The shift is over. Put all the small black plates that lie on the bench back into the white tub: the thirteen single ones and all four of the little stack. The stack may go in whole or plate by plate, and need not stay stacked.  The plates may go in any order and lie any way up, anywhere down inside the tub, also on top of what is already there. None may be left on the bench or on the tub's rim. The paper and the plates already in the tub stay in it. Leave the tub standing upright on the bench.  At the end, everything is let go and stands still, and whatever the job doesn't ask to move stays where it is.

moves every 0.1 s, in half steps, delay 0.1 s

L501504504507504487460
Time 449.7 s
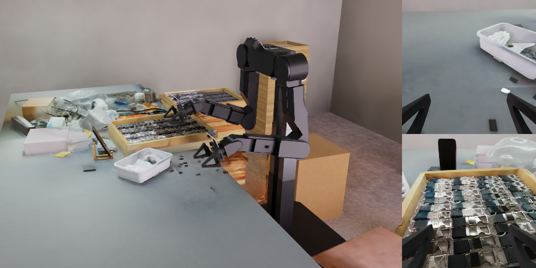C521 R459669760412537470468500595099e565679810 L499680650412536468466501594099e616678681

L499504510511508476460
L491498514512506466460
L483484511512502460471
L477484522514502454488
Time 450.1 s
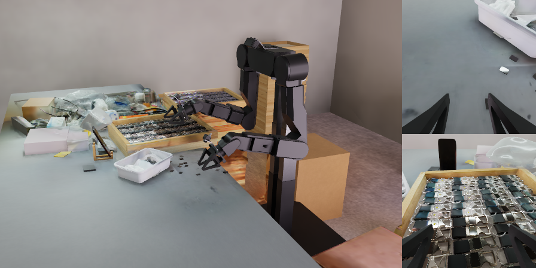C521 R459669760412537470468500595099e565679810 L502687653425562476468499595045e612678679

L479496529515502446500
L478508532518502443500
L475522535521502442500
L479528524518500443500
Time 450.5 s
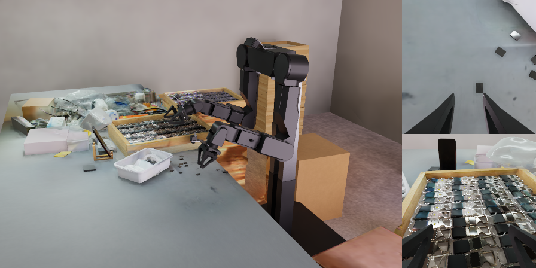C521 R459669760412537470468500595099e565679810 L502688657454587485468500595036e597678675

L505536485501508432500e361268199
L519538464499502432500e369294298
L523538466498498435500e385332382
L516524457490498462500
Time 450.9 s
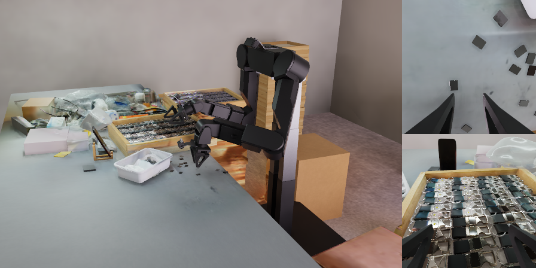C521 R459669760412537470468500595099e565679810 L499692667488599504470492595036e576651635

L498506457488498492500
L503506486
L502506494
L502506494
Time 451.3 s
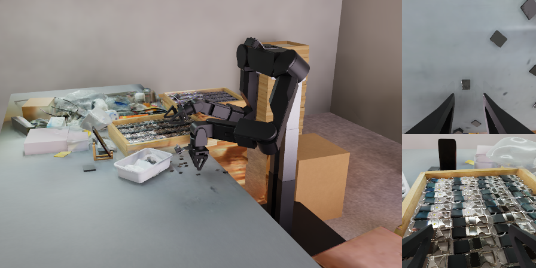C521 R459669760412537470468500595099e565679810 L500693662498600500469499595036e568641629

L502506494
L502504494
L503504497
L503504497
L503502497
hold
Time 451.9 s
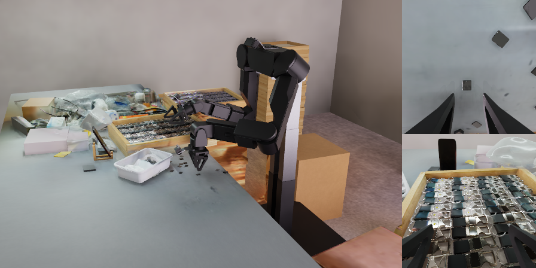C521 R459669760412537470468500595099e565679810 L500694662498600500468499595036e568641629

hold
hold
hold
Le487476489
Le474450478
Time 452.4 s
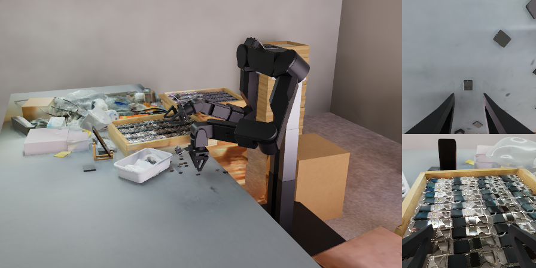C521 R459669760412537470468500595099e565679810 L500695662499600501468498595036e568639629

L493488491493502502500e463430474
L484478496e458424476
L494490504e458424481
L508504501e459420483
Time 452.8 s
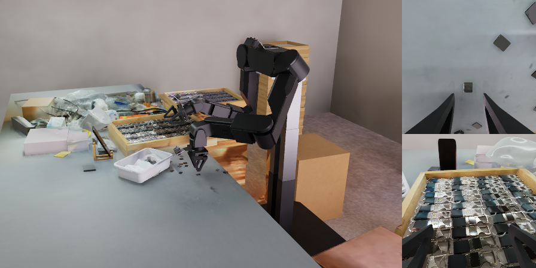C521 R459669760412537470468500595099e565679810 L499694662498600501468498595036e563630625

L509502493e459414483
L503496486e466424488
L503498491
L510506497
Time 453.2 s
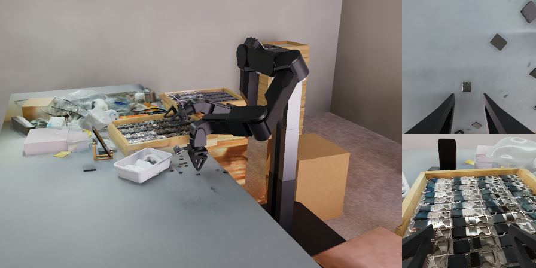C521 R459669760412537470468500595099e565679810 L499694662497600500469500595036e558621624

L508506494
L502500494
L499496497
hold
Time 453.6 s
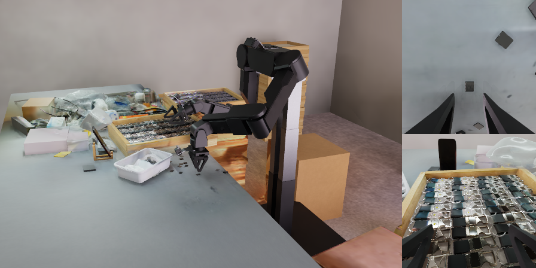C521 R459669760412537470468500595099e565679810 L500694661498600499468500595036e557618623

L504502501
hold
hold
hold
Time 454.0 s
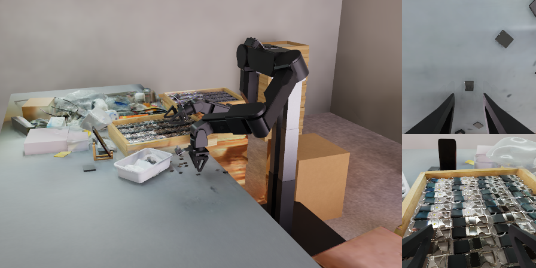C521 R459669760412537470468500595099e565679810 L500694661499600499468500595036e556617623

hold
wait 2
L500512500
L498522499
L503530499
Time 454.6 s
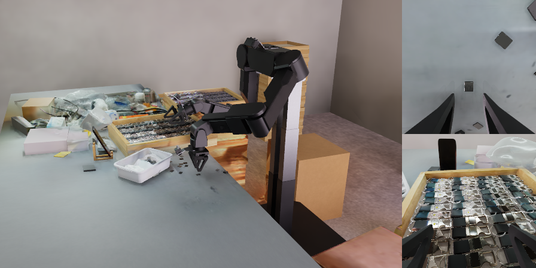C521 R459669760412537470468500595099e565679810 L499694661497600499468500595036e556617623

L504536499
L510540501
L511538504
L506532506
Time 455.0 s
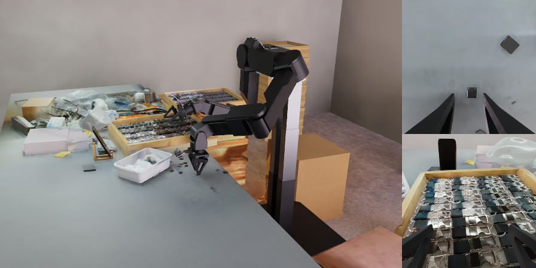C521 R459669760412537470468500595099e565679810 L499697660497600499468500595036e556618623

L506530508
L505526510
L507522511
L505518510
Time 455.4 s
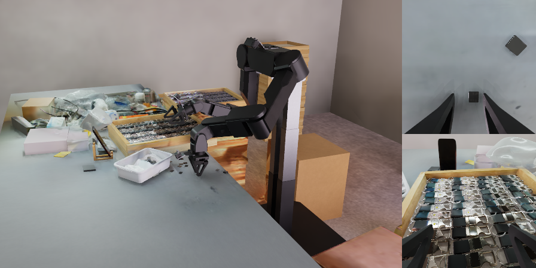C521 R459669760412537470468500595099e565679810 L499699659497600499467500595036e557619624

L505518510
L505518510
L504514508
L501508503
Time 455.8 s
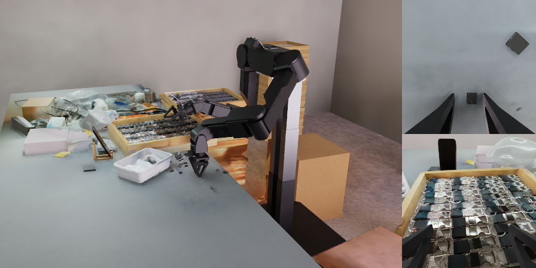C521 R459669760412537470468500595099e565679810 L500700660498600499467500595036e556620624

L503508503
L503508503
L503508503
L501506503
L503506503
L501506503
L501506503
L501506503
L501506503
L501506503500500500495
L501504503500500500495
L503504503500500500490
L505504504501502498490
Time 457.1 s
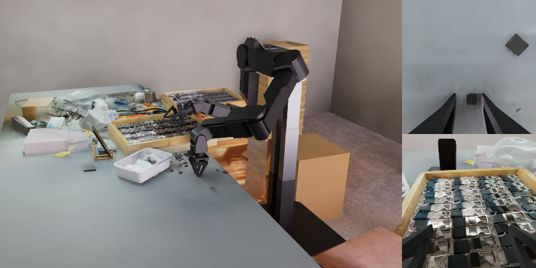C521 R459669760412537470468500595099e565679810 L500700660498600499467500594031e556620624

L505504504501502498490
L505504504500502500490
L503504503500502500490
L505502504500502500492
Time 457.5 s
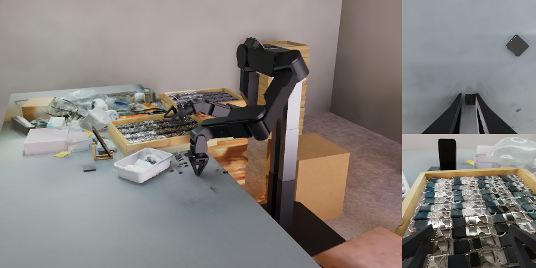C521 R459669760412537470468500595099e565679810 L499700660498600499467500594016e556620624

L505494504
L506484506
L490462509499512502500
L474440514497522508500
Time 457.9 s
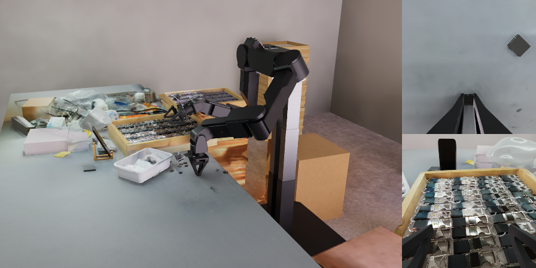C521 R459669760412537470468500595099e565679810 L500700660498600499467500594012e556620624

L422410523496534516500
L381390536497540520500
L354398545496544524500
L354416539496546524500
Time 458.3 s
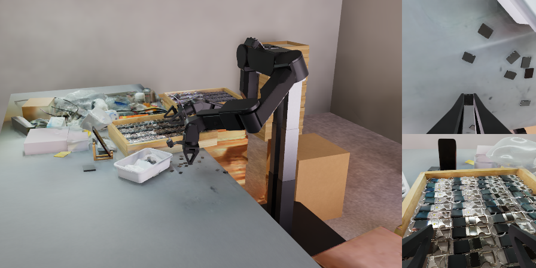C521 R459669760412537470468500595099e565679810 L487688669492600502493498600012e548612627

L356442527496544522500
L350452522498542523500
L357492519499536521500
L368524512498532518500
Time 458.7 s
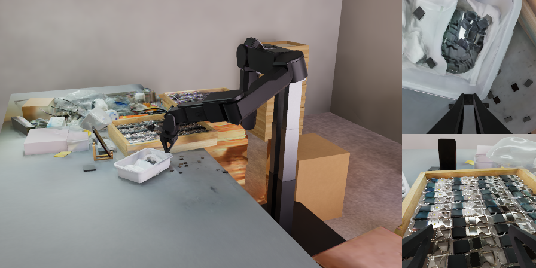C521 R459669760412537470468500595099e565679810 L461681682480597511532496595012e535607639

L419554490498522512500
L456564469497512509500
L491554461
L499536461494494498500
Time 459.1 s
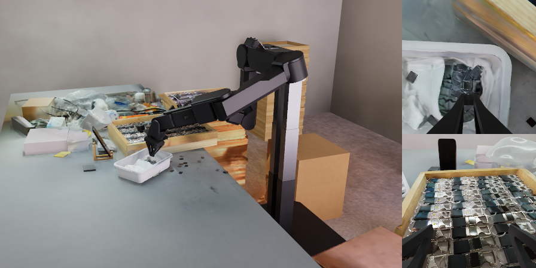C521 R459669760412537470468500595099e565679810 L446688688473595518551498586012e525610653

L493502483
L491488497
L492488497
L492488493
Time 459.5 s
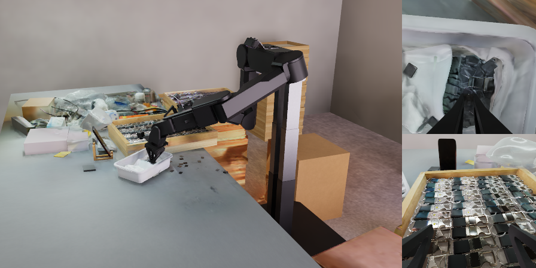C521 R459669760412537470468500595099e565679810 L447694683474595516548498588012e525612654

L493488489
L493488491
L494488492
L496490492
L496490494
L495490496
L495492496
L496494499
hold
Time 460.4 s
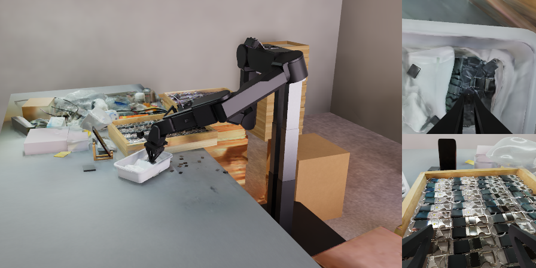C521 R459669760412537470468500595099e565679810 L447693683474595515548499587012e525612654

hold
hold
L500498500500500500531
L500498500500500500531
L503474499499500497520
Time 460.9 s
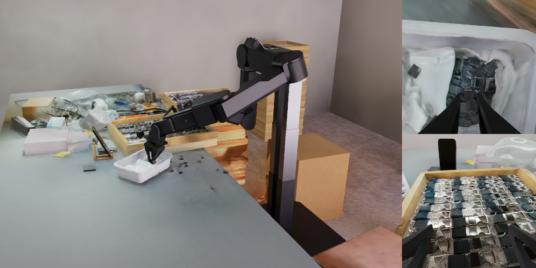C521 R459669760412537470468500595099e565679810 L447693683474595515548500587030e525611654

L507450498
L535418498499500496500
L565408496498500493500
L604434501500504494500
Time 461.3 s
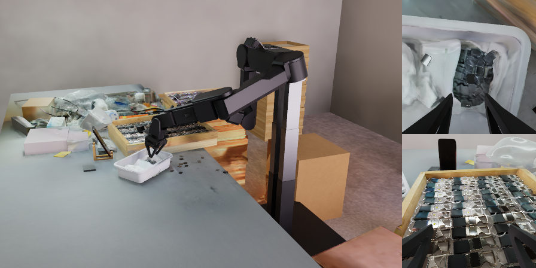C521 R459669760412537470468500595099e565679810 L449686681477597510546502589041e527607650

L626464509503506492500
L646500514502508488500
L648520508500506487500
L650542507499506485500
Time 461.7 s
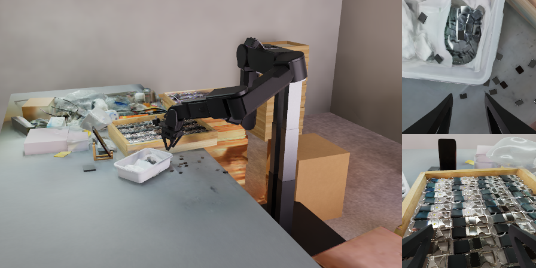C521 R459669760412537470468500595099e565679810 L468675677480598507544502590041e539601632

L655558507498506482500
L652568503498504482500
L648568502498504482500
L642572500500502483500
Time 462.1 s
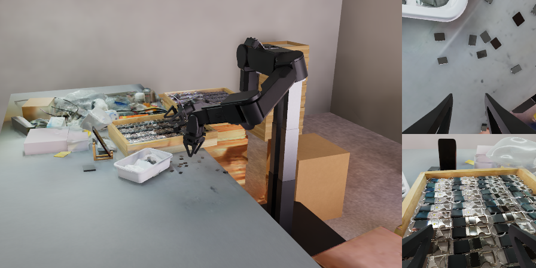C521 R459669760412537470468500595099e565679810 L493683675488599503545503589041e551604623

L638574501501502485500
L607564502500502487500
L581554506500500487500
L538536507500500494500
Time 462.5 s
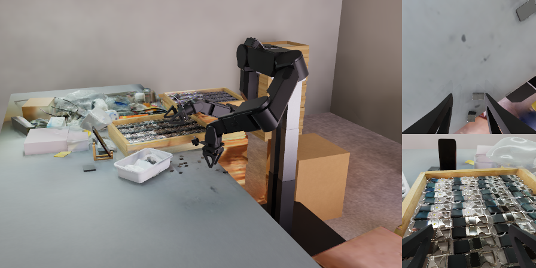C521 R459669760412537470468500595099e565679810 L517696672496600500545502589041e560610619

L525526507
L517522506
L515522505
L515518505
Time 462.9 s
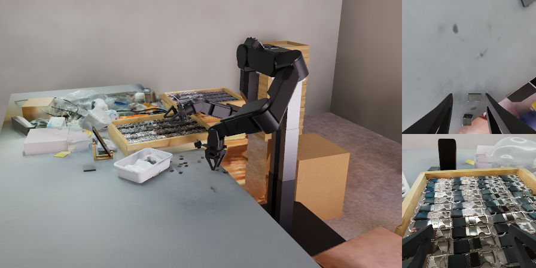C521 R459669760412537470468500595099e565679810 L519698673497600500545501589041e560612619

L515516501
L513514500
L512514502
L512514502
L513514500
L510512501
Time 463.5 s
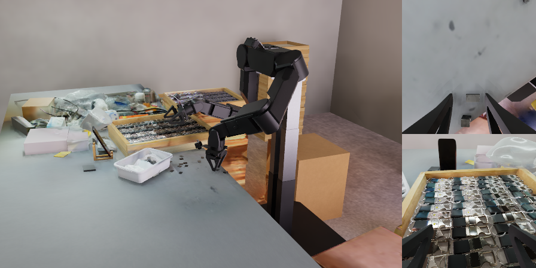C521 R459669760412537470468500595099e565679810 L520700673498600501545501589041e561612619

L504506499
hold
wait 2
L500502500500500500495
L500502500500500500495
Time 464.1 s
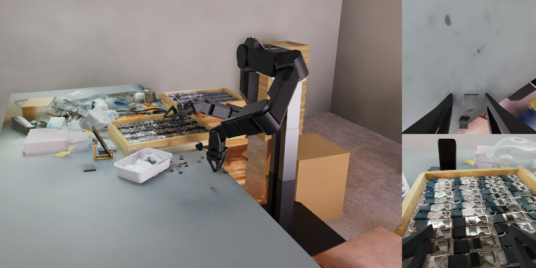C521 R459669760412537470468500595099e565679810 L521700673498600501545500589040e561613619

L502502501500500500490
L502502501500500500490
L502502501501500498490
L502502501501500498490
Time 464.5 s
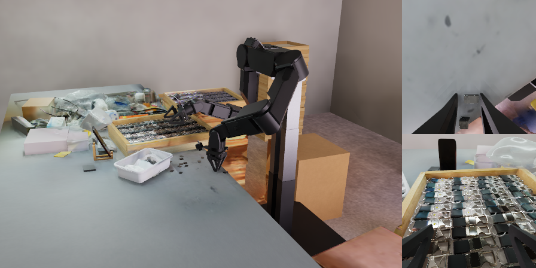C521 R459669760412537470468500595099e565679810 L521700673498600501545500589027e561613619

L503502499500500500490
L501502498500500500492
L503492499
L502484501
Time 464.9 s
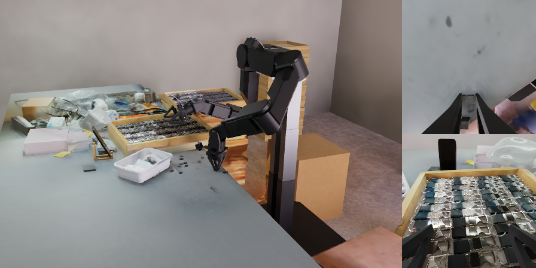C521 R459669760412537470468500595099e565679810 L521700673498600501545500589017e561613619

L482466504501500503500
L461452507504502506506
L409428510506502513500
L365410509506502519500
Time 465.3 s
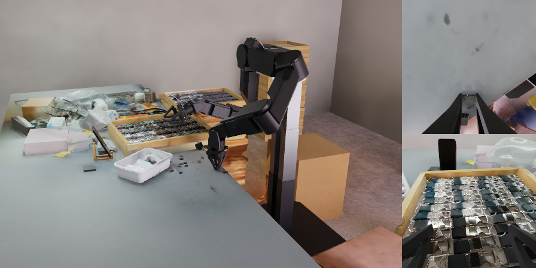C521 R459669760412537470468500595099e565679810 L520698673501600502545498589017e560612619

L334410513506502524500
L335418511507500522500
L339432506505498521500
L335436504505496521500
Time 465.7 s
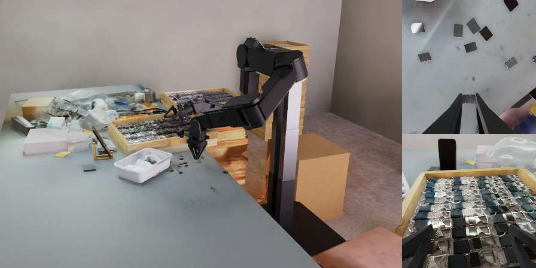C521 R459669760412537470468500595099e565679810 L498687677493599507548497588017e552607623

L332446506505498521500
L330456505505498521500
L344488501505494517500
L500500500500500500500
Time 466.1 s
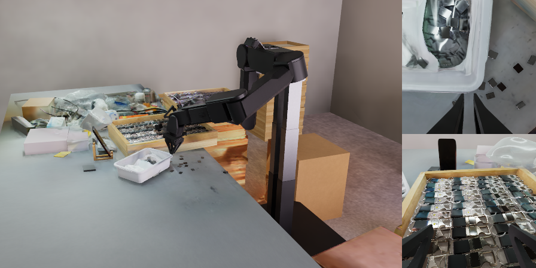C521 R459669760412537470468500595099e565679810 L467683680482598512551499586012e538605634

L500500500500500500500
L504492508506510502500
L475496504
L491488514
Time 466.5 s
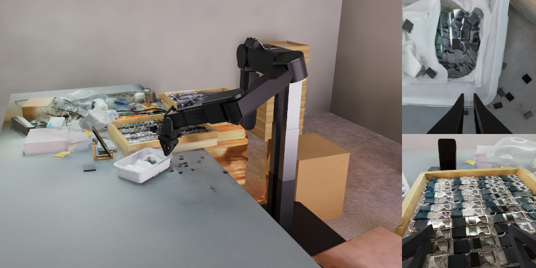C521 R459669760412537470468500595099e565679810 L464684679481597512550499587012e536606637

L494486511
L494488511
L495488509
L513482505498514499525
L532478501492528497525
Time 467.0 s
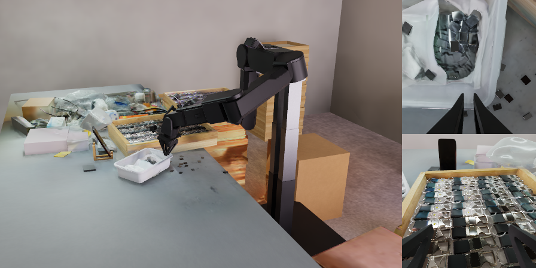C521 R459669760412537470468500595099e565679810 L464684680482597513551498586017e536606637

L568490488489542494515
L596504471486552491500
L610528461484554490500
L609540469484554490500
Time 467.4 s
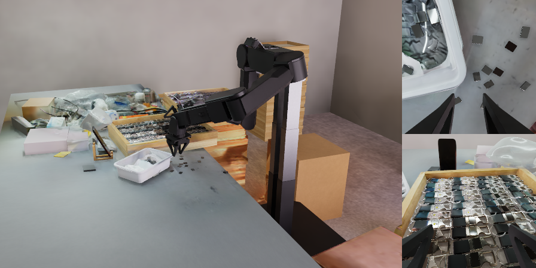C521 R459669760412537470468500595099e565679810 L476685680490599512573499569036e538603634

L578536485487546493500
L550532492489536494500
L521516495494518498500
L506504496
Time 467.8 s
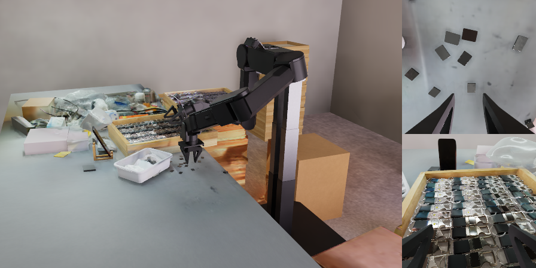C521 R459669760412537470468500595099e565679810 L492693676499600504591500541036e541603630

L499496496
L499496496
L499496497
L499496497
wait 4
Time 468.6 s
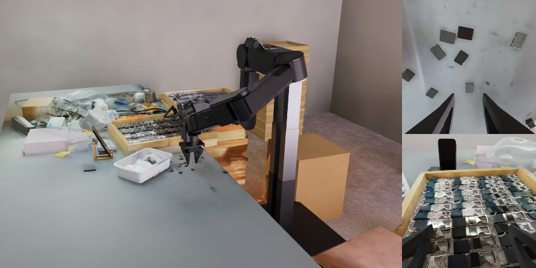C521 R459669760412537470468500595099e565679810 L493693676499600503592500539036e541603630

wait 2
L501510496
L502522494
L504530495
L506534494
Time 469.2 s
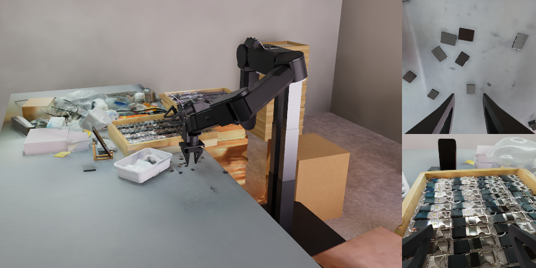C521 R459669760412537470468500595099e565679810 L492694676497600504592501538036e541603631

L509536493
L508532496
L504528499
L502526501
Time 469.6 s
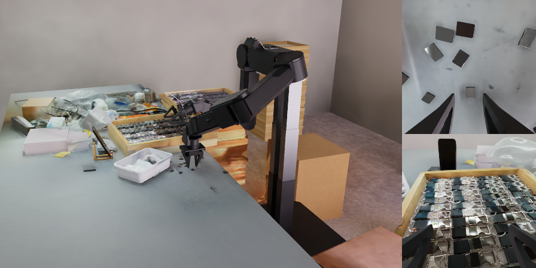C521 R459669760412537470468500595099e565679810 L493697675497600504592501539036e542605631

L504522499
L504518499
L504516499
L504516499
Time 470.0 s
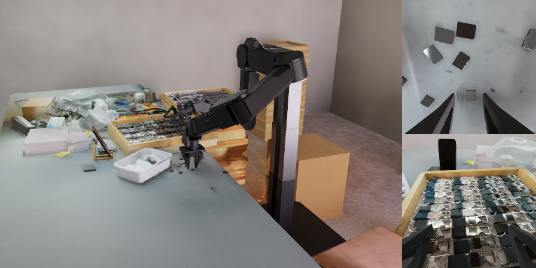C521 R459669760412537470468500595099e565679810 L493699675497600504592501539036e541606631

L504516499
L506516500
L504512501
L502504501
hold
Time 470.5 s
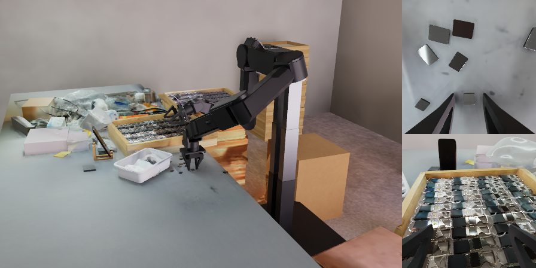C521 R459669760412537470468500595099e565679810 L493700675498600503592500539036e541607632

hold
L500502500500500500495
L500502500500500500495
L500502500500500500490
L502500501500500500490
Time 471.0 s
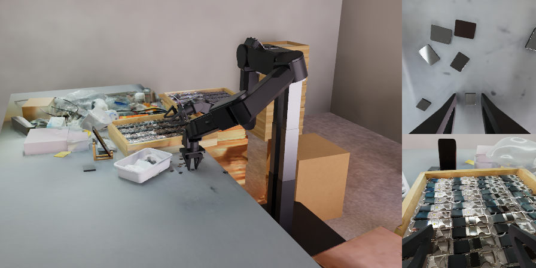C521 R459669760412537470468500595099e565679810 L493700675498600503592500539030e541607632

L502500501500500500490
L502502501500500500490
L502502501500500500490
L504502501501500498493
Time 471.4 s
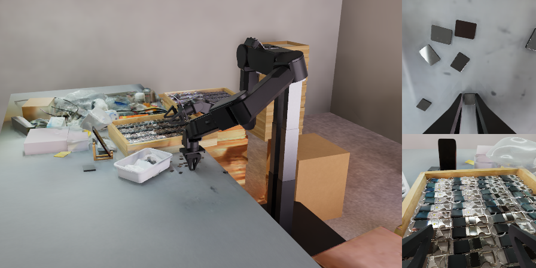C521 R459669760412537470468500595099e565679810 L493700675498600503592501539014e541607632

L502500501
L502502501
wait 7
L502492501
L502484501
L497462503504492501500
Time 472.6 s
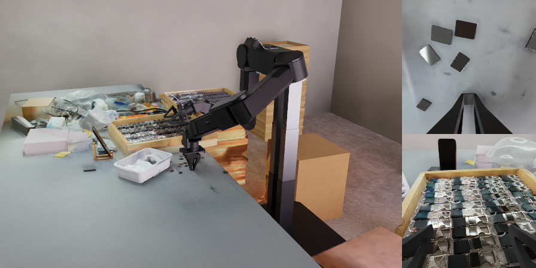C521 R459669760412537470468500595099e565679810 L493700675499600503592500539012e541607632

L487442500507484505500
L454410505509478510500
L417384500512470515500
L380386504512464519500
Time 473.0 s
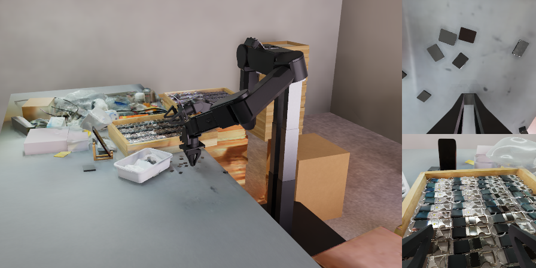C521 R459669760412537470468500595099e565679810 L491693677500600508586496550012e541605631

L368408506513460517500
L358444506511458517500
L352462511510458519500
L369500504508460518500
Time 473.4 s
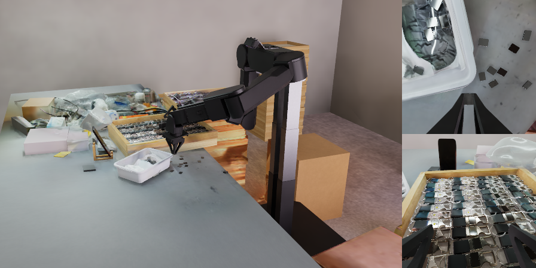C521 R459669760412537470468500595099e565679810 L469681679488598514570498571012e536602636

L390536499507462515500
L441562492506468508500
L477566487505472504500
L491536488503486503500
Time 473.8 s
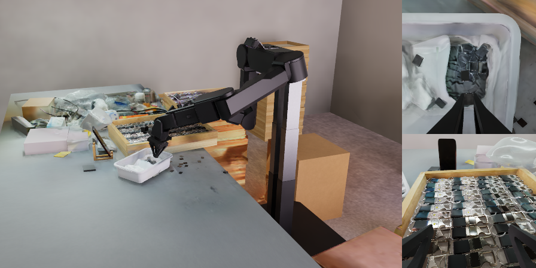C521 R459669760412537470468500595099e565679810 L452687681476596515554501584012e528607647

L490514486501492503500
L487494493
L491492501
L493492502
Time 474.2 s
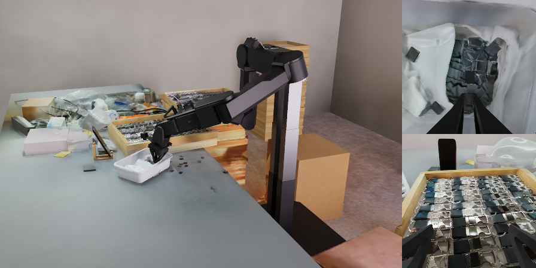C521 R459669760412537470468500595099e565679810 L452693679475596514549500587012e528611649

L491492501
L494492500
L494492500
L496492501
L496494501
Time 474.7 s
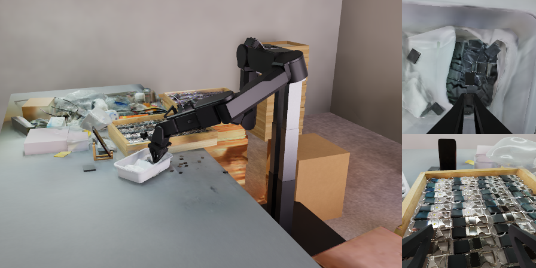C521 R459669760412537470468500595099e565679810 L451693680474596514548500587012e528611649

L498496499
L498496499
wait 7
L499498497500500500531
L499498497500500500531
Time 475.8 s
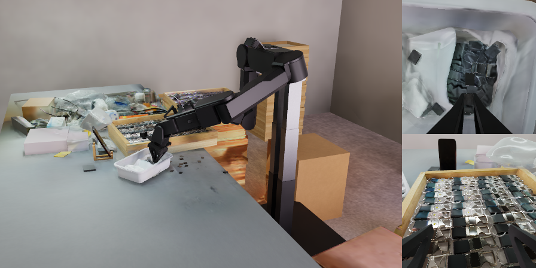C521 R459669760412537470468500595099e565679810 L451693680474596514548500588017e528611649

L504470495497496497521
L508442494496494492500
L536404489497494490500
L562386469495490490500
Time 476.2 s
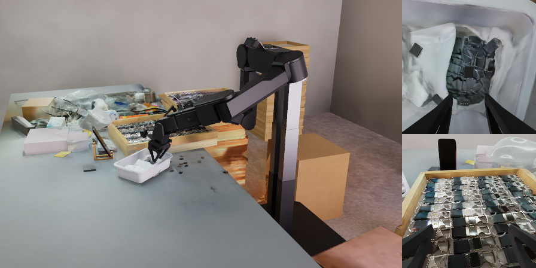C521 R459669760412537470468500595099e565679810 L453690679478597512546500589041e529609648

L600436453496490488500
L621494452495490485500
L614572473495492479500
L597624484495492477500
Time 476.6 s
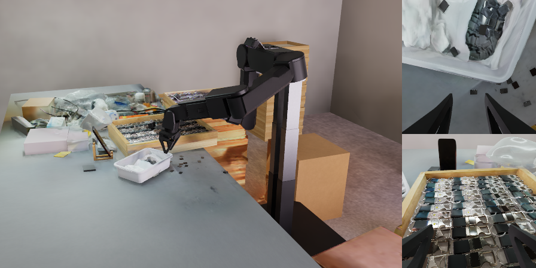C521 R459669760412537470468500595099e565679810 L469677667485599503533502594041e540602632

L567634496497492478500
L539610499496492482500
L506558496497494490500
L497530501
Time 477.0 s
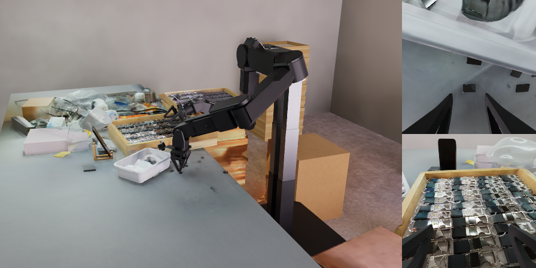C521 R459669760412537470468500595099e565679810 L480697666497600501529500596041e542611632

L503522497
L509524499
L509522503
L509518505
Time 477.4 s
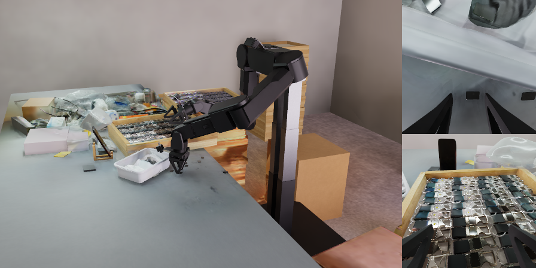C521 R459669760412537470468500595099e565679810 L479698665497600500527500596041e541612633

L509516505
L509516503
L509516503
L508512503
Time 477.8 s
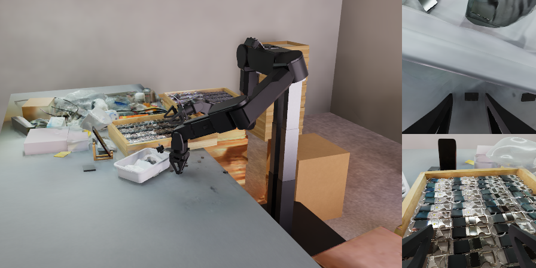C521 R459669760412537470468500595099e565679810 L479699666498600500528500596041e541612634

L504506501
hold
hold
L500502500500500500495
L500502500500500500495
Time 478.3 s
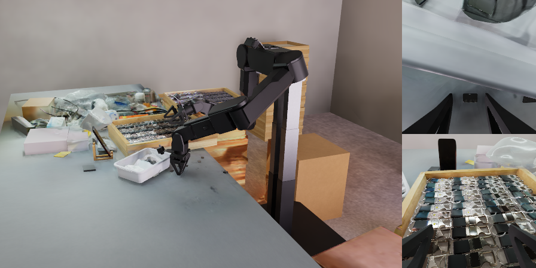C521 R459669760412537470468500595099e565679810 L480700666498600500528500596041e541613634

L501502503500500500490
L502502501500500500490
L502502501500502500490
L502502501500500500490
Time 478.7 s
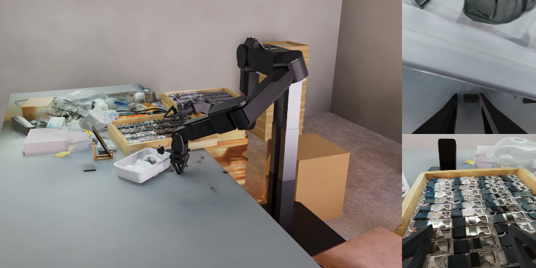C521 R459669760412537470468500595099e565679810 L480700666498600500528500596028e541613634

L502502501500500500490
L504502501500500500492
hold
L504502501
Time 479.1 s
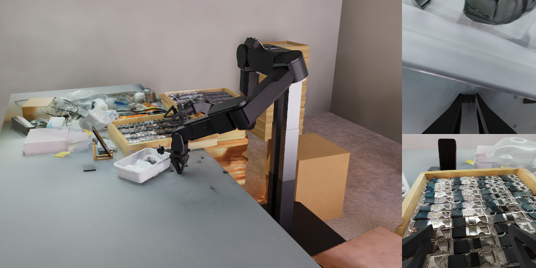C521 R459669760412537470468500595099e565679810 L480700666498600500528500596017e541613634

hold
L503502499501500498506
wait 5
L502492501
L502484501
L497460501501500504500
L492438506503498510500
L471400509503496514500
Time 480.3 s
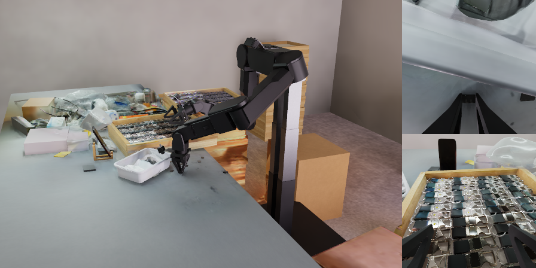C521 R459669760412537470468500595099e565679810 L481700666499600500528500596017e541613634

L445364510505494521500
L403366533505494527500
L388396547506494525500
L378454560505494523500
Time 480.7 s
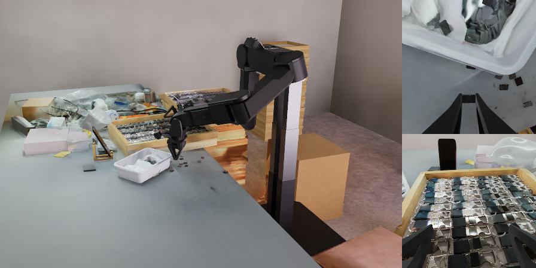C521 R459669760412537470468500595099e565679810 L473683670490599502523500597017e540606633

L369482563505492523500
L375508546503490520500
L385530531502486518500
L423544513500486511500
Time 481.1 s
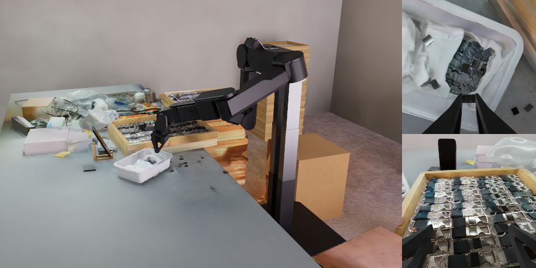C521 R459669760412537470468500595099e565679810 L453682683477597506522499598017e529607646

L452540504501488509500
L471518492500492506500
L481504482499494504500
L486492486
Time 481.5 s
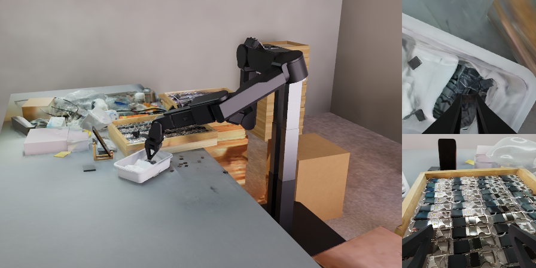C521 R459669760412537470468500595099e565679810 L444692686472596505517500599017e524613658

L488488498
L490488503
L489486502
L489486502
L489486502
L489486500
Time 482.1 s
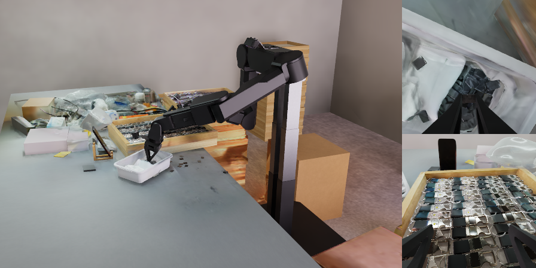C521 R459669760412537470468500595099e565679810 L443692685472596504516500599017e524613659

L492488497
L493490495
L494492498
L495492496
L496492499
L496492499
L496492499
L497494501
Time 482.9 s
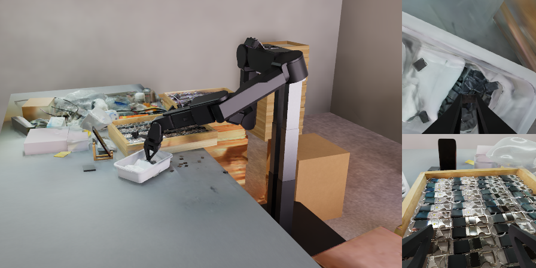C521 R459669760412537470468500595099e565679810 L443692685471596505516500599017e523613659

hold
hold
hold
L500500500500500500526
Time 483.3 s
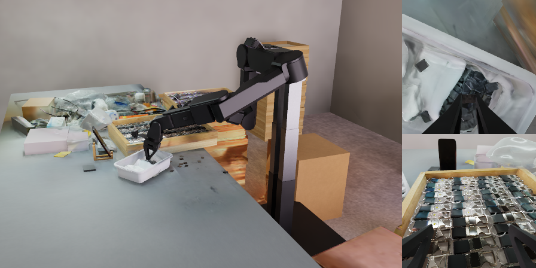C521 R459669760412537470468500595099e565679810 L442691685471596505516500599017e523613659

L501500498500500500526
L504476499499496497517
L508452501499494496500
L536424519502496494500
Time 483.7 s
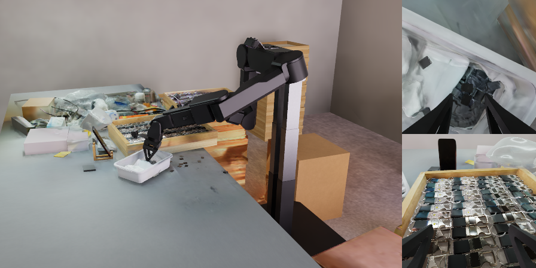C521 R459669760412537470468500595099e565679810 L443689685472596502513501599041e524612657

L569416516501492492500
L608448526504494489500
L629480544505494487500
L642516553505496485500
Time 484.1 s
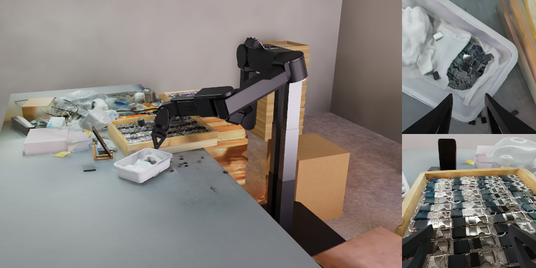C521 R459669760412537470468500595099e565679810 L456676685477597498501502600041e528606648

L646538555504496482500
L654570545504494476500
L650582539504494476500
L637590532505494481500
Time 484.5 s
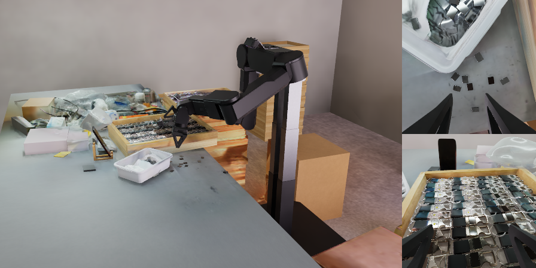C521 R459669760412537470468500595099e565679810 L479680692486599498492501600041e533611642

L628596529504494482500
L594590521504494482500
L564578512504496484500
L529550502501496492500
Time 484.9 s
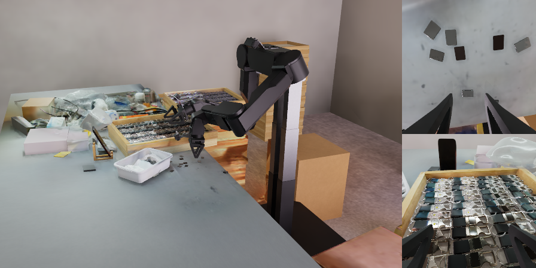C521 R459669760412537470468500595099e565679810 L498694697495600500488500599041e538623642

L518536498500496494500
L514530497
L514528497
L515524499
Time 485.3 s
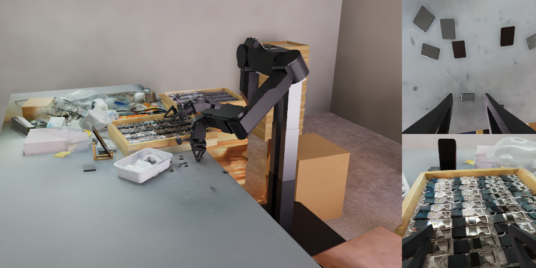C521 R459669760412537470468500595099e565679810 L499698697496600500486500599041e540626642

L515520499
L513516498
L513518498
L513518498
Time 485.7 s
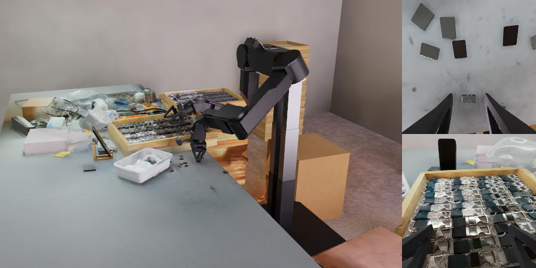C521 R459669760412537470468500595099e565679810 L499699697497600500486500599041e540627642

L513514500
L506506500
L506506500
L504506499
L504504499
L504504501
L504504501
L504504501
L504504499
L504504499
L504504501
L504504501
L504504501
L504504501498502499495
L504504501498502499495
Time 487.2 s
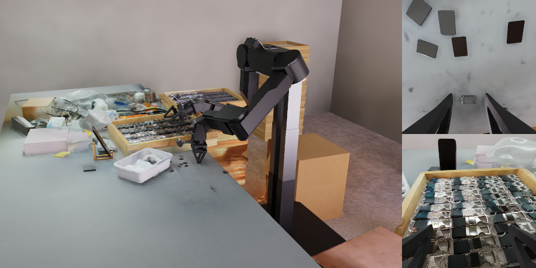C521 R459669760412537470468500595099e565679810 L500700697498600500485500599041e540627642

L504506499501502498490
L503502499500502500490
L504502501498502499490
L504502508500502500490
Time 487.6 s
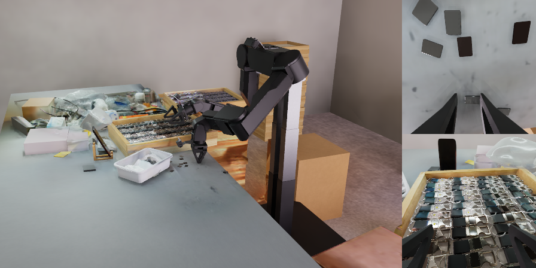C521 R459669760412537470468500595099e565679810 L500700696498600500485500599028e541627642

L504498506500504500490
L504498506500504500491
L504490508500504500495
L504480508
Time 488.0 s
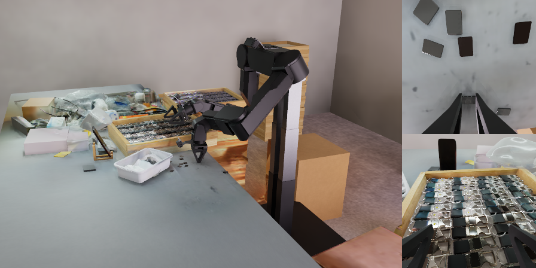C521 R459669760412537470468500595099e565679810 L500700696498600500484500599017e541627642

L487458502499506504500
L471436498499512508500
L419408482498516518507
L383390471498518523500
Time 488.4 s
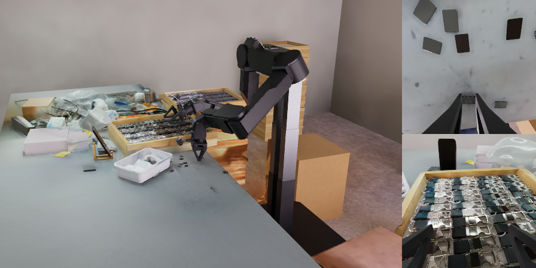C521 R459669760412537470468500595099e565679810 L499696697498600500489500599017e539624641

L362398453496514524500
L351412442496510524500
L346432443498510523500
L341444445498512523500
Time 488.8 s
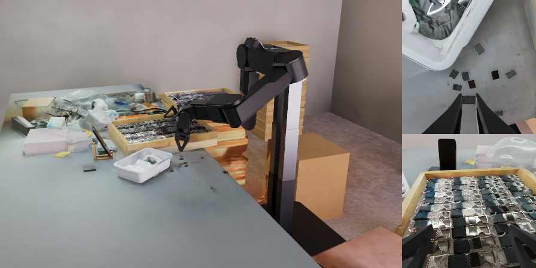C521 R459669760412537470468500595099e565679810 L477683690486599501504499600017e535612640

L353484454499510521500
L368518455499506521500
L417544464499504515500
L459558472497500509500
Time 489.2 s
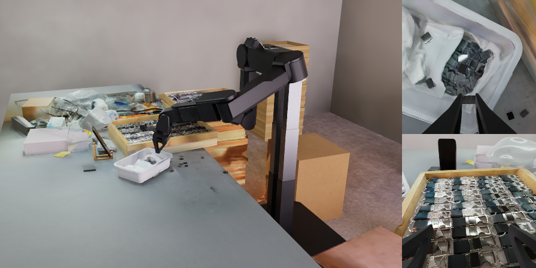C521 R459669760412537470468500595099e565679810 L452684683473596505515499599017e529610646

L490546488
L493522502
L487492508
L487484506
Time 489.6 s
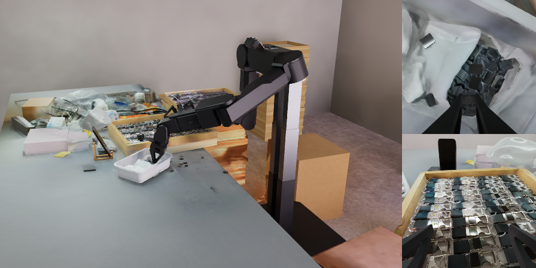C521 R459669760412537470468500595099e565679810 L450693680472596505514499599017e529615650

L490484505
L490484505
L490484505
L490484505
L490486505
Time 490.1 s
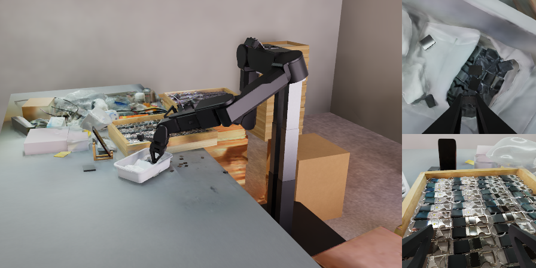C521 R459669760412537470468500595099e565679810 L450693680472596504514500599017e528615650

L492488506
L492488504
L492488499
L494490500
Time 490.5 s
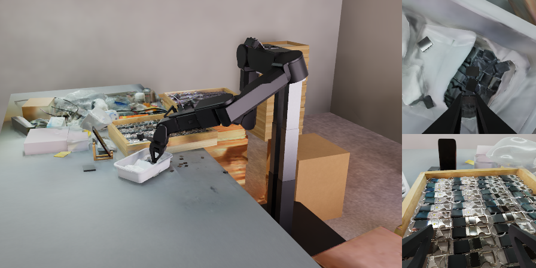C521 R459669760412537470468500595099e565679810 L449693681471596504515500599017e528615651

L498494499
hold
hold
hold
L501500498500500500514
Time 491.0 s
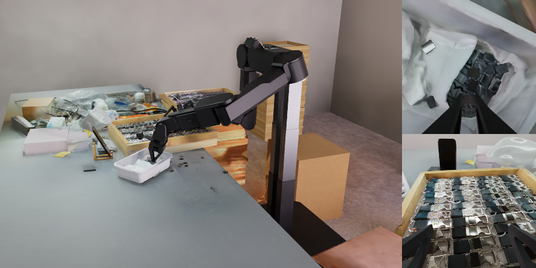C521 R459669760412537470468500595099e565679810 L449692681471596504515500599017e528614651

L501500498500500500507
L506474496500504500500
L512450496500506500500
L550426490501512503500
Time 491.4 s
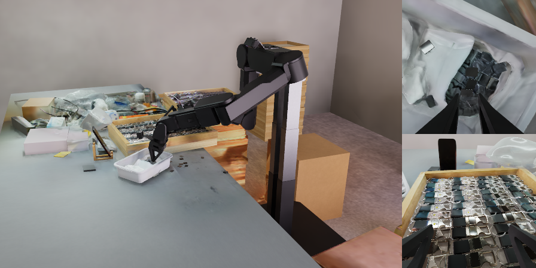C521 R459669760412537470468500595099e565679810 L449691681471596504516500599024e528614650

L588424479502514501500
L628454476503518499500
L641480487503522499500
L651504499503526497500
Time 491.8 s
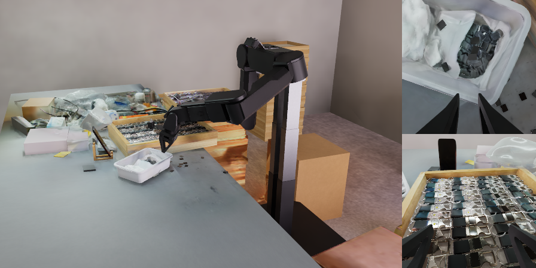C521 R459669760412537470468500595099e565679810 L465678676470595506524501597024e540606633

L653520495501524496500
L656540490502522494500
L663552490503522491500
L661556490503520491500
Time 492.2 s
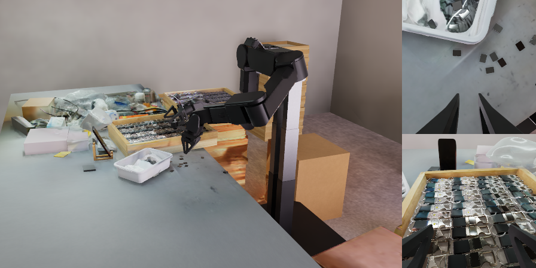C521 R459669760412537470468500595099e565679810 L487678672470595508536503593024e555605620

L653556487503518492500
L648564489503516492500
L646572489503514491500
L614568496503512491500
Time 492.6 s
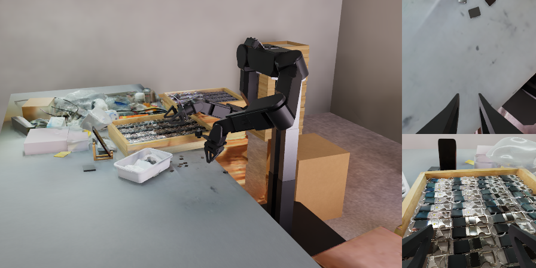C521 R459669760412537470468500595099e565679810 L515689668473595512549503587024e573606612

L580560497501508492500
L540540502502504494500
L525530501502500494500
L515524501
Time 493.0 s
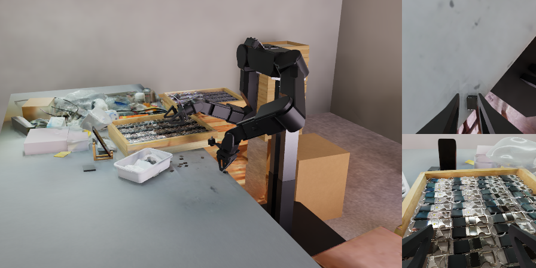C521 R459669760412537470468500595099e565679810 L527697667476596514555502584024e579608610

L514524497
L514522497
L513518498
L513516500
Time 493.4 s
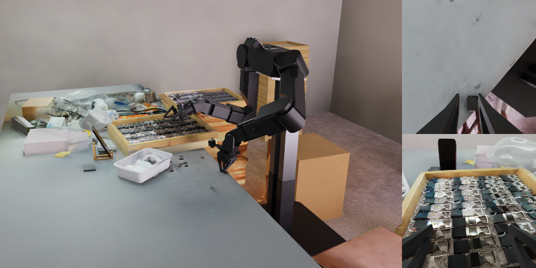C521 R459669760412537470468500595099e565679810 L527699667476596514554501584024e579609610

L513514500
L513514500
L508510501
L504506501
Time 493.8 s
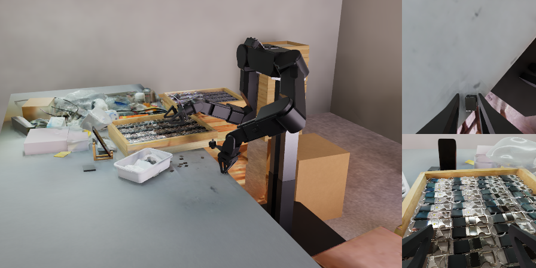C521 R459669760412537470468500595099e565679810 L529700667477596514554500584024e580609610

hold
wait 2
L502502501500500500495
L502504501500500500495
L502504501500500500490
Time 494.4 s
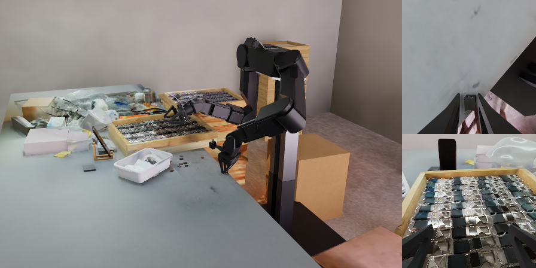C521 R459669760412537470468500595099e565679810 L529700667477596514554500584022e580609610

L502500501500500500491
L504500501501500498493
hold
hold
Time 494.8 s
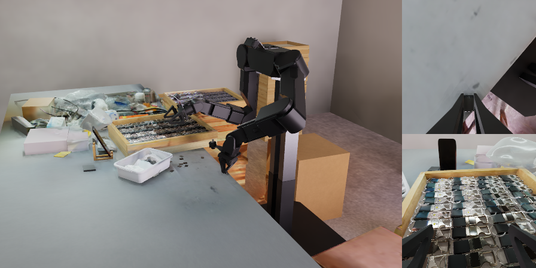C521 R459669760412537470468500595099e565679810 L529700667477596514554500584012e580609610

hold
L503490499
L503482499
L482466504
L459452509501498503500
L407434516503500510500
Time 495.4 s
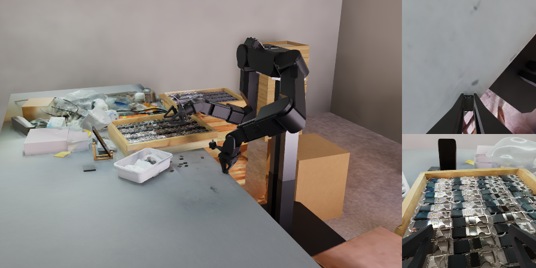C521 R459669760412537470468500595099e565679810 L529700666480597514553499585012e578609611

L365418528503500514500
L337418527502498518500
L338426518501496515500
L342438513500496513500
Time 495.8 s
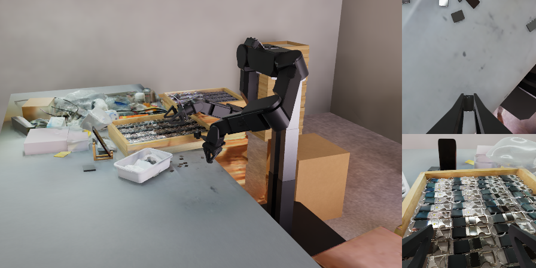C521 R459669760412537470468500595099e565679810 L509689673477596517553497585012e567607615

L338438514502494513500
L336442513502492513500
L337446510502492513500
L337460510502492511500
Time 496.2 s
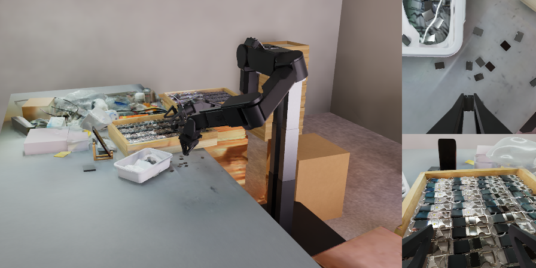C521 R459669760412537470468500595099e565679810 L482682679473594519552498585012e550606625

L335468509500492511500
L345496506500490511500
L353518502500490511500
L404540489500490506500
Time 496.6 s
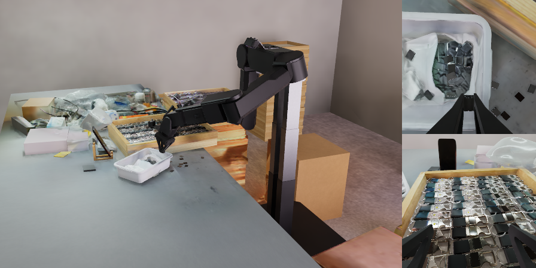C521 R459669760412537470468500595099e565679810 L455683686469593521553498585012e534608640

L445552476499488504500
L489548473498492499500
L497534471496494499500
L496504488
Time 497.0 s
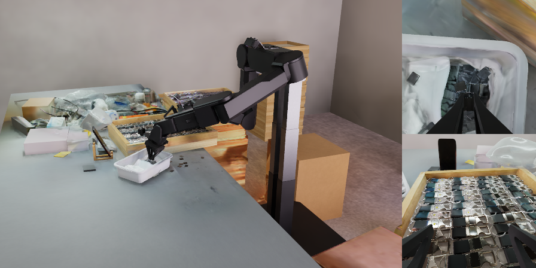C521 R459669760412537470468500595099e565679810 L446692685466592520549499587012e527612651

L492492497
L493490502
L494490500
L494490498
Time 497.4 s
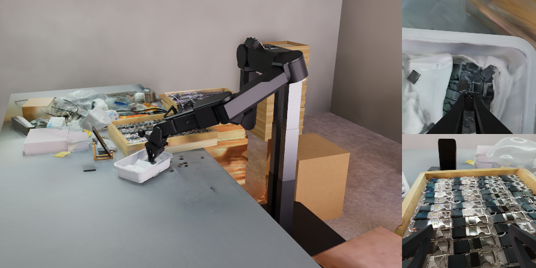C521 R459669760412537470468500595099e565679810 L445693684466592520548499588012e527612652

L495490496
L494490498
L494490498
L496494499
L496494499
L496494499
L496494499
L496494499
L496494499
L499496497
hold
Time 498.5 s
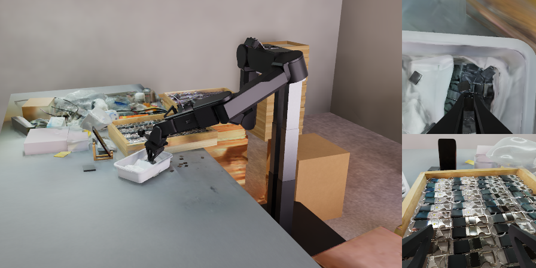C521 R459669760412537470468500595099e565679810 L445692684466592519549500587012e527612652

hold
hold
L500500500500500500530
L500498500500500500530
L500470500499494497521
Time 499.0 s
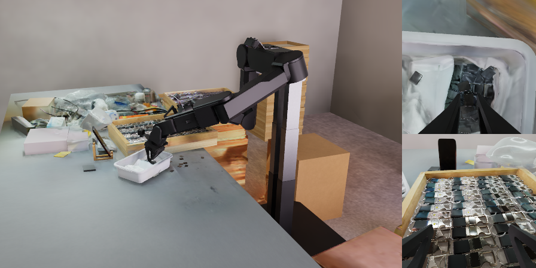C521 R459669760412537470468500595099e565679810 L445692684465592519549500587030e527611651

L502440501496488494500
L520412520498486493500
L542404530499482491500
L591448554501482485500
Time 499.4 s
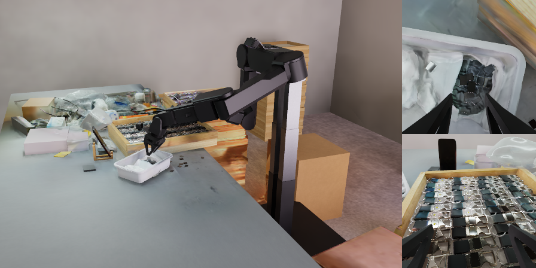C521 R459669760412537470468500595099e565679810 L446684682468594511539503592041e527607649

L626492575502482484500
L649532589503484480500
L659558591504484476500
L662576582504482472500
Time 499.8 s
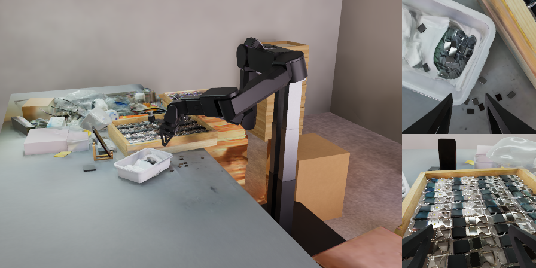C521 R459669760412537470468500595099e565679810 L466677691475597501516503599041e532607642

L658574576503482474500
L648572574504482476500
L647574576506486477500
L612572568507492481500
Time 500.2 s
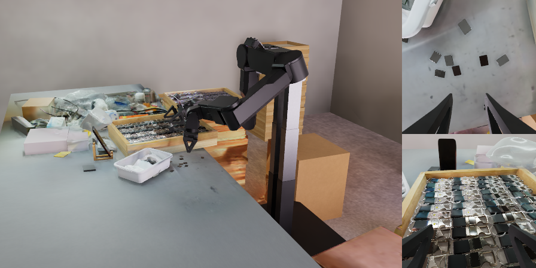C521 R459669760412537470468500595099e565679810 L492689700490599497496503600041e534618644

L577566551506494483500
L538544524503496491500
L520530516502500494500
L513524507
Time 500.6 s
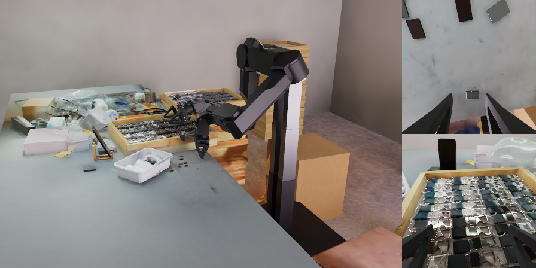C521 R459669760412537470468500595099e565679810 L504698707497600499493501600041e536628648

L511524506
L514522509
L514518509
L514516509
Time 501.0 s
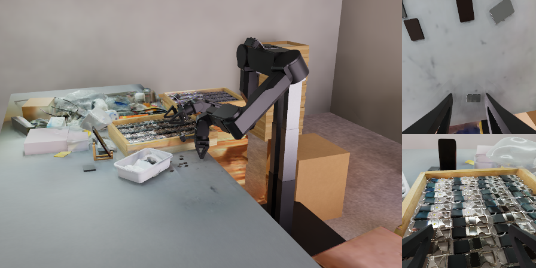C521 R459669760412537470468500595099e565679810 L504699707497600499493501600041e536628648

L514514509
L510512508
L505506504
L502504501
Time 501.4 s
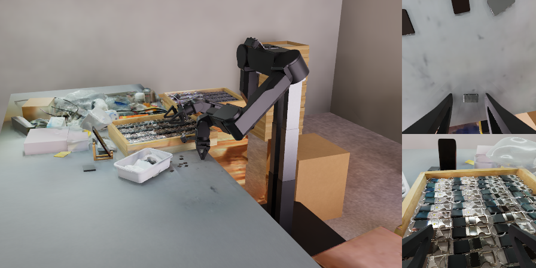C521 R459669760412537470468500595099e565679810 L505700708498600499493500600041e536630649

hold
hold
L502504501
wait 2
L502504501
L502504501
L502504501
L502504501
L502504501500500500495
L502502501500500500495
L502502501501498498490
L503504497501498498490
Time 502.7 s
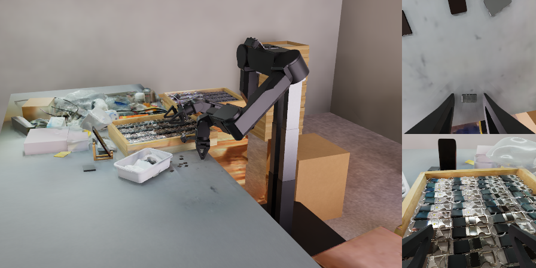C521 R459669760412537470468500595099e565679810 L505700709498600500493500600037e536630649

L501504496500498500490
L503504497500498500490
L505504498501500498490
L504502499501500498491
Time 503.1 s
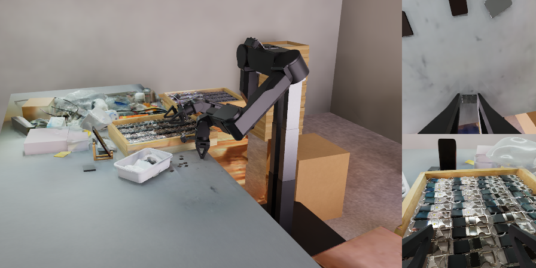C521 R459669760412537470468500595099e565679810 L504700708498600500493500600022e536630649

L505494498
L504484499
L489466494499506502500
L474448489500512506507
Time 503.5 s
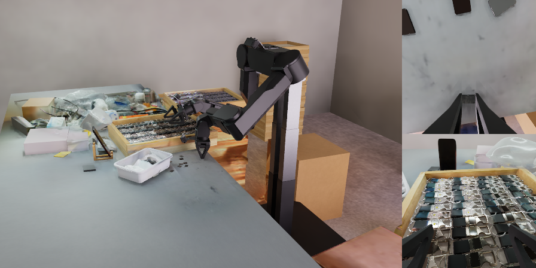C521 R459669760412537470468500595099e565679810 L505700708499600499492501600017e536629649

L434422472499520515500
L403408457500524517500
L381412434498522518500
L372424424498520518500
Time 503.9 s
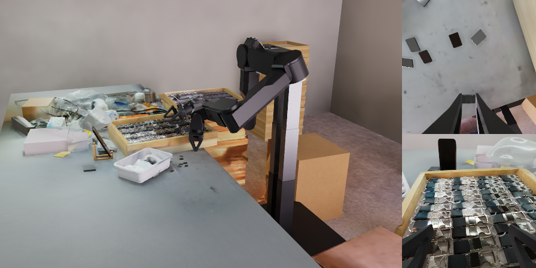C521 R459669760412537470468500595099e565679810 L494689707493600502511499599017e533619646

L366436422500518519500
L363442421501518520500
L360458418502518518500
L357468413502516518500
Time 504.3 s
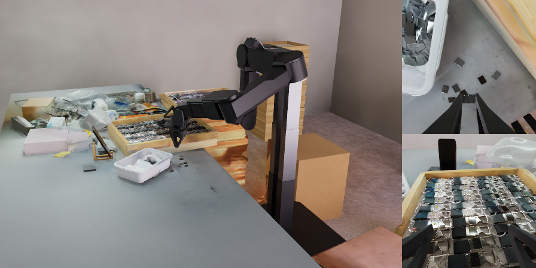C521 R459669760412537470468500595099e565679810 L472681697484598507533498594017e531608643

L367502420503512516500
L381528440503512516500
L424546462502510511500
L465560468500504506500
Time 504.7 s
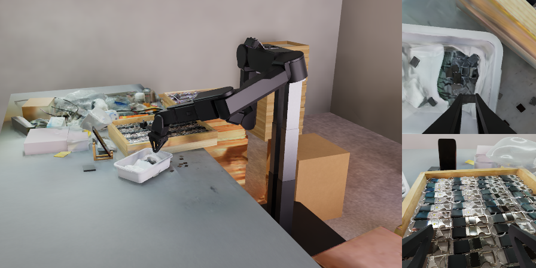C521 R459669760412537470468500595099e565679810 L449684686475596515547499588017e527607649

L495554479
L502534488
L494502504
L491490507
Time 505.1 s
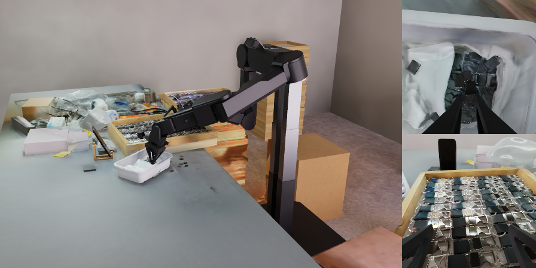C521 R459669760412537470468500595099e565679810 L448693682474596514548500588017e526611653

L494490506
L494492504
L495492502
L495492502
L495492502
L495492502
L497494503
L497494501
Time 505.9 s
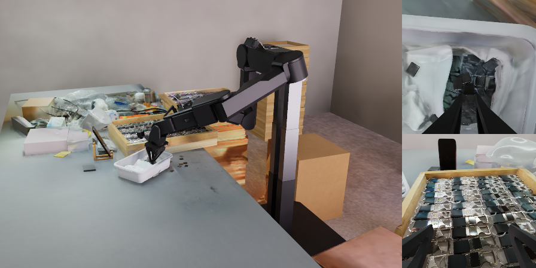C521 R459669760412537470468500595099e565679810 L447693682474595514548500588017e525611654

L497494501
L497494501
L498494499
L498494499
L496494499
L497496497
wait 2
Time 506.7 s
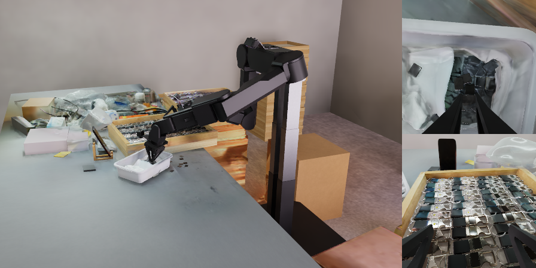C521 R459669760412537470468500595099e565679810 L447692682474595514548500588017e525611654

hold
L500500500500500500525
L500500500500500500525
L510482495501500503517
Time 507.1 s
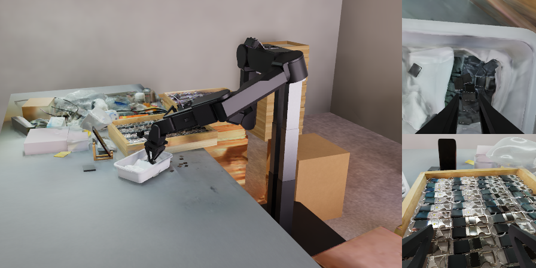C521 R459669760412537470468500595099e565679810 L447692682474595514548500588032e526610653

L521466488502498505500
L551436476507500509500
L573420456509498512500
L593414455510500514500
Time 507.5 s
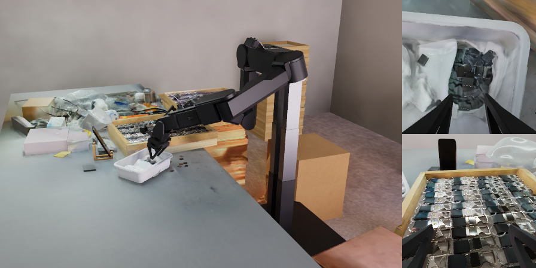C521 R459669760412537470468500595099e565679810 L452685679469594515546501589041e532608643

L598416465512500515500
L596440481512502515500
L588460481511502517500
L556522492511500517500
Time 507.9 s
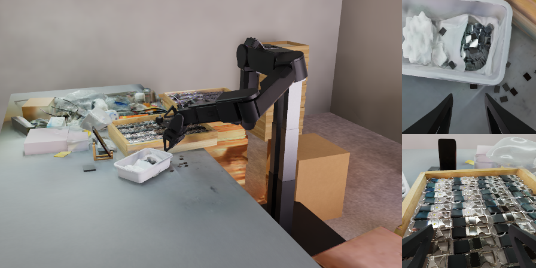C521 R459669760412537470468500595099e565679810 L467673669461590518543501590041e549602624

L532578505510498512500
L516634521509496503500
L498646523508496503500
L490622516506496502500
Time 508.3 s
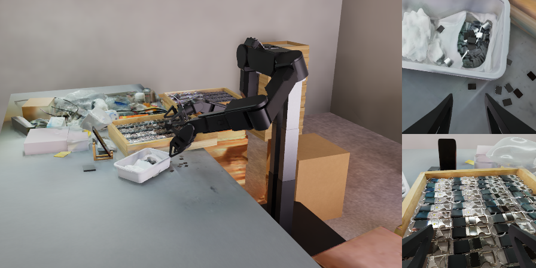C521 R459669760412537470468500595099e565679810 L472679669448582523542502591041e557608620

L494598506502494501500
L500564494
L508546494499496496500
L510534497
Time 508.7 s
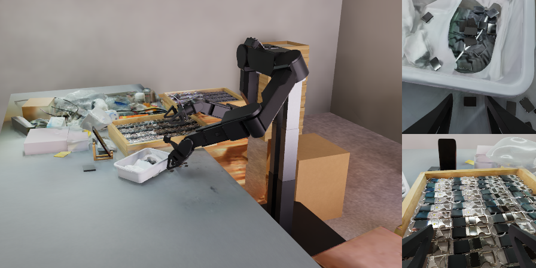C521 R459669760412537470468500595099e565679810 L468695671444579524540501592041e553618626

L511532500
L514530503
L515526505
L514524503
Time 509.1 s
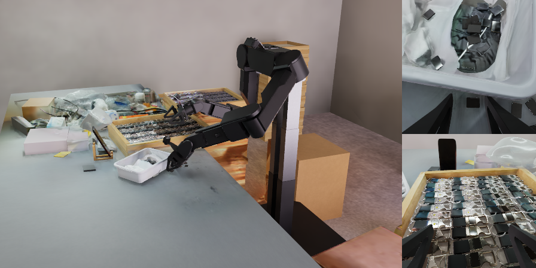C521 R459669760412537470468500595099e565679810 L468697671444579523539501592041e552619626

L514524503
L514524503
L511518504
L506508502
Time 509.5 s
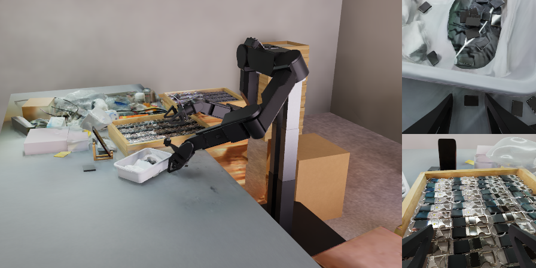C521 R459669760412537470468500595099e565679810 L469699671445580523539501592041e553620627

L501504503
L502504501
L502504501
L501504503
L502504501
L502504501
L502504501
L501504503
L502504501
L502504501
L502504501501500498495
L502504501501500498495
L502504501500500500490
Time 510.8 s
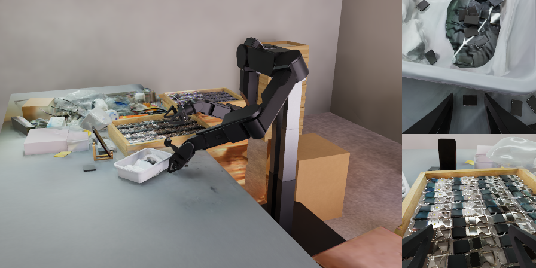C521 R459669760412537470468500595099e565679810 L469699671445580524540500592038e553620627

L501502498500500500490
L503504499501500498490
L501504496501498498490
L501502496500498500490
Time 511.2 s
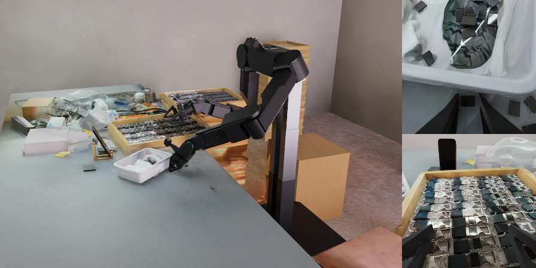C521 R459669760412537470468500595099e565679810 L469699672445580524540500591023e552620627

L501502498500500500492
L503494499
L503484499
L509456493498500495500
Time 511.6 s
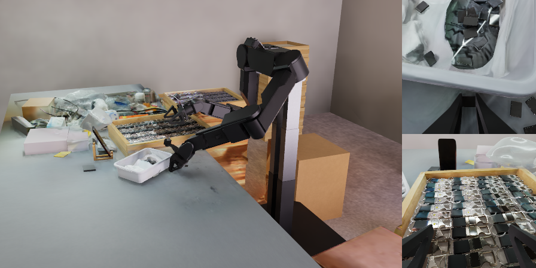C521 R459669760412537470468500595099e565679810 L469699671445580524540500592017e553619626

L515428495498500493507
L518378485498498495500
L514336479495498496500
L490338499495502496500
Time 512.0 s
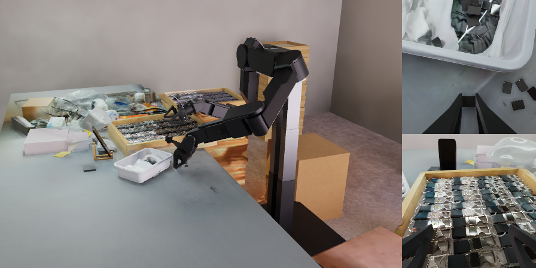C521 R459669760412537470468500595099e565679810 L475691668454587519536499593017e555614623

L473362516496502494500
L437444539494500492500
L404502565496502492500
L388552570496498488500
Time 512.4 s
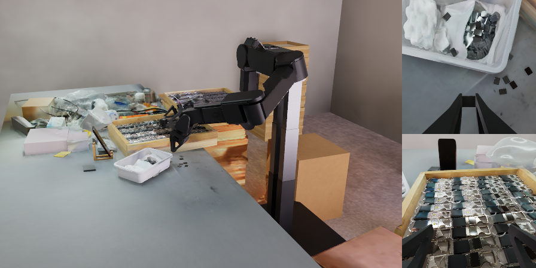C521 R459669760412537470468500595099e565679810 L470675669462591514535500594017e551604624

L394574547492494487500
L425572513494490487500
L453566500496490488500
L477540492496494494500
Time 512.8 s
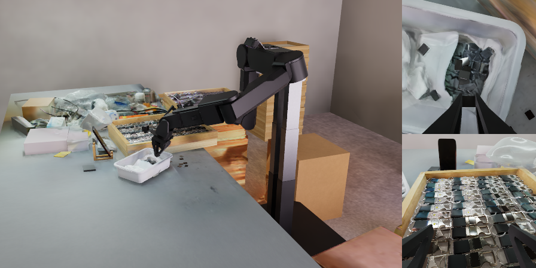C521 R459669760412537470468500595099e565679810 L453687682470594512535499594017e532610643

L488522485496494499500
L496504494
L498498506
L497494509
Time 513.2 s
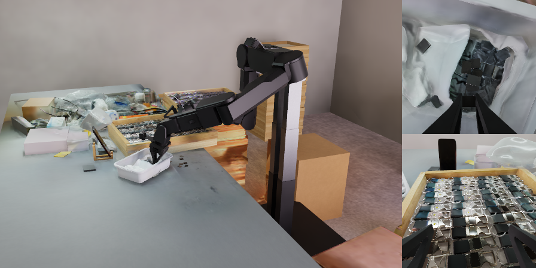C521 R459669760412537470468500595099e565679810 L451693679472596509532501595017e529612647

L497494509
L497494509
L497494508
L497494508
L498494506
L498496506
L497496503
L497496501
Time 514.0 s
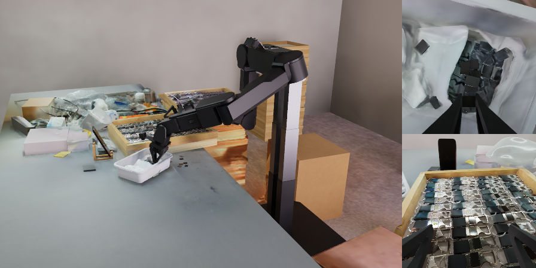C521 R459669760412537470468500595099e565679810 L451693679472596509532500595017e529612648

L497496501
L498496499
L498496499
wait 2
L499498497500500500516
L499498497500500500516
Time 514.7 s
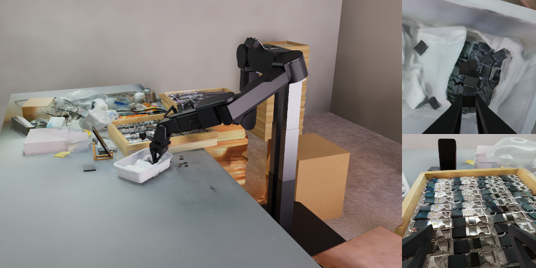C521 R459669760412537470468500595099e565679810 L451692680472596509532500595019e529612648

L503476499499498497511
L506454500498498493500
L527418508498498493500
L547394506498496493500
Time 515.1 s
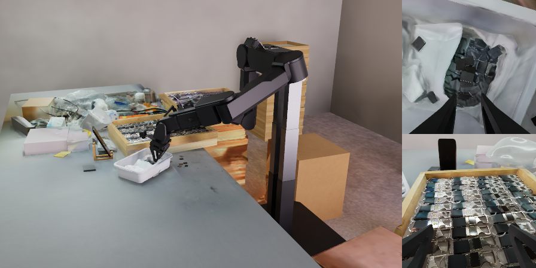C521 R459669760412537470468500595099e565679810 L453689681476597507531501595031e530610646

L586418510499498491500
L610452520498500489500
L624510534500502483500
L620550532500502483500
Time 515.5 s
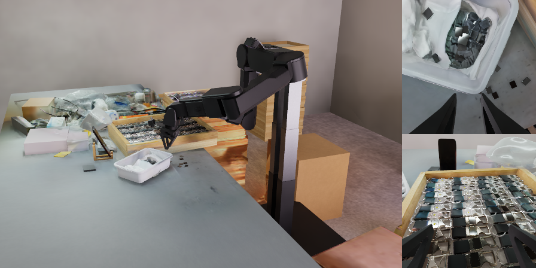C521 R459669760412537470468500595099e565679810 L468676681483599503525502597031e535604637

L599594521499500480500
L585624511497500478500
L551608501495496483500
L521580495496494488500
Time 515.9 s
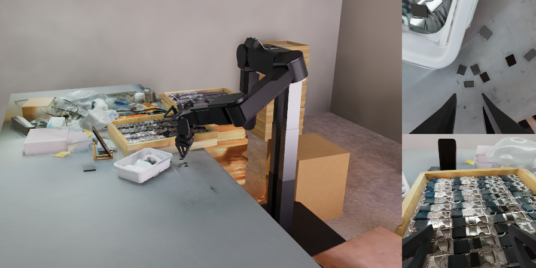C521 R459669760412537470468500595099e565679810 L485691685495600502525499597031e538611636

L501546496498496495500
L499530496
L506524494
L508524496
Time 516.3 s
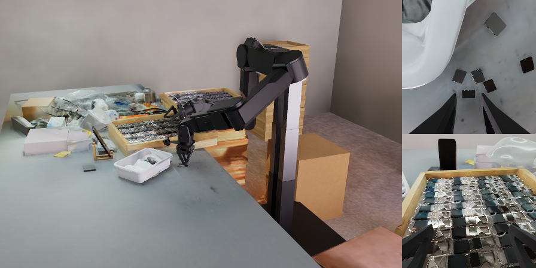C521 R459669760412537470468500595099e565679810 L485698685497600501523500597031e537615638

L507520498
L507516498
L507514498
L507514498
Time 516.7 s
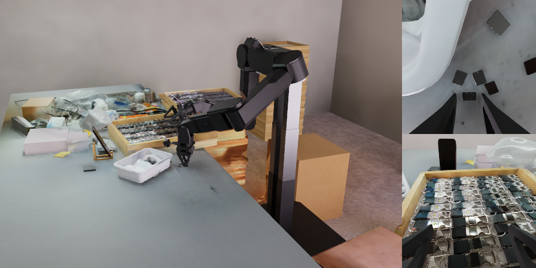C521 R459669760412537470468500595099e565679810 L485699685497600501522500597031e537616639

L507514498
L507514498
L506510500
L503504499
hold
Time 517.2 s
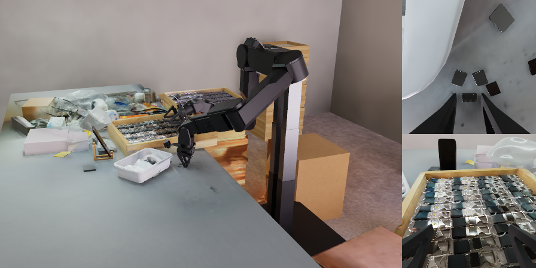C521 R459669760412537470468500595099e565679810 L486700685498600500522500598031e538616639

hold
L500502500500500500495
L500502500500500500495
L500502500500500500490
L502502501501500498490
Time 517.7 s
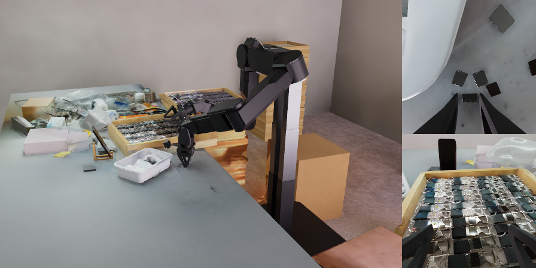C521 R459669760412537470468500595099e565679810 L486700685498600500522500598027e538616639

L502502501501500498490
L502502501500500500494
hold
L504502501
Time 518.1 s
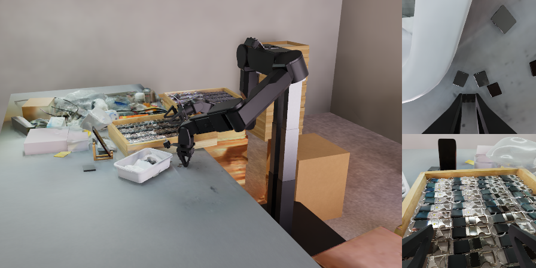C521 R459669760412537470468500595099e565679810 L486700684498600500522500598017e538616639

L503502503
L503502503500500500507
L503502503
L503502503
L503502503
L503502503
L503502503
L503494503
L503484503
L501460503501500503500
L496436501502500507500
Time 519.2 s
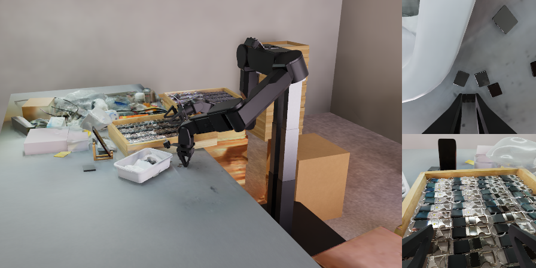C521 R459669760412537470468500595099e565679810 L486700684498600500521501598017e537616639

L469394504505502515500
L443362492504498518500
L401370492505496523500
L378398497506496525500
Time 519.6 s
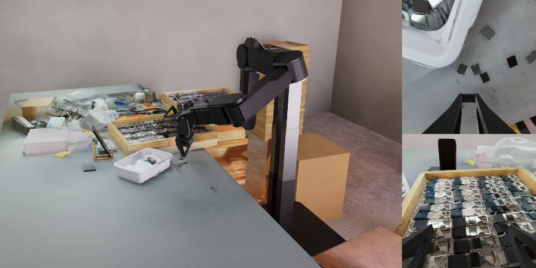C521 R459669760412537470468500595099e565679810 L484689685495600501521501598017e537610636

L364454494505492521500
L355484495503492520500
L362514489501488520500
L371534481502486518500
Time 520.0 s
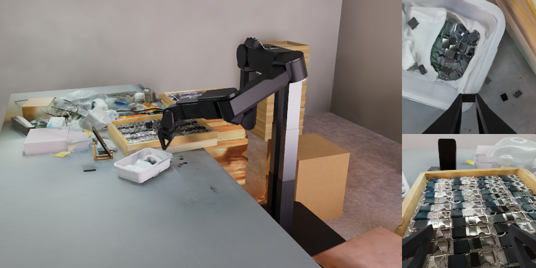C521 R459669760412537470468500595099e565679810 L458680687479598505522500598017e530607645

L414546478502488511500
L454552475500488506500
L481534481501492503500
L490516480499492502500
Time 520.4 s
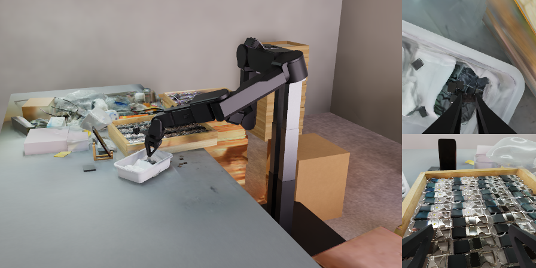C521 R459669760412537470468500595099e565679810 L444688688471596506519500598017e524611657

L491498495
L494492504
L495492502
L496492501
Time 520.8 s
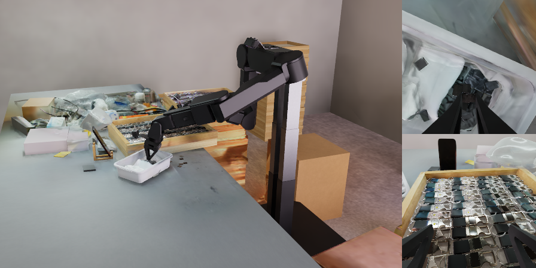C521 R459669760412537470468500595099e565679810 L443691685471596504516501599017e524613658

L496492501
L496492501
L496492501
L496494501
L496494499
L496496499
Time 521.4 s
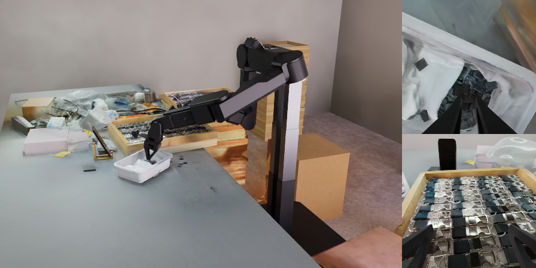C521 R459669760412537470468500595099e565679810 L443691685470595504516500599017e524613658

L496496499
L498496499
L498496499
L497496501
hold
L499498502500500500520
L500498500500500500520
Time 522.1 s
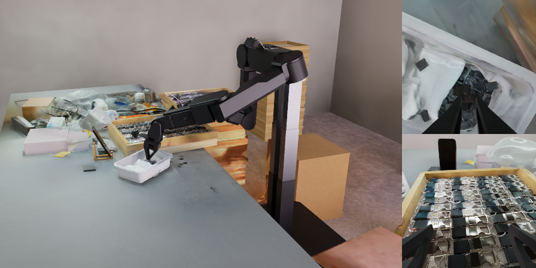C521 R459669760412537470468500595099e565679810 L443691685470595504516500599020e524613658

L502476501499496496514
L506454500500492494500
L536426513500488494500
L570412523501486492500
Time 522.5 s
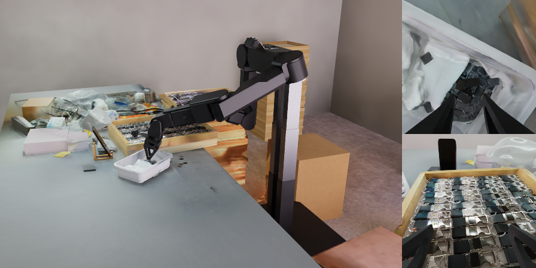C521 R459669760412537470468500595099e565679810 L445687684475597501509502600036e524611657

L609436527504488489500
L629464531504486484500
L636502542506488483500
L633532544506490483500
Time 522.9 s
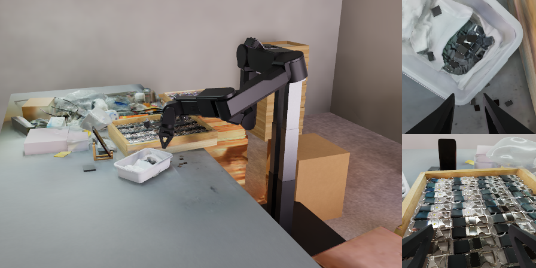C521 R459669760412537470468500595099e565679810 L463676687483598497492502600036e529608646

L616584531506488479500
L599620521506486479500
L565614508502486482500
L537592503504488484500
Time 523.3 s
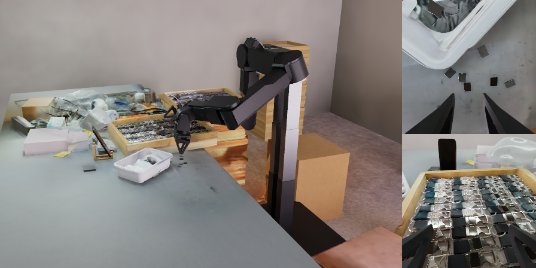C521 R459669760412537470468500595099e565679810 L482690693493600499482500598036e533617645

L510554495501490492500
L505532498500496494500
L508520501
L509520499
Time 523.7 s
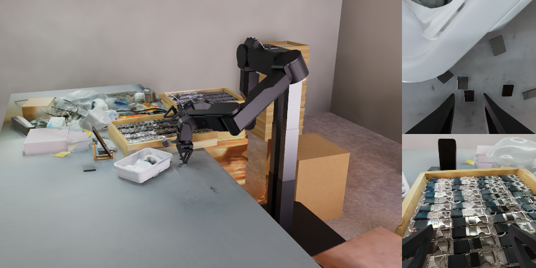C521 R459669760412537470468500595099e565679810 L483698692497600499478501598036e534623647

L511518500
L512516502
L512512502
L509512503
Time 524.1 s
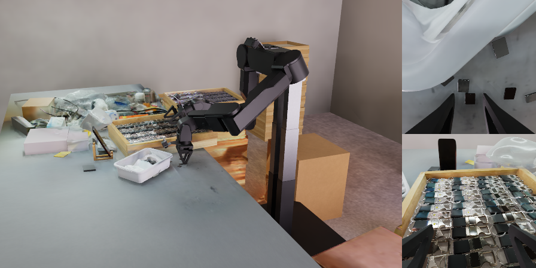C521 R459669760412537470468500595099e565679810 L483699692497600499478501598036e534624647

L510512501
L510512501
L510510501
L506506500
L504502501
hold
L504502501
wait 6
L502502501500500500495
L502502501500500500495
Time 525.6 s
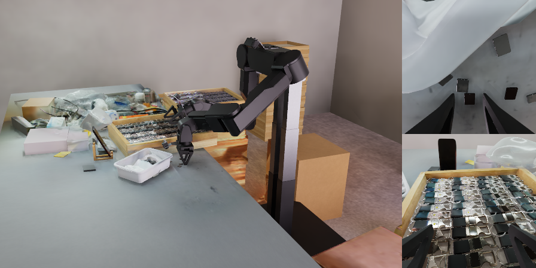C521 R459669760412537470468500595099e565679810 L484700692498600499478500597036e535624647

L502502501500500500490
L501502496500500500490
L501502496500500500490
L501502498500500500490
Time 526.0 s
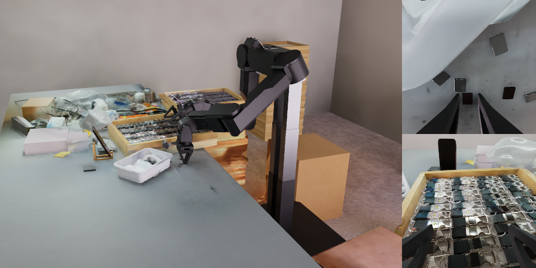C521 R459669760412537470468500595099e565679810 L484700693498600500478500597022e535624647

L500502500500500500490
L500502500500500500492
hold
hold
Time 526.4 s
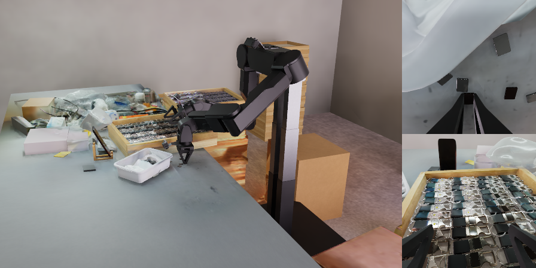C521 R459669760412537470468500595099e565679810 L484700692498600499477500597012e535624647

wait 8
L501494498
L501484498
L494454498499508504500
L489426500499518508500
L447380483498530516500
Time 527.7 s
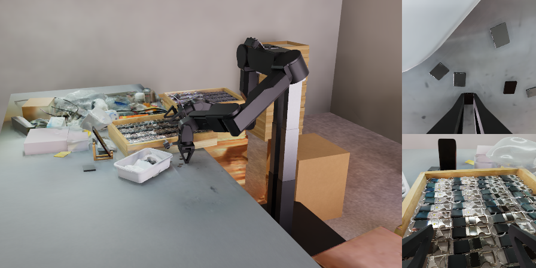C521 R459669760412537470468500595099e565679810 L487699694501600500481500598012e534622646

L408350465496534522500
L366374446495534526500
L350418440496536524500
L351494425495526519500
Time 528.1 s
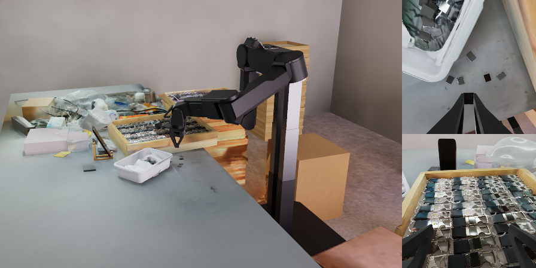C521 R459669760412537470468500595099e565679810 L472680692491600505512496599012e531608644

L354534433496524518500
L399550449495518513500
L441558458495510509500
L480548467
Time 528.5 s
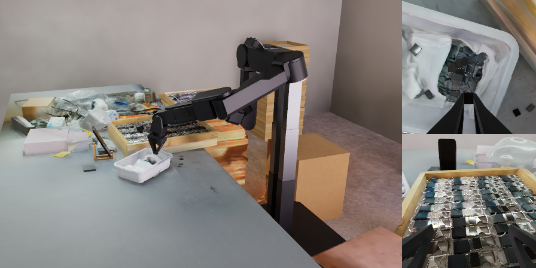C521 R459669760412537470468500595099e565679810 L451685685482598508532498595012e526607651

L489526477
L484494492
L482482498498500506500
L485482499
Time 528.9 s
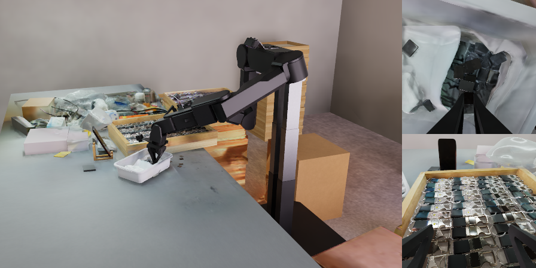C521 R459669760412537470468500595099e565679810 L451694681483598507532498595012e525612655

L486482497
L486482497
L486482497
L487482500
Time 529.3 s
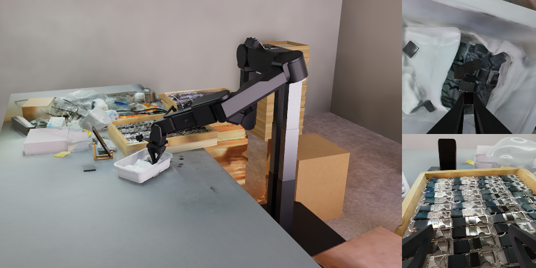C521 R459669760412537470468500595099e565679810 L450694681483598507532499595012e525612655

L489486500
L489486500
L491486501
L492490499
L496496499
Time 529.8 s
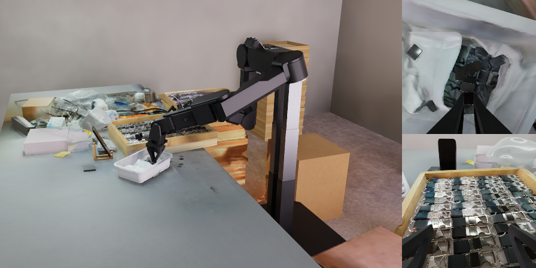C521 R459669760412537470468500595099e565679810 L449693681482598507533500595012e525611655

hold
hold
hold
L501500498500500500526
L500498500500500500526
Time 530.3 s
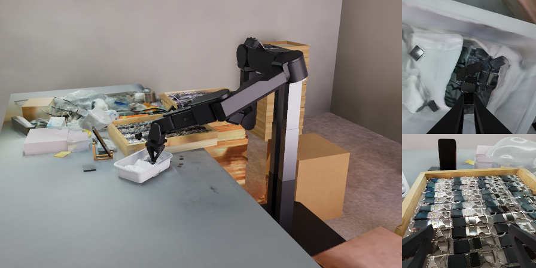C521 R459669760412537470468500595099e565679810 L449692681482598506533500595016e525610655

L502472501501506503517
L503444503501514504500
L519410524504524508500
L537396532505528510500
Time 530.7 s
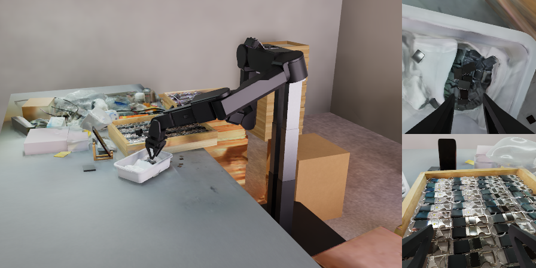C521 R459669760412537470468500595099e565679810 L449689683481598508536500593036e525609654

L569438567507536511500
L591484596509542512500
L607538615511544506500
L616578608510544501500
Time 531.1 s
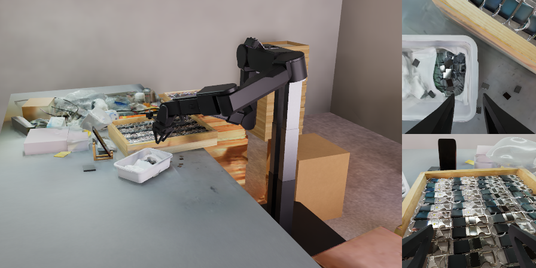C521 R459669760412537470468500595099e565679810 L457673694472595516557503582036e530603643

L615612588508538496500
L606618572508532496500
L574598548507524498500
L556582533506520496500
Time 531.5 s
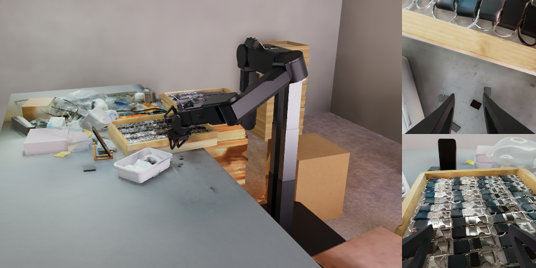C521 R459669760412537470468500595099e565679810 L473690710473592527575502566036e532612644

L531554513501510496500
L516538504
L512528502
L515528501
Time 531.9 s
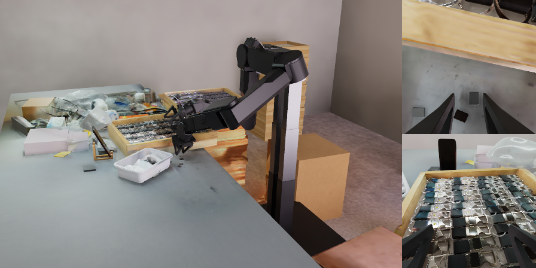C521 R459669760412537470468500595099e565679810 L477697713475592530579502561036e533616645

L518526502
L518522502
L518520504
L518520504
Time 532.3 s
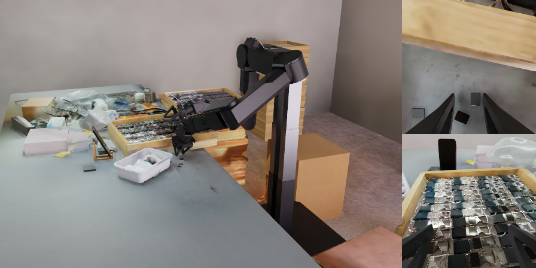C521 R459669760412537470468500595099e565679810 L477698713475592530579502561036e532617645

L514516503
L508508503
hold
hold
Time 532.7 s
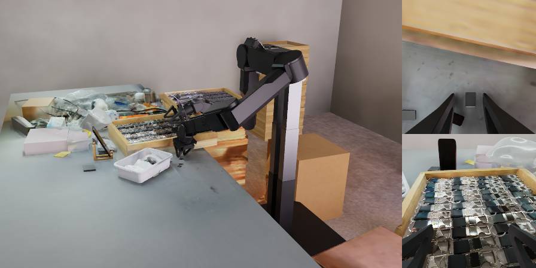C521 R459669760412537470468500595099e565679810 L478700713476592530579500561036e533618645

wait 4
L502502501
hold
hold
hold
L502502501500500500495
L502502501500500500495
L502502501500500500490
L502502501501500498490
L503502499500500500490
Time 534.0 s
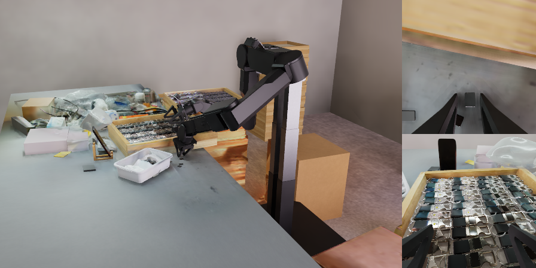C521 R459669760412537470468500595099e565679810 L479700713477592530580500561026e533618646

L501502498500500500490
L503502499500500500490
L503502499500500500493
hold
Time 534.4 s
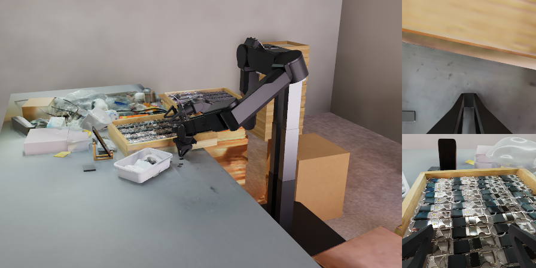C521 R459669760412537470468500595099e565679810 L479700714476592531580500561012e533618646

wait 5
L502502501
hold
hold
L502494501
L502484501
L492464493500496500500
L483444489502492501500
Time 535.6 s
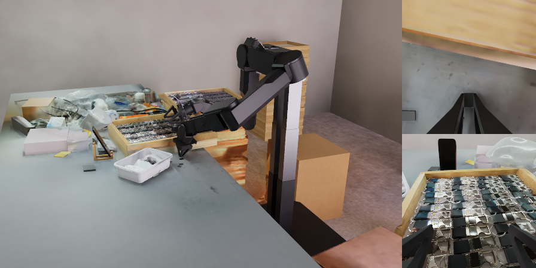C521 R459669760412537470468500595099e565679810 L478700713476592530579501561012e533618646

L451414465503484503500
L415386442502478507500
L386380421500474511500
L379396410501472509500
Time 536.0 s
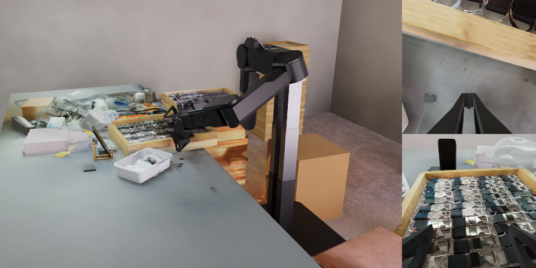C521 R459669760412537470468500595099e565679810 L476692710478593529575497566012e533613643

L378430397500468506500
L373446393499466508500
L388488409500468506500
L403520438500474506500
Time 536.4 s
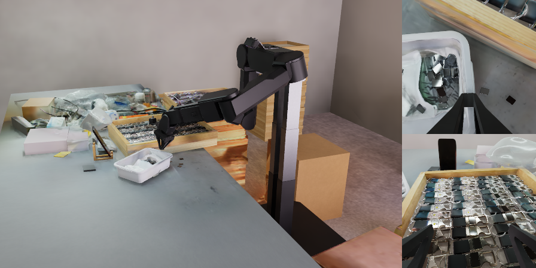C521 R459669760412537470468500595099e565679810 L457682692471593524562499579012e532606642

L440540466501478504500
L471556479500480500500
L493544491501490498500
L491520497
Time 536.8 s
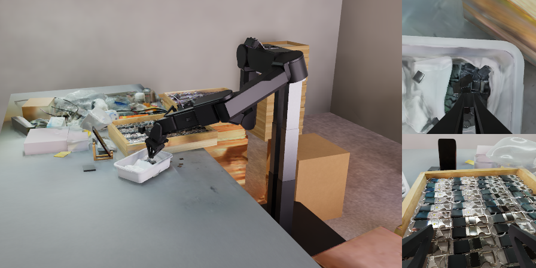C521 R459669760412537470468500595099e565679810 L446689685466592520550500587012e527610650

L487494500
L487486500
L489486500
L489486502
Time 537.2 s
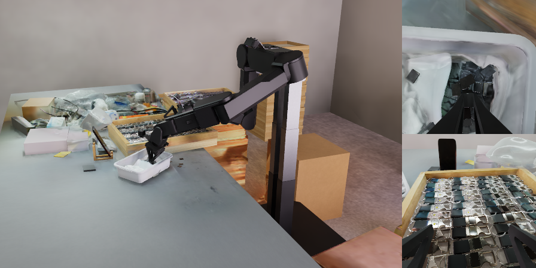C521 R459669760412537470468500595099e565679810 L446693684466592519548500587012e527612652

L489486500
L489486500
L489486500
L491488501
L493490502
L494490500
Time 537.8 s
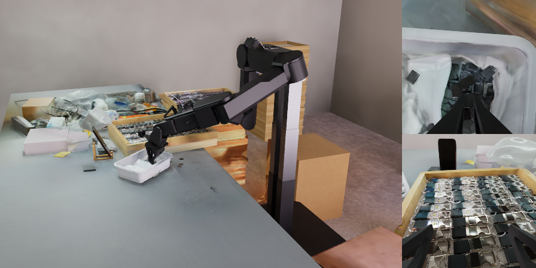C521 R459669760412537470468500595099e565679810 L446693684466592519548500587012e527612652

L494490500
L494492500
L496494499
hold
hold
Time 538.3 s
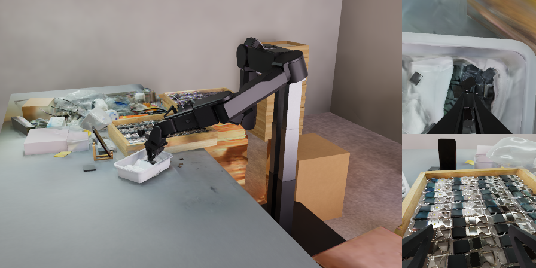C521 R459669760412537470468500595099e565679810 L445692684466592519549500587012e526612652

hold
L500498500502500501526
L500498500500500500526
L501474498499492497517
L501450498498486495500
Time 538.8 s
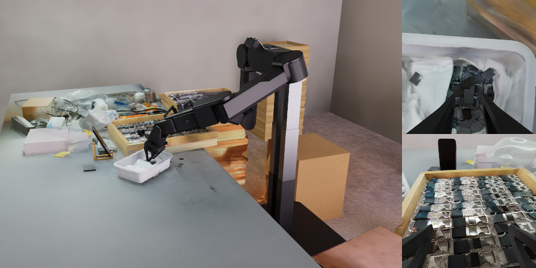C521 R459669760412537470468500595099e565679810 L445692683466592517547501588035e526611652

L505402517498484493500
L510378514498478489500
L532400530498474489500
L551440542498470487500
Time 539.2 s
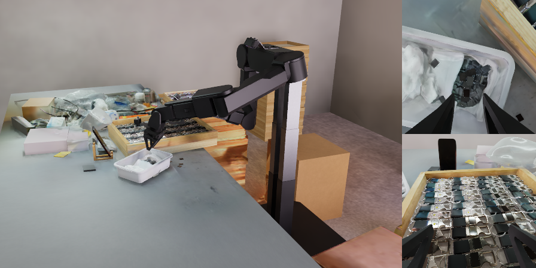C521 R459669760412537470468500595099e565679810 L445675683471595507529501596036e527604649

L590510568500474481500
L608550577501472479500
L620586581502472475500
L621610582506474472500
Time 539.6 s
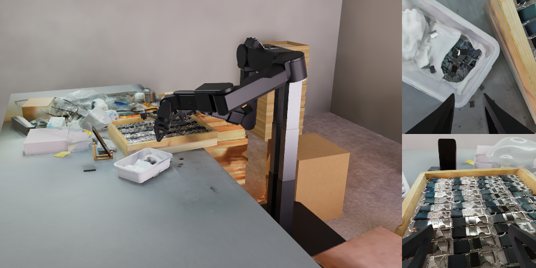C521 R459669760412537470468500595099e565679810 L458672690479598498500502600036e527604648

L608616579505478474500
L594612574506480479500
L569598550507482481500
L549582535506486483500
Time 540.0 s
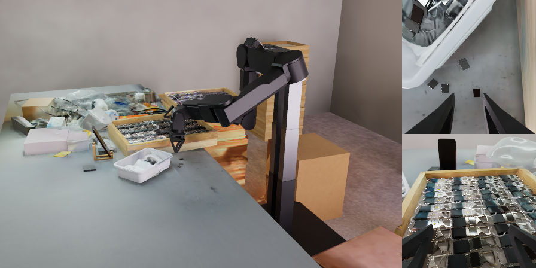C521 R459669760412537470468500595099e565679810 L475691701493600497481501598036e527617654

L522552514503490491500
L509532505501494496500
L510524501
L513526505
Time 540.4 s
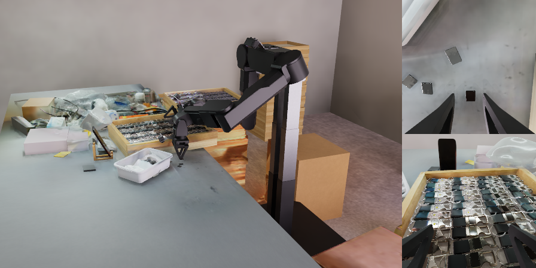C521 R459669760412537470468500595099e565679810 L478697704496600498476501597036e528624657

L514524507
L514520507
L514516509
L514516509
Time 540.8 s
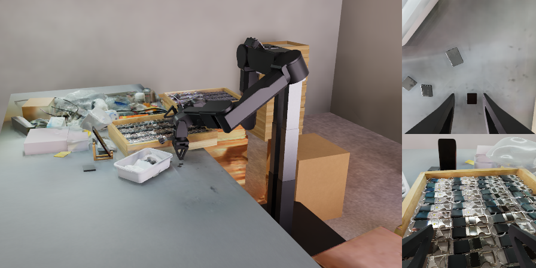C521 R459669760412537470468500595099e565679810 L478699703497600498476501597036e528624657

L514516509
L511514506
L506508502
L502504501
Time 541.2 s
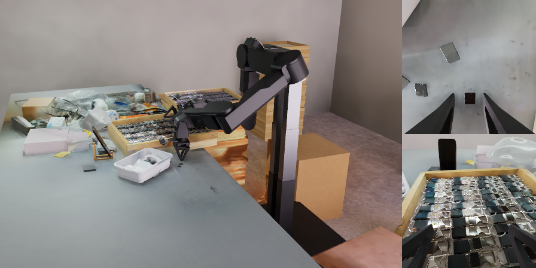C521 R459669760412537470468500595099e565679810 L479700704498600499476501597036e529625658

L502504501
L502504501
L502504501
L502504501
L502504501
L502504501
L502504501
L502504501
L502504501
L502504501501500498495
L502502501501500498495
L503502499500500500490
L504504495498500499490
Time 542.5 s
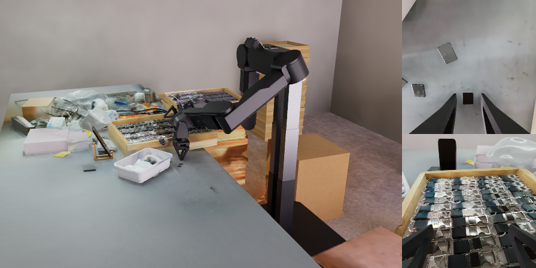C521 R459669760412537470468500595099e565679810 L479700705498600500476500597030e529626658

L503504497498500499490
L503502497500500500490
L503502497500502500490
L503502499500502500493
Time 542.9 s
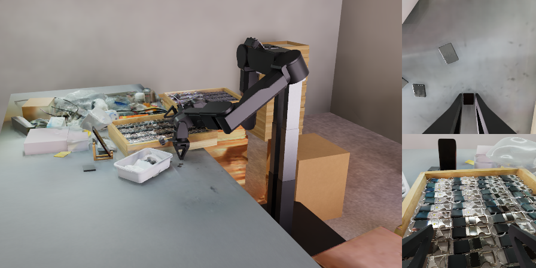C521 R459669760412537470468500595099e565679810 L479700705498600499475500597014e529626658

L504490499
L504482499
L497462497499508504500
L491442497499516508500
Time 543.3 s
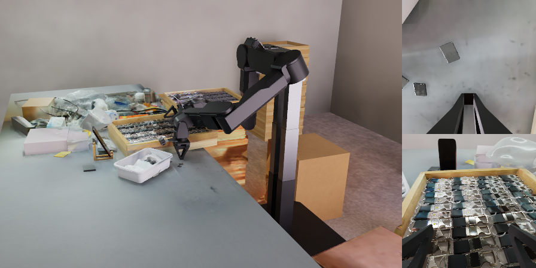C521 R459669760412537470468500595099e565679810 L479700704499600499475500597012e529626658

L460408475496524516500
L432382452494530521500
L405386432495532526500
L397406425495532526500
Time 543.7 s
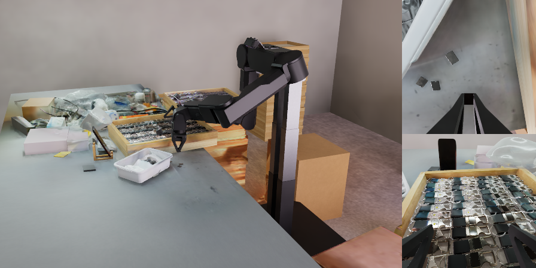C521 R459669760412537470468500595099e565679810 L474687703493600502494498600012e527616653

L393444413496528522500
L385464401496526522500
L396502399496520522500
L412530409497516520500
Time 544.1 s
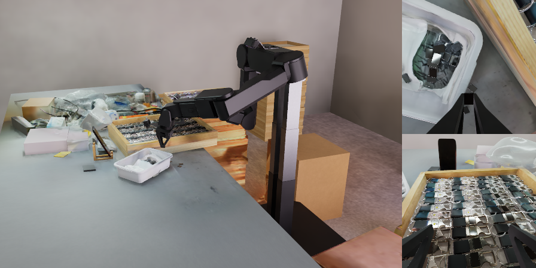C521 R459669760412537470468500595099e565679810 L456681693480598508523497597012e527608650

L448544439497512514500
L479556465497508508500
L498544495499508502500
L497524503
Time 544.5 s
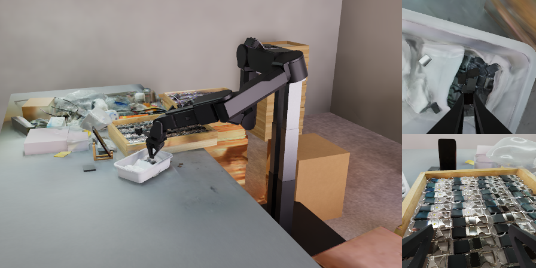C521 R459669760412537470468500595099e565679810 L447690682472595511532499595012e527610651

L490498499
L491490497
L492490497
L494490498
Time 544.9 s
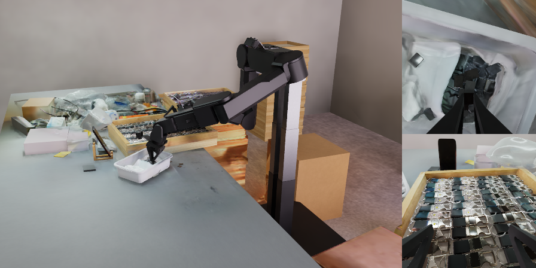C521 R459669760412537470468500595099e565679810 L447693683473596511532498595012e526612653

L492488497
L494488500
L494490500
L495490502
L496490501
L495490502
L496492501
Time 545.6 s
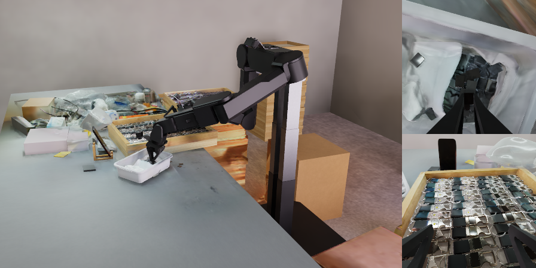C521 R459669760412537470468500595099e565679810 L447692682472596510532499595012e526612653

L497496501
L499498502
hold
hold
L500500500500500500521
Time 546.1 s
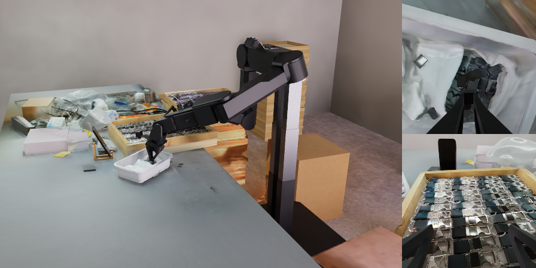C521 R459669760412537470468500595099e565679810 L447692682472595510532500595012e526612653

L500498500500500500520
L504476501499512497514
L508454503496526494500
L532422505494540494500
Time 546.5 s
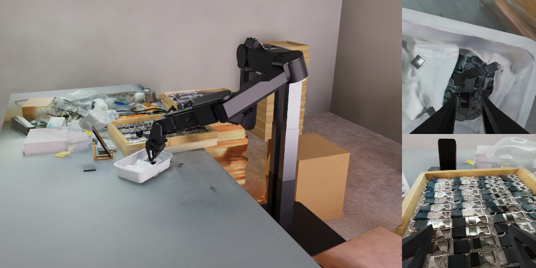C521 R459669760412537470468500595099e565679810 L447690684474596512538499592031e526610652

L559408508493548491500
L598436510491558488500
L618468519490562488500
L630522530488566487500
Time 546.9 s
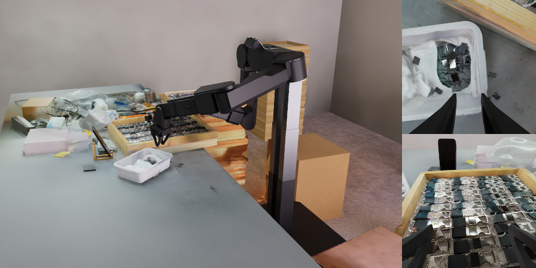C521 R459669760412537470468500595099e565679810 L459675687485598513568501573031e529599644

L625554530488568487500
L590590515488560487500
L557616501489554490500
L527614490489536490500
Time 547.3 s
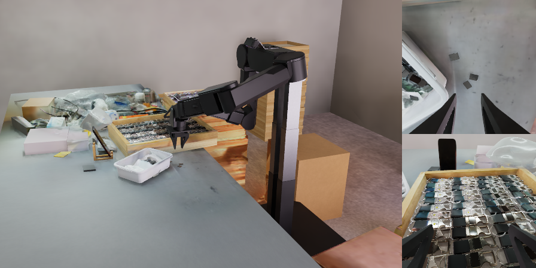C521 R459669760412537470468500595099e565679810 L478684691494600507595503532031e530599642

L510596495491526490500
L496554492495512496500
L500534489
L508528490501494496500
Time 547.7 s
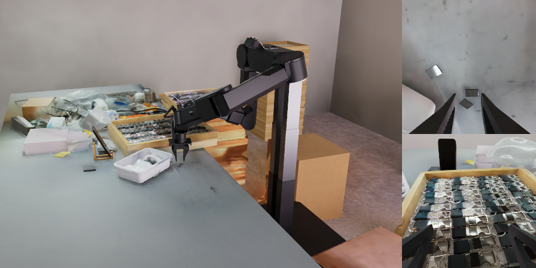C521 R459669760412537470468500595099e565679810 L478697691498600502599502514031e526604649

L513530494
L512526496
L513522498
L513518500
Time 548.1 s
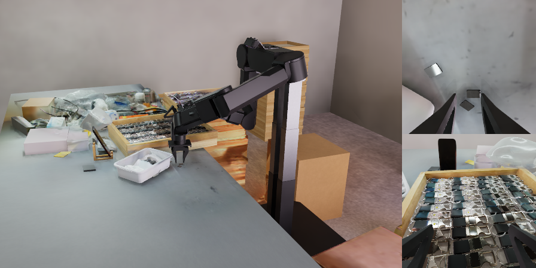C521 R459669760412537470468500595099e565679810 L478698690498600502599502515031e526605650

L513518500
L513518500
L513518500
L509514499
L505508498
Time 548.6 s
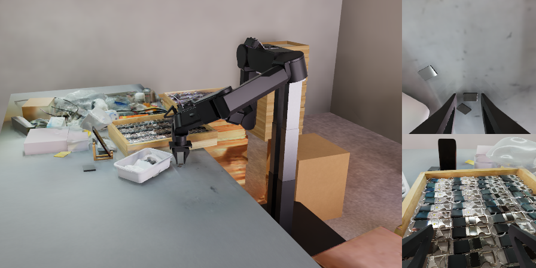C521 R459669760412537470468500595099e565679810 L480700690499600503599500516031e526606650

hold
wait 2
L501502498500500500495
L501502498498500499495
L501502498498500499490
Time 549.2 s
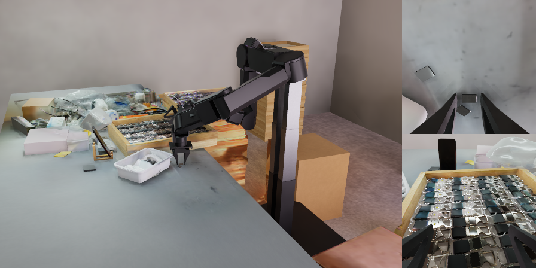C521 R459669760412537470468500595099e565679810 L480700690499600503599500516029e527607650

L501500503500500500490
L501500503500502500490
L503500503500502500495
hold
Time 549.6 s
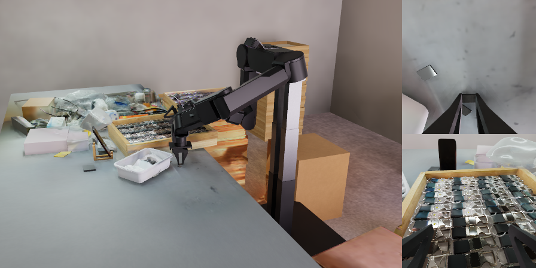C521 R459669760412537470468500595099e565679810 L479700690499600502599501517017e527607650

hold
hold
L500502500500500500506
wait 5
L502492501
L502484501
L505462504504490499500
L507440509510478501500
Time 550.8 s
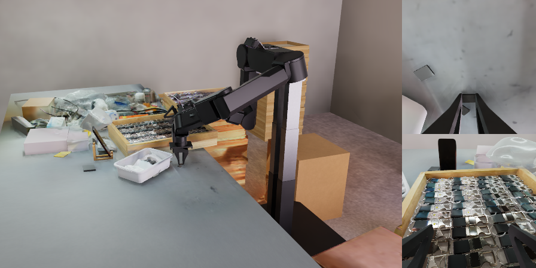C521 R459669760412537470468500595099e565679810 L481700690500600501599499517017e527606649

L497406501513468507500
L483376494515458512500
L440380485517454517500
L412400479520452516500
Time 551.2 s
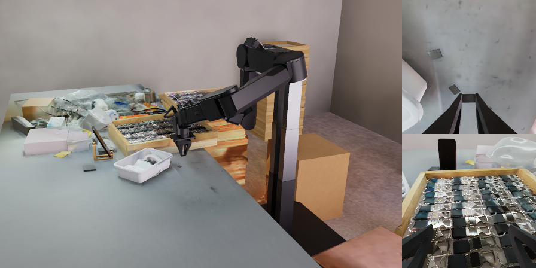C521 R459669760412537470468500595099e565679810 L481687691498600508591498541017e531603641

L380440461516444514500
L359462443511440517500
L370502449511442517500
L392536463512446515500
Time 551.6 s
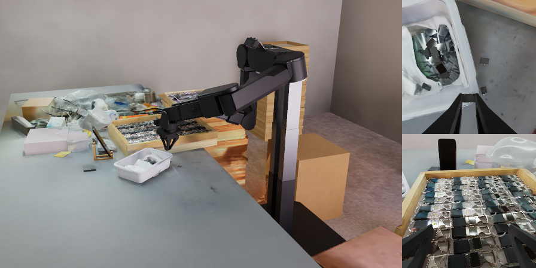C521 R459669760412537470468500595099e565679810 L465680685488598514574499567017e532600641

L443562475510456508500
L476566485509464505500
L490536492505482504500
L488512498503494503500
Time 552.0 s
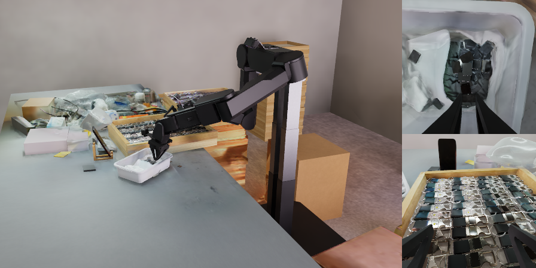C521 R459669760412537470468500595099e565679810 L453691680476596514551500586017e529609647

L484494498
L488490498
L491490497
L491490497
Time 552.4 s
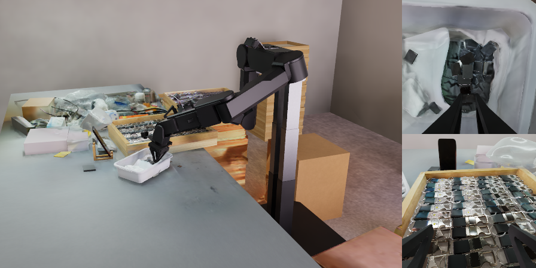C521 R459669760412537470468500595099e565679810 L452692680475596514550500587017e528610648

L491490497
L491490497
L491492497
L494494498
L494494498
L497494501
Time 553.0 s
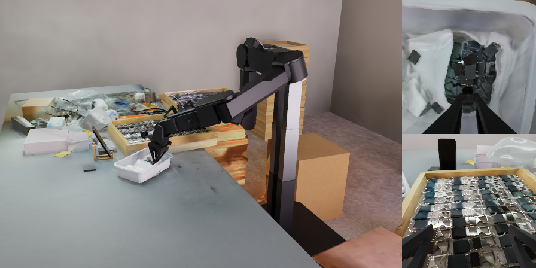C521 R459669760412537470468500595099e565679810 L451692680474596514549500587017e528610648

L497496501
L497496501
hold
L497498501500500500521
L499498502500500500521
L500468500501500503514
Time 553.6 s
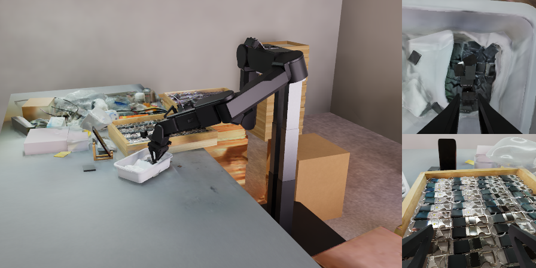C521 R459669760412537470468500595099e565679810 L451692680474596515549500587029e529610648

L502440501502502505500
L527402508506506508500
L554384503507506511500
L606412513508512513500
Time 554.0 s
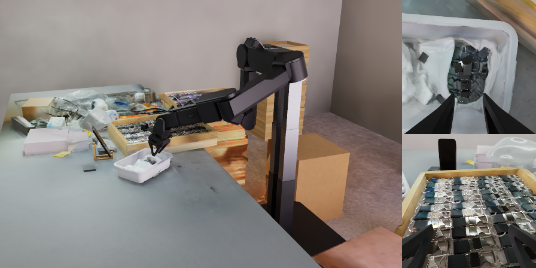C521 R459669760412537470468500595099e565679810 L452684681472595515548500588036e530607644

L639448527509514512500
L646502538509518510500
L639542539509518510500
L590604528509512503500
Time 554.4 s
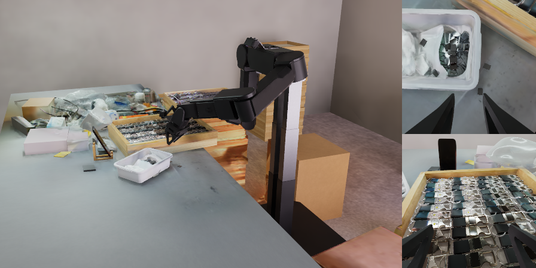C521 R459669760412537470468500595099e565679810 L472671682461590521552503585036e546603626

L539640516508510501500
L501634498503504499500
L488612487499500497500
L492566487
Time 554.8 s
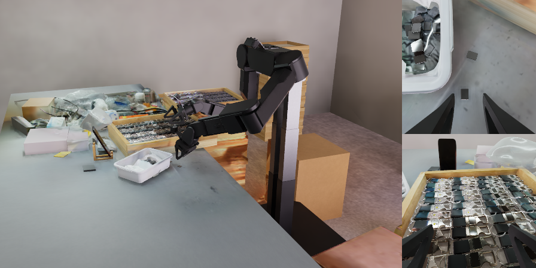C521 R459669760412537470468500595099e565679810 L478692686459586529558500581036e550614626

L502542488
L511528493
L511526498
L515524501
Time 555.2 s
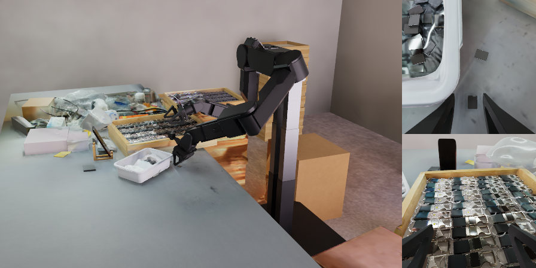C521 R459669760412537470468500595099e565679810 L476697684458586528557501582036e549617628

L515520501
L513518500
L513516500
L513518500
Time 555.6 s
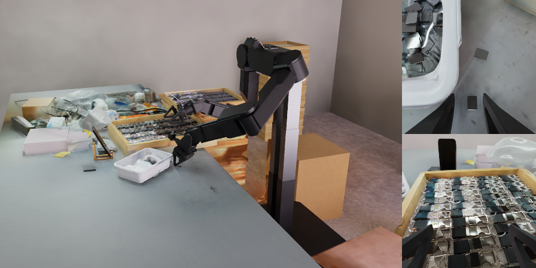C521 R459669760412537470468500595099e565679810 L476698684458586528557501582036e549617629

L510514501
L506508500
hold
hold
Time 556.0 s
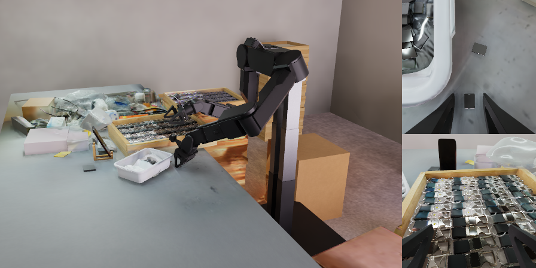C521 R459669760412537470468500595099e565679810 L477700684460587528557500582036e549618629

L500502500500500500495
L500502500500500500495
L500502500500500500490
L501502498500500500490
L501502498500500500490
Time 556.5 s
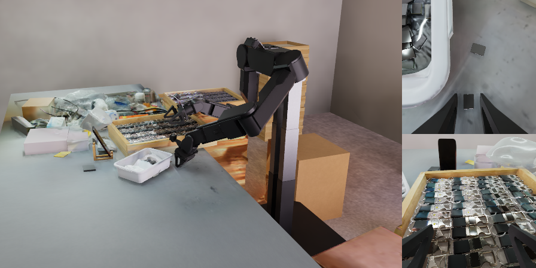C521 R459669760412537470468500595099e565679810 L477700685460587528558500581029e549618629

L501502498500500500490
L503502499500500500490
L503502499500500500493
L503502499
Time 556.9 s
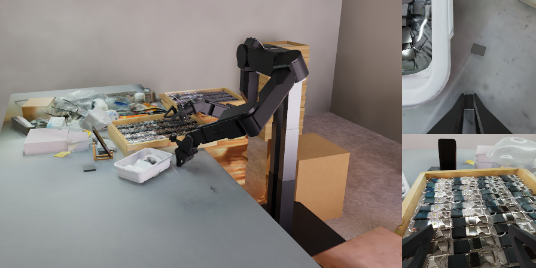C521 R459669760412537470468500595099e565679810 L477700685460587529558500581012e549618629

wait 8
L502492501
L502484501
L507458505502498501500
L513434505
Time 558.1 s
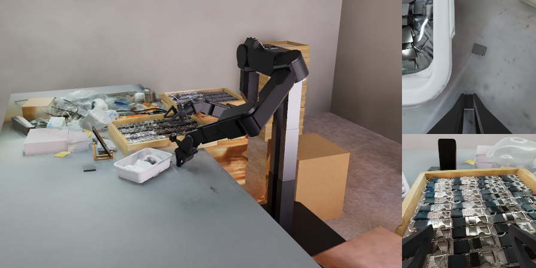C521 R459669760412537470468500595099e565679810 L478699684460587527557501582012e549617628

L508392507503498503500
L492356506504496508500
L438362514504498512500
L404398514505498510500
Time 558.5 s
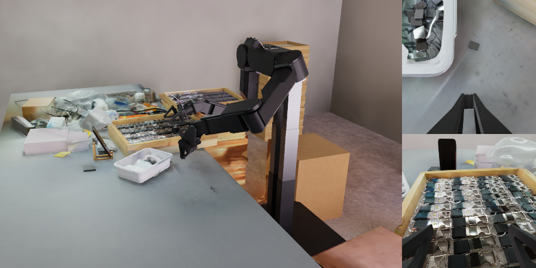C521 R459669760412537470468500595099e565679810 L481686684461589526554499584012e551612625

L369454508502494507500
L346478504500492506500
L344504495501488504500
L348516486500486506500
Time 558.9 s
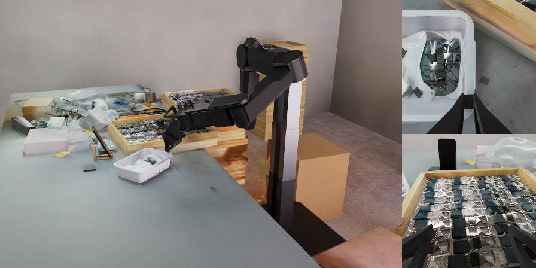C521 R459669760412537470468500595099e565679810 L461683688461588527554499584012e540610634

L391526478499486504500
L430532477499486504500
L467524484499492502500
L490524486
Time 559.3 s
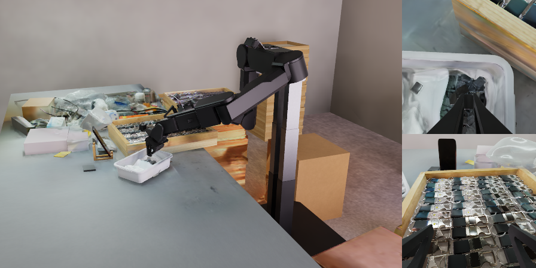C521 R459669760412537470468500595099e565679810 L443689687457587525549500587012e528612649

L496508499
L494492511
L492488512
L492488510
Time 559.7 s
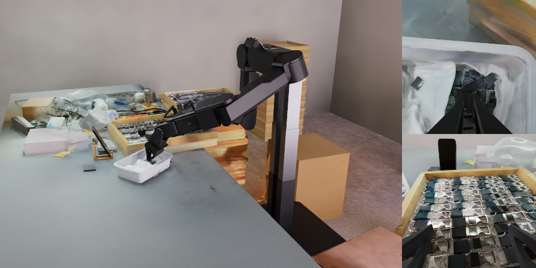C521 R459669760412537470468500595099e565679810 L443692684458588523547500588012e528614650

L493488508
L493488508
L494488506
L494488506
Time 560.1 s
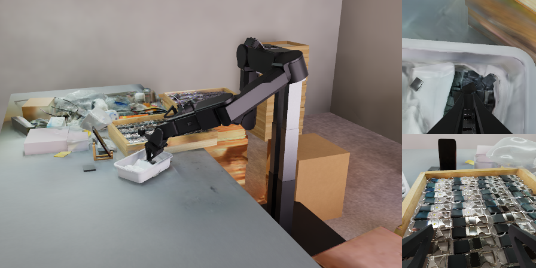C521 R459669760412537470468500595099e565679810 L443692685458588523548500588012e528614650

L495490502
L495492502
L496492501
L496492501
L496492499
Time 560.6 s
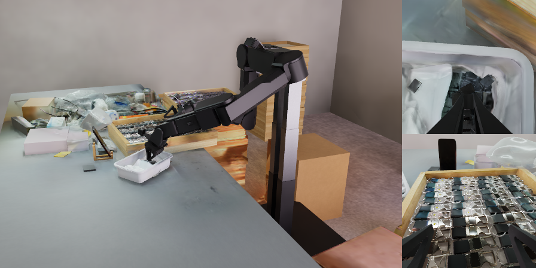C521 R459669760412537470468500595099e565679810 L443692686458588523548500588012e528614651

L496492499
L496494499
L498496499
hold
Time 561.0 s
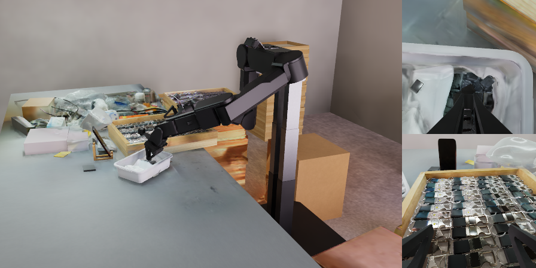C521 R459669760412537470468500595099e565679810 L443692686457587523548500588012e528614651

hold
L500500500500500500526
L500498500500500500526
L500472500501488503517
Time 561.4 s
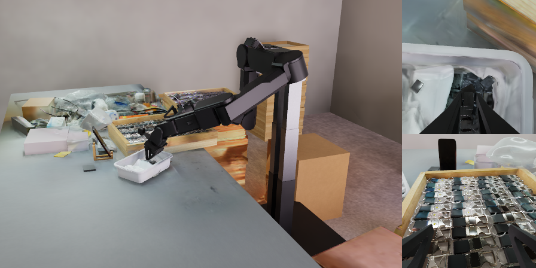C521 R459669760412537470468500595099e565679810 L442691686457587523548500588027e528613650

L502446501503474503500
L535418532507464505500
L562410546504454508500
L603432586507452509500
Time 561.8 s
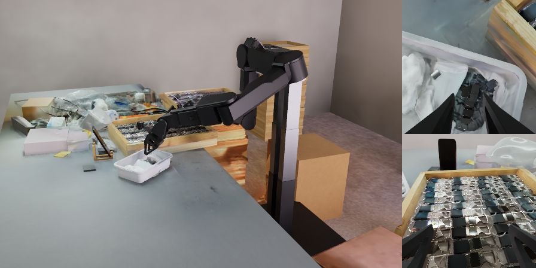C521 R459669760412537470468500595099e565679810 L443681683450586508522503598036e530613646

L627452614507448509500
L627508607506446506500
L613558606509450503500
L565608568506452500500
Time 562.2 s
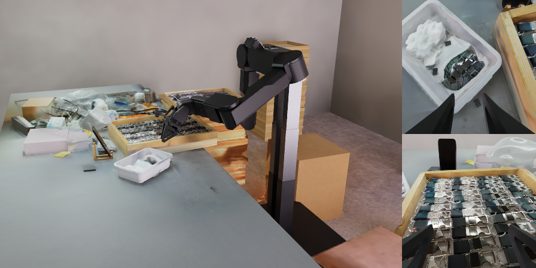C521 R459669760412537470468500595099e565679810 L461672693444581483475503597036e533619648

L526636518504452499500
L507632475501450496500
L507620462498456493500
L506572479498476495500
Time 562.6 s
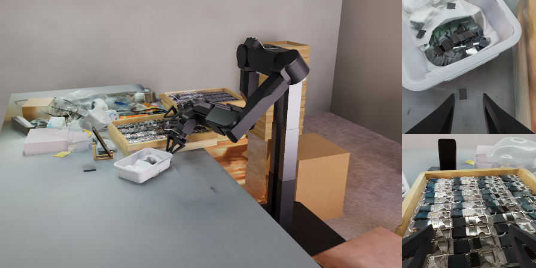C521 R459669760412537470468500595099e565679810 L465690699447580471450498587036e534639662

L510544495500490494500
L511528500
L512530502
L515528505
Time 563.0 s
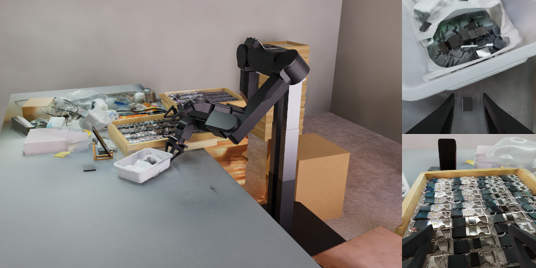C521 R459669760412537470468500595099e565679810 L464696695451579465441500581036e536644667

L516526504
L514520503e513518507
L514520503
L518526509502498494500
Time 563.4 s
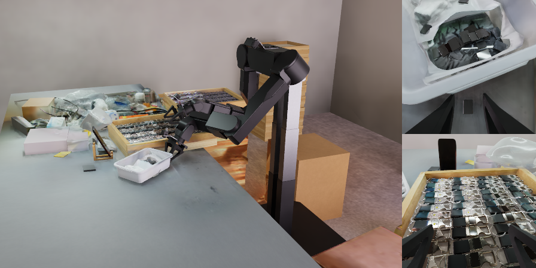C521 R459669760412537470468500595099e565679810 L463696694450578463441500581036e537645668

L518526509503500492500
L511516506
L505506498
L503504499
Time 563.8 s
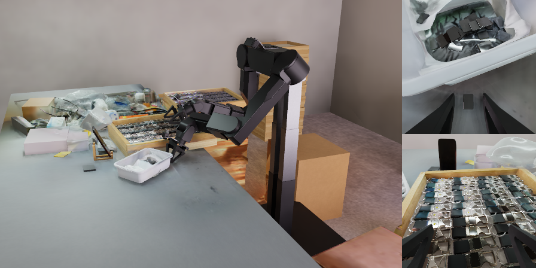C521 R459669760412537470468500595099e565679810 L465699696452580465441500581036e538646668

L503504499
hold
hold
hold
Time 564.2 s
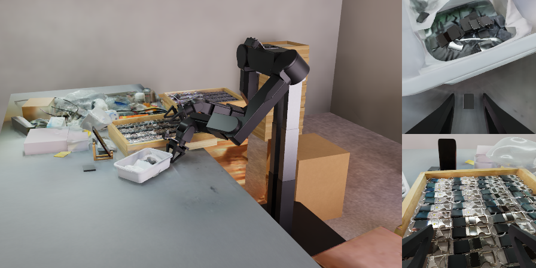C521 R459669760412537470468500595099e565679810 L465699696452580465441500581036e538647668

hold
L501502498500500500495
L503502499500500500495
L503502499500498500490
L503502497500498500490
L503502499500500500490
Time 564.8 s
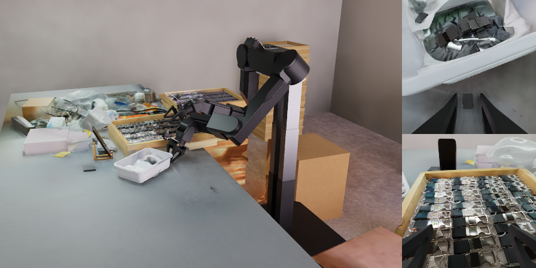C521 R459669760412537470468500595099e565679810 L465699696451580465442500581026e538647668

L503502499500500500490
L502502501500500500490
L502500501500500500493
L502492501
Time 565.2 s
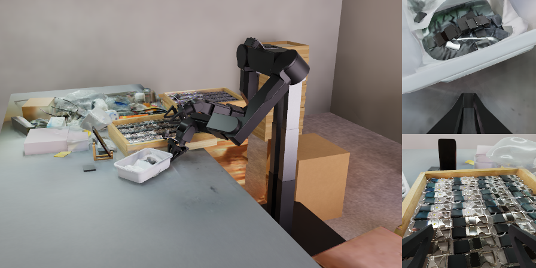C521 R459669760412537470468500595099e565679810 L465699697451580465442500581012e538647669

L500482500e501500498
L501452504504506495500e483472481
L502430511510508491500
L483372507510518491500
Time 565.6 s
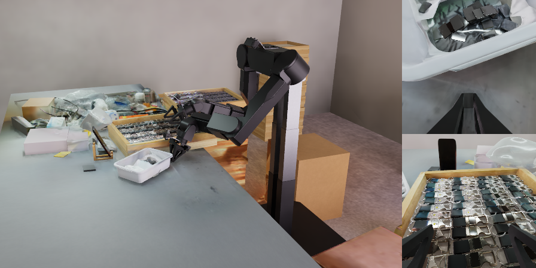C521 R459669760412537470468500595099e565679810 L469699697458585467441502581012e537644667

L466328500512522491500
L435360473511524493500
L422424451511524487500
L423518417511514476500
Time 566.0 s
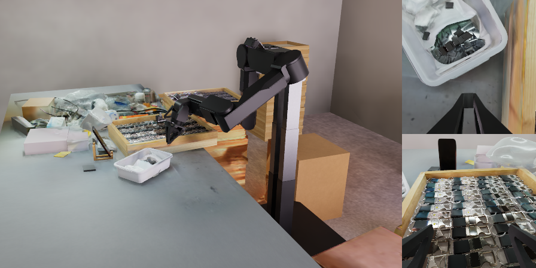C521 R459669760412537470468500595099e565679810 L464677699465592484456499590012e528624658

L407554386506508479500
L420548393504498484500
L443542416499494485500
L476538460500498489500
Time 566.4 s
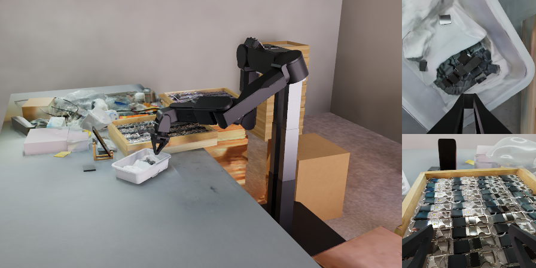C521 R459669760412537470468500595099e565679810 L451687683479597493465499594012e527620657

L486514493
L490498509
L493496514
L492492510
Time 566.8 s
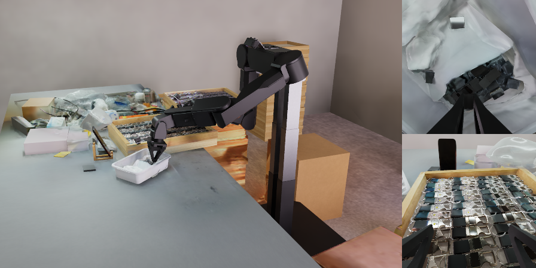C521 R459669760412537470468500595099e565679810 L450692679483598492464501593012e525620660

L492490510
L492490510
L493490508
L494490504
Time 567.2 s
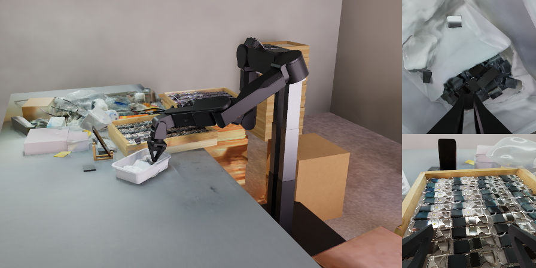C521 R459669760412537470468500595099e565679810 L450692680483598493464501593012e525620660

L494492500
L496492501
L496492501
L496492501
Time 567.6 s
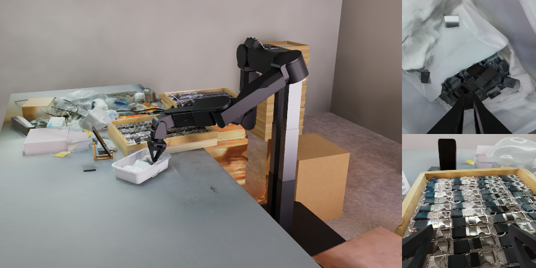C521 R459669760412537470468500595099e565679810 L449692681483598493465500593012e525620661

L496492501
L496494501
L497496501
hold
hold
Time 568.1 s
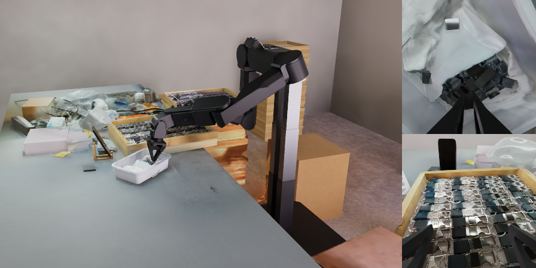C521 R459669760412537470468500595099e565679810 L449692681482598493465500594012e525620661

hold
L500500500500500500521
L500500500500500500521
L499478497499500502514
L499456496499500504500
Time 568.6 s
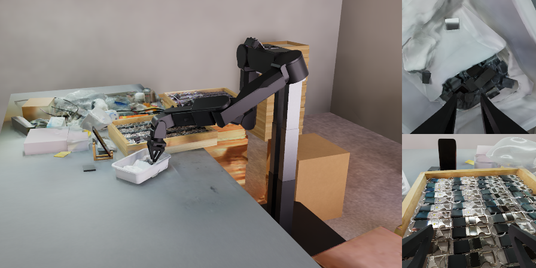C521 R459669760412537470468500595099e565679810 L449691680482598493464501593031e525619660

L504414489497502509500
L516388474496502511500
L540390453495502513500
L560404451495502513500
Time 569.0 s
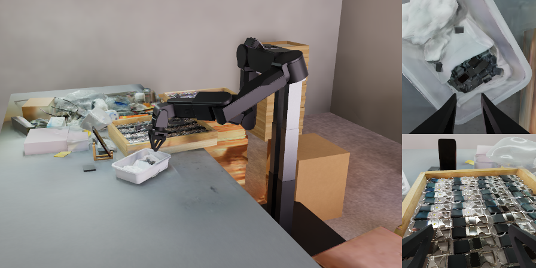C521 R459669760412537470468500595099e565679810 L451676679478597491463500593031e527614653

L566446464497506509500
L556474475495508509500
L534492489496504505500
L518500496
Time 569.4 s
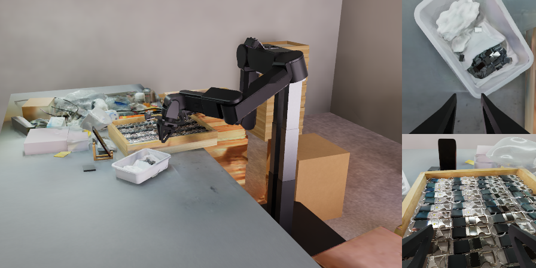C521 R459669760412537470468500595099e565679810 L461665672472595489464500593031e534609639

L508506494
L505506491
L505506491
L505506491
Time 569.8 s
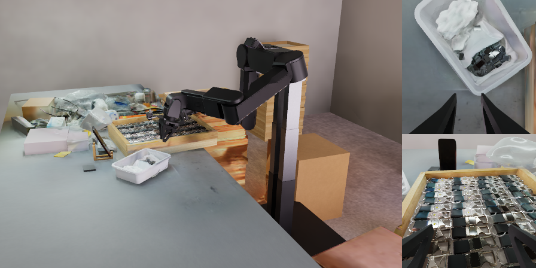C521 R459669760412537470468500595099e565679810 L461664673471595489465500594031e535609638

L505506493
L505506498
L504506501
L504506501
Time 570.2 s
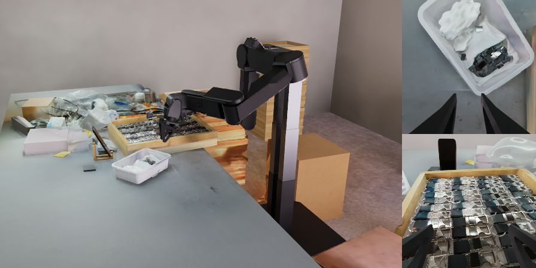C521 R459669760412537470468500595099e565679810 L462664672471595489464500593031e536609638

L503506499
hold
hold
hold
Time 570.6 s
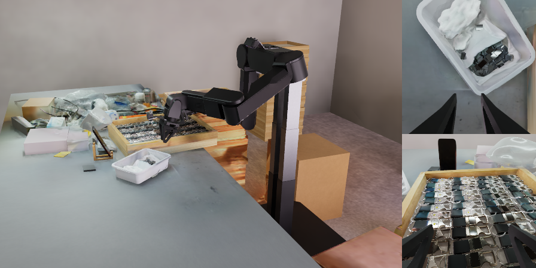C521 R459669760412537470468500595099e565679810 L462665672472595489464500593031e536609638

hold
hold
hold
hold
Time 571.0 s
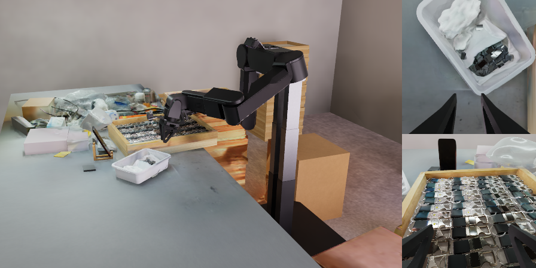C521 R459669760412537470468500595099e565679810 L462665672472595489464500593031e536609638

hold
hold
hold
hold
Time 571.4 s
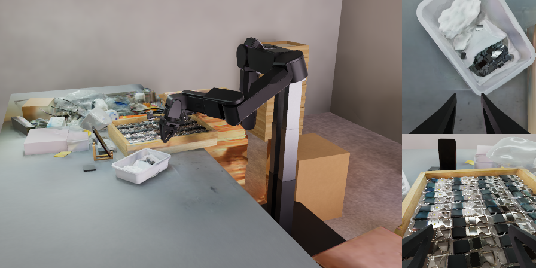C521 R459669760412537470468500595099e565679810 L462665672472595489464500593031e536609638

hold
hold
hold
hold
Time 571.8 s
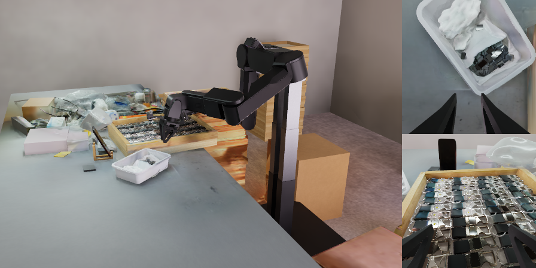C521 R459669760412537470468500595099e565679810 L462665672472595489464500593031e536609638

done
